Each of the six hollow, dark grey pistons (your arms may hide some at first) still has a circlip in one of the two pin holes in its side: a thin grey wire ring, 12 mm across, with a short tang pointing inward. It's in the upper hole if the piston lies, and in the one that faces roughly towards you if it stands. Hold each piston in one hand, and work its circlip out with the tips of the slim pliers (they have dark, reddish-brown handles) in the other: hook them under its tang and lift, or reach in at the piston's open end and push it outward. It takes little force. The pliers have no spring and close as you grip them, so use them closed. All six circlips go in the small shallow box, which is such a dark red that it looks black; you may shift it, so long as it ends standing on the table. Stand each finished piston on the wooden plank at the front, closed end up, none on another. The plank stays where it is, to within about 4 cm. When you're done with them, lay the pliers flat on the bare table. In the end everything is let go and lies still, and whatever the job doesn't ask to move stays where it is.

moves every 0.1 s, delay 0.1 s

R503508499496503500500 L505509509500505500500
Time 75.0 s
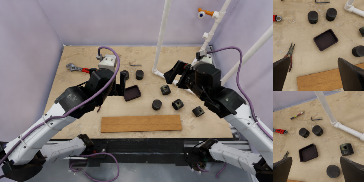C562 R542644342471540587590543509087 L473647333515553584599497484087

R505515499492505500500 L510517518500511501500
R508522498488508500500 L516525528501516501500
R509527499485510500500 L521525534503520501500
R510525499485511500500 L527520536504522500500
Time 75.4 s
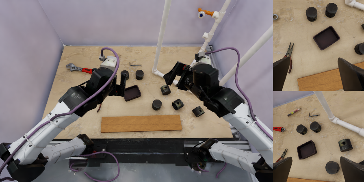C562 R542647342473545585590543506087 L473653336518556581598498480087

R512522499486512500500 L530519537505524499500
R514519500486513500500 L530517538506525499500
R513514500488513501500 L528516536507524499500
R513513501488513501500 L528517536508524499500
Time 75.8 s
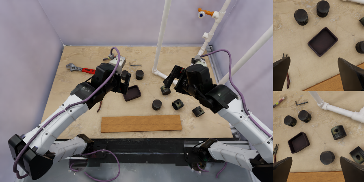C562 R544658340481561577591541490087 L479665346532559574592498461087

R513514500488513501500 L528517536508525499500
R512513501488513501500 L526516535508524499500
R512514500488513501500 L525516536508524499500
R511514499487512501500 L526517536508524499500
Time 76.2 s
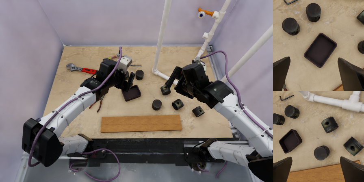C562 R547665339489571569589538475087 L485674355545559567583499445087

R510514499488511501500 L525515535508523499500
R509514498487511502500 L525514536508524499500
R508516498487511502500 L526507539510524498500
R507515498487511502500 L525501540511523497500
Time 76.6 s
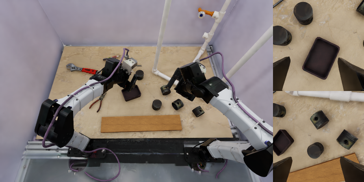C562 R550672339495580559586533462087 L490687362556563555571498430087

R507515498487511502500 L525504540511524497500
R507515497487511502500 L524508539510524498500
R507514497487511502500 L523508538510523498500
R508516497486511501500 L523511537509524498500
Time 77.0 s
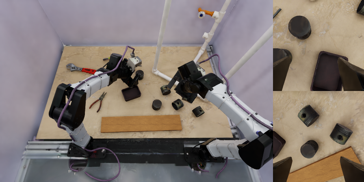C562 R553679338500588548582528449087 L496694372565562544557499418087

R508517497485511501500 L522512536509524498500
R508515497487510501500 L520510532508522498500
R509518496485511501500 L517515526505521499500
R509521495483512502500 L515518522503520500500
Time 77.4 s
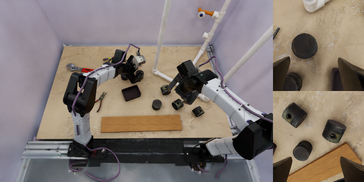C562 R555686337504594534576520438087 L503701383573560534541503409087

R510526495480514501500 L513519520502518500500
R511528494478515501500 L509522515500515500500
R510527493478515501500 L504522508498511500500
R510526493479515502500 L501520505497508499500
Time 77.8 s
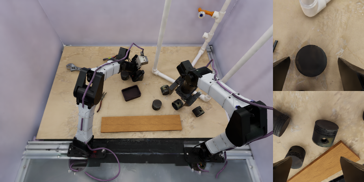C562 R558696336506599515568507427087 L507709389575561524528504404087

R509525493479513501500 L500515504498505499500
R508524492480512501500 L499511504498504498500
R504515494485509501500 L500504504499503498500
R502512495488506500500 L500499504500503497500
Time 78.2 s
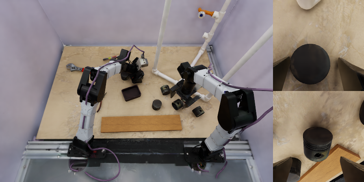C562 R561707335505600495559493419087 L507715389575563520525501403087

R501508497491503499500 L500497504501503497500
R501509498492502498500 L500496504501503497500
R502509497492502497500 L500497504501503497500
R503507497493502497500 L501497504501503497500
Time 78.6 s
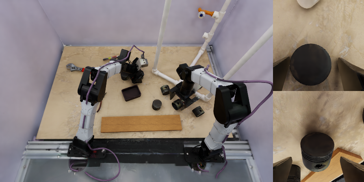C562 R561711335505599487557487419087 L507716389575563519525500403087

R502505499494502498500 L501497504501503497500
R503504499494502498500 L500497504501503497500
R503505499494502498500 L500498504501503497500
R503504499494502498500 L500498503500503498500
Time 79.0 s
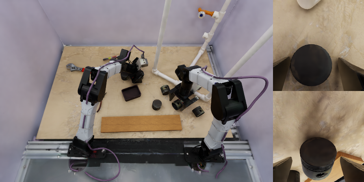C562 R561715335506598483557483419087 L507716390576563519524500403087

R503502499495502498500
R502498499496502498500
R502496498497502499500 L501500498
R502495498497502499500 L501501498
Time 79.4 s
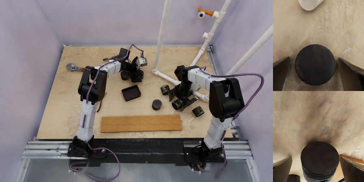C562 R562717335507598481556481420087 L507715391577562518522500402087

R502495497497502499500
R502495497497502498500
R502496497497501498500
R502497496497501499500
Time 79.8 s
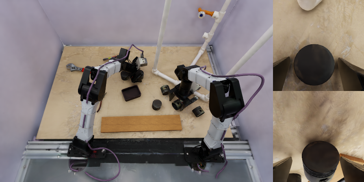C562 R561716336507598481556481419087 L507715390577561517522500402087

R502499496497500499500
R502500497
hold
hold
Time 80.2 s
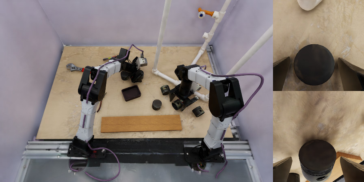C562 R562715335507597478555478419087 L507715390577561517522500402087

hold
hold
R500500501501500500460
R500500501501500500460
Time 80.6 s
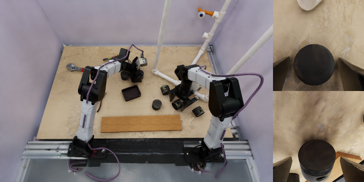C562 R562715334507597478555477420082 L507715390577561517522500402087

R500500501501500500460
R500500501501500500460
R500500501501500500460
R500500501501500500460
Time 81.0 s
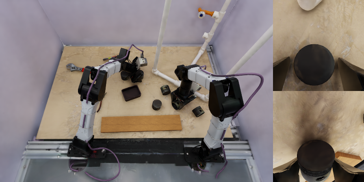C562 R562715334507597478555477420055 L507715390577561517522500402087

R500479501508500502490
R500457501515500503490
R495447498519495503490
R491445494521491502490
R487465488518487500490
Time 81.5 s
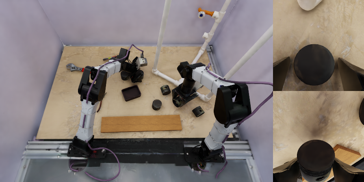C562 R561705337504600492556491417055 L507715390577561517522500402087

R484488481515483497490
R483499481515482496490
R483499488519481497490
R482493495523482498490
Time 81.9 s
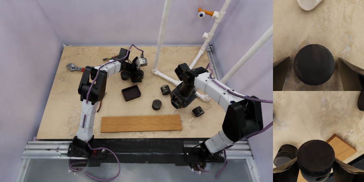C562 R557700330506600505567500426055 L507716390577562517522500402087

R481491499525482499490
R480491500525482499490
R480492501525482499490
R480492501525482499490
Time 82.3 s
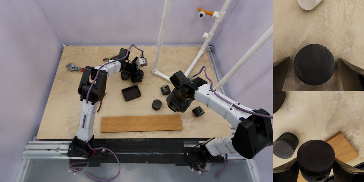C562 R551698326505597525579512440055 L507716390577562517522500402087

R479490502525482499490
R479489502526482500490
R478488503526483500490
R478488502527483500490
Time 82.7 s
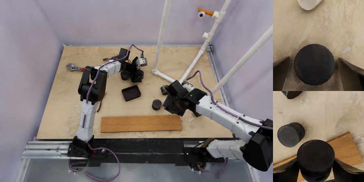C562 R545697322500590543589520458055 L507716390577562517522500402087

R477486503527484501490
R477485503527484501490
R477484503528484502490
R476483504528484502490
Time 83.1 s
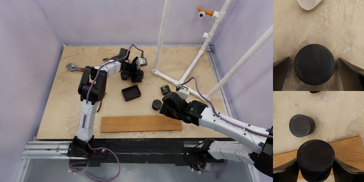C562 R540696319491581558595525479055 L507716390577562517522500402087

R475482503528484502490
R474480503528485503490
R474479502528485504490
R474479502528485505490
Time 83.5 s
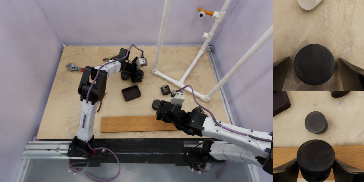C562 R534695316480568570597526502055 L507716390577562517522500402087

R474478501528486505490
R473478501529486506490
R472478499529486506490
R473477499528486507490
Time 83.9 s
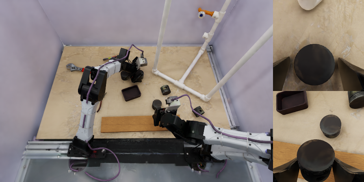C562 R528694313467553578594522524055 L507716390577562517522500402087

R472474499528486508490
R471472498528486509490
R471474496528485509490
R474490496524487508490
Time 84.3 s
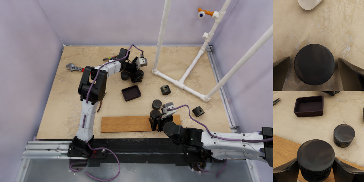C562 R522694311454537581589514544055 L507716390577562517522500402087

R478503497521489509490
R481509497518491510490
R484496498514493513490
R483485498511495514490
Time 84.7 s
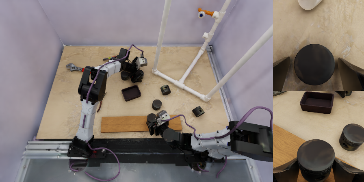C562 R520705310448530580584500555055 L507716390577562517522500402087

R482479499508496514490
R485487498505497510490
R490495498503498506490
R491496498503498505490
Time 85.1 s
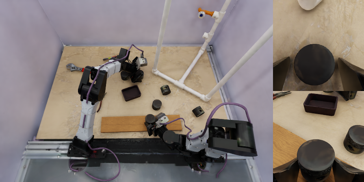C562 R517707310445525580582500557055 L507716390577562517522500402087

R491494498503498505490
R490493498503498505490
R490492498503498505490
R491495498502498504490
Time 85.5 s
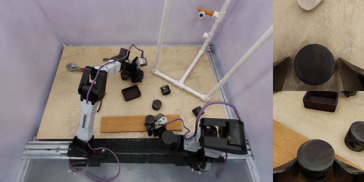C562 R517710310445526580582499557055 L507716390577562517522500402087

R491498498502498503490
R492498497501498502490
R493498497501497502490
R495498496501497501490
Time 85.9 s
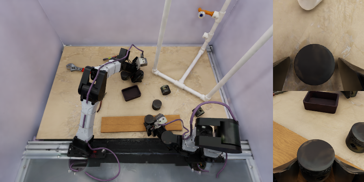C562 R516710311446524580583499556055 L507716390577562517522500402087

R495498496501497501490
R495498496501497501490
R495498496501497501490
R495498496501497501490
R495498496
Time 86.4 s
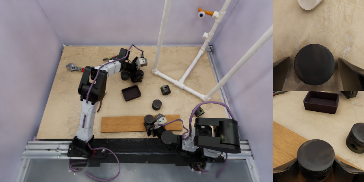C562 R516710311445524580583499556055 L507716390577562517522500402087

R496498497
R497497498
R498498499
R499498500
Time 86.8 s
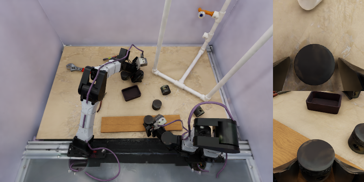C562 R515710310444523579581499558055 L507716390577562517522500402087

R499498500
R500498501
R500498501
R500498501
R500498501
R500498501
R500498501
R500498501
R500498501
R500498501500501501531 L500499500501500500460
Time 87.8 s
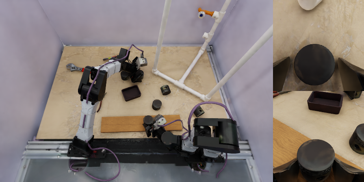C562 R515710310443523579581499559055 L507716390577562517522500402087

R500498501500501501531 L500498501501500500460
R501483501501501506529 L500498500501500500460
R502467501502501511500 L499498500500500500460
R502460501502501514500 L500498500500500500460
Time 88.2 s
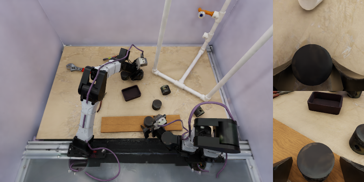C562 R514708310442522579581501559085 L507716390577562518522500402055

R511466512499503507500 L500498500500500500460
R520482522495504497500 L500498500
R524492528492505491500 L500498500
R525502533489506488500 L499483499503500499490
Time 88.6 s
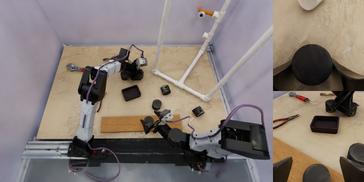C562 R516692314443510581582512556085 L507716390577562518522500402055

R521514531486504485500 L500468498505499498490
R522524530484503483500 L499455497507499497490
R523525530483503484500 L496448487507495497490
R522519527484502487500 L493442479507491496490
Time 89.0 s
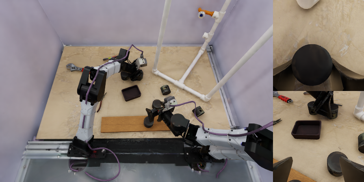C562 R524690326452521585587510547085 L506714389577562518523500403055

R520514528485502489500 L491443471506488496490
R513511517488501492500 L496452483507490496490
R513509518489501493500 L498460483507488495490
R515511519488502492500 L496469479505486495490
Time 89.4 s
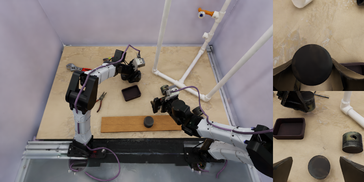C562 R530691336458533585591509541085 L502703380575560526532501405055

R519510528487504491500 L491475467503483495490
R518510524489504492500 L494470478505486495490
R515515520489503492500 L495465482508485495490
R516521518489502492500 L494467482508484494490
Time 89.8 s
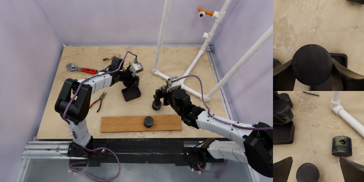C562 R535691345465542584593508535085 L499701368572561533543498410055

R518522524488503491500 L490474471505482495490
R516516520491503493500 L493476479505486495490
R513517517492502494500 L494477481506485495490
R511520513493502495500 L492482480506483495490
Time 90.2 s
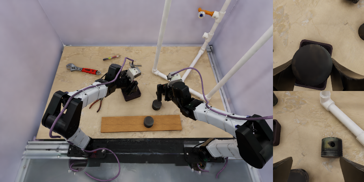C562 R540695351471551581595506530085 L496697357568560543555498416055

R512525516493502495500 L489488469504481495490
R511521513494502496500 L492486479504485495490
R509518513495502496500 L492484483505484495490
R505514514497501497500 L491488482505482495490
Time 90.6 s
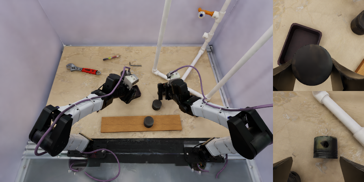C562 R543702354475557578596504528085 L493698346563559551565496424055

R506516516497502497500 L487495471504480495490
R506514513497502498500 L491493477504484495490
R505513511497501498500 L489490481504482495490
R501510510498500499500 L488490480503480495490
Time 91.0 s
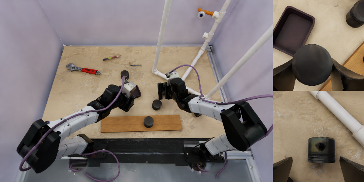C562 R544707357478561576597502526085 L490699335557558558574495432055

R500513510497500498500 L484496470502479496490
R501512508497500498500 L486496476501483496490
R501511508497500498500 L482498477500480497490
R501509508 L480501474499478498490
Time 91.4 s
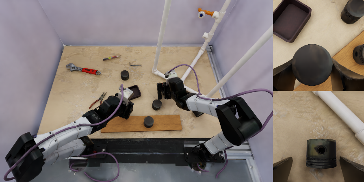C562 R544711358479564574597501526085 L489697326552555565581492442055

R502510508498500499500 L478503465498477499490
R502510506 L479502474499480499490
R502508506498500499500 L475508479498477500490
R501506507 L472516479498476501490
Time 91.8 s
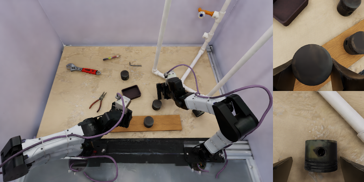C562 R544714359480566572597501526085 L487696314547555569586489451055

R501505508499500499500 L474519476499478501490
R502505507 L478521486500482503490
R502504506 L479520501502484505490
R502503505 L483520510502486507490
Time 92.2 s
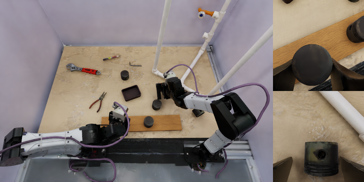C562 R544715359480566572597501526085 L483702305538559571591488461055

R502502504 L488517509503491507490
R502503504 L493511508503493505490
R502502504 L497506509504495502490
R502502504 L498504509505495502490
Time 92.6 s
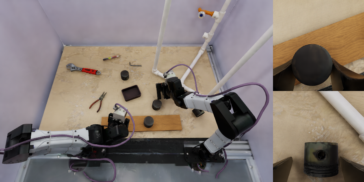C562 R544715360480567572597501526085 L480710305528564572594496467055

R501501503 L498504509505496501490
L498504509505496502490
L498504508505496502490
L498501509505496501490
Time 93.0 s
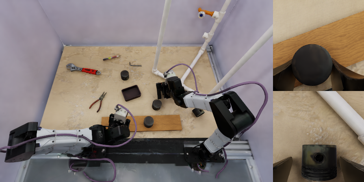C562 R544715360480567572597500526085 L480712306526564572595498468055

L497500507504496501490
L495500505503497502490
L495500505503497502490
L495500505503497502490
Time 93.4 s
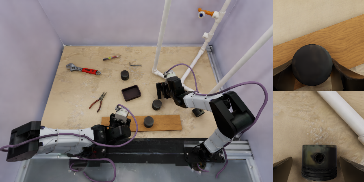C562 R544715360480567572597500526085 L481712306525563573595498469055

L495500504503497502490
L495500504502498502490
L495500503502498501490
L496500502
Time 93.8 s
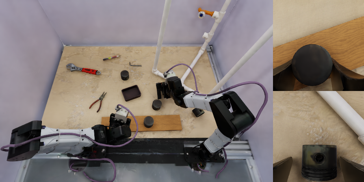C562 R544715361480567572597500526085 L481712307524563574595499470055

L496500502
L497500501
hold
hold
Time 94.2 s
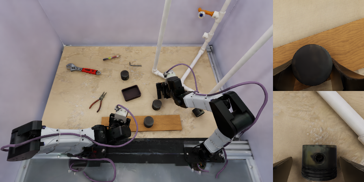C562 R544715361480567572597500526085 L480712308523562575596500471055

hold
R500500500499500500460 L499500500500500500532
R500500500499500500460 L499500500500500501532
R500501500499500500460 L500500500500500501530
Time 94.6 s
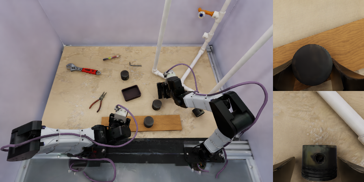C562 R544715361480567572597501526065 L480713308523562575596500471069

R501502498499500499460
R502501498499500499460
R502501498499500499460
R502501498 L502499500
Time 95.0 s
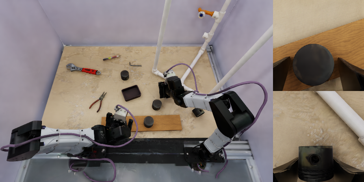C562 R544715361480567572597501526055 L479713308522562576596501471085

R501501498 L501484500501501494500
R501501498 L501468500502501489500
R501501498 L501460500503501485500
R502501499 L502460512502506491500
R501501499 L501466523500511500500
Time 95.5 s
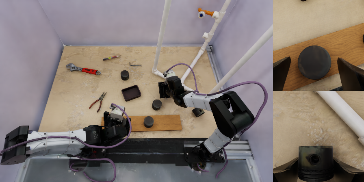C562 R544715361480567572597501526055 L479705308529556577595490471085

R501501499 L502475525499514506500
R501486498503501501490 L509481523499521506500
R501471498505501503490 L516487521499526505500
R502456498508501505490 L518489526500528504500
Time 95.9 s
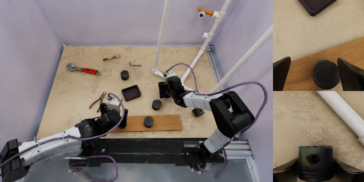C562 R544715361480567571596500526055 L475699317528559575595495469085

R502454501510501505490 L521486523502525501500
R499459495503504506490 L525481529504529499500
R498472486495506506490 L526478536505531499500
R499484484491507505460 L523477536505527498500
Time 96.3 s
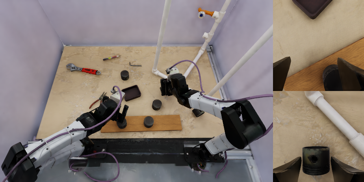C562 R545703360479563575597503526035 L474702324534566567589500455085

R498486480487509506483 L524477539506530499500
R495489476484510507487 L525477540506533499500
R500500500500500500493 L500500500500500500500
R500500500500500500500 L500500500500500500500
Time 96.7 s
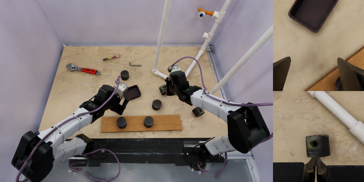C562 R545700356481571568598508518000 L475701335540571558581502441085

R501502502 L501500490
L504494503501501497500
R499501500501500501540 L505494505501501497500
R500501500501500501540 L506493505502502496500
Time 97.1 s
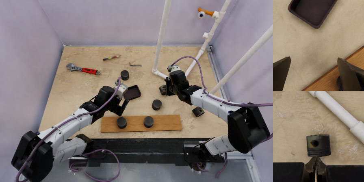C562 R544700356481571568598508519000 L474702332538572558582503442085

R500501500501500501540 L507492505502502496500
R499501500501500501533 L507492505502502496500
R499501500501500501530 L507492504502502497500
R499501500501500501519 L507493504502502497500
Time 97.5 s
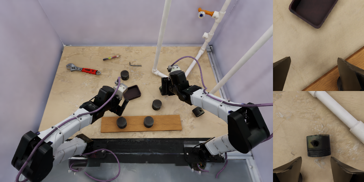C562 R544700356481570568598508519061 L474702332538572558582503443085

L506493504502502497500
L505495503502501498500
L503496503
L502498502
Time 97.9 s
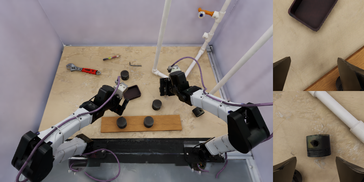C562 R544701356481570569598508519071 L475701333540571558581502442085

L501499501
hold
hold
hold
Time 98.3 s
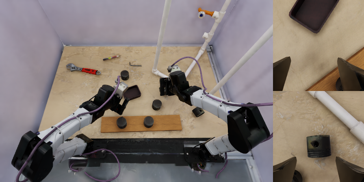C562 R544700356481570569598508519071 L475701333540570559581502442085

R500503502502499499514 L501499509499505501500
R499506505505497499514 L502498519499510502500
R499509508507496498511 L502496532499517504500
R498510511508495498500 L503494539500523505500
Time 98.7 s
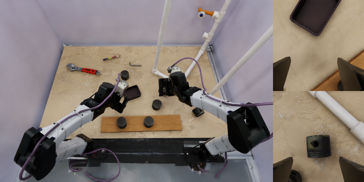C562 R544702356480569570598508520084 L476700337542571557580502439085

R497506511506496498500 L504496527500521504500
R496508511506496498500 L505497525499523505500
R497510511506496498500 L504499522498525506500
R498510508505497498500 L503501517497521505500
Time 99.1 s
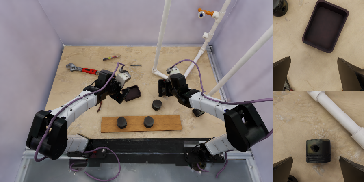C562 R544703358478564574597505524085 L477698350548571551568505427085

R498514507503497497500 L501502520496522506500
R498514507502497497500 L501503518495525506500
R498517506500498497500 L502500527495528507500
R499521504497499496500 L501501530495529508500
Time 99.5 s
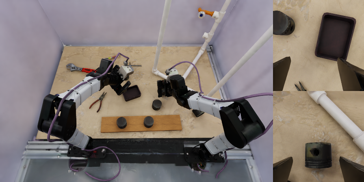C562 R543706360477562575596503527085 L479696362554574541553509416085

R500517502497499497500 L500504511494523506500
R500515502497499497500 L501505507493523506500
R500513504498499498500 L500505507491524507500
R499513504498499498500 L500509520492526507500
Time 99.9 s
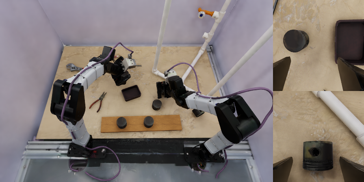C562 R543711359478565573596502527085 L480694374556577531533513407085

R499514504498500498500 L499517523492527508500
R499509504 L496521503490522506500
R499506505499500498500 L496530495489520506500
R499504505 L496532492489517504500
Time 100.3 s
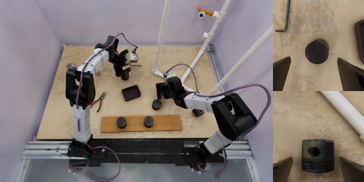C562 R543714359479567571596501528085 L482697388556581519512515402085

R499504505 L498531498491516503500
R499503505 L497533494490511502500
R499502506 L496530487489508502500
R499502506 L496524484489505501500
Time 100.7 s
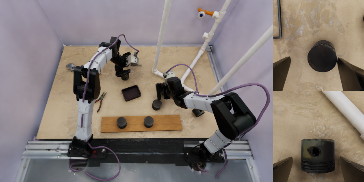C562 R543715359479567571596501528085 L482706392554584510499512401085

R499502506 L497518486490503500500
R499500506 L497516487491502499500
R499497506 L497515486491501499500
R499496505 L497514486491501499500
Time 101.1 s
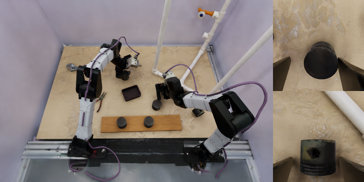C562 R543716359479568570596501528085 L482712392553585506497509400085

R500498503 L497513487491501499500
L497513487491501499500
L497511486491501499500
L497508485492501499500
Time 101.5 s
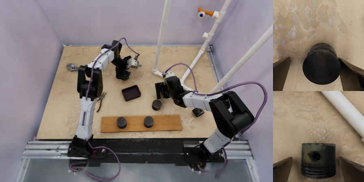C562 R543715360479567571596500528085 L482715392552585504497507400085

L497505485492501499500
L497504485493501499500
L497504485493501499500
L497504485492501499500
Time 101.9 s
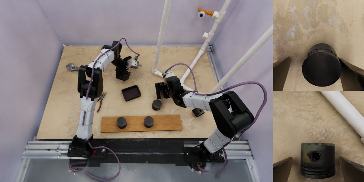C562 R543715360480567571596500528085 L482715392552585504497506400085

L497504486493501499500
L498504488494501499500
L499502492496500499500
L500501496
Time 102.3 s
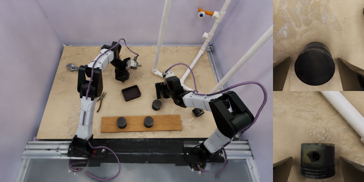C562 R543715360480567571596500528085 L481716389553585499496501400085

L501501498
hold
hold
hold
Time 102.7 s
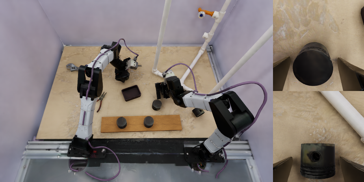C562 R543715360480567571596500528085 L481716389553585498496500400085

R500500499499500500460 L500502500500500501460
R500501499499500500460 L500502500500500501460
R500500499499500500460 L499502500500500501460
R500501499499500500460 L499502500500500501460
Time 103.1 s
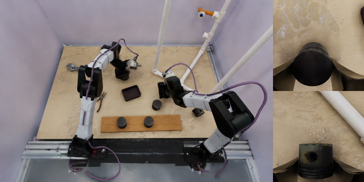C562 R543715361480567571596500528054 L481716388553584498496500400055

R500501499499500500460 L499502500500500501460
R500501499499500500460 L500502500500500501460
R500477499504500503490 L500478498503500500490
R500454498509500505490 L500455497507500499490
R499449494505502507490 L503447486507497499490
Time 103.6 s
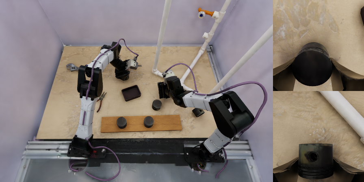C562 R543715360480567571596500528054 L481716388553585498496500400055

R498450491502504508490 L505439476507495498490
R498465487496506507490 L509434470508493497490
R498482487493505505490 L510444482509494497490
R499488484491507505490 L514459480509493497490
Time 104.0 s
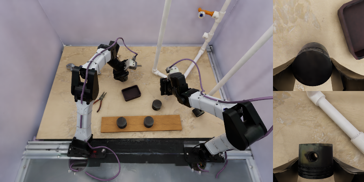C562 R543702359478564574597505524054 L480705379554584499500499400055

R498487482490508506490 L515472475507491497490
R495483481489509508490 L514479465505489497490
R493480481489510509490 L517473466507488497490
R493482479489510509490 L518468471510487496490
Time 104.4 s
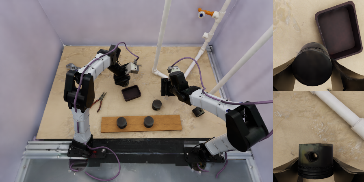C562 R544702355482572567598510516054 L482703367554584501507496400055

R493485477488510509490 L518469472511487496490
R493487475487510509490 L517473471510486495490
R493486475487509509490 L516475471509486495490
R492485475487509510490 L516476471508486495490
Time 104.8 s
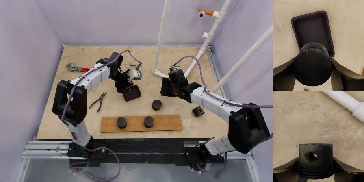C562 R543700351484579560598517503054 L486699353555583507516498401055

R491484475487509510490 L516476471508486495490
R491484474487509510490 L517477470508485495490
R491484474487509510490 L516478469508485495490
R491485473486509510490 L516478470507484494490
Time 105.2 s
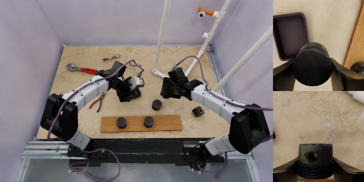C562 R543698346485585551597523491054 L490696339554583513526498403055

R491485473486509510490 L515478470507484494490
R491485473486509510490 L515479471507484494490
R492485470484510510490 L515486470506484494490
R492485467482511511490 L515492470506483494490
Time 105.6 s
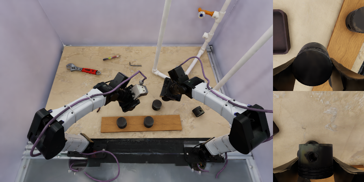C562 R541697340483590541594528479054 L493694325554582518534499406055

R493486472486509509490 L511494483506485494490
R493486471484510510490 L511497486506485493490
R494485469483511510490 L512499489507485492490
R493482467480513512490 L513506486507486492490
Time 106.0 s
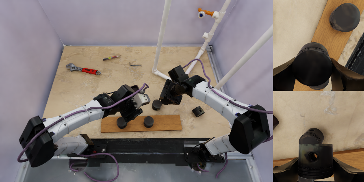C562 R540695334480593530589530466054 L495696314551583522543498410055

R492481464479514512490 L515509485507488492490
R493481463478515513490 L515509495507488492490
R494481462477515513490 L515509501507489493490
R493481462477515513490 L515507508506491494490
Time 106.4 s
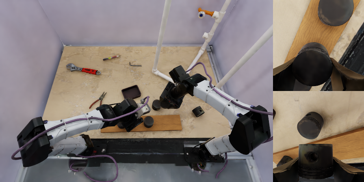C562 R538693327475595516581530450054 L495704305549584525548498412055

R493481461477515513490 L514509511505493497490
R493482460476515512490 L512510512504494498490
R493482459475515512490 L511510511504496499490
R495493457474515512490 L510506510504497498490
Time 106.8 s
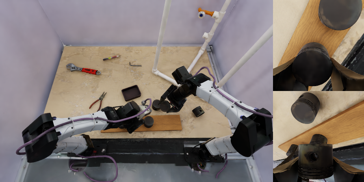C562 R536689321466594504570528434054 L496710305545585526552498415055

R495503455472515512490 L510505509504497498490
R497520457474513511490 L509502508504497498490
R495529463477511510490 L508500508504498497490
R494528473483509510490 L508500508504498497490
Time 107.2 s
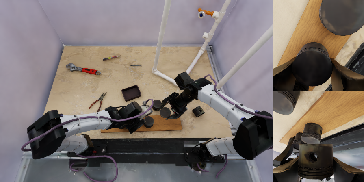C562 R535692311458590489558517421054 L497713305543587525553498415055

R493525483487507507490 L507500508504498498490
R493521490489505504490 L507500507504498498490
R494521492489503502490 L505500506504498498490
R496520490489502501490 L505500506504498498490
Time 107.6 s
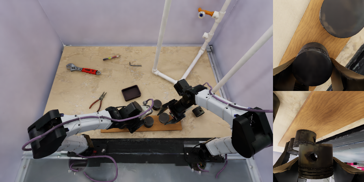C562 R534701308454587484553512416054 L498713306544586526553498415055

R498517487489501501490 L505500506504498498490
R499514486490501501490 L505500506504498498490
R500511486490501501490 L504500505503498499490
R500511485490501501490 L502500504503498499490
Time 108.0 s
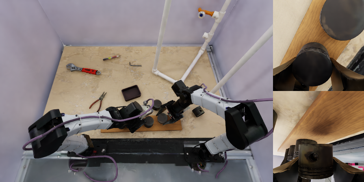C562 R534706309455587481552508415054 L498713306544586527553499415055

R500510485489501500490 L502500504502498499490
R501510484489501500490 L502500503
R501507484490501500490 L502500503
R500503485491501501490 L501500503
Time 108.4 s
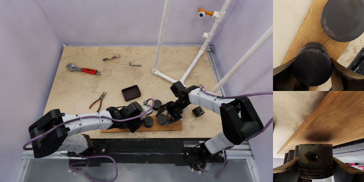C562 R534709309456587478552505415054 L499713307544585527554499416055

R500501485492501502490 L501500502
R501500485492501502490 L501500502
R501500484492501502490
R501500484492501501490
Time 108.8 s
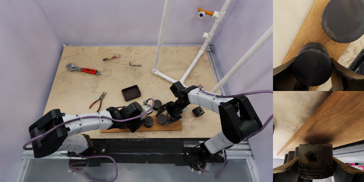C562 R533710309456587478552505415054 L499713307544585528555499416055

R501500485493501501490
R501499489494500500490
R501499492496500500490
R501499495
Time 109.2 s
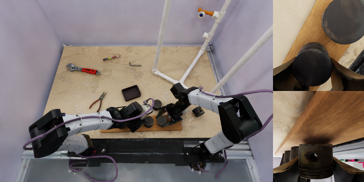C562 R533710307454585474551501414054 L499713307545585529555500416055

R501500497
hold
hold
hold
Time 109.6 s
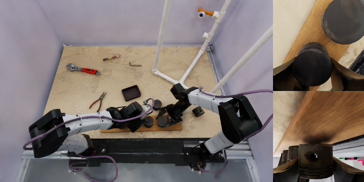C562 R534710306454585472551500414054 L499713307545585529555500416055

hold
hold
R500500501501500500525 L500500500500501500533
R500500501501500500525 L500500500500501500533
R500500501501500500524 L500500500500501500531
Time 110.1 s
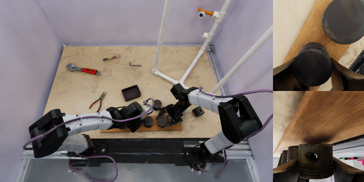C562 R534710305454585472551499414065 L499713307544585529555500416070

L501497500
L501497500
L501497500
L501497500
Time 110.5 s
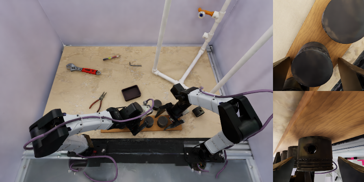C562 R534710305454585472551499414078 L499714307544585529555500416087

R500480502507500503500 L501476500504500493500
R500461502514500506500 L500455500508500486500
R505455504515496505500 L489446504510498486500
R511459504512492502500 L477451508510496489500
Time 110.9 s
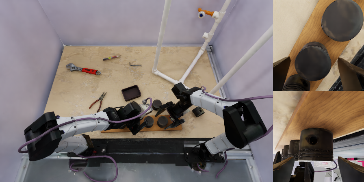C562 R533704306452585478551507414078 L499706308551580533554500416087

R516472504506488498500 L466467509507495496500
R514485505503489496500 L469488507502496501500
R517492505504486496500 L465495507502496501500
R521498504504484495500 L462498508504496500500
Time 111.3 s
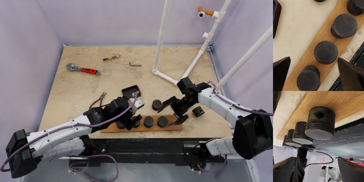C562 R536695307451585482555515418078 L494693312558570543558502419087

R524499507505482495500 L457496510505495498500
R525498510507480495500 L457495511508496496500
R526498510508479495500 L459500512508497495500
R526499509508479495500 L462507510507498496500
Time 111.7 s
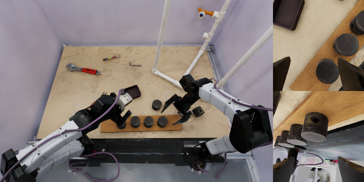C562 R541695308456587478565514426078 L482691317555564553565506425087

R527499509508478494500 L464508510507499495500
R528499509507478494500 L467504510509501494500
R527499509507478494500 L470502510509502493500
R528499509507478494500 L472499512511503493500
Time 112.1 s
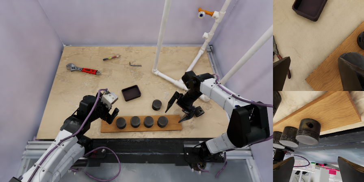C562 R548695310463590477577516439078 L466693322551559563573509433087

R528499509507478494500 L474498513512505492500
R527498510507479494500 L476497513513506492500
R531498512507477494500 L476496514515506492500
R534498512507475493500 L477493515516507492500
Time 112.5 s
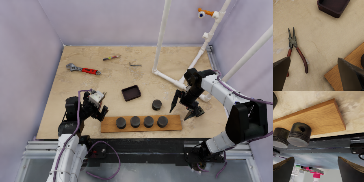C562 R555694313471593476588516456078 L451695328548549573580510441087

R528499510506479494500 L487493512513508493500
R530499511506477493500 L488492511513508494500
R532498512507475493500 L488491511514508495500
R537498515508473492500 L485492511514506495500
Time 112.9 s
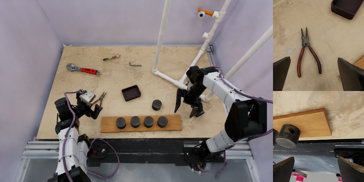C562 R561694314478595477594515471078 L443697331549542576581509443087

R540498516508471492500 L483493511513504495500
R542498516508470492500 L492498508509505494500
R542497517508469491500 L498503505505505494500
R542497518508469491500 L503504503503505494500
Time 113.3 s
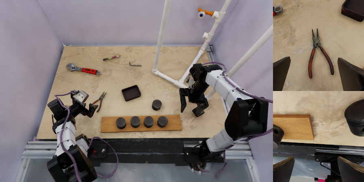C562 R571694317488597480599511497078 L436698335550533580583509444087

R542497518508469491500 L505507501500505494500
R542504520509469491500 L505508500499504494500
R542512522510469491500 L504507499498503494500
R538524522510472492500 L504504499499503495500
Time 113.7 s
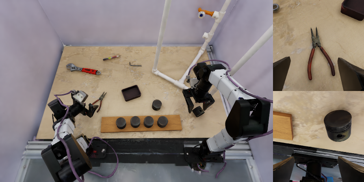C562 R582695320498599484597506522078 L436701336553533578582505443087

R533532519509475492500 L504502499500503495500
R527531518509480493500 L504500499501503495500
R518528518506485495500 L504498499501502496500
R511525516502490496500 L504497498501502496500
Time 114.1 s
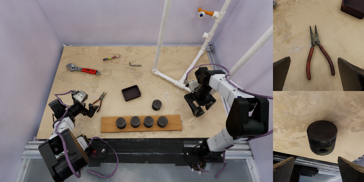C562 R589704321505599488591501542078 L436703336554534577582502442087

R506522513499493496500 L505497498501502496500
R505522508497496496500 L505497498501502496500
R504518505497496496500 L505497498501502496500
R505514505497497496500 L505498497500502496500
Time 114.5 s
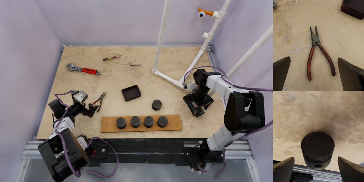C562 R590710323506599486589501545078 L436703336554533577581502442087

R504513504497497497500 L504499497500501497500
R504512504497497497500 L502500498
R503512504498497497500 L502501498
R503510505499497497500
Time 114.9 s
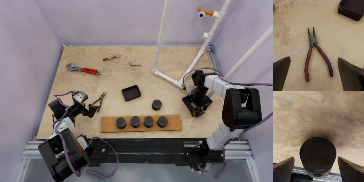C562 R590714323506598482589503545078 L437703336556531577581501441087

R503508505499497497500
R503505504500497497500
R503504504500497497500
R503503505500497497500
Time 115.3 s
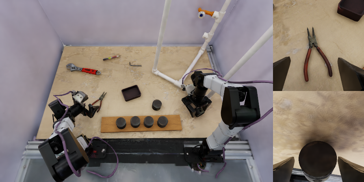C562 R590715323506598481589503545078 L437703335556531577581500441087

R503503504500497497500
R502502504500497497500
R502500504501498498500
R501499504
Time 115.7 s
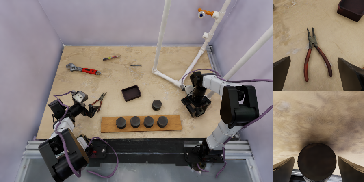C562 R591716323509598480588502547078 L437702335556531577581500441087

R501499503
R501499503
R500499502
R500499502
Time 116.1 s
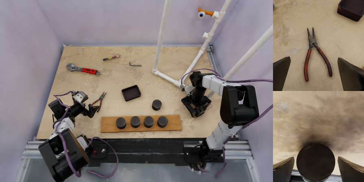C562 R591716323510598481588501548078 L437702335556531577581500441087

R500499502
R500499502
R500499502
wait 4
R500500499500500500460 L500508501
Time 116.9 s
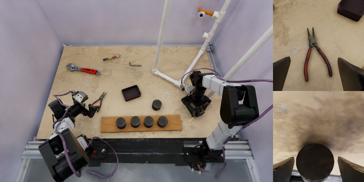C562 R591716324510598481588500548078 L437702335556531577581500441087

R499500499500500500460 L500515501
R499500499500500500460 L500520501
R500500499500500500460 L499520503
R500500499500500500460 L497516505
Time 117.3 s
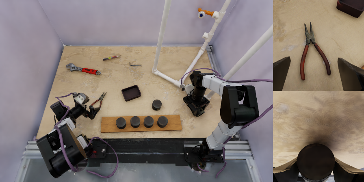C562 R591716324510598481588500548055 L438707334556532576581497441087

R500500499500500500460 L497513506503500502500
R500485499506500501490 L497510507503501502500
R499470499512500502490 L497508507503501502500
R499466499514500502490 L497505506503501503500
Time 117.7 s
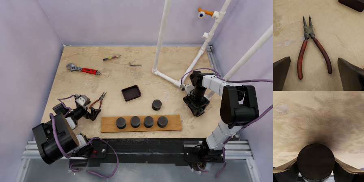C562 R591715324510598483588500548055 L438713334556532576581496442087

R494473495514497506490 L499505505503501502500
R490487488510494510490 L500506504503501502500
R484498483508490514490 L500507503
R480497486510488517490 L500506503
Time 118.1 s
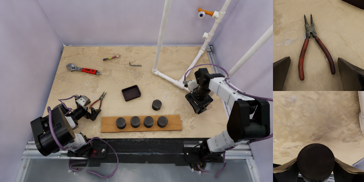C562 R590707324505600498587496550055 L437715335556532576581497441087

R476493492515487519490 L500504503
R475491496517486521490 L501505502
R474491496517486521490 L501505501
R474492496516485521490 L501505500
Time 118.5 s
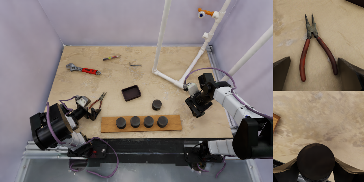C562 R585705320490599510581502559055 L437716336556530577581500441087

R473492496516485522490 L501505499
R472491496516484522490 L501505499
R471490496517484522490 L501505499
R470489497517484523490 L501505499
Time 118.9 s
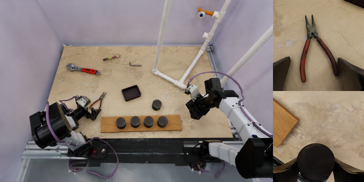C562 R579702317471593521572506569055 L437716336556530577581500441087

R470489496517484523490 L501505499
R470488496517484523490 L501505499
R469488496518483523490 L501505498
R468486496519483524490 L500504498
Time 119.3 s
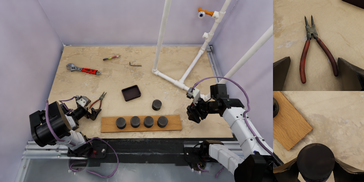C562 R573699315453583529562508578055 L437716336557529577580500440087

R468485496519483524490 L500504498497499500500
R468484496519483524490 L500504498
R468484495519482525490 L501504498
R468483494519482525490 L501504498
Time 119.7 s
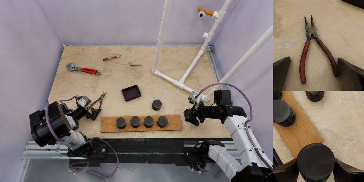C562 R567697313435569534551506586055 L437716336557529577580501440087

R468483494519482525490 L501504498
R468481493520482525490 L500504497
R469480493521482525490 L500504497
R470479492521483526490 L500504498
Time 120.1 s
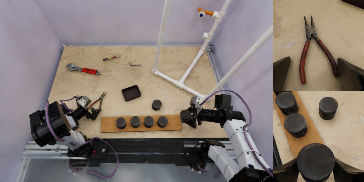C562 R560694311420551532538501593055 L437716336557529577580501440087

R472496493519484525490 L500503498
R475510493518486523490 L499503498
R481513495514489518490 L500503498
R487513500509492514490 L500503498
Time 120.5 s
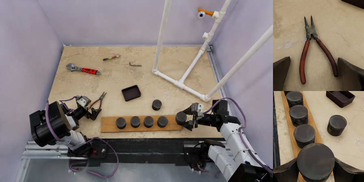C562 R555695309410534528528495596055 L437716336557529577580501440087

R492508505506495511490 L500503498
R493510503503496509490 L499503498
R494510500502497508490 L500503498
R494506499502497508490 L500503498
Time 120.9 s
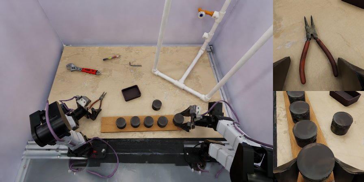C562 R553704309407528525525497597055 L437716336557529577580501440087

R494504499501497508490 L500503498
R494503498501498508490 L500503498
R494502497501498508490 L500503498
R494502496501498508490 L500503498
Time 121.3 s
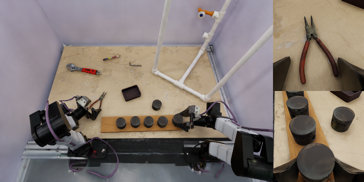C562 R553708310407528524525499597055 L437716336557529577580501440087

R494501496499498508490 L500503498
R494500495499498508490 L500503499
R494496495500498507490 L500503498
R494495494501498507490 L500503498
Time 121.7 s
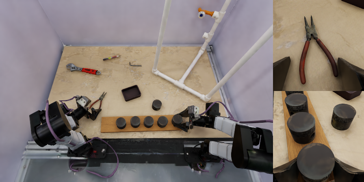C562 R553710310407527523524500597055 L437716336557529577580501440087

R494495494500498506490 L499503499
R495495494500498506490 L500503498
R495495493500498506490 L500503498
R495495493500498506490 L500503498
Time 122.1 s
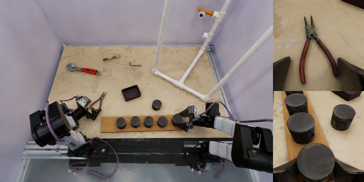C562 R553710310406527523524500597055 L437716336557529577580501440087

R496496494500499505490 L499503499
R497497497500499504490 L499503498
R499498499 L500503498
R500498502 L500503498
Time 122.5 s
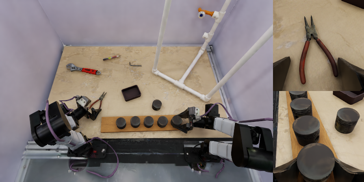C562 R552709308405522522523502597055 L437716336557529577580501440087

R500499502 L500503499
R500499502 L499503498
R501499502 L499503498
R501499503 L500503498
R501499502 L500503498
L500503498
R501499502 L499503498
R501499502 L499503498
R500499502500500499531 L496503501498499500460
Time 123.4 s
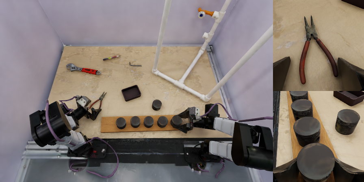C562 R552709308405521521522502597055 L437716336557529577580501440087

R500499502500500499531 L492502504498499500460
R500485501506500498530 L491502504499498501460
R501471500511501497500 L491502504499498501460
R500465499513501497500 L493502503499498501460
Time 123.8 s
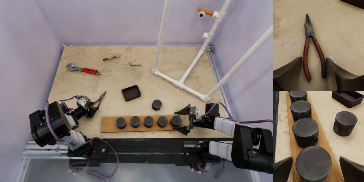C562 R552706309405520523522496597085 L438716336559529576579500439043

R501469497505501492500 L493502503499498501460
R501478494494502488500 L493502503499498501460
R502494493487504482500 L493502503499498501460
R504509491484505477500 L493502503
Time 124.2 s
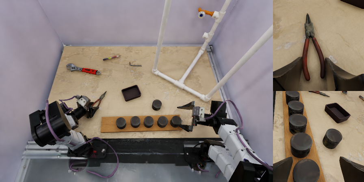C562 R551692311406523525521479596085 L438716336559529575579500439041

R507521492484507474500 L493487503505498505490
R510525495484508473500 L494471502511498509490
R511521499488508478500 L494472502511498509490
R513520501490509478500 L500469506509506507490
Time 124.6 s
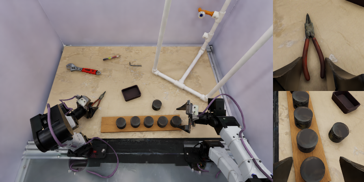C562 R550693308412542522517484597085 L437714336555531577581504441041

R514519503491509476500 L504472510504514503490
R513518503492508473500 L508468514500521502490
R513517504492508472500 L510459518502526502490
R515518505492509471500 L516458515501529500490
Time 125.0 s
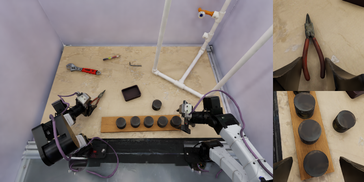C562 R551696307422559521517488598085 L436709338559537572575508434041

R517519505492510470500 L521462509499531497490
R518517506494510470500 L524463505498531495490
R518516506495509469500 L524460505499530494490
R518516506496509471500 L524457506500529493490
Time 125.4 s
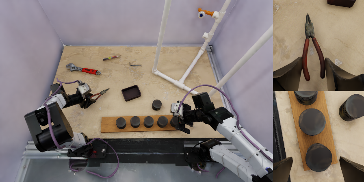C562 R552700306439578515516493599085 L438702343574546550553505416041

R517516507497509473500 L522456507499527492490
R516514507499508480500 L517464504501519492490
R513516507499507485500 L513471501501512492490
R509517507499506489500 L510476499502507493490
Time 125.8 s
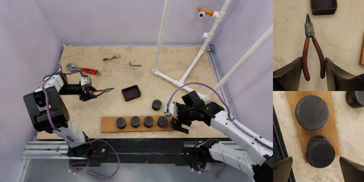C562 R555703305457590511517496598085 L443695345584547526529501404041

R505519507498504490500 L507477505503504494490
R502519507498503491500 L505478510505503494490
R501516508499502493500 L504480511505501494490
R500513509501502494500 L503481512505500494490
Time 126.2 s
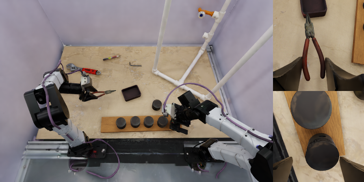C562 R556708305464593506519501598085 L444693343586547518521498402041

R500512509501502495500 L503481513504500494490
R500512509501502495500 L503481513505500494490
R500513509501502495500 L503481514505500494490
R500510509502502495500 L503482512505499494490
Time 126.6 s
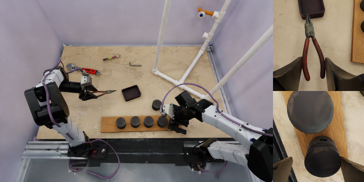C562 R555711305466594503519504598085 L445692343587547515518497402041

R500506509503501496500 L503483512505498494490
R501504509504501496500 L503484512505497494490
R502503509504502497500 L502484513505496494490
R502503509504502497500 L502484513505496494490
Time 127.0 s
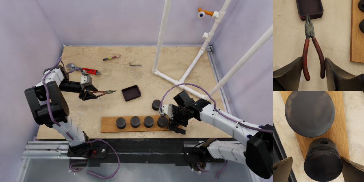C562 R555712304467595501519505598085 L445692343588547513516497401041

R502503509504502497500 L502485512504496494490
R502503508504501497500 L503487510503496494490
R502502505503501498500 L504490507502496494490
R501501503 L504493505501497495490
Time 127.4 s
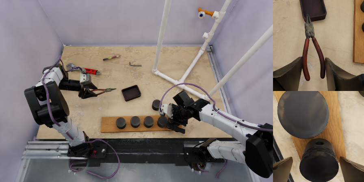C562 R555713306469595504521502598085 L445690345588545515517500401041

L502495503501498496490
L501497502
R501501498
R501501498
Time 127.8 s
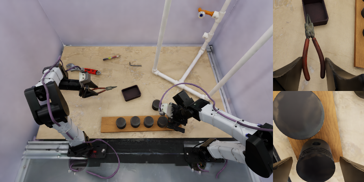C562 R555713307470595506521500598085 L446688346589541517519500402041

R500501497
R501501497
R500501498
R501501498
R501501498
R501501498499499500460
R501501498499499500460
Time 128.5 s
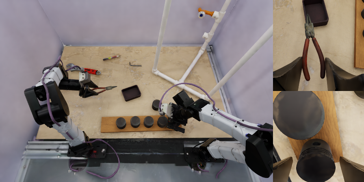C562 R555713307470595506521500598080 L446688346590541517519500402041

R501501498499499500460
R501501498499499500460
R501501498499500500460
R501501498499500500460
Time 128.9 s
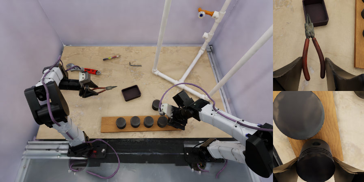C562 R555713307470595506521500598055 L446688346590541517519500402041

R501501498
R501501498
R500501498
R500501498
R500485498503500503490
R501470498508500505490
R500458499511500508490
R499449501510500507490 L501503492499496506490
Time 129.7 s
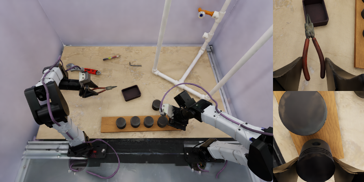C562 R555709306468594509521498598055 L446688346590541517519500402041

R499448503506500503490 L501504485498492512490
R498460505 L501504485499492512490
R491463509502498503490 L500501484500490515490
R485467511501497505490 L500504486500489517490
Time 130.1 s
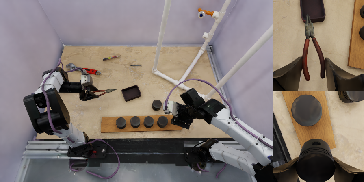C562 R555697306463592514521493598055 L446688342585547521524499403041

R472469519501494510490 L500510482498487517490
R461473527502492514490 L499509484499487518490
R458480528502491516490 L496507490500487516490
R454483531503490518490 L494508497501490512490
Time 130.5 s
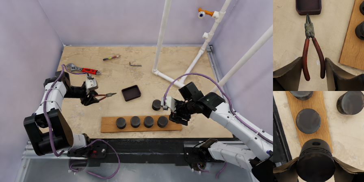C562 R549692309457590509516498599055 L448688334576560527533501406041

R450482536505490520490 L493507502501493508490
R449481537506490521490 L493506506502495505490
R447482539506490522490 L495505506503497504490
R446481539506490523490 L496505506503498503490
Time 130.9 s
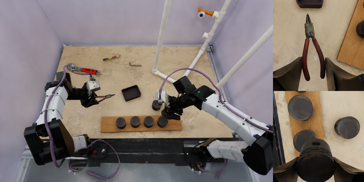C562 R539692315446584501507504600055 L447689333570565530539501408041

R447480539506491522490 L497504505504499503490
R446480539507490523490 L498503504504500503490
R446479538507490524490 L499500504504500502490
R447479537507490523490 L499498504503500501490
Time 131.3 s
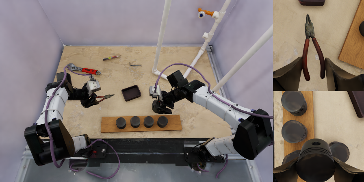C562 R527693322434575495499506600055 L447691333568566531540502408041

R447479537506490523490 L500499502
R446478538506490524490 L500500501
R448478536506490524490
R448478535506490524490
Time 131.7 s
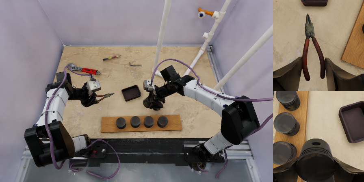C562 R514693330423563489490506599055 L446690334568566533540505408041

R448477535506489524490
R449476534506490523490
R448477534506489524490
R449478532505489524490
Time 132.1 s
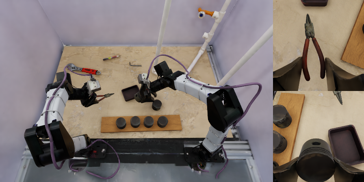C562 R503693339415550482482504598055 L446690334568566533540505408041

R454478529504490522490
R455486526503491521490 L501501500
R456493523503491520490 L502501501498501500490
R465491517503492517490 L502501501
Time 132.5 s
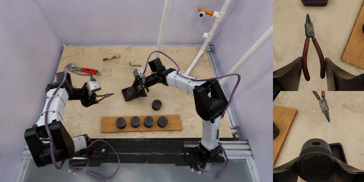C562 R493694346410538477476501597055 L446690334568566533540505408041

R471499513502493513490 L505503504497503499490
R476501510502494511490 L506504508496504499490
R479495509503495510490 L505503508497503499490
R483500507502496507490 L508502514497505499490
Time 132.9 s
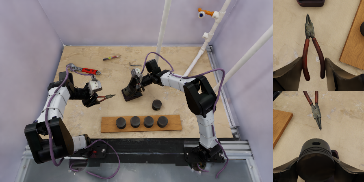C562 R486701350408528472471501596055 L448692334570566528537501407041

R486500504502497505490 L510501517497506499490
R487499504502498505490 L511502520497507499490
R488496504502498505490 L508502516497506500490
R488494504502498505490 L507500514499504500490
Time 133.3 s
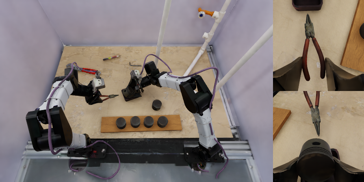C562 R485705351408527471470502595055 L452695337572566520531495405041

R489493503502498504490 L506498513500504500490
R490493503502498504490 L507498512500504500490
R490493503502498504490 L506499512500503500490
R490493503502498504490 L506499511500503500490
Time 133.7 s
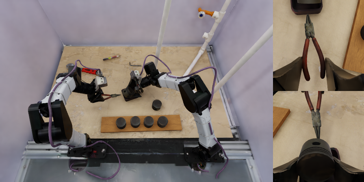C562 R485707351408527471470503595055 L454695340573567516527494404041

R490493503502498504490 L506499512500503500490
R490493503502498504490 L505498513500503500490
R489491503503498504490 L503498511
R490490503503498504490 L501497508
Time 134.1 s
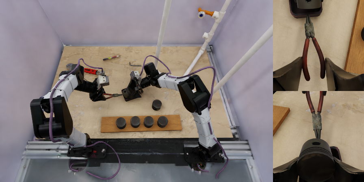C562 R485708351408527470470504595055 L456696341574567513524492403041

R490489504503498504490 L500497505
R489489503503498504490 L500497505
R490489504503498504490 L500496505
R491490503503498504490 L500497505
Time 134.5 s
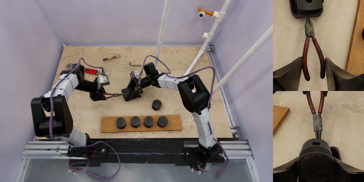C562 R485708351408526470470503595055 L456696342574567512523492403041

R493492502502498503490 L500497504
R497495501 L500499502
hold
hold
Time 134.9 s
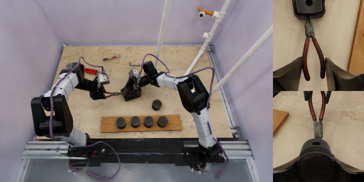C562 R482705352408524469468499595055 L456696343574567513523493403041

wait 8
L506498502501503500490
L511496503502505500490
L514496503502506500490
L511497502502505500490
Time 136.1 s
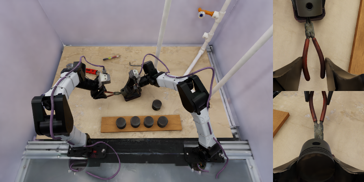C562 R482705352408524469468500595055 L458695344574566512520494402041

L508500502500503500490
L506502504
L506503505499502500490
L506504505499503500490
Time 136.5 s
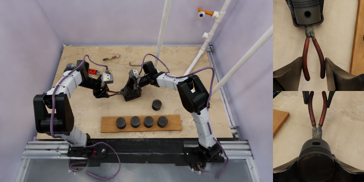C562 R482705352408524469468500595055 L461695345574566509516495401041

L506504505499503500490
L504503503
L502502501
hold
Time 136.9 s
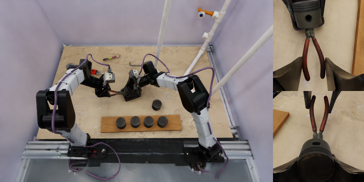C562 R482705352408524469468500595055 L463696346574566506514493401041

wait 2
L502501502500501500490
L504502504499502500490
L507503506
L508504505499503500490
L508504504499503500490
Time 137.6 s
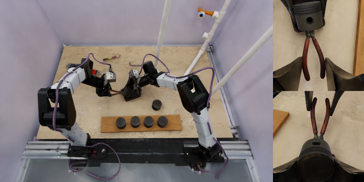C562 R482705352408524469468500595055 L464696347575567504513493401041

L508504505
R499498500 L509504505499503500490
R498498499 L509504505
R498498499 L507503504
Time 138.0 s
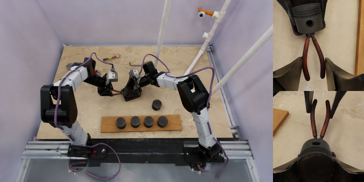C562 R483706352408525470469501595055 L466698348574567501510491401041

R497497498 L505502502
R497496498 L505501501
R497496498 L505501501
R497496498 L505501501
R497496498 L505501501
R497496498 L504501501
R497496498 L504501501
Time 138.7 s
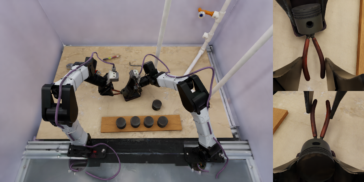C562 R483707352408525470469502595055 L467698349574568501509491401041

R497496498 L503501501
R497496498 L503501501
R498496498 L502501501
R498496498 L502500501
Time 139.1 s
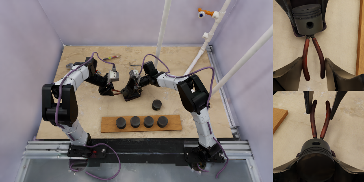C562 R483707352408525470469501595055 L467698349574568501509491401041

R498496498
R498496499
R498496499
R498496499
R498497498
R498497498
R499497498
hold
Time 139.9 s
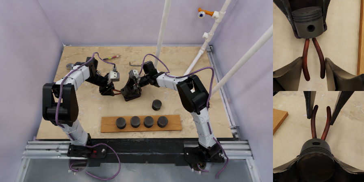C562 R482706352408524469468499595055 L468699349574567500509491401041

hold
R502500499
hold
hold
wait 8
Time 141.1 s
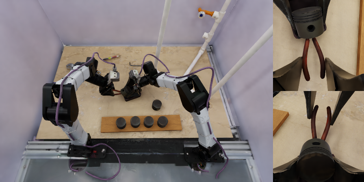C562 R482706352408524469468500595055 L468699349574567500509490401041

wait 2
L496497498501499500490
L491495495502498500490
L486493492503496500490
R501501502 L482490489504494500490
R502502505 L477487487505492501490
R505505508500503499490 L473487486505491502490
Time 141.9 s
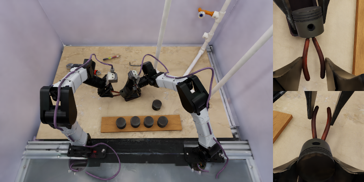C562 R481704349409523466465500594055 L466697346576565503511491401041

R506507510500504498490 L467487481506488504490
R505507508500504498490 L465489475505486504490
R503491506503503500490 L465490471506485505490
R503476505505503502490 L467491471507485505490
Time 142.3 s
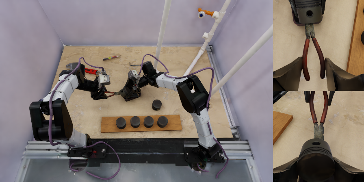C562 R481704350409523466465500594055 L457692341575564517523499403041

R502476503506503502490 L478496479503489505490
R495476491506505496490 L480498486502492502490
R488483480506507490490 L481498491500494499490
R483492469504509483490 L478498494498495495490
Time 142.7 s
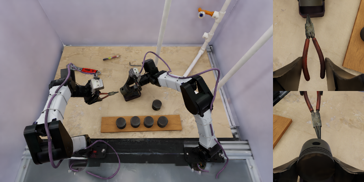C562 R482698350408524470468496595055 L451687337572562531533508406041

R478496458503510479490 L480496496497498493490
R483501466501509481490 L488497497497500494490
R488503469501511480490 L490495501497502493490
R491505473501514478490 L491493501498502493490
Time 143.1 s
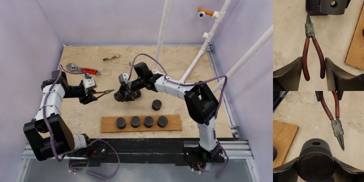C562 R474693337411538475471496596055 L446686337575556534537507407041

R495506480501513481490 L491493500497501494490
R491501475502512480490 L491494499496501494490
R487496470503512480490 L492494498496501494490
R488494479504511483490 L493496497495501495490
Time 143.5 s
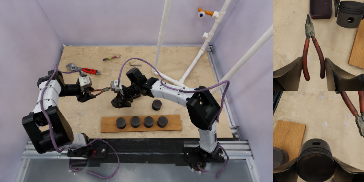C562 R472695329418555482480501598055 L443683340579551534536507407041

R486488477505512483490 L493497497495501495490
R486486476505513482490 L494496496495501495490
R489487483505512485490 L495497496495501495490
R487496477505512483490 L495497495495500496490
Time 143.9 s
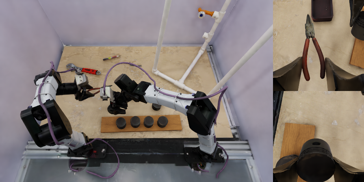C562 R467692319428568489487502599055 L442682341582546534535506406041

R489513473504512480490 L496498494494500496490
R492519480503512481490 L496498494494500496490
R491535480503511481490 L496499495494500497490
R495545483502511481490 L496500494493500497490
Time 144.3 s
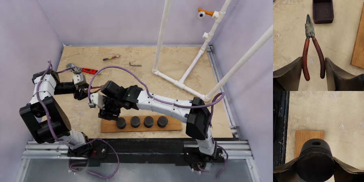C562 R462688309436577496493500600055 L441681342584543534534506406041

R494546488503511483490 L497500494493500498490
R495543493502508486490 L497500494493500498490
R496536499502506490490 L497501493493500498490
R497530504502504493490 L498501493493499498490
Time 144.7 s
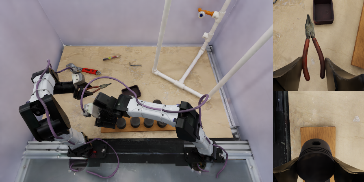C562 R461699304448586498499501600055 L440680342584542533534506406041

R496526506502503495490 L497502493493499498490
R495523506502502496490 L498502493493499499490
R494521505502502496490 L498502494493500499490
R494521505503502496490 L499502495495500500490
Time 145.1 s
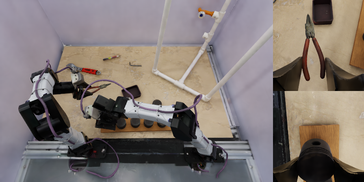C562 R462704304452588498500502600055 L440680342585542533535504406041

R495520505503502496490 L499502496496500500490
R496521505502502496490 L499502496
R496520504502502497490 L499503497
R496517504502502497490 L499503498
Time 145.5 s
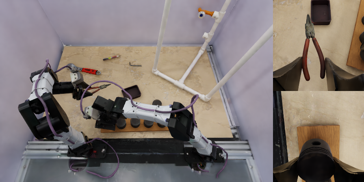C562 R461707304454589498501502600055 L440680341585541532535500406041

R496514504502502498490 L499503499
R496513504502501498490 L499502499
R496514504503501498490 L499502499
R496514504503501498490
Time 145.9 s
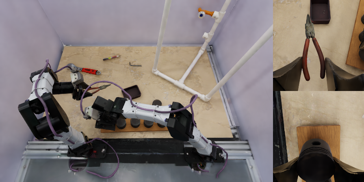C562 R461708304454589498501502600055 L440680341585542531535500406041

R497512503502501498490
R496507502
R495500501
R496495500
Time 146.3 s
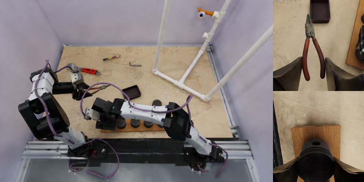C562 R461712305457590500502501600055 L440680341585543531535500406041

R497497499
R499499498
R499499499
hold
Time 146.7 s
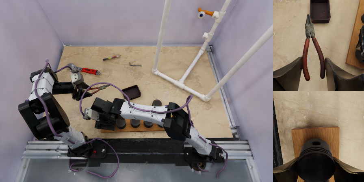C562 R460711305456590500502500600055 L440680341585543531535500406041

hold
hold
R500499500500500500517
R500499500500500500517
R500499500500500500517
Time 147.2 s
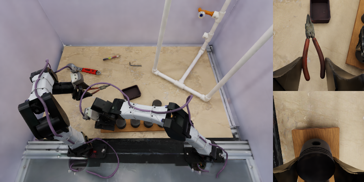C562 R460711305456590500502500600062 L440680341585543531535500406041

hold
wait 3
R502480500501500503500
R503460500502501507500
R522450499501507503500
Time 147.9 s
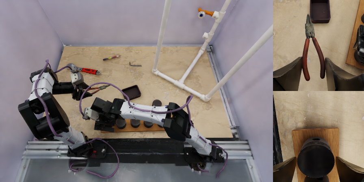C562 R460711305455589501502500600071 L440680341585543531535500406041

R542442499500513498500
R553465498499516493500
R557497499498516490500
R556526500497515487500
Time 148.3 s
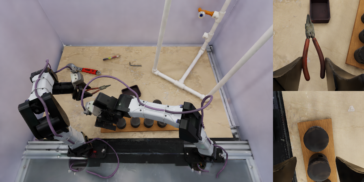C562 R466695304452587506511499599071 L440680340585543531535500406041

R547535501497512487500
R527529503498509491500
R512518506500506496500
R507519506499504496500
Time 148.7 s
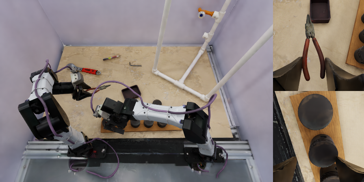C562 R477703302463593506519501598071 L440680341585543531535500406041

R509523505499503494500
R510526504499502493500
R510529504498502492500
R509531503498502492500
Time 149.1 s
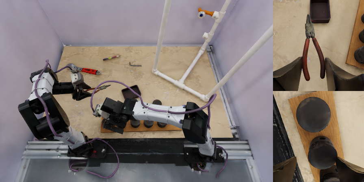C562 R476703303462592508521500598071 L440680341585543531535500406041

R509534502497502491500
R511537501497501490500
R512538500496501490500
R514538498495501490500
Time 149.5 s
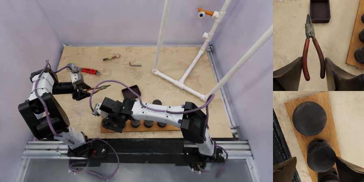C562 R475703304462592510522498598071 L440680341585543531535500406041

R515537496495501490500
R515537495494500490500
R516537494494500490500
R517537493493500490500
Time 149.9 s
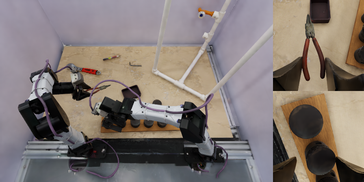C562 R474704306462592512523497597071 L440680341585543531535500406041

R518536492493500489500
R519536491493500489500
R520535488493499488500
R521532484492498488500
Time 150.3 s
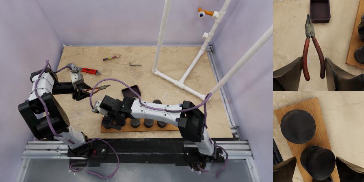C562 R473705309461591514525495597071 L440680341585543531535500406041

R521528482491498489500
R517516486494499492500
R508502493497499497500
R501495498
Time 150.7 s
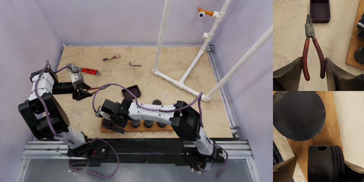C562 R479714305471596506524501597072 L440680341585543531535500406041

R499495501
R498495502
R498495502
R498495502
R498495502
R498495502
R498495502
R498495502
R498495502
R499495506502500502460
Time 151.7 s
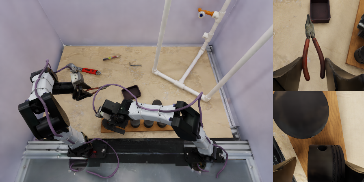C562 R479714304472596505523502597072 L440680341585543531535500406041

R500496509501500502460
R500496509501500502460
R500497508501501501460
R499497506501500501460
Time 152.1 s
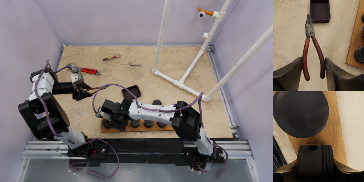C562 R479714304472596505523501597045 L440680341585543531535500406041

R499497506501500501460
R499473507502501506490
R500449507504501510490
R500435505504501510490
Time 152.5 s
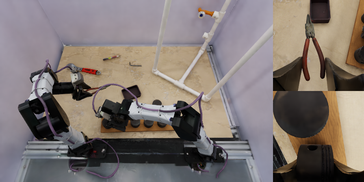C562 R479712304471595506522501597045 L440680341585543531535500406041

R500431505503501507490
R509447509502499502490
R517464513501497498490
R534484517500495495490
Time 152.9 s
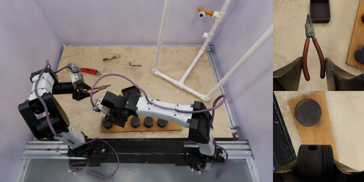C562 R478693305461592509522499598045 L440680341585543531535500406041

R543492522501493494490
R545496525502491496490
R533500516501492497490
R531504515501491497490
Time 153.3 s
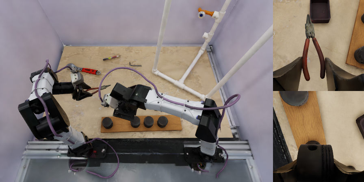C562 R488690311465593509518498598045 L440680341585543531535500406041

R531507516501490497490
R538510518501489496490
R527506516501491498490
R528504519502491498490
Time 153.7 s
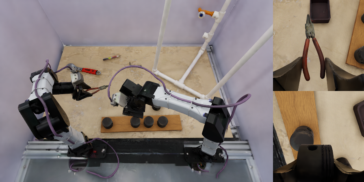C562 R501692316469595506510497599045 L440680341585543531535500406041

R529506517502489498490
R537509517502488497490
R528507513502490498490
R529505517502490498490
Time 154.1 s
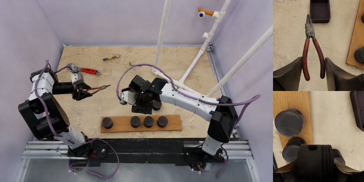C562 R511693320472596505502495600045 L440680341585543531535500406041

R530506516502488498490
R537509517502487497490
R529508512501490497490
R531507513502489497490
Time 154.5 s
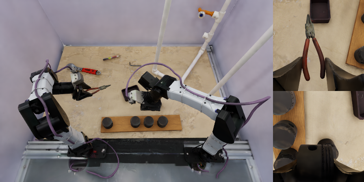C562 R522694325474596505493493600045 L440680341585543531535500406041

R532507512502487496490
R540510512502486495490
R532507511501489496490
R534507510501488495490
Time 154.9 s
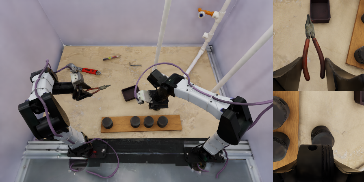C562 R532696329477597506484490598045 L440680341585543531535500406041

R536508508502486495490
R544511507502484493490
R535509505501488494490
R535507507502487494490
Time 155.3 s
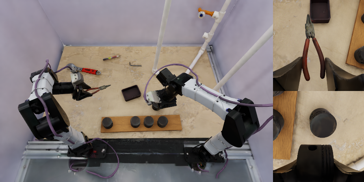C562 R542697332479598506473489596045 L440680341585543531535500406041

R537509506502485493490
R545511505502483491490
R540521506502486492490
R529529505502489494490
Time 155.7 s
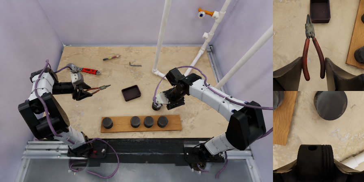C562 R553699334483598506462487592045 L440680341585543531535500406041

R515528502501492496490
R506528503498494496490
R501524506496497496490
R501527505494498496490
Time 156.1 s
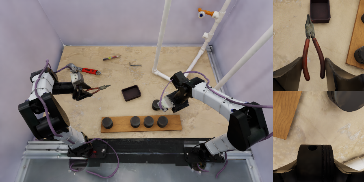C562 R558705334486599506454488588045 L440680341585543531535500406041

R503529502492500495490
R503524502493500495490
R502519502494500496490
R502517502495500496490
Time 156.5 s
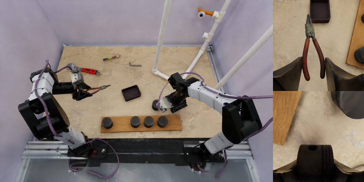C562 R558711334489599501453494588045 L440680341585543531535500406041

R502516503495500496490
R502516503496500497490
R502515504496501497490
R502511504497501497490
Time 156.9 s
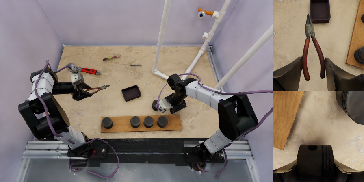C562 R559714333490600497453498588045 L440680341585543531535500406041

R501509503497500497490
R501507503497500498490
R502506504497501498490
R502506504498501498490
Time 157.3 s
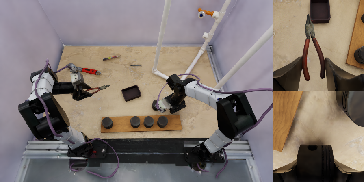C562 R559715334491600497453498588045 L440680341585543531535500406041

R501507503498501498490
R502506501498500498490
R502504501
hold
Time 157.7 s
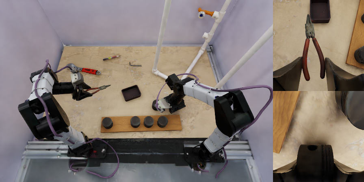C562 R558717334492600495453500588045 L440680341585543531535500406041

hold
hold
R501500499
R501500498
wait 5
R501500498499500500540
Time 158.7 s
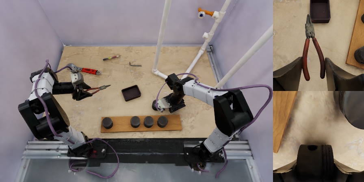C562 R558717335492600496453500588045 L440680341585543531535500406041

R501500499499500500540
R501500499499500500539
R500500499499500500506
hold
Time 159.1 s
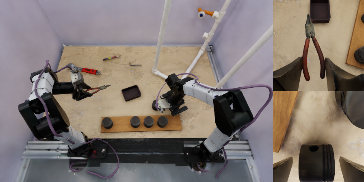C562 R559717335493600495453501588084 L440680341585543531535500406041

hold
hold
R499481501507501504500
R499462501513501507500
R499452500512507505500
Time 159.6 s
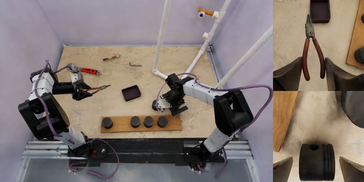C562 R559715335492600496453499588084 L440680341585543531535500406041

R500451498507513502500
R502472494499520498500
R503489495495526495500
R503500492493528494500
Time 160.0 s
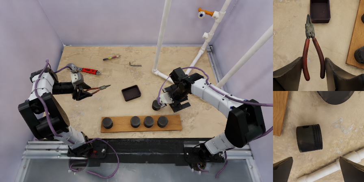C562 R558701337488599507463489592084 L440680341585543531535500406041

R502504491492529493500
R501502494494530493500
R500500495495530494500
R500499495495530493500
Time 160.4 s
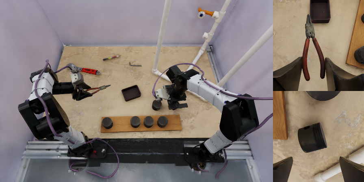C562 R559701336494600502487498599084 L440680341585543531535500406041

R500500495495530493500
R500500495495530493500
R500500494495530492500
R500500494495530492500
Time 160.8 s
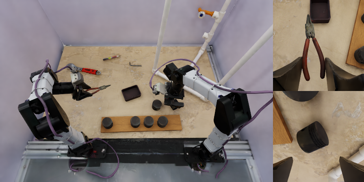C562 R558701336499600498510502599084 L440680341585543531535500406041

R500500494496530492500
R500500493496530491500
R501500493495530491500
R501499494495530491500
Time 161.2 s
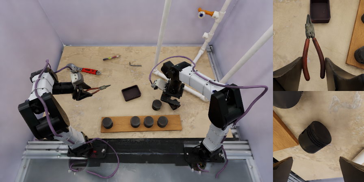C562 R558701335505600492539506592084 L440680341585543531535500406041

R502500495495530491500
R503499494495530490500
R503499494496531490500
R504499494496531490500
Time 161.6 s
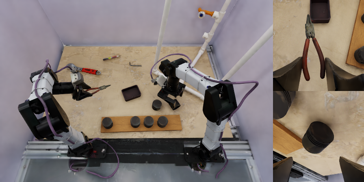C562 R556701335508599485561507579084 L440680341585543531535500406041

R503499494496531489500
R503499494496528490500
R502499494496525491500
R503499494497517493500
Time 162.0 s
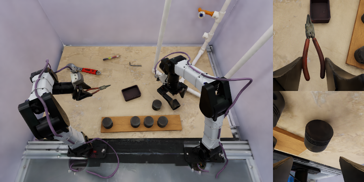C562 R556701335510597479580504560084 L440680341585543531535500406041

R503499495498511495500
R502499496498506496500
R502500497499504497500
R502501497499503497500
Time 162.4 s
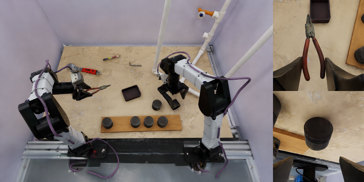C562 R557701334511596476586502551084 L440680341585543531535500406041

R502501497499503498500
R502501497499502498500
R502501498
R502501499
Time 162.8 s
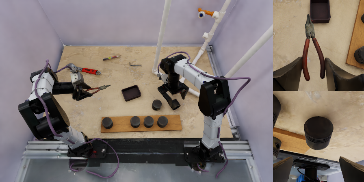C562 R557701334512596476587502549084 L440680341585543531535500406041

R502501499
hold
hold
hold
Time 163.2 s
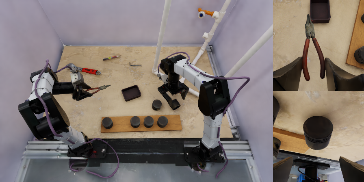C562 R557701334513596475587501549084 L440680341585543531535500406041

R501512499
R501521499501500500500
R501528499
R499524502
R497522506503501502500
R497520506503501502500
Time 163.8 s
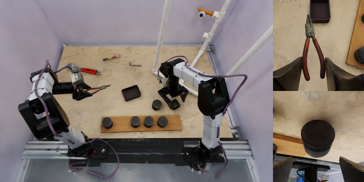C562 R558706332514595474587501549084 L440680341585543531535500406041

R498520504503501502500
R498519503
R497517503
R497516503
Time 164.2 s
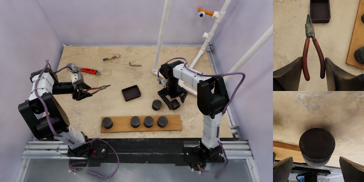C562 R558710333513596475587501548084 L440680341585543531535500406041

R498516503
R498516502502501501500
R498513502
R498509502
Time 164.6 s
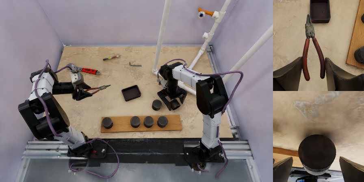C562 R558713333513596475588501548084 L440680341585543531535500406041

R498507502
R498506502
R499505501
R499505501
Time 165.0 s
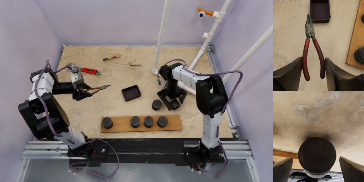C562 R558714333513596476588500548084 L440680341585543531535500406041

R499504500
R499503501
R499502500
hold
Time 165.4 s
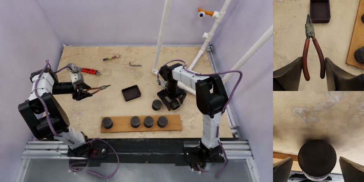C562 R557715333512596477588500548084 L440680341585543531535500406041

hold
hold
hold
R500499500499500500460
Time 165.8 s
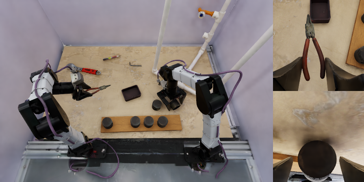C562 R557716333512597477588500548084 L440680341585543531535500406041

R499499499499500500460
R500499499499500500460
R499499500500500501460
R499499500500500501460
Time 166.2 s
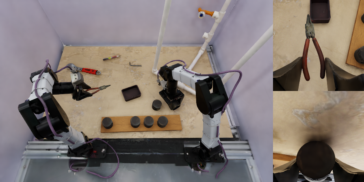C562 R558716333512596477588500548054 L440680341585543531535500406041

R499499500499500501460
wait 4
R500481501505500502490
R500464501510500504490
R499465504515499508490
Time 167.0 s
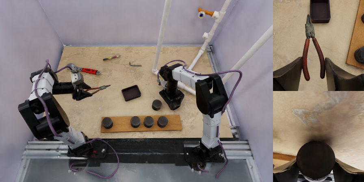C562 R557715333512597477588501547054 L440680341585543531535500406041

R498469507520499511490
R497478509523498513490
R495488515525497514490
R493489521527497515490
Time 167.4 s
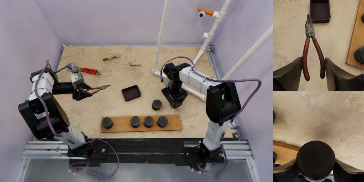C562 R558708333505599488588501547054 L440680341585543531535500406041

R490487525529496517490
R489483529531496518490
R488481530532496518490
R487479531532496518490
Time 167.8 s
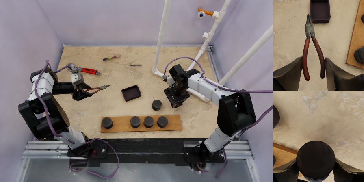C562 R558707334492599509587502549054 L440680341585543531535500406041

R487478531532495518490
R486476532533495518490
R486474532534495518490
R485471533534495519490
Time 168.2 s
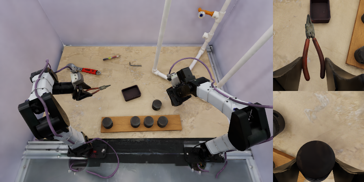C562 R557705337479593529586503551054 L440680341585543531535500406041

R485468534535495519490
R485468535536495519490
R485468535536495519490
R485468534537495519490
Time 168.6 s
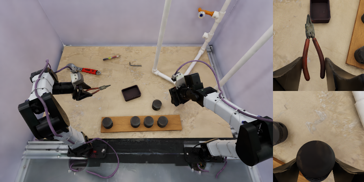C562 R556703340466581548584504553054 L440680341585543531535500406041

R485467535537495519490
R484464535539495519490
R484461535540495519490
R484457534541495520490
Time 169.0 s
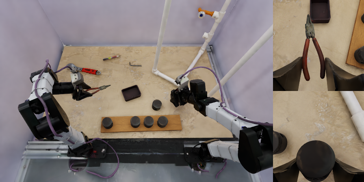C562 R555704344456565561583504556054 L440680341585543531535500406041

R485453534542495520490
R486468532538495519490
R487485528534496516490
R489494522531496514490
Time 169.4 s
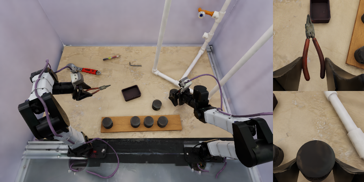C562 R554705349447544572581502558054 L440680341585543531535500406041

R490490519526497511490
R491480520524498509490
R493474519521499507490
R495479512515499505490
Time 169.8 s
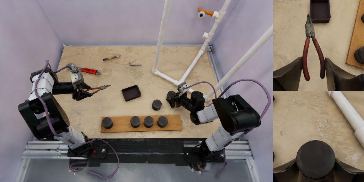C562 R552714351443535574580502560054 L440680341585543531535500406041

R496483509511499504490
R497485507509500504490
R497488506508500503490
R498491506506500503490
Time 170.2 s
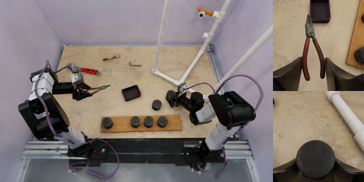C562 R552715353442531575579501561054 L440680341585543531535500406041

R498494505505500502490
R499497504503500502490
R499497504503501502490
R499496504
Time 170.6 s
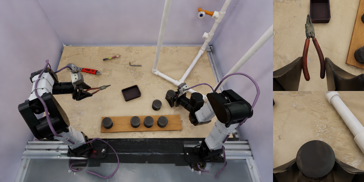C562 R551715353441529576579500561054 L440680341585543531535500406041

R499496503
R500496502
R500496502
R499496502
R499496502
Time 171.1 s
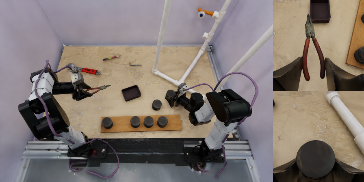C562 R551715354441528576579500561054 L440680341585543531535500406041

R499497502
R500497502
R501497502
R501497502
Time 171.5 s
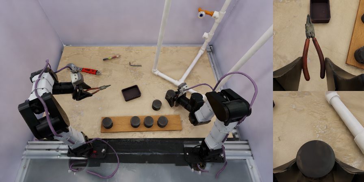C562 R551715354441528576579501561054 L440680341585543531535500406041

R501497502
R500497501
R500497501
R500497502501500499532
R501497502501500499532
R500497501501500500530
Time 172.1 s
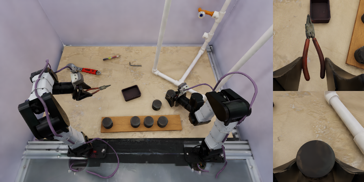C562 R551715354442528576580502560068 L440680341585543531535500406041

R499496501
R499495501
R499495501
R499495501
R499476501508499501500
R499457501513499502500
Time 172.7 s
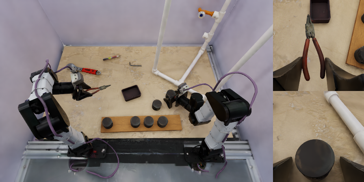C562 R552715354442528577580502560086 L440680341585543531535500406041

R499448500513498501500
R500454496507497499500
R501480492499492492500
R500502490493486485500
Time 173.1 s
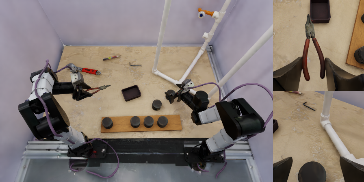C562 R551696356441514580580493560086 L440680341585543531535500406041

R500514492490482480500
R499518491489479478500
R498517488489478477500
R498516485490477477500
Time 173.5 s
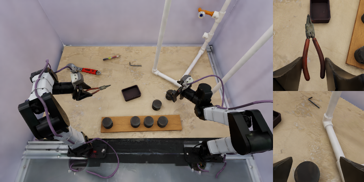C562 R552694357435526571569483570086 L440680341585543531535500406041

R498516483490476477500
R499514482490476478500
R500513481490476478500
R500513480490476479500
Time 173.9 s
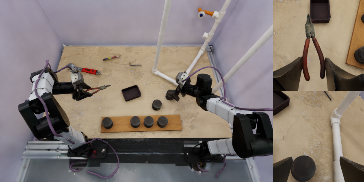C562 R552694357430543557550473582086 L440680341585543531535500406041

R501515479489476479500
R500518478488475478500
R500519477487475478500
R501517477488476478500
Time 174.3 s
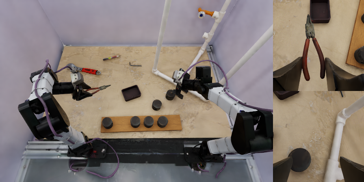C562 R553692357431559542528467590086 L440680341585543531535500406041

R501516476488476478500
R502516476488477477500
R503515477489477477500
R504514477489477477500
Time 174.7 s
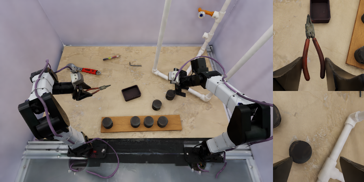C562 R552692356436572528505468595086 L440680341585543531535500406041

R505513477489477477500
R506511478488477477500
R507511478488478476500
R508510478488478476500
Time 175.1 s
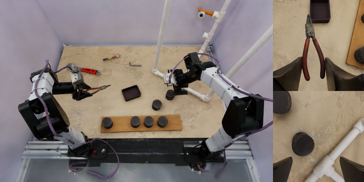C562 R552692354448584514480472594086 L440680341585543531535500406041

R508519477489481479500
R509527478489485483500
R509541480490490488500
R508547483491494492500
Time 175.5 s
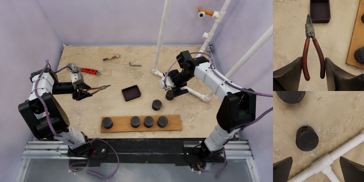C562 R553694353464593503459481589086 L440680341585543531535500406041

R506547483491496495500
R502537486492497497500
R499526491493497498500
R498526492492498497500
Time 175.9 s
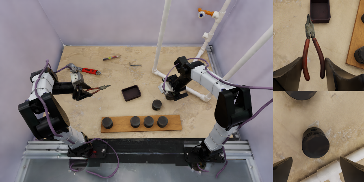C562 R555703351468595499456486589086 L440680341585543531535500406041

R498529490490498497500
R498531490489498496500
R497527490489498497500
R497521492491498498500
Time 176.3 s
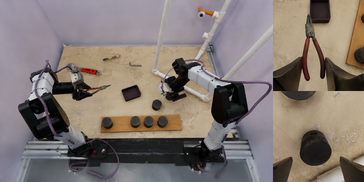C562 R554708352470595495455490589086 L440680341585543531535500406041

R496516494492498498500
R496514494492499498500
R496515493492499498500
R497517491491499498500
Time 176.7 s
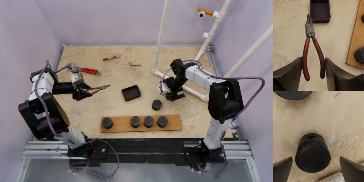C562 R554713353471595492455493589086 L440680341585543531535500406041

R498515488492499498500
R498511489493499498500
R498508489494499499500
R499507489494499499500
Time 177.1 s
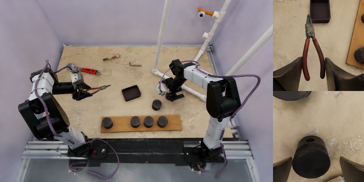C562 R553715353472595491454495589086 L440680341585543531535500406041

R499507489494499499500
R499507489493499499500
R499507489494499499500
R499505490494499499500
R500502492496500500500
R500499495
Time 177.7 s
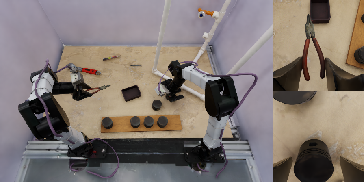C562 R553717352473595487453499589086 L440680341585543531535500406041

R500499498
hold
hold
hold
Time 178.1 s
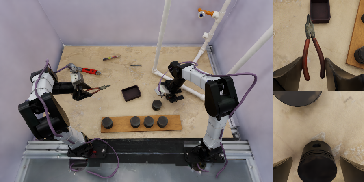C562 R553717350473595485453501588086 L440680341585543531535500406041

hold
hold
hold
R500499501501500500460
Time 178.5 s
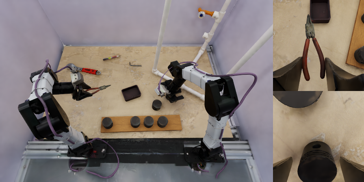C562 R553717350472595484453501589086 L440680341585543531535500406041

R500499501501500500460
R500499501501500500460
R501499501501500500460
R501499501500500500460
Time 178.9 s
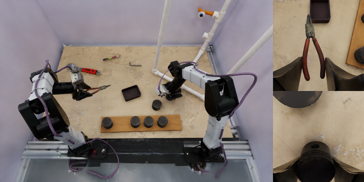C562 R553717350472595485453501589055 L440680341585543531535500406041

R500499501500500500460
hold
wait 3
R500485500504500501490
R500470499507500502490
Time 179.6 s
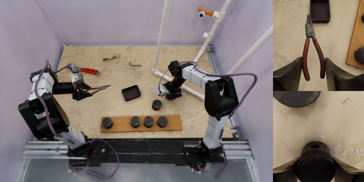C562 R553716351472595485453500589055 L440680341585543531535500406041

R500456499510500504490
R500459498509500503490
R490462496504501506490 L505506495499499506490
R479469494497501509490 L510512491498497511490
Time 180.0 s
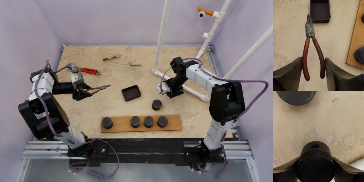C562 R552707352469595493454491588055 L440681341585543531535500406041

R471471494494501511490 L514516487498496515490
R460473495492501515490 L515518487498496519490
R454482491489501517490 L512521490497494521490
R456492489487502516490 L507523493496493519490
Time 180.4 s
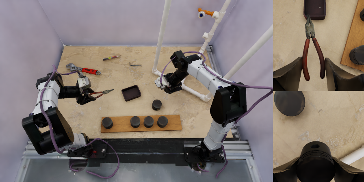C562 R545696354459591493455486588055 L445683335579552532536503407041

R454494489486502517490 L500518499497493515490
R452491491487503518490 L493511506499493510490
R454489493489502518490 L491507509500495507490
R452487493488502519490 L493506508501497505490
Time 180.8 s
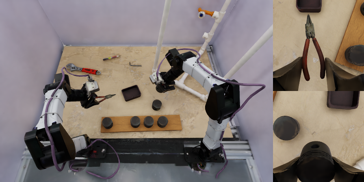C562 R533694353446583485458489590055 L448687332572561532539502408041

R449487494488502520490 L495505506501498505490
R452487496489503519490 L496505505501499504490
R450486496489503520490 L496504504501499504490
R447484497489502521490 L498502503
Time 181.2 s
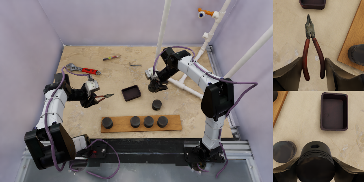C562 R521691351434572479462492592055 L447688333570563534542503409041

R450483500491502521490
R448482500491502522490
R447481500491502522490
R450481501491502521490
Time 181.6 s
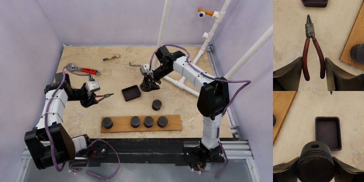C562 R509687351423559476466494594055 L446689334568565535542505409041

R447487501491501522490
R445493501490501523490
R453496501492501521490
R457511498492500519490 L501500500
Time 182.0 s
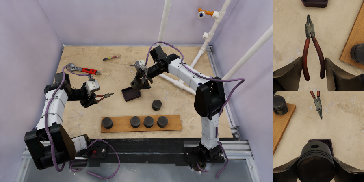C562 R496684352413543475470496595055 L446689334568564535542505409041

R460521499493500517490 L502500501499502499490
R467521500495500515490 L502500501
R472526500495500512490 L505502505498503498490
R478525500496499510490 L506504508496504498490
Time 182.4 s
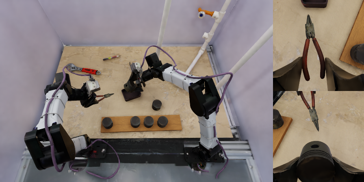C562 R487692352409531474473501596055 L447689333568564535541505409041

R483516501498499509490 L506504508496504498490
R488518499499498506490 L508503515496506498490
R492517496499498504490 L510502519497507498490
R494517495499497503490 L512502521496508498490
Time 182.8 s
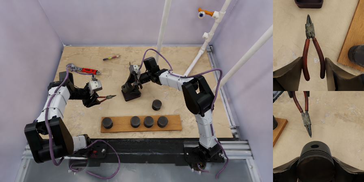C562 R483698354407526475475503597055 L449692334571565527537499407041

R495515493499497502490 L509502516497506499490
R495513493499497502490 L507500515499504499490
R496509493499498502490 L506498514500504499490
R495507493500498503490 L506499514500504499490
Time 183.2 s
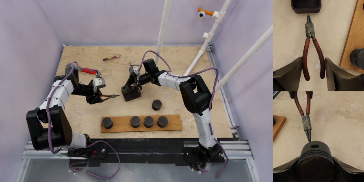C562 R483702354407526474475505597055 L453693337573565520531495405041

R495506493500497503490 L506500515499504499490
R496508493500497502490 L506500513499503499490
R497510492499497502490 L506499514500503499490
R496509493500497502490 L505499513500503499490
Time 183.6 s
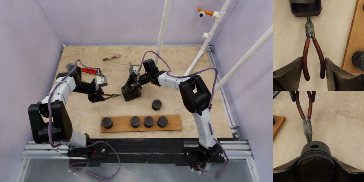C562 R483702354407525474475505597055 L455694339574566516527493404041

R496507493500497502490 L503498511
R496505493500497502490 L501497510
R496503493501497502490 L500497507
R496502493501498502490 L500497507
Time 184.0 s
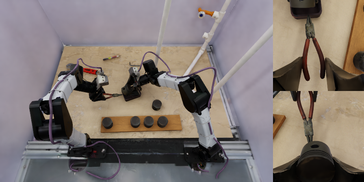C562 R483704354407526474475507596055 L456695341574566514525492404041

R496502494501498502490 L500497507
R496502494501498502490 L500497507
R498503495 L500497506
R500503497 L501498503
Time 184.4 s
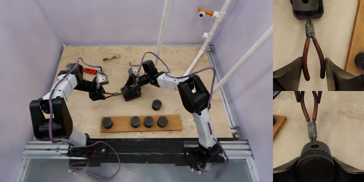C562 R482703353407525472473505596055 L456694342574565515525493403041

R501503499
R501502501
hold
hold
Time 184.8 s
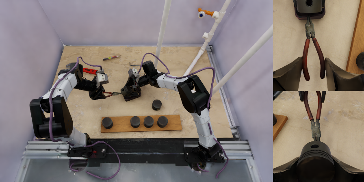C562 R481704352407524472472505596055 L456694343574565515525493403041

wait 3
L507499503500503500490
L512499506500505500490
L516499508500506500490
L513500506500505500490
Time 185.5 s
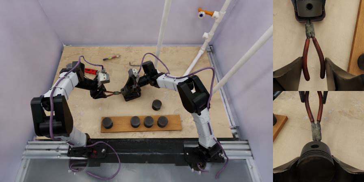C562 R481704352407524472472505596055 L458694344575565512522494403041

L509502505500504500490
L507502505
L506503505499502500490
L507503505499502500490
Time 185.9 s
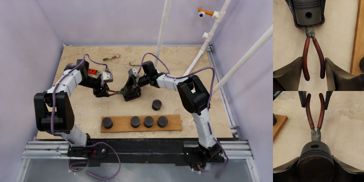C562 R481704352407524472472505596055 L461694346575565508517493402041

L506503505498502500490
L505502503
L502501501
L501500500
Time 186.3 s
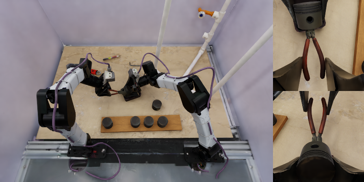C562 R481704352407524472472505596055 L463695347575565506514492401041

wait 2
L501502501499500500490
L503503503
L505505504498502500490
L507505504498502500490
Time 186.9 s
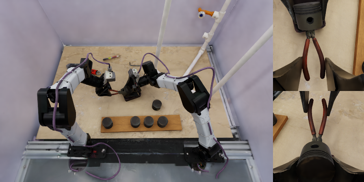C562 R482704352407524472472506596055 L464696348575565505513492401041

L507504504498502500490
L507504504499502500490
R499498501 L507504504499502500490
R498498500 L508504504499503500490
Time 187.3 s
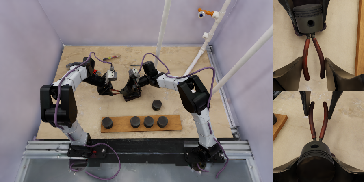C562 R482705352407524472473507596055 L466697349576565502511490401041

R497497499 L506504502
R497497498 L505503501
R496496497 L504502499
R496496497 L503502499
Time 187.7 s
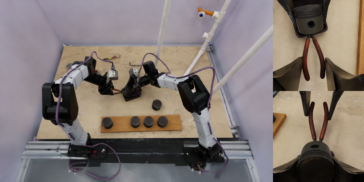C562 R483706353407525473474507596055 L467698350576565500510489401041

R496496498 L503502499
R496496498 L503502499
R496496498 L503502499
R497496498 L503502499
R497496498 L503501499
R497496499 L502501499
R497496499 L502501499
R497496499 L502501499
R498496499
R498496499
R498496499
R498497499
R498497500
R498497500
R499497500
R499497499
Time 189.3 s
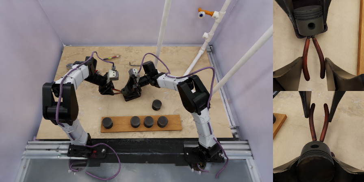C562 R482705353407525473474507596055 L467698350575566500509490401041

R499497499
R499497499
R499497499
R499498499
R500498499
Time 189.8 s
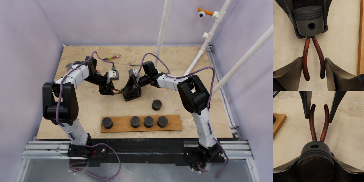C562 R482705353407525473473506596055 L467698350575566500509490401041

R500498499
R500498500
hold
R503500502
R502500501
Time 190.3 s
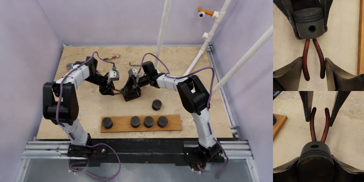C562 R481705352407524472472505596055 L468698350575566500508490401041

R502500501
R502500501
R502500501
R502500501 L494497497500497500490
R502500501 L489495495500496500490
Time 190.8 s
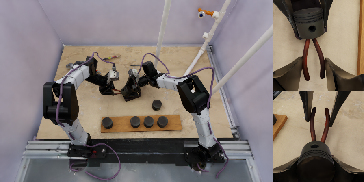C562 R482705352407524472472505596055 L468698350575566500508490401041

R502500502 L484492492501494500490
R501499503 L479488491503492501490
R502499504 L474485488504491502490
R504500508 L470482486505489502490
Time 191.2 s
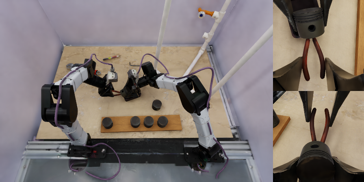C562 R480705350408523469470506595055 L467698347577564502511490401041

R506502512501504498490 L464480483506486503490
R507505511500505497490 L458479478507483504490
R507490510502505499490 L460480478508483505490
R506475506504504500490 L463482480508484506490
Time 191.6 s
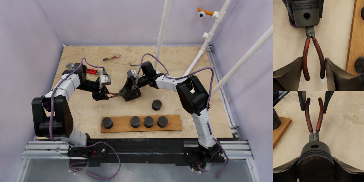C562 R480703349408522468468504595055 L460695342577562511520493402041

R503467501505502502490 L470487485507487506490
R501468488502505496490 L473490490506489504490
R500479478498508489490 L473492494505490502490
R501500467494513481490 L476494501505492498490
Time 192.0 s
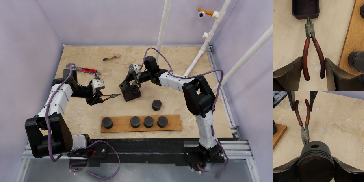C562 R481690353405521475473494596055 L453690335575561525532500405041

R499515458491515476490 L479494507505495495490
R499528454489517473490 L484495509504497494490
R501533457488519472490 L486497510503498493490
R504534462489521471490 L485496511503498494490
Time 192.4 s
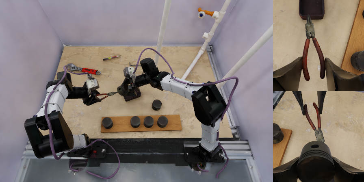C562 R479686343407535485483496599055 L450689337579554530535500406041

R507533464490522471490 L485493513504498495490
R508531464491522471490 L485491513505499496490
R509530463491522471490 L485490513505499497490
R510531463491523470490 L485491510504498498490
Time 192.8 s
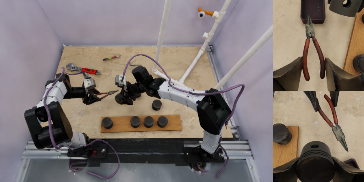C562 R477688332416553497499503600055 L450690339584545529534498406041

R511530464492523470490 L486492508503498499490
R510524466493523471490 L486493507502497500490
R509517469495523473490 L486493507501497501490
R509517469495523473490 L486494506501497502490
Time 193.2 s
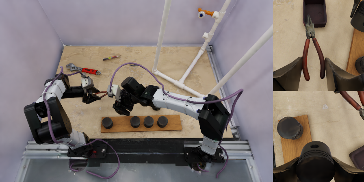C562 R476692320431572506516507599055 L449689340587540530533499406041

R510523468495523471490 L486494505501497503490
R512540470495522471490 L486494505500497503490
R514554473495520471490 L486495504500497504490
R519557481495516474490 L486495504500497504490
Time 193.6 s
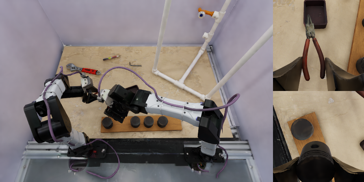C562 R474690310444582514531505595055 L449689341587539530533499406041

R518553490496512478490 L488497503500497504490
R514544497498509484490 L492500500499499503490
R509538500499506487490 L496502498498500503490
R507536499499504489490 L497503498499500503490
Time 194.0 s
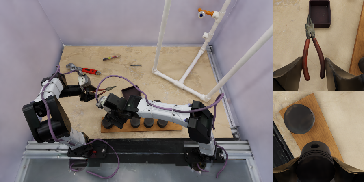C562 R477700307458590514540504591055 L447687342586539533536500407041

R507535498499503489490 L498504499
R507534498499503489490 L498504499
R507532498499503490490 L499503499
R507532498499503490490
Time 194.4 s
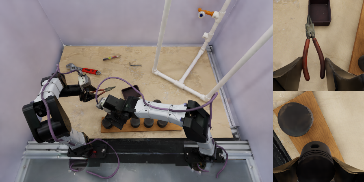C562 R477704307461591514541503591055 L446687342585541532535500406041

R508532497499503490490
R507530497499503490490
R507527498499503491490
R507524498500502492490
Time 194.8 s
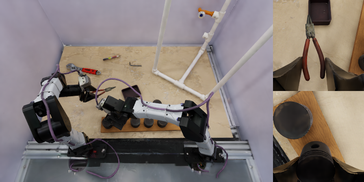C562 R477707307463592513542503591055 L446688342585542532535500406041

R508522498500502492490
R508522498500502492490
R508522497500502492490
R508520497500502492490
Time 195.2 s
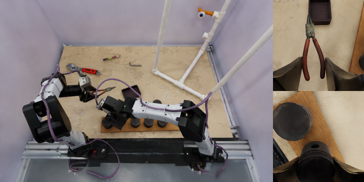C562 R477708307465593514542503591055 L446688342585542532535501406041

R506514497500501494490
R504505497500501497490
hold
R500497500
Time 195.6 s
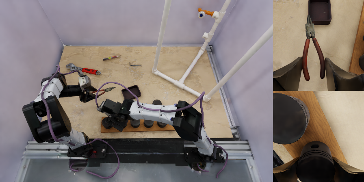C562 R478713306471595514543500590055 L446688342585542532535500406041

R499497500
R499497500
R499497500
R499497500
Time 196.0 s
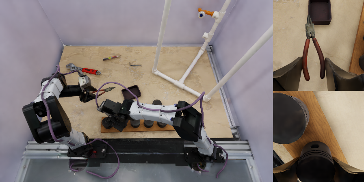C562 R479713306471595514544500590055 L446688342585542532535501406041

R499498500
R499498500
R499498500
R499498500
R499498500500500501531
R499498500500500501531
R499498500500499501530
R499498500
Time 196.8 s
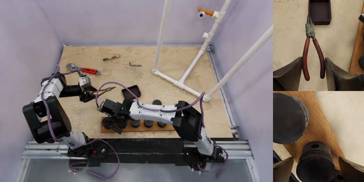C562 R479713306471595514544500590083 L446688342585542532535501406041

R499498500
R499498500
R499498500
R499478500501500505500
R500459500503500509500
R503449500503500509500
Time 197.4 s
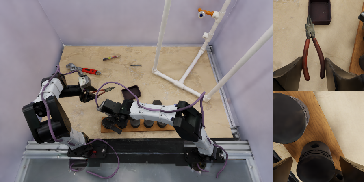C562 R478711306470594514544500590085 L446688342585542532535501406041

R508449499502501506500
R525469499499504500500
R540487499497507495500
R537499500497507494500
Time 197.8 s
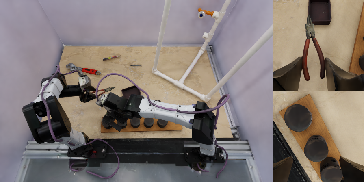C562 R478694307459589518544502590085 L446688342585542532535501406041

R544500499497509494500
R546498503497511495500
R542503503497510495500
R536511504498509495500
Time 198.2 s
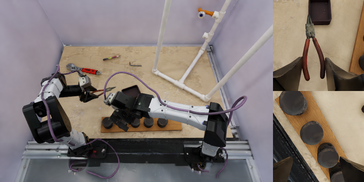C562 R487691305461590519548503588085 L446688342585542532535501406041

R528521504498508495500
R522541502498506494500
R514548504499505496500
R507542506500504498500
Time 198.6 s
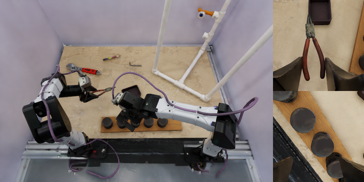C562 R495692305464591519553503585085 L446688342585542532535501406041

R502537507500504497500
R500533508499503496500
R502536506498503493500
R506539505497503491500
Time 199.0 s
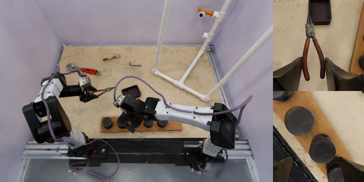C562 R495700305464591519553503584085 L446688342585542532535501406041

R508536504497503491500
R508531504498503492500
R508529504498503493500
R508529504498503493500
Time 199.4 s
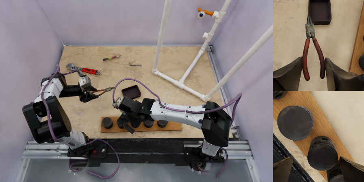C562 R495705305468593518554503584085 L446688342585542532535501406041

R508530503498503492500
R508529503498503492500
R508525503498503493500
R508521504499503494500
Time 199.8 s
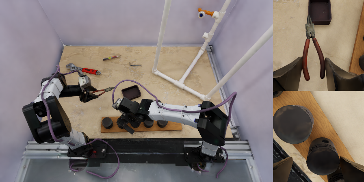C562 R496708305470594516554502584085 L446688342585542532535501406041

R507518504499503495500
R507517504499503495500
R507517504499503495500
R507516504499503496500
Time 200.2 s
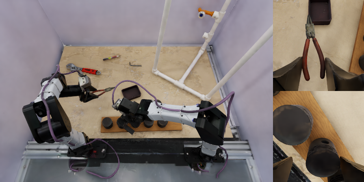C562 R496710305471594516554502584085 L446688342585542532535501406041

R505511503500502497500
R503505501
R503502499
R503502498
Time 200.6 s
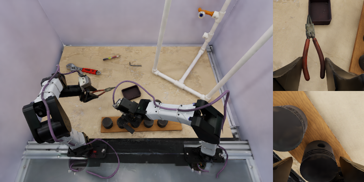C562 R497712307474595517556501583085 L446688342585542532535501406041

R503502498
R503502498
R501501498
hold
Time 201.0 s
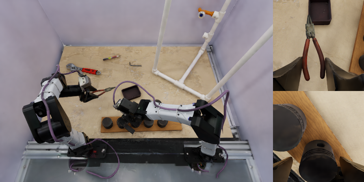C562 R497713306475595517556500583085 L446688342585542532535501406041

hold
hold
R500499500500500500460
R500499500500500500460
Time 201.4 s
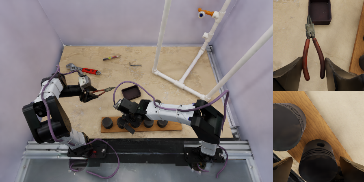C562 R498713306475595517556500583080 L446688342585542532535501406041

R500499500500500500460
R500499500500500500460
R500499500500500500460
R500499500500500500460
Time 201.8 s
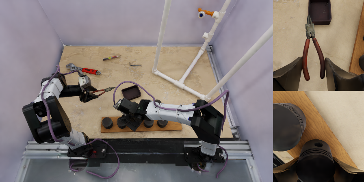C562 R498713306475595517556500583055 L446688342585542532535501406041

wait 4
R500484500501500504490
R500469500502500507490
R500455500504500510490
R500455500504499510490
R497452505504496512490 L501500494498498506490
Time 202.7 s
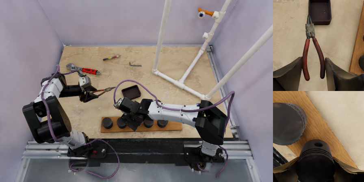C562 R497708306471594518556501583055 L446688342585542532535501406041

R497455511503492511490 L502501487497497512490
R497461511503491509490 L502502485497496515490
R492456518504487513490 L499505483497496522490
R485449522506483518490 L498510482494494525490
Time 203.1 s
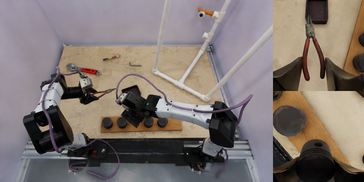C562 R498699309465591520554502584055 L447686337581547535538502408041

R481452525507479522490 L495513488494495521490
R478458529508477524490 L491512496496495516490
R475467529509476526490 L488511504497496511490
R473474527510475526490 L489512506498497509490
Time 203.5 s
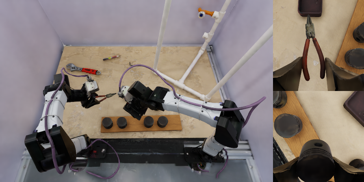C562 R498692317451586517542506590055 L449686332574558534540504408041

R474478525510474526490 L491510506499498508490
R475480524510474526490 L491509507500499507490
R474481524510473527490 L493507506500499506490
R474485524510473526490 L495505505500500504490
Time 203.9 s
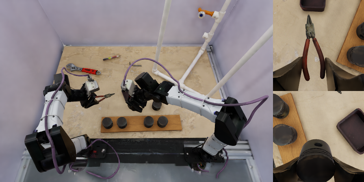C562 R495689326434574512525507597055 L447687332570562536542504409041

R474490523510473525490 L498504503
R475494522509473524490 L499502501
R475493521509472525490
R475489522510472526490
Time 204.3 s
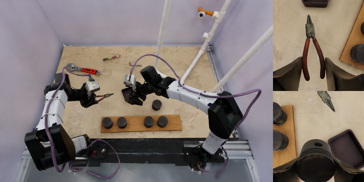C562 R491691335421561502506505600055 L446689333568564536542505410041

R474483524511472528490
R473477525512473529490
R475476524513473529490
R477479522512473528490
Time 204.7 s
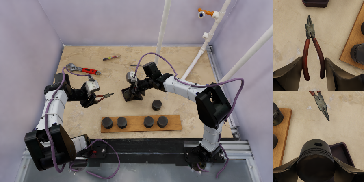C562 R488694343413547489488501599055 L446689333568564536542505410041

R480486518511475525490 L502499501
R483492514509477523490 L503500502499502499490
R487501507506481518490 L506502505498503498490
R490506502503485515490 L508503508496505498490
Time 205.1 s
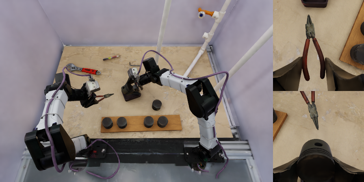C562 R484697351409534476472491596055 L447689333568564534542504409041

R492509498501488511490 L511504514496507498490
R494507497500491509490 L513501520497508498490
R494502499501493508490 L513500520497508499490
R494495500502494508490 L509498517499506499490
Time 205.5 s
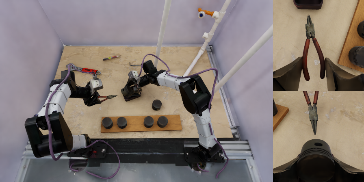C562 R483705351410530470466492594055 L450693336572565524535496406041

R494491501502494508490 L507496515501504499490
R494489501502495508490 L506496512501503500490
R494489500502495508490 L507496512501504500490
R495491499501495507490 L507496513501504500490
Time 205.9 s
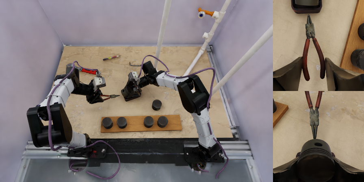C562 R483706352410530469466492593055 L453694338573565518530493405041

R496492499501495507490 L506496513501503500490
R496493498500495507490 L505496512501503500490
R496493498500495507490 L505496511501503500490
R496491499501495507490 L503495510
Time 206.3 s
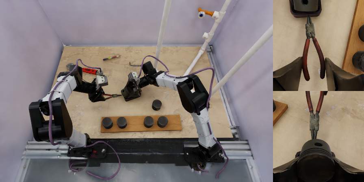C562 R483707352410530469465492593055 L456695340574565514526492404041

R496490499501495507490 L501495507
R496489498501495507490 L500494506
R496488499501495507490 L500494505
R496488499501495507490 L500494505
R496488499501495507490 L500494505
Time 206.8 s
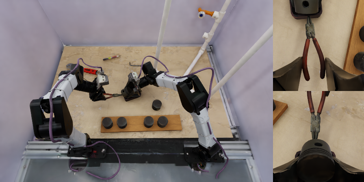C562 R483708352410530469465492593055 L456695341574565513525491404041

R497489499501496506490 L499495505
R497491498501497505490 L500497502
R498494498500498503490
R499497499
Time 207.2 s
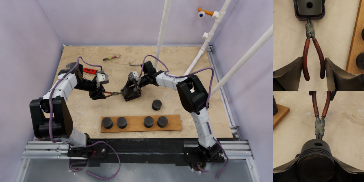C562 R482706352409526466463489592055 L456694343574565515525494403041

hold
hold
hold
hold
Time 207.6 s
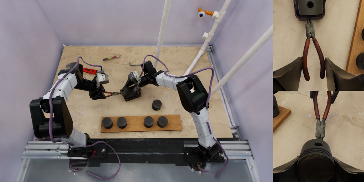C562 R482705351409524465462489592055 L456694343574565515525494403041

L506501502500502499490
L510502505500504499490
L513502506500505499490
L512500507500505500490
L510499507501504500490
L506498506
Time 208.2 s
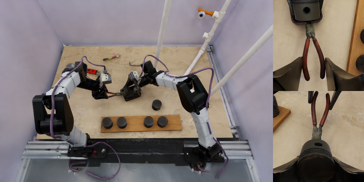C562 R482705351409524465462489592055 L460695344575565510520492402041

L505500505500502500490
L505501506
L506501507500502500490
L505501505
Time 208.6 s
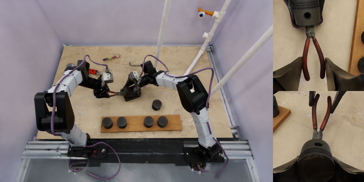C562 R482705351409524465462489592055 L462695345575565507517491402041

L502500504
L501500503
L501500502
L501500502
L501500502
L500500502
L500500502
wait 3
L499499503
L499498504
L500499504
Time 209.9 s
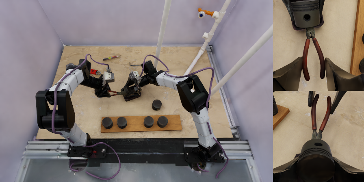C562 R482705352409525466463489592055 L463695346575565507516492402041

L501500503500501500490
L503501503
L505502504499502500490
L507503504499503500490
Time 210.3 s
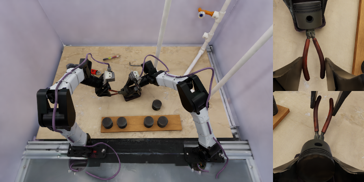C562 R482705352409525466463489592055 L464696347576565506515491401041

L507503504499503500490
L506503504499503500490
L506503503
R499499499 L507504502499503500490
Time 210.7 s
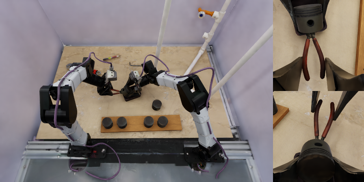C562 R483705353409525467464489593055 L466697349576565503512491401041

R497498497 L507504501498503500490
R497497497 L505503501
R496496497 L504502500
R496495497501498502490 L503500499
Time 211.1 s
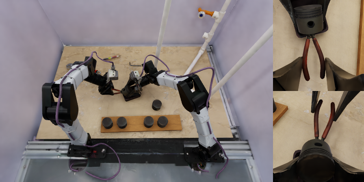C562 R483706353409526468465490593055 L467698350575566501511489401041

R496495496501498502490 L503500498
R496495496501498502490 L503500498
R496495497501498502490 L503500498
R496495497501498502490 L503500498
R496495497501498502490 L502500498
R497495497501498502490 L502500498
R497495497 L502500498
R497495498 L502500499
R497495498 L502500499
R498495499 L502500499
R498495499
R498496499
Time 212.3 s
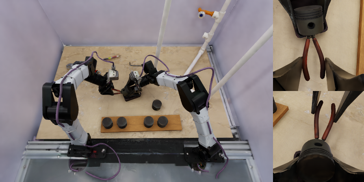C562 R483706353409526467464491593055 L467698350575566500510489401041

R498496499
R498496500
R499496500
R499497500
hold
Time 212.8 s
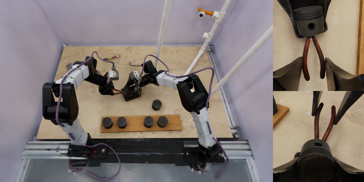C562 R482705352409525466463490592055 L468698350575566500509489401041

R502502502
R502502502
R502502502
R502502502
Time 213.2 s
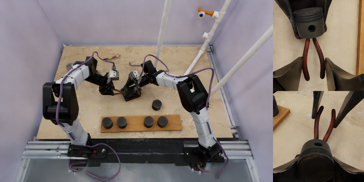C562 R482705352409524466462489592055 L468698350575566500509489401041

R502502502
R502502502
R502502502
R502502502 L495498498501498499490
R502502502 L490496495502496499490
R502502502 L485493492502494499490
R502502502 L482491489503493500490
R502502502 L476487485503491501490
R504504503 L472485481504490502490
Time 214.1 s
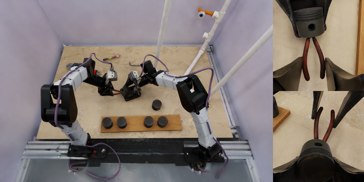C562 R481704352409524465462488591055 L467698349577564502511490401041

R507506505498503496490 L465483476505487503490
R508508505498504496490 L461481473506484503490
R507493503500504497490 L462481471508484504490
R506478501502503499490 L465482471509484504490
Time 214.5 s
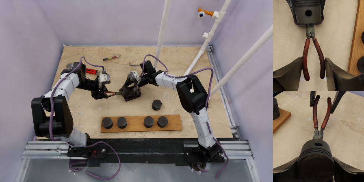C562 R480703351409522464460485591055 L458693343576563516523496403041

R509477493502507494490 L472487477507487502490
R511479486500511489490 L476491482505489499490
R513489478498516484490 L482495493503493495490
R512497476496519480490 L487498499502496491490
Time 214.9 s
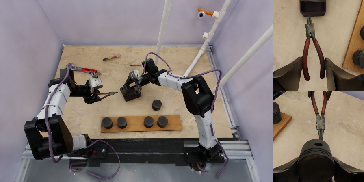C562 R483696349408526469464483592055 L450689337573561530535504407041

R510504472495520478490 L491498502502499490490
R509505472495521477490 L493500503501500489490
R512506474494522477490 L493498504502500490490
R515506475494524476490 L493494505503500491490
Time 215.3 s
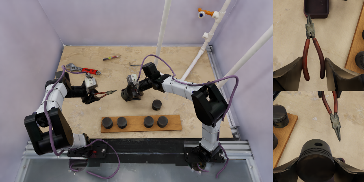C562 R485693339410540481475490596055 L448690339579553532536501407041

R517508475493524475490 L493491506503500492490
R519509474493525475490 L493490506503499493490
R520510474493525475490 L493491504502499494490
R523512474493525474490 L493492502502498495490
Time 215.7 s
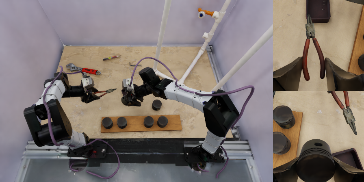C562 R486690330417555493490497599055 L447690341583545532535501406041

R524511474493525474490 L494492501501498496490
R525511474494525474490 L494493500500498497490
R524508475495525474490 L494493500500498498490
R523503476496525475490 L494494499
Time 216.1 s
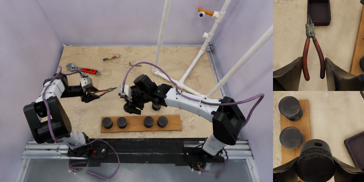C562 R490691320430572502506503600055 L447689342585541532534501406041

R521505478497525476490 L493494499
R521509479498526477490 L493494498499498499490
R521524481499524478490 L494495498
R520532486500522481490 L497497498
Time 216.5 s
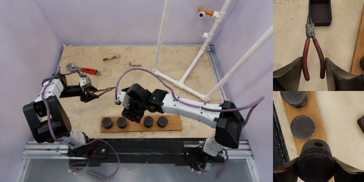C562 R494693310447585508523505597055 L446688342585540533536502407041

R516534492501518484490 L500500498
R514540499500514485490
R514544502499510485490
R513543503499508485490
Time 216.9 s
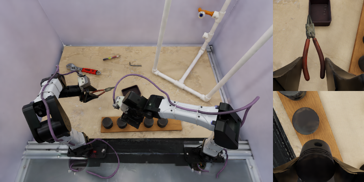C562 R495697306456589513535504594055 L446688342586540533536500407041

R512538503499506487490
R511532503500505489490
R510528503501504490490
R509526503501504490490
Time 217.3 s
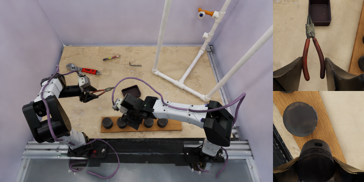C562 R496704306463592511537504593055 L446688342586540533536500407041

R509526503501504490490
R508526503501504491490
R507523504501504491490
R507518504502504493490
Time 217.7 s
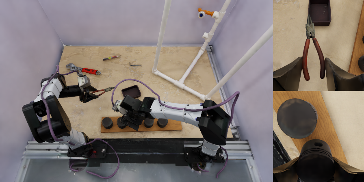C562 R497708306466594509537504593055 L446688342586540533536500407041

R506516504502504493490
R506513504503504494490
R506513505503503494490
R506512505503503494490
R505512504503503494490
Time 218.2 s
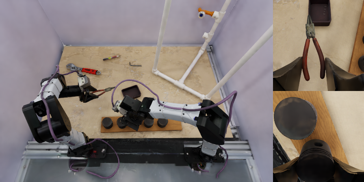C562 R497709306467594509538504592055 L446688342586540533536500407041

R505511503502503495490
R503507502501502497490
R502502501
hold
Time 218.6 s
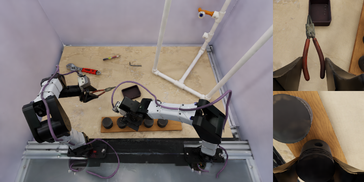C562 R498712306472595511540501592055 L446688342586540533536500407041

hold
hold
hold
R500499500500500500531
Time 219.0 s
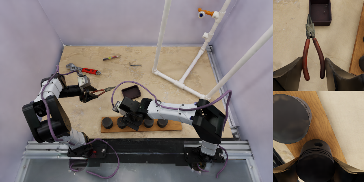C562 R498712307472595512540500591055 L446688342585540533536500407041

R500499500500500500531
R500499500500500500530
hold
hold
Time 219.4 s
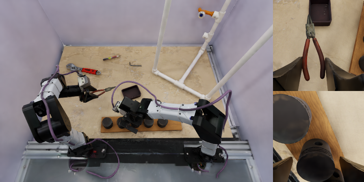C562 R498712307472595512541500591085 L446688342585540533536500407041

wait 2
R500480500502500505500
R500460500504500510500
R503449500504501510500
R506445499504502509500
R522460499502507505500
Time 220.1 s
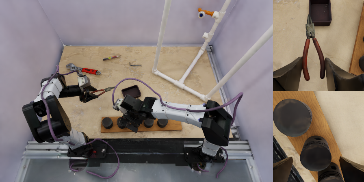C562 R498703307465593515541500591085 L446688342585540533536501407041

R534474500500512501500
R545481501499517501500
R552484501498519500500
R546498503498518500500
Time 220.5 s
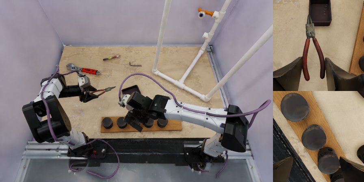C562 R505693306462591519548501587085 L446688342585540533536501407041

R536510503499514500500
R522531501499509499500
R511540502499505499500
R502534505501503501500
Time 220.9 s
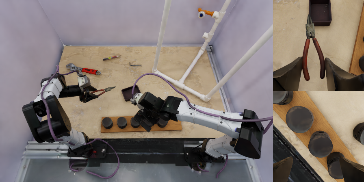C562 R516696305467592522559502581085 L446688342585540533536501407041

R497529507500503500500
R496528507499502498500
R498528506498502496500
R501526504498502495500
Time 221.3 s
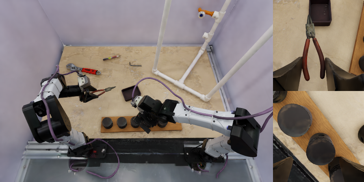C562 R515703305468592521560502580085 L446688342585540533536501407041

R502521504498502496500
R502518503499502497500
R502517504499502497500
R502516504499502497500
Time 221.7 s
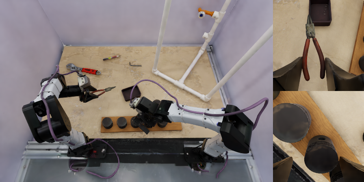C562 R515708305472594519560502580085 L446688342585540533536501407041

R503516503499501496500
R502515504499501497500
R502511504
R501507505
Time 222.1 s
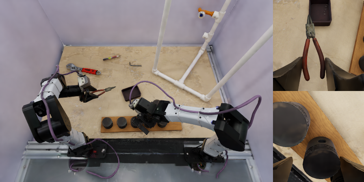C562 R516712305475595517560501580085 L446688342585540533536501407041

R500505505
R501505504
R501505504
R501505504
R501505504
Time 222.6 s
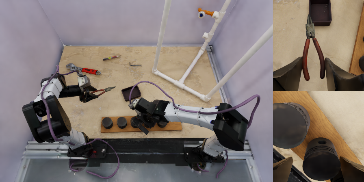C562 R516712305475595517560501580085 L446688342585540533536501407041

R502505502
R502503501
R502502500
R503502499
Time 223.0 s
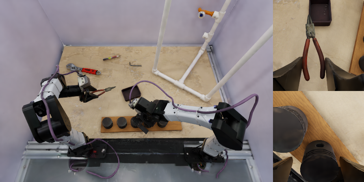C562 R515713306475595518561501579085 L446688342585540533536501407041

R503502499
R503501499
hold
hold
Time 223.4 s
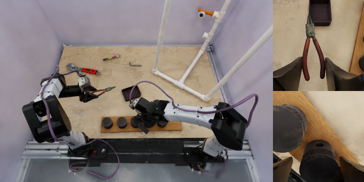C562 R516713306476595518561501579085 L446688342585540533536501407041

hold
R500499499500500500460
R500499499500500500460
R500500499500500499460
R500500499500500500460
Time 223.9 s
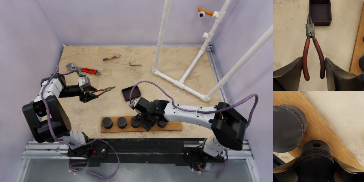C562 R516713306476595518561501579054 L446688342585540533536501407041

R500499499500500500460
R500500499500500500460
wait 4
R501484500502500504490
R500469500504500508490
R500454501506500512490
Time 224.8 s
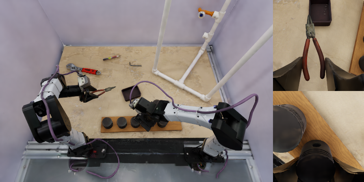C562 R516713306476595518561501579055 L446688342585540533536501407041

R498455501506500512490
R492456508506496512490 L501500495498498504490
R489461512504492511490 L501501491497497509490
R487465514503490509490 L502501489497497511490
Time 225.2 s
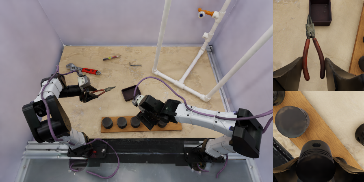C562 R516701307466591524561502579055 L446688342585540534537500407041

R478457521504487515490 L502504484497497514490
R471451525506483519490 L502508481495496516490
R473456520505484518490 L500511484494496514490
R470462523507482520490 L499511483494496516490
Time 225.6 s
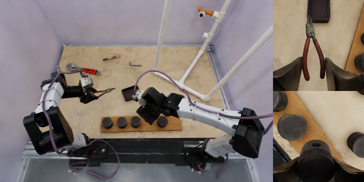C562 R515696313459588522554505584055 L447686338580549535539502408041

R465467524508479523490 L497511483494495518490
R460471530508477526490 L497512485495496515490
R457474534509476528490 L496510490497496511490
R455478535510474528490 L494510496498497508490
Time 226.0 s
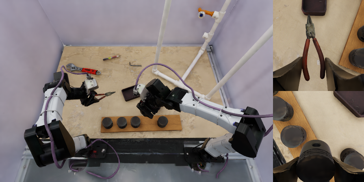C562 R511691319444581518541509591055 L448686334573559535541504409041

R453479534510473528490 L494511497498498506490
R452477533511472529490 L495510497499498505490
R451473534512472531490 L496509497499499505490
R453473534512472531490 L497507498500499504490
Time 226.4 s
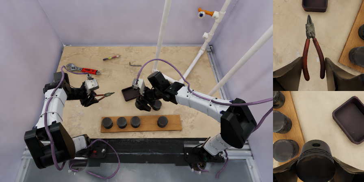C562 R504694329429570508523512597055 L447687334570562535543503410041

R454473533512472531490 L498503500501500503490
R456473533512472531490
R458473531512472531490
R460474528511473531490
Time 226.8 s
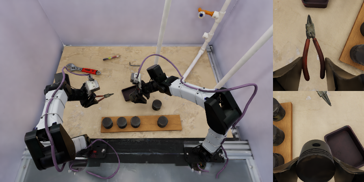C562 R495695339416554496502510600055 L446689334568564535543504410041

R463474526511473530490
R468481522510475527490 L502500500
R472487518509477525490 L503500501499501499490
R479497511506481520490 L505502505498503499490
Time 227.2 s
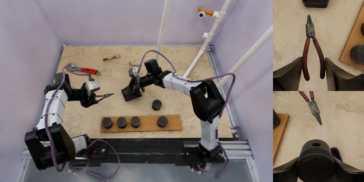C562 R486696349409537483482503598055 L446689334568564535543504410041

R483505506504484516490 L507504508496504498490
R488507502502488512490 L511507514494507498490
R490503501502491510490 L512507519493508498490
R492499501502493509490 L511504522495508498490
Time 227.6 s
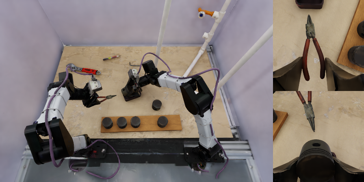C562 R483704351408530474473502596055 L450692334571565528538499407041

R493491502503494509490 L507501518497505499490
R493489502503494508490 L506500515499504499490
R494489502503495508490 L506498513499503500490
R494489502503495508490 L506498514499503500490
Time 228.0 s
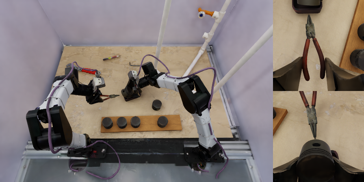C562 R483707351409530473472502596055 L453693338573565520532494405041

R494489502502495508490 L506499514499503500490
R495490501501495507490 L505500513499503500490
R495492500501495507490 L505500512499503500490
R495491500501495507490 L504500512
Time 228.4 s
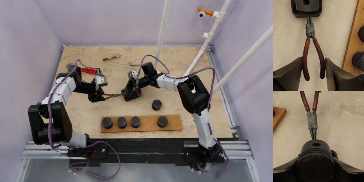C562 R483707351408529473472501596055 L455694340574565517528493404041

R495489501501495507490 L502499510
R495488500501495507490 L500498509
R495487500501495507490 L499498508
R495486500501495507490 L499498507
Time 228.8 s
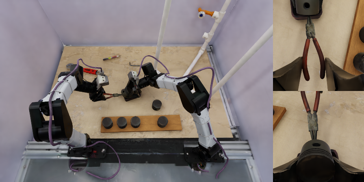C562 R483708351408529473472502596055 L456695341574565515526493404041

R495486500501495507490 L499498507
R495487501502495506490 L499498507
R497490501502496505490 L499498506
R498494499501498503490 L499499503
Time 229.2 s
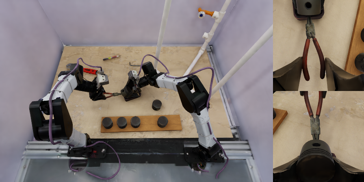C562 R482706352408526470469500595055 L456694342574565516526493404041

R500499498
R501501498
R501502498
R501503498
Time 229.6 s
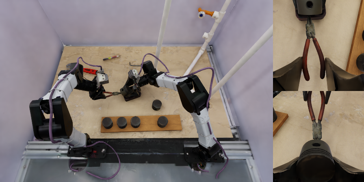C562 R481704352408524469468497595055 L456694343574565516526494404041

R501503498
R501503499
R501503498
R501503498
R501502499
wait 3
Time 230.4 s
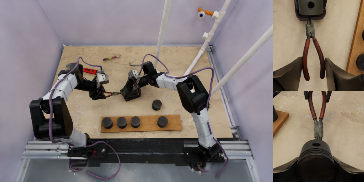C562 R482705351408524469468499595055 L456694343574565516526494404041

L507500503499503499490
L512500505499505499490
L515500506500507500490
L513500503500506500490
L509500503500504500490
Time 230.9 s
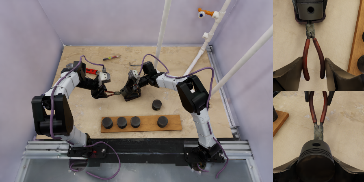C562 R482705351408524469468499595055 L459694345575565512522492403041

L507502504500503500490
L507503504499503500490
L508504504499504500490
L508503505499504500490
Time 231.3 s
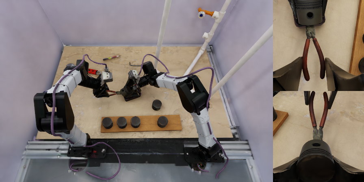C562 R482705352408524469468499595055 L461695346575565509519492402041

L507503504500503500490
L505502501
L503501499
L502501499
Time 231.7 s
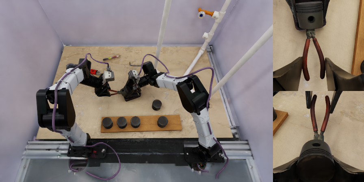C562 R482706352408525470468499595055 L463695347575565507517491402041

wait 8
L502502500499501499490
L504503502
L506504504499503500490
L508504505499503500490
L508503507499503500490
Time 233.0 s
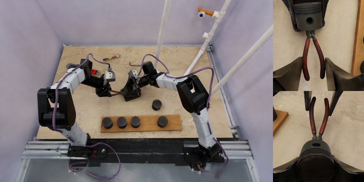C562 R482706351408525469468500595055 L464697347575565505515490402041

R499497501 L508502508499503500490
R499497501 L508502508
R498497501 L508502508499503499490
R498497500 L506503505
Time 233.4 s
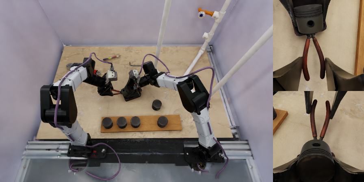C562 R483706352408525470469501595055 L466697349576565503512490401041

R497497499 L504502503
R497496498501498502490 L504501502
R497496498501498502490 L503501501
R497496498501498502490 L503501501
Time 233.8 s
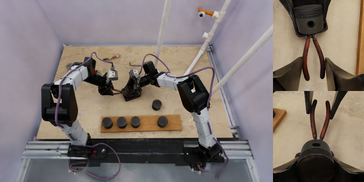C562 R483706353408526471470500595055 L467698350576565502512490401041

R497496498501498502490 L503501501
R497496498501498502490 L503501501
R497496498501498502490 L503501500
R497496498501498502490 L503501500
R497496498 L502500500
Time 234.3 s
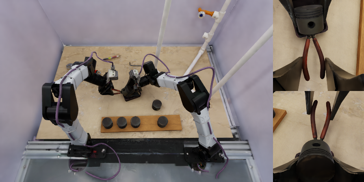C562 R483706353408526471470500595055 L467698350576565501511489401041

R497496498 L502500500
R497496498
R497496498
R497496498
R497497499
R497497499
R498497499
R498498499
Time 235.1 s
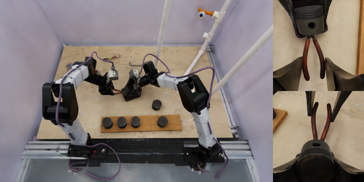C562 R482705352408524470469499595055 L467698350576565501511489401041

R501503501
R501503501
R501503501
R501503501
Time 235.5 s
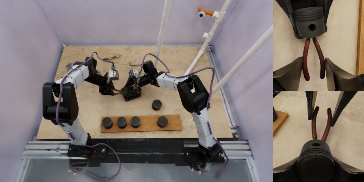C562 R482705352408524469468499595055 L468698350576565500510488401041

R501503501
R501503501
R501503501
R501503501
R501503501 L495498497501498500490
R501503501 L490496495501496500490
R501503501 L485493491502494501490
R501503501 L482491487502493501490
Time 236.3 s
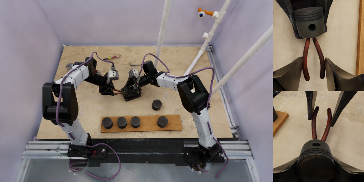C562 R482705352408524469468499595055 L468698350576565500510488401041

R502503502 L476488484503491501490
R506505504498502498490 L473486482504490501490
R509507506497504496490 L467484477505487502490
R509508506497504496490 L463482474507484503490
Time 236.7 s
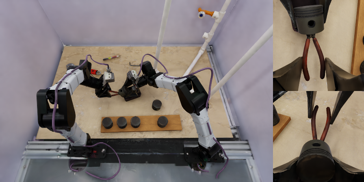C562 R479703350408522467465495593055 L462696345577564508517491402041

R509493504499504497490 L464481473509484503490
R507478502502503499490 L466482474510484504490
R505478498502502499490 L477487483507488503490
R510480486505501494490 L481492488506491501490
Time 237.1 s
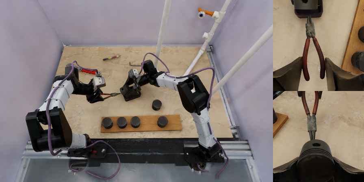C562 R481701352407522469467494594055 L453691338574563524532499405041

R518489476506500488490 L484494493505493499490
R527499464506500480490 L484496499505495495490
R533504458507499476490 L488493504506497491490
R535508452508498473490 L493492508507500489490
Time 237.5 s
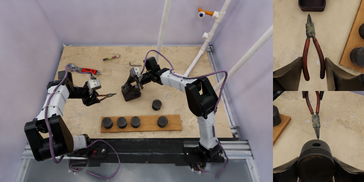C562 R485693349409530472468488594055 L448690336573562531538501408041

R535510448508497472490 L496493510506501488490
R528514459504498477490 L497492508505501491490
R530515461504499476490 L496488510506501492490
R533515461505499475490 L495486511507500492490
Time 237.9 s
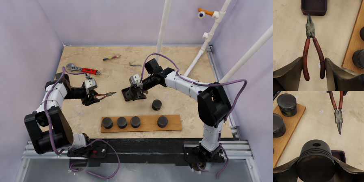C562 R492690338416549474463484592055 L448691337578554531537498407041

R530516467503500479490 L495487510506499494490
R531510462505499478490 L495489508505499494490
R533507462507499477490 L495489508505499494490
R529511468505500479490 L495489508505499495490
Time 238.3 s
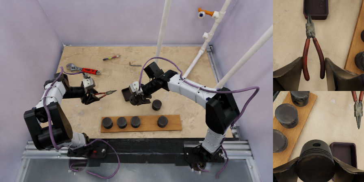C562 R498690330425563478460485590055 L447690339582549531536499407041

R532509464505499478490 L494490507504499495490
R535509464506500476490 L495489507505499495490
R532513470504500479490 L495488506504499496490
R534518466505500477490 L495489505504498496490
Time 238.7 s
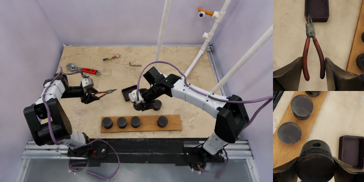C562 R503689323434573482457484589055 L447690340583546531536498407041

R536524467506501476490 L495489505503498496490
R534527471504501478490 L495490505503498497490
R533533472504502479490 L495490505503498497490
R530536479505503481490 L495490504503498498490
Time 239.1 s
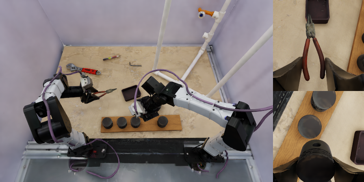C562 R509692313448584486452485586055 L447690341585543531535498406041

R529540480505503482490 L495490504503498498490
R520537486502502484490 L495490504502498498490
R513531495501502487490 L495491504502498498490
R508528500499503489490 L496492503502498498490
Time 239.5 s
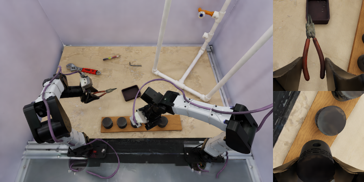C562 R515700307460591488450489586055 L447689341585542532535499406041

R508531499498502489490 L498495501
R509530497497502489490 L500498500
R509526497497501490490
R509524496497501490490
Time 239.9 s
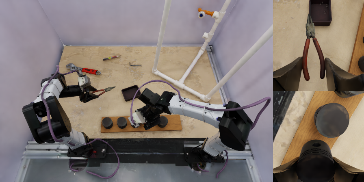C562 R515705308463592488450492586055 L446688342585540533537500407041

R509524496497501490490
R509523496497501490490
R508520497498501491490
R508516497498501492490
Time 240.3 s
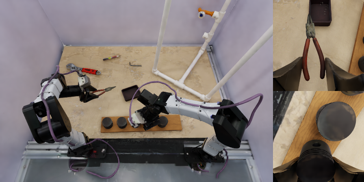C562 R515709308467593485450496586055 L446688342585540533537500407041

R507513497499501493490
R507511497499501493490
R507511497499501493490
R507511497499501493490
R507510497499501493490
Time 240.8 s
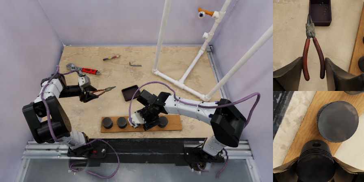C562 R515710308468593485450497587055 L446688342585540533537500407041

R507509497499501494490
R505504497500500496490
R504501498
R503500498
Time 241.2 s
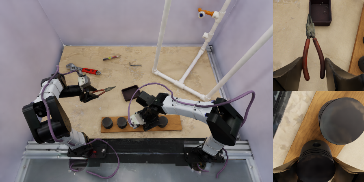C562 R516712307472595485451499587055 L446688342585540533537500407041

R502500499
hold
hold
hold
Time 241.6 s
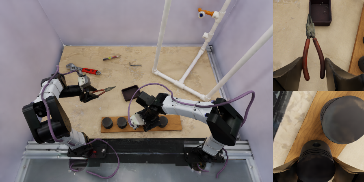C562 R517712307473595485451500587055 L446688342585540533537500407041

hold
R500499500500500500531
R500499500500500500531
R500499500500500500530
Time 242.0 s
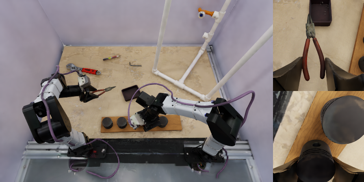C562 R517712307473595485451500587068 L446688342585540534537500407041

hold
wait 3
R500480500503500506500
R500461500507500512500
R502450500507499512500
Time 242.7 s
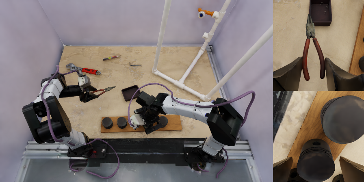C562 R517711307472595485451499587085 L446688342585540534537500407041

R507449498506499509500
R524468496502495502500
R536482496501491497500
R534490497500491497500
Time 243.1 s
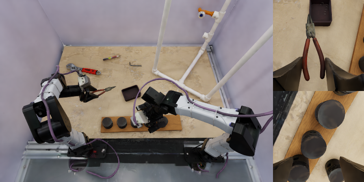C562 R518696307463592492450487585085 L446688342585540534537500407041

R539490497501489497500
R542492494500487497500
R537497492499488497500
R533508491499490497500
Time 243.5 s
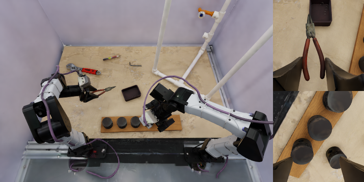C562 R526692308465593492444486581085 L446688342585540534537500407041

R527519490498490497500
R520535491497492498500
R512541493497495499500
R505536497499497501500
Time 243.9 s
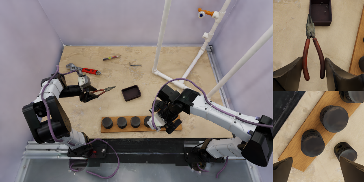C562 R536695306470595489437489577085 L446688342585540534537500407041

R498525500500498503500
R496517502500498503500
R496521501497499500500
R499526499494499497500
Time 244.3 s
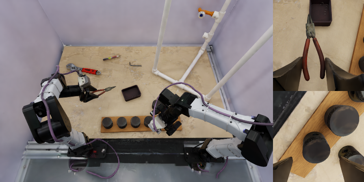C562 R536701306469595489436488576085 L446688342585540534537500407041

R501529497493499495500
R501526497494499496500
R501520498495499498500
R501518498496499499500
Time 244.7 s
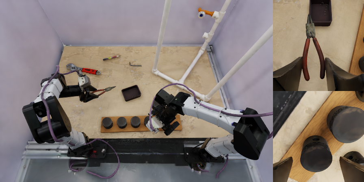C562 R536707306474595484435495576085 L446688342585540534537500407041

R502517497495499498500
R502517497495499498500
R502518497495500498500
R501514498496500499500
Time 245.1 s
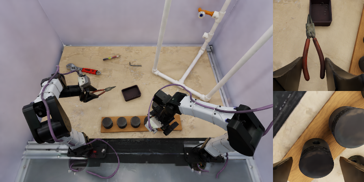C562 R536710306477596482435499576085 L446688342585540534537500407041

R500510498
R501507498
R501506498
R501506498
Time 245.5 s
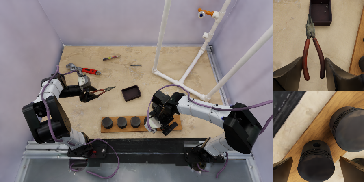C562 R536712306478596481435500576085 L446688342585540534537500407041

R501506498
R502506498
R502505497
R503504496
R503503496
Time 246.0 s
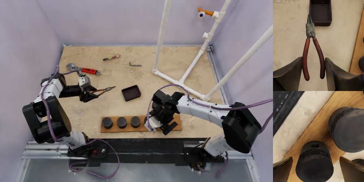C562 R535712306477595480435500576085 L446688342585540534537500407041

R502502498
hold
hold
hold
R501500500500500500460
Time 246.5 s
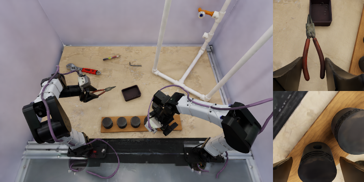C562 R536713306477595479435501576085 L446688342585540534537500407041

R501500500500500500460
R500500500500500500460
R500500500500500500460
R500500500500500500460
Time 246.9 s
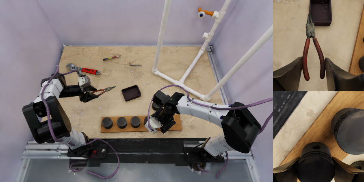C562 R536713306477595479435501576055 L446688342585540534537500407041

R500500500500500500460
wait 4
R500485500504500504490
R500470500507500507490
R500455500510500511490
R499444501509500510490 L500501494499499506490
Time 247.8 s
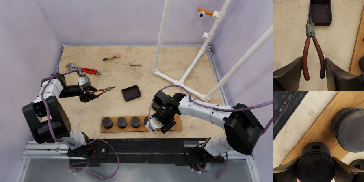C562 R536710306474595482435497576055 L446688342585540534537500407041

R501444499506500506490 L501502488497497511490
R501460499 L501502489497497511490
R494464505499500503490 L501506485495496513490
R489465508497501505490 L500512485493496514490
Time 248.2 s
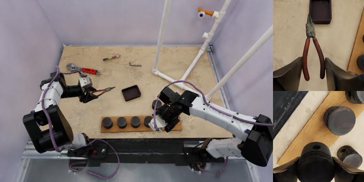C562 R536698306468594487435489575055 L446685340581546536538504408041

R477467518495502511490 L499516482492495516490
R467475525492503515490 L498514481492494517490
R470485520492503514490 L496512486493494515490
R466488521491502515490 L495513492494495510490
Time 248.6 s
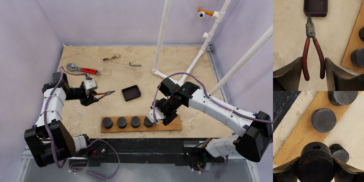C562 R531691311461591483439489578055 L448685334573558536540506409041

R460486523492502518490 L494513497495496506490
R461484524494502518490 L494514500496497504490
R459485528494503520490 L495512500497499503490
R457484528493504521490 L496511501498499502490
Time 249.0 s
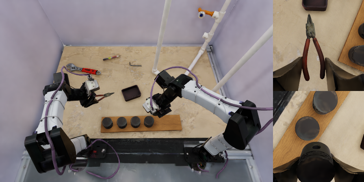C562 R524692317451584475443491582055 L447686333569563537543506410041

R460482526495503520490 L497510500
R457482529494504521490 L498509501
R456481529493504521490 L498507501
R460480526494504519490 L499504501
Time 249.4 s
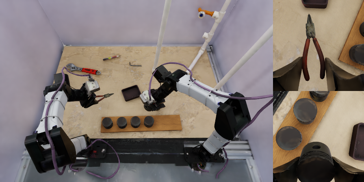C562 R515692324439574471448489585055 L446688333568564536543506410041

R458480529493505520490 L500503501
R458479529492505521490 L500501500
R461477527493504520490
R459477529493505521490
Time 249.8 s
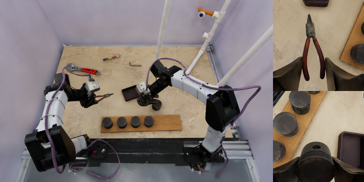C562 R505692332428562469453490588055 L446689333567565536543505410041

R457476529492505521490
R461475526493504520490
R458476530493504521490
R458477532492505522490
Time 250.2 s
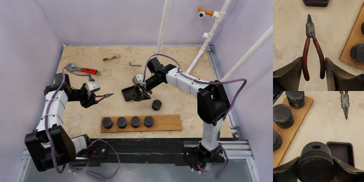C562 R497692338420551469459491591055 L446689333567565536543505410041

R464476528494504519490
R465483527495503519490 L502500500499501500490
R467488526495503518490 L503500501
R470497524496502516490 L505502505497503499490
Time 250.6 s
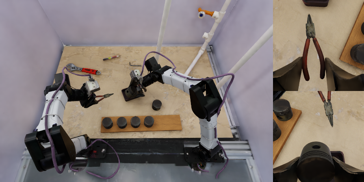C562 R488694345412536470466496594055 L446689333567565536543505410041

R475507520496501513490 L507503508496504499490
R483502514498500509490 L505501508497504499490
R488500509499500507490 L507499514498505500490
R491497507501499506490 L509497518499506500490
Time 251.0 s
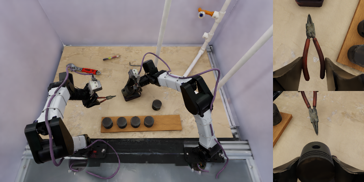C562 R483701350409528470469500595055 L448692333570566529539498408041

R493498506501499505490 L511499520498507500490
R494499504500499504490 L508499516499505500490
R495499504500499503490 L506497514500504500490
R495494504501499503490 L505495514501503500490
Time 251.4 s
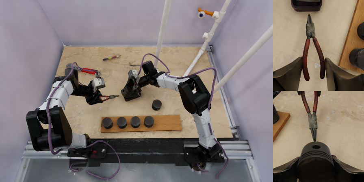C562 R482704350408526470469501595055 L452694337572566520533493406041

R495492504502499504490 L506495514501504500490
R495492504502499504490 L506496513501504500490
R495492504502499504490 L506496512501503500490
R496494503501499503490 L506495512501503500490
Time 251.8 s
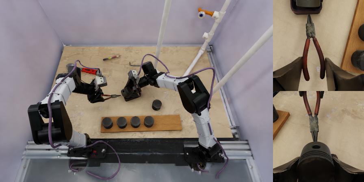C562 R482705351408526470469501595055 L454695339573566516529491405041

R496494503501499503490 L505495512502503500490
R496493503501499503490 L503494510502502501490
R496492503501499503490 L501493508
R496491503501499504490 L500493507
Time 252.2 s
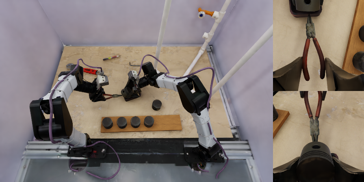C562 R482706350408527470469502595055 L456696340574566514526490404041

R496490503501499504490 L499493507
R495490503502499504490 L499493507
R496491503502499503490 L499493507
R497493503 L499494505
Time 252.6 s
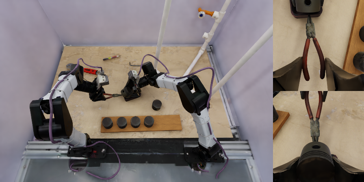C562 R482706351408525470469501595055 L456695341574566514526492404041

R498494503 L500497502
R498495503
R498495503
R498497502
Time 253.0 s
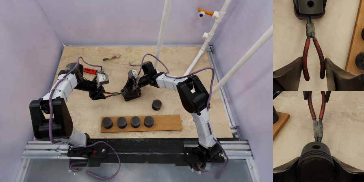C562 R481705351408524469468500595055 L456694342573566515526493404041

hold
hold
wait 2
L506500504500503499490
L511500507500505500490
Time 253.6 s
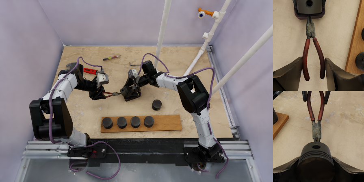C562 R481704351408524469468499595055 L456694343573566515526493404041

L515500509500506500490
L513501506500505500490
L509502505500504500490
L506503505499503499490
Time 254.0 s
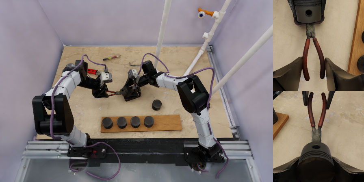C562 R481704351408524469468499595055 L460694345574566511520493402041

L506504505
L507505505499503500490
L508504504499503500490
L507503505500503500490
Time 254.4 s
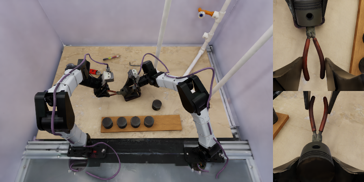C562 R481704351408524469468499595055 L462695346574566508518492402041

L504502503
L501502502
hold
hold
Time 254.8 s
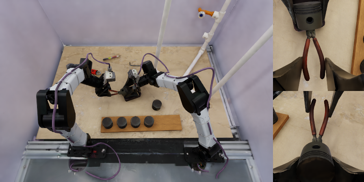C562 R481704351408524469468499595055 L463695347575566506516491402041

hold
L501502502
L503503503499501500490
L505504505499502500490
L507504506499503500490
L507504505
L507504504499503500490
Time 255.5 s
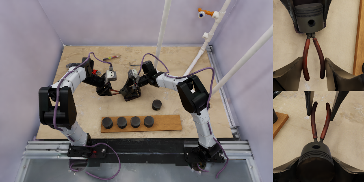C562 R481704352408524470469499595055 L465696348575567504514490401041

L508504503499503499490
R500498500 L508504503499503499490
R499497498 L506503500
R498496497 L505502499
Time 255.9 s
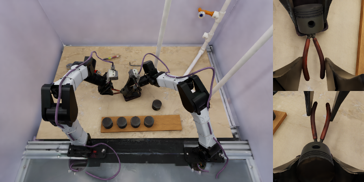C562 R482705353408525471470501595055 L466697350574567502512490401041

R497495497 L504501498
R497495497 L504501498
R497495497 L504501498
R497495497 L504501498
R498495497 L504501498
R498495497 L504501498
R498496498 L504501498
R498496498 L503501498
R498496498 L503501498
R498496498 L502501499
R498496498 L502501499
R498496499 L502501499
R498496499 L501500499
R498496499
R498496499
R498496499
R498496499
R499496499
R499497499
R499497499
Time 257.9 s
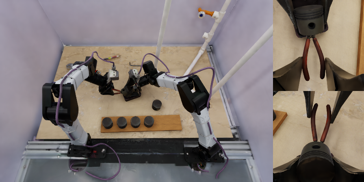C562 R482705352408525471470501595055 L467698350575567501511489401041

R499497500
R499497500
R499497500
R499498500
R499498500
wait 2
R502502502
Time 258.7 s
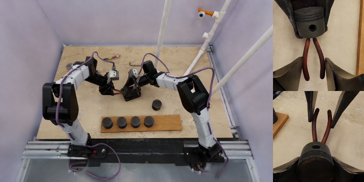C562 R481704352408523469468499595055 L468698350575566501510489401041

R502502502
R502502502
R502502502
R502502502
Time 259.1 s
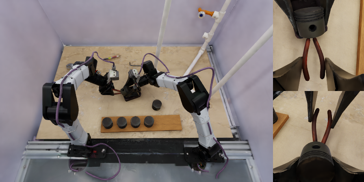C562 R481704352408523469468499595055 L468698350575566500510489401041

R502502502
R502502502
R502502502 L495497497501498501490
R502502502 L490495495502497501490
R502502502 L485493491502495500490
R502502502 L481490488503493501490
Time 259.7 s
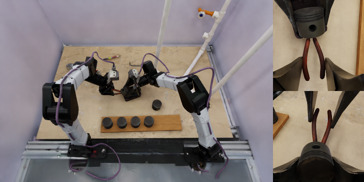C562 R481704351408523469468499595055 L467698349575566501511489401041

R503501504 L476487486504491501490
R505503507499503498490 L472484484505489502490
R507506508499503498490 L465483480507486503490
R507509508498503498490 L461483476507484503490
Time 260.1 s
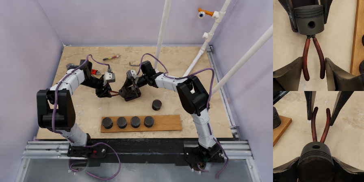C562 R479702349408523467466498594055 L464696346576565506515491402041

R506493506501503499490 L462484474509483504490
R504478501503502501490 L465484475510483504490
R501478497503501501490 L476490482507488504490
R510480488502504497490 L481493489505491501490
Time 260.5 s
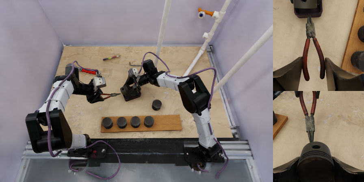C562 R481700353407523471469496595055 L453690337573564524532500405041

R519492480499508491490 L483496494504493499490
R530504471495512485490 L483499499503494495490
R534508469494515482490 L486498503503496492490
R537508469494518480490 L490496507504499491490
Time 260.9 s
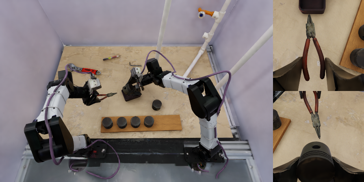C562 R487693348407529478476494597055 L449689336573561531538502407041

R538509469493519479490 L492498509503500490490
R537511468493519478490 L492497510504500491490
R536513466492519478490 L492493512505500492490
R537517465491519477490 L492491511506500494490
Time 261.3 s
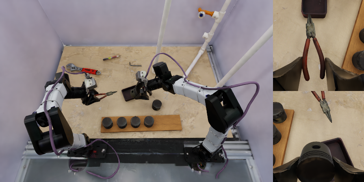C562 R498690341410543494492497600055 L448690338579552531537499407041

R540518464490520476490 L492491510505500494490
R541518465490520476490 L492493508504499495490
R543519464490520476490 L492493507503499496490
R544519464490520476490 L493494506502499497490
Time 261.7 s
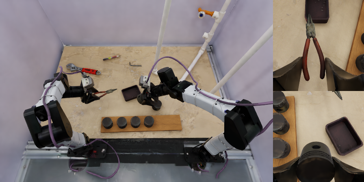C562 R508688332419558507509500600055 L448689340583545532536499407041

R545521464490521476490 L493494505502499498490
R546520464490521476490 L493494504
R546520464490522475490 L492495503
R547527464490522475490 L492495503
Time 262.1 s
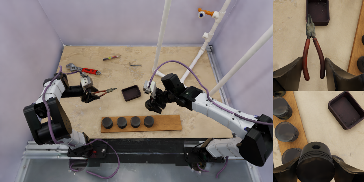C562 R518686323432571518527501596055 L448689341585542531535499406041

R547535465490522475490 L492496503
R539537473491517479490 L494497502
R535544477492515481490 L497499500
R529546482494513484490
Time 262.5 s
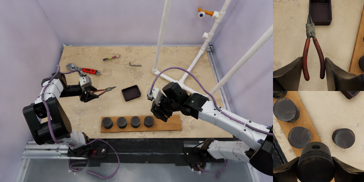C562 R528690314448582523542501591055 L446688342584542533537500407041

R526547481495512486490
R518543487495509487490
R509536495496506490490
R503531500496504491490
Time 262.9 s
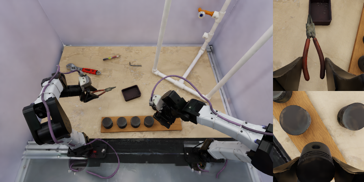C562 R535700309460589522549500587055 L446688342584542533537500407041

R502533499495503491490
R504532497495502491490
R504528497496502492490
R504526496496501493490
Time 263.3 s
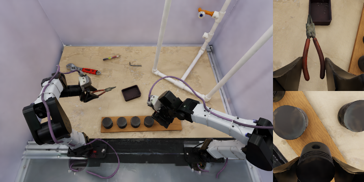C562 R535704310465591521551500586055 L446688342584542533537500407041

R504526496496501492490
R505527495495501492490
R505526495496501492490
R504521495497501494490
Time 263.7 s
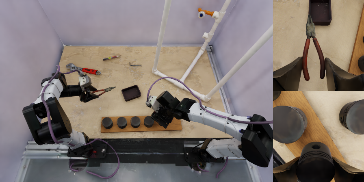C562 R535708310467593518551501586055 L446688342584542533537500407041

R504518495498501495490
R504516495498501495490
R505516494497501495490
R506517494497501494490
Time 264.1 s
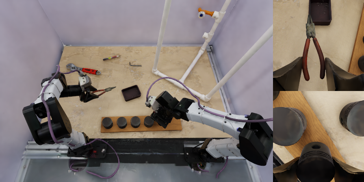C562 R534708310468593518551501586055 L446688342584542533537500407041

R506517494497501494490
R506515494497501495490
R505510495498501496490
R503504498
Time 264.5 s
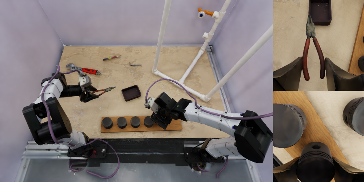C562 R535712309471594516552501586055 L446688342584542533537500407041

hold
hold
hold
R500500500500499500531
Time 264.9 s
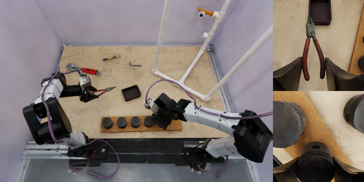C562 R536712309473595516552501585055 L446688342584542533537500407041

R500500500500499500531
R500500500500499500529
hold
hold
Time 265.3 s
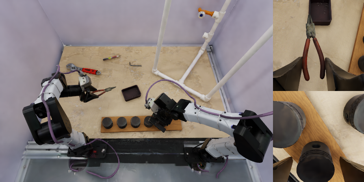C562 R536712309473595516553501585085 L446688342584542533537500407041

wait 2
R500480500505500506500
R500460500510500512500
R500450500509501511500
R500449501506502508500
R501470505500510502500
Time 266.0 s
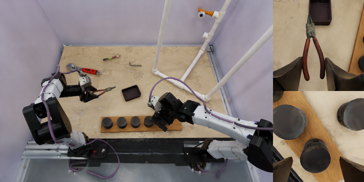C562 R535703309463590524553498585085 L446688342584542533537500407041

R500484510497517500500
R500492514496524500500
R500493517496527501500
R498491520497529502500
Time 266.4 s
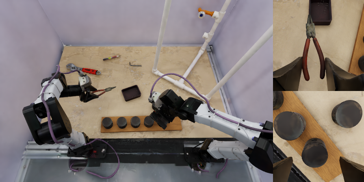C562 R534699311466590527562500579085 L446688342584542533537500407041

R497489523498531503500
R497489523498532503500
R497490523498532503500
R498490523498532503500
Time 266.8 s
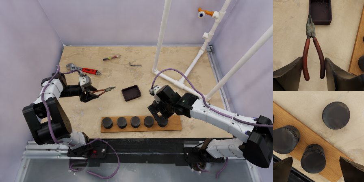C562 R533698316472591531579503561085 L446688342584542533537500407041

R499490523498532502500
R499490523498532502500
R500490523498532502500
R500490523498532502500
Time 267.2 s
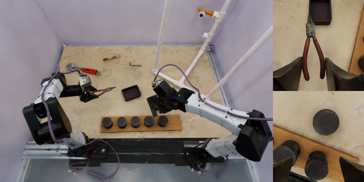C562 R531697321480591535592506538085 L446688342584542533537500407041

R501490522498532502500
R501490522498532501500
R502491521498532501500
R503491522498532501500
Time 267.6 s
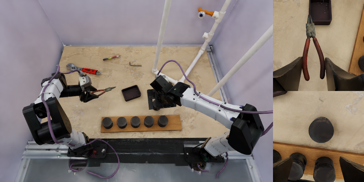C562 R530696327488592536599508512085 L446688342584542533537500407041

R504492521498532501500
R505501518499528500500
R505510514499523500500
R506524509500516499500
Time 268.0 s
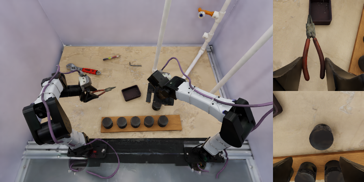C562 R529697332496593536599510487085 L446688342584542533537500407041

R506530508501511499500
R507530507502508499500
R506522507502506499500
R503511509502505499500
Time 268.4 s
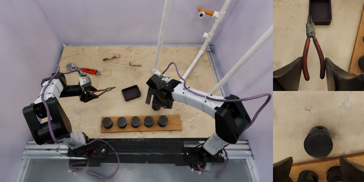C562 R529705332499594534597508479085 L446688342584542533537500407041

R503511509501504498500
R504515508499504496500
R505517507498504495500
R505515506499504495500
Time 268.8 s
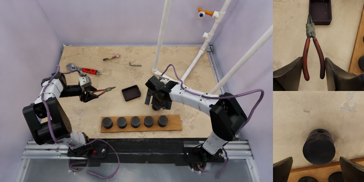C562 R529709332500594533597508478085 L446688342584542533537500407041

R504509508500504496500
R503505509501504497500
R502504509501503497500
R501504510501503498500
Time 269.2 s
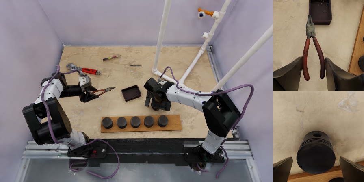C562 R530715331505596528598502478085 L446688342584542533537500407041

R500503510502503498500
R500500511502503499500
R500497511503503499500
R500494511503503499500
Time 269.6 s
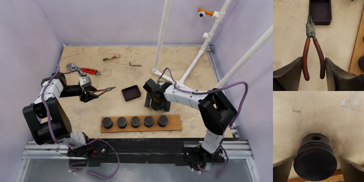C562 R530718331506596526598500478085 L446688342584542533537500407041

R500493511503503499500
R501493510503503499500
R502494509503503499500
R503495507502503499500
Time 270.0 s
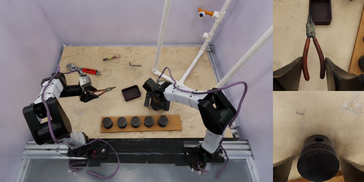C562 R529717332506596528597500478085 L446688342584542533537500407041

R504497504501503499500
R504498502
R503500499
R502500498
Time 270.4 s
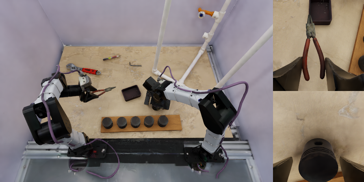C562 R530717334507595529597500475085 L446688342584542533537500407041

hold
hold
hold
hold
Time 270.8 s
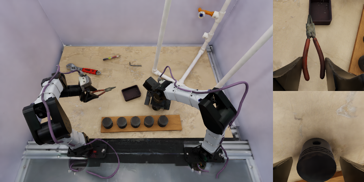C562 R530717334508595529597499475085 L446688342584542533537500407041

R499500499500499500460
R499500499500499500460
R499500499500499500460
R499500500500499500460
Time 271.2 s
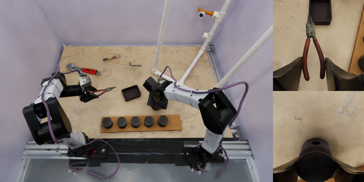C562 R530717334508595529597499475055 L446688342584542533537500407041

R499500500500500500460
R500500500500500500460
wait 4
R499485500503500503490
R499470500506499506490
R500463500507499507490
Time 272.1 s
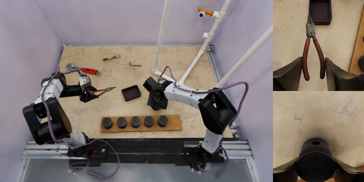C562 R530716334508595529597500475055 L446688342584542533537500407041

R495463502509494509490 L501501492499498507490
R491472502509489508490 L501502483497496515490
R487483502509482507490 L502504475495494522490
R484488504509478508490 L504508470493493525490
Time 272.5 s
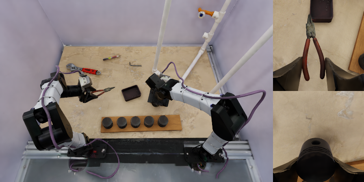C562 R529706336500593537597508479055 L445686340580548536539504408041

R478486505511475511490 L503512479492494518490
R473481507513474513490 L498516489492495511490
R471479509514473514490 L495516497493496505490
R470478510514473515490 L496515500494497503490
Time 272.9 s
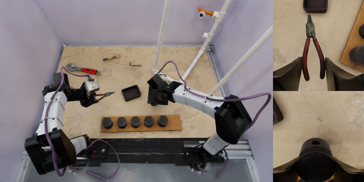C562 R526705337488590542599514499055 L447685333569562538541509409041

R469478510514472515490 L498513499496499501490
R469478509515472515490 L499513500496500501490
R469477509515472515490 L500511500
R470475510516472516490 L501507500
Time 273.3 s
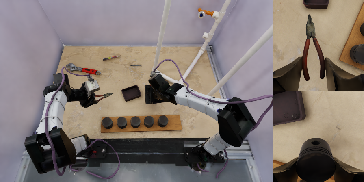C562 R519702338470584545595522523055 L446688333567564537543506410041

R470474511516472516490
R470473510517472517490
R469472509517471517490
R469472508517471517490
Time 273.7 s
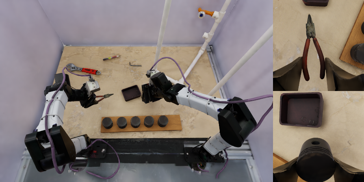C562 R514700341453576544585527546055 L446689333567565536543506410041

R468472508517470517490
R468474507517470516490
R468477507516470516490
R468480507516470516490
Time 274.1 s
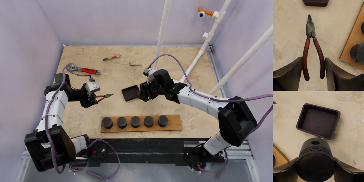C562 R509695343437567540571528564055 L446689333567565536543506410041

R467479508516470516490
R466474509518470517490
R465469510519470519490
R466468509519469519490
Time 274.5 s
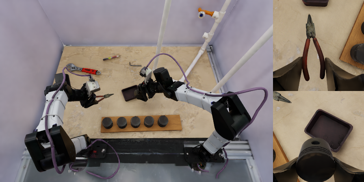C562 R503696345423558527550528582055 L446689333567565536543506410041

R467470508519469519490
R468473507518469518490
R469475505518469518490
R471476503518469518490
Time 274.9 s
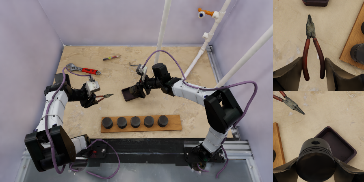C562 R496693348413547514527522594055 L446689333567565536543506410041

R473475502518469518490
R474475501518469518490
R475476501517469518490
R477480498515469517490
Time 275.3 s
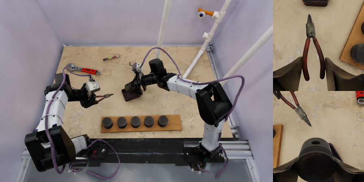C562 R489690352407536498503512599055 L446689333567565536543506410041

R482496495512472514490 L501499501
R486511493510474512490 L502500502499501499490
R491524491506479509490 L505502505498502499490
R494529491503483508490 L506504508496504498490
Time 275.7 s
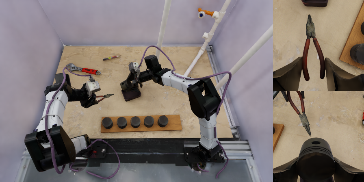C562 R483692354406529482481500598055 L446689333567565535542506410041

R497517491501488507490 L505503509496503498490
R498510493500491507490 L507504515496505498490
R497502495500492507490 L509502519496506499490
R497503496500493507490 L512502522496507499490
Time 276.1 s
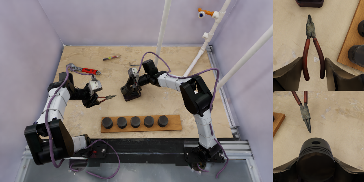C562 R483702353408529475475501597055 L449692334570566529538500408041

R497501496500493506490 L508502518497505499490
R498499496500494506490 L506501515498504499490
R497493496501494507490 L504500515500503500490
R497492496501494507490 L505499516500503500490
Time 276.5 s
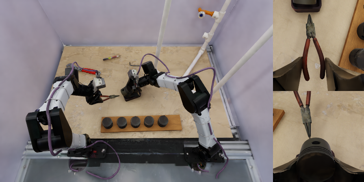C562 R483706353408530474474503596055 L453693337572566521532495405041

R497493496501494507490 L506500515500503500490
R497494496501494507490 L505500515500503500490
R497494496500494507490 L504500515500503500490
R497492497501494507490 L504500515
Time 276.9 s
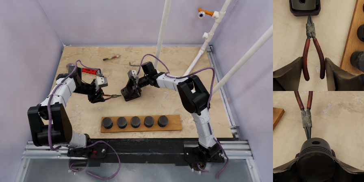C562 R483708352408530474474504596055 L455694339573566517528493404041

R497490497501494507490 L502499513
R497489497501494507490 L500498511
R497489496501495507490 L498498510
R498490495500495507490 L498498510
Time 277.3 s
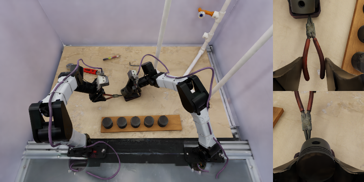C562 R482708353408530474474503596055 L456695340573566515527492404041

R498491495500495506490 L498498510
R499493496500496505490 L498498510
R499496496500497503490 L498498509
R499498498 L499499506
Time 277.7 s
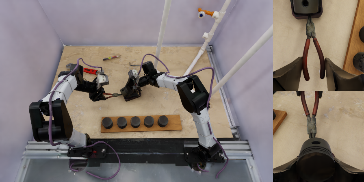C562 R482706352408526471470502595055 L456694341573566515527493404041

L499500502
hold
hold
hold
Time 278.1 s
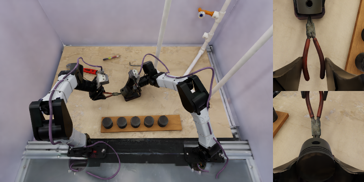C562 R482705352408524470469501595055 L456694342573566516527494404041

hold
L506501504500503500490
L510501507499505500490
L513501509499506500490
L513501507499506500490
L511501504499505500490
L508500502500504500490
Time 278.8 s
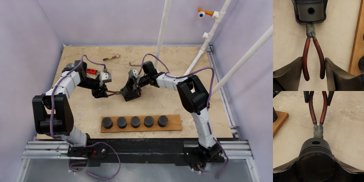C562 R482705352408524470469501595055 L459694345574566512522493403041

L507501502499503500490
L507502502499503500490
L508503503499503500490
L507503502499503500490
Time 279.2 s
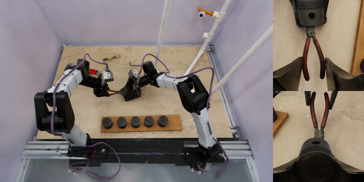C562 R482705352408524470469501595055 L461695347574566510519493402041

L505502501
L503501500
hold
hold
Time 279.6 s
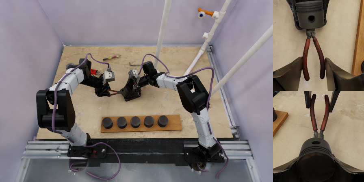C562 R482706352408525470469501595055 L463696347575566508517492402041

hold
L503501500499502500490
L505502501
L507503503499503500490
L508504502499503500490
L508503503499503500490
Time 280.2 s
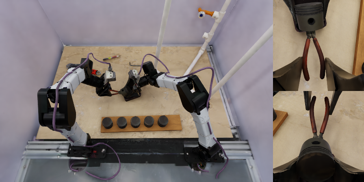C562 R482706352408525470469501595055 L464696348575566506515491402041

L507503504499503500490
R500498499 L508503504499503500490
R499498500 L508504503499503500490
R498497498 L506503500
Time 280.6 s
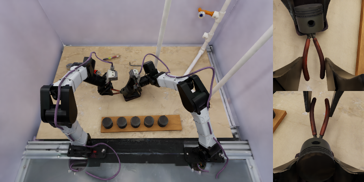C562 R483706353408526471471502596055 L466697350575566503513490401041

R497497497 L504502499
R497496497 L503502498
R497496497 L503502498
R497496497 L503501498
R497496497 L503502498
R497496497 L503502498
R497496497 L503502498
R498496498 L502501498
R498496498 L502501498
R498497498 L502501498
R498497498 L502501498
R498497498 L501501498
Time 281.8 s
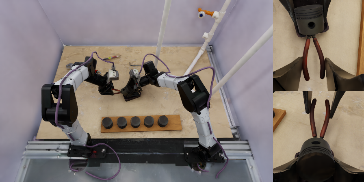C562 R483706353408526472471502596055 L467698350574567502512491401041

R498497498 L501501498
R498497498 L501501498
R498497498 L501501498
R498497498 L501501498
R498497498
R498497499
R498497499
R499498499
R499498499
R499498499
R499498499
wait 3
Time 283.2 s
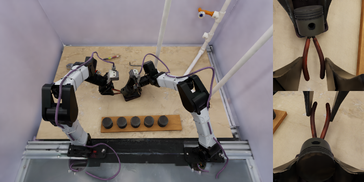C562 R482706353408524470470501595055 L467698350574567502511490401041

R502502502
R502502502
R502502502
R502502502
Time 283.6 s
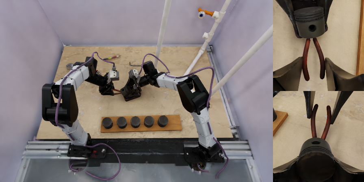C562 R482705352408524470469500595055 L468698350574567502511490401041

R502502502 L495497497500498499490
R502502502 L490495495501497499490
R502501502 L485493492501495499490
R502501503 L480489491503493500490
R503501504 L476485487504491501490
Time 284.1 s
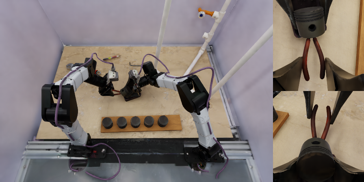C562 R482706351408524469468501595055 L467698348576565502512489401041

R505501507 L471482485506490502490
R507502510500504499490 L465479481508486503490
R508505511499505497490 L460477478509484503490
R508492509501505498490 L459477474511482504490
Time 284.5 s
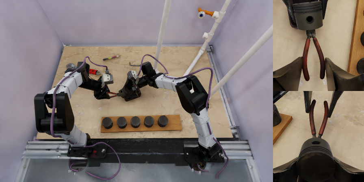C562 R480704350408522467466499594055 L461696343576564511521492402041

R507480506503504499490 L460477473513481505490
R504476500504502500490 L467481480511484505490
R515478488505500496490 L475491491511487501490
R528489478505499490490 L481503502509490498490
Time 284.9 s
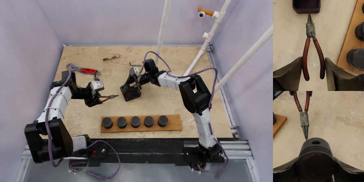C562 R482699354407522471469494595055 L451690333572564529536501407041

R533502473503499486490 L485510506508492496490
R540509470502499482490 L485510512513491495490
R544514468502499480490 L484508518517491493490
R549516464502499478490 L483510519519490492490
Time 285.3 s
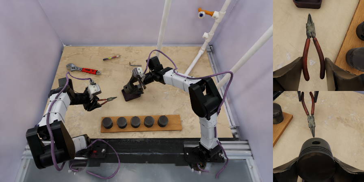C562 R489693349409531473468487594055 L449696331573559534543499410041

R539515469501499482490 L484501519517492495490
R540513469501499482490 L485499521517493495490
R541513468502499482490 L485499521517493495490
R548515464502499479490 L484505518516492493490
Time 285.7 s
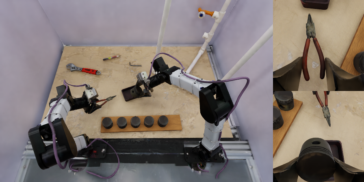C562 R499692343414544476466485593055 L447701332575549545549504413041

R539512470500499482490 L485503515513493495490
R540510471501499482490 L485499516513493496490
R542512469501499482490 L485497517513494497490
R550515463501499479490 L485500516512493496490
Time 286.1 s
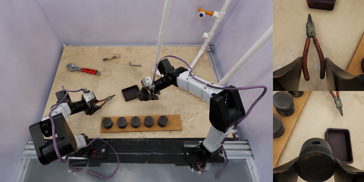C562 R509691337420556479464483592055 L446705334576540551554506416041

R541513468500499482490 L485499514510494497490
R541510470501498482490 L485497514510494497490
R543512469500499481490 L485495514511494498490
R551515464500499478490 L485498513510494497490
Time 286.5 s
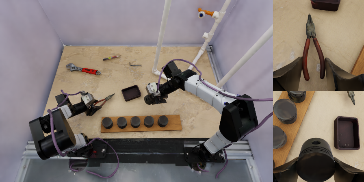C562 R518689332426565484463480591055 L445708334576535555557507418041

R543514468498499481490 L486497511509495498490
R543512468499499481490 L486497512507496499490
R545513468499499480490 L487498512505496499490
R552515463500500478490 L488501511502496499490
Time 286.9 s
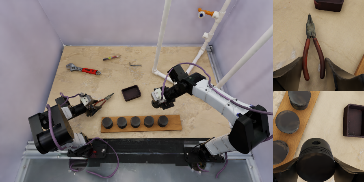C562 R529688326436576489460479589055 L445710335576529558559507420041

R543513468499499481490 L488501509502496499490
R544512468499499481490 L488501508502496500490
R546513468499499480490 L488501508501497500490
R553515463499500477490 L488502508500497499490
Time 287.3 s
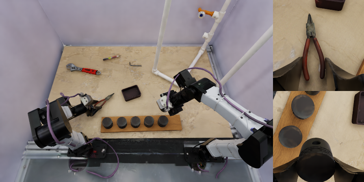C562 R539687320445583495458477588055 L445712336576528558560504420041

R544513467498500480490 L488500508501497500490
R540521471497500481490 L487499510502496500490
R537532474496500482490 L486498512503496501490
R531548476494499484490 L486499512502496500490
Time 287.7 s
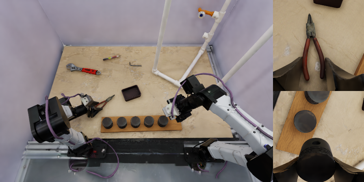C562 R549687314455589501457477587055 L445715335577529557560499420041

R522551482494499487490 L486498511502497500490
R513543490496499491490 L486498511502496501490
R507538495494499492490 L485498511501496502490
R505534496492499492490 L485499510501496503490
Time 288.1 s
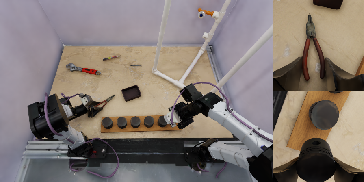C562 R554698310462592499455482588055 L446715335578526556559497419041

R506534494490499491490 L484499510501496504490
R507532491490499491490 L484499510501496504490
R509529489490499491490 L484499510501495504490
R509526489490499491490 L484499509501495504490
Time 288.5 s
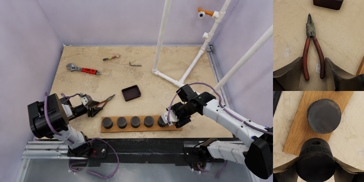C562 R553704312464593496455486588055 L445715336579526556559496419041

R510525488490498491490 L486499509501496504490
R510524487490498491490 L489499508501497504490
R511523486490499491490 L493499506501498503490
R511522486491499491490 L497500502
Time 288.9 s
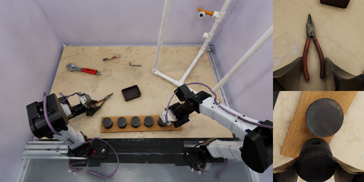C562 R553707312465594493454490588055 L442715337576527559562498421041

R511519485491499492490
R511517485492499492490
R512515484492499492490
R512515484492499492490
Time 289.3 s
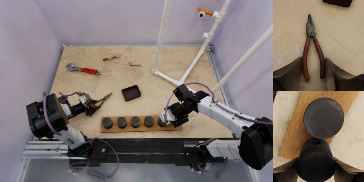C562 R553708313466594493454490588055 L442715338575528560562499422041

R512515483492499492490
R512515483492499492490 L502500498
R511514484492499493490 L502500498
R508508488495499495490 L502500498
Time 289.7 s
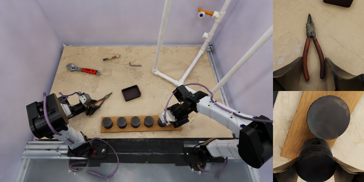C562 R554711311469594490454494589055 L441715338575528560562500422041

R504503492497499497490 L502500498
R502500495
R501499497
hold
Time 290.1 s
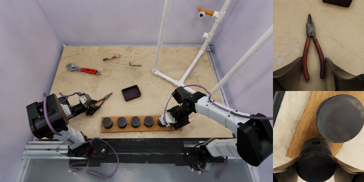C562 R555712309472595486453499588055 L442715338575528560563499422041

hold
hold
hold
hold
R499499501500500501517 L500499500500501500523
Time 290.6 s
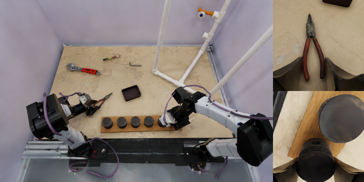C562 R555712309473595486453500588055 L442715338575528560563499422041

R499499501500500501517 L500499500500501500523
R499499501500500501517 L500500500500501500522
hold
hold
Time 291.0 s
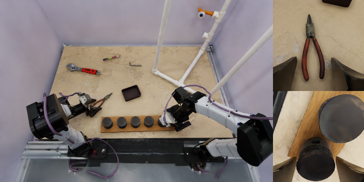C562 R555712309473595486453500588071 L442715338575528560562499422063

hold
hold
R501485498501500501500 L500484500506500503500
R502471496503500502500 L501470499512500507500
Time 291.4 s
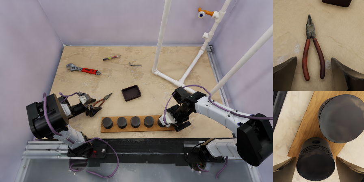C562 R556712308473595485453500588071 L442715338575528559562500421063

R503456494504500503500 L501470499511500507500
R503448495506500504500 L503480496506500503500
R505448493504500503500 L504497493497499498500
R505466492 L504506492494499496500
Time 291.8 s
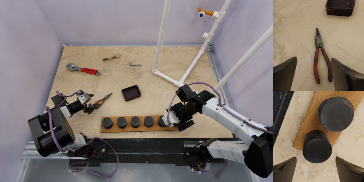C562 R556700308469595491453493588071 L441705340574525563561516422063

R507460489500500501500 L503493494493499496500
R508450488501500501500 L502480495492499495500
R508450488504500503500 L501468497491499495500
R508459489505500503500 L500464498491499495500
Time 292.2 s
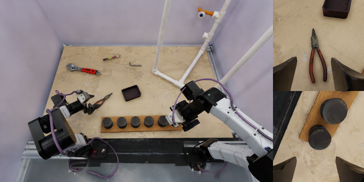C562 R557688306468595494452490587071 L441702339574526562561511422063

R508481488 L502478495490499494500
R506501492496501498500 L504490492490499494500
R502510499494501497500 L504497492491499495500
R500515502494501497500 L503496494494499496500
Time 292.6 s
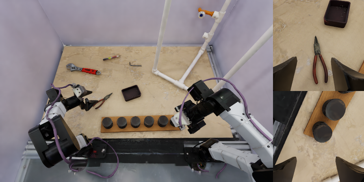C562 R560681302467594495452488587071 L441693339575527560561505421063

R499517502494501497500 L500494498496499498500
R499517501495501497500 L500494499497499499500
R498515502496500498500 L499495500
R498514503497500498500 L499495500
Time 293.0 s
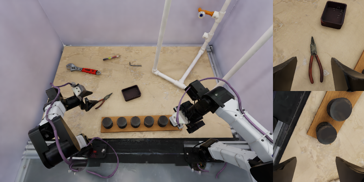C562 R560685302470595489452495588071 L442692338576527559561501421063

R498515504497501498500 L499496500
R498515503497501498500 L499496500498499499500
R498513503 L499497500
R498509503 L499498500
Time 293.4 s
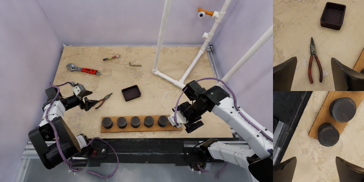C562 R560687302472595486452499588071 L442691338576528559561500421063

R499507503 L499498500
R499505503 L498499501
R499505503 L498498501
R499505502 L498499501
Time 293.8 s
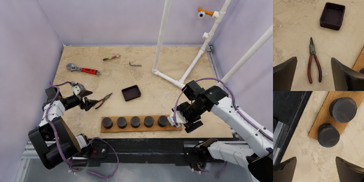C562 R560688302472595486452499588071 L442690338576528559561499421063

R499505502
R500504502
R500502501
hold
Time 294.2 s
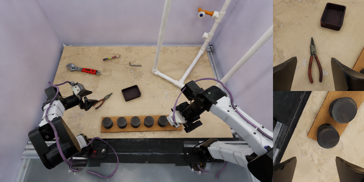C562 R560689302472595486452499588071 L442690338576528559562500421063

hold
hold
hold
hold
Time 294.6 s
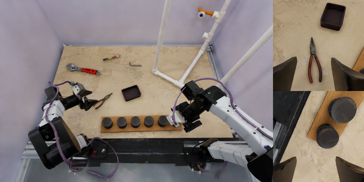C562 R559690303472595486453499588071 L442690338576528559562499422063

hold
hold
hold
hold
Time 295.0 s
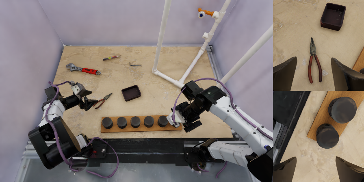C562 R559690303472595486453499588071 L442690338576528559562499422063

hold
hold
hold
hold
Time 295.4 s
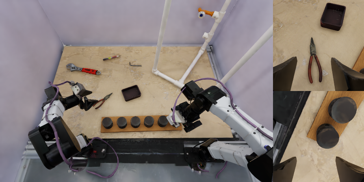C562 R559690303472595486453499588071 L442690338576528559562499422063

hold
hold
hold
hold
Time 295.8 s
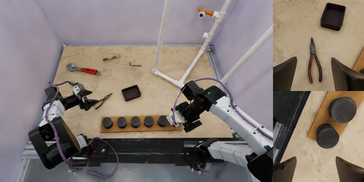C562 R559690303472595486453499588071 L442690338576528559562499422063

done
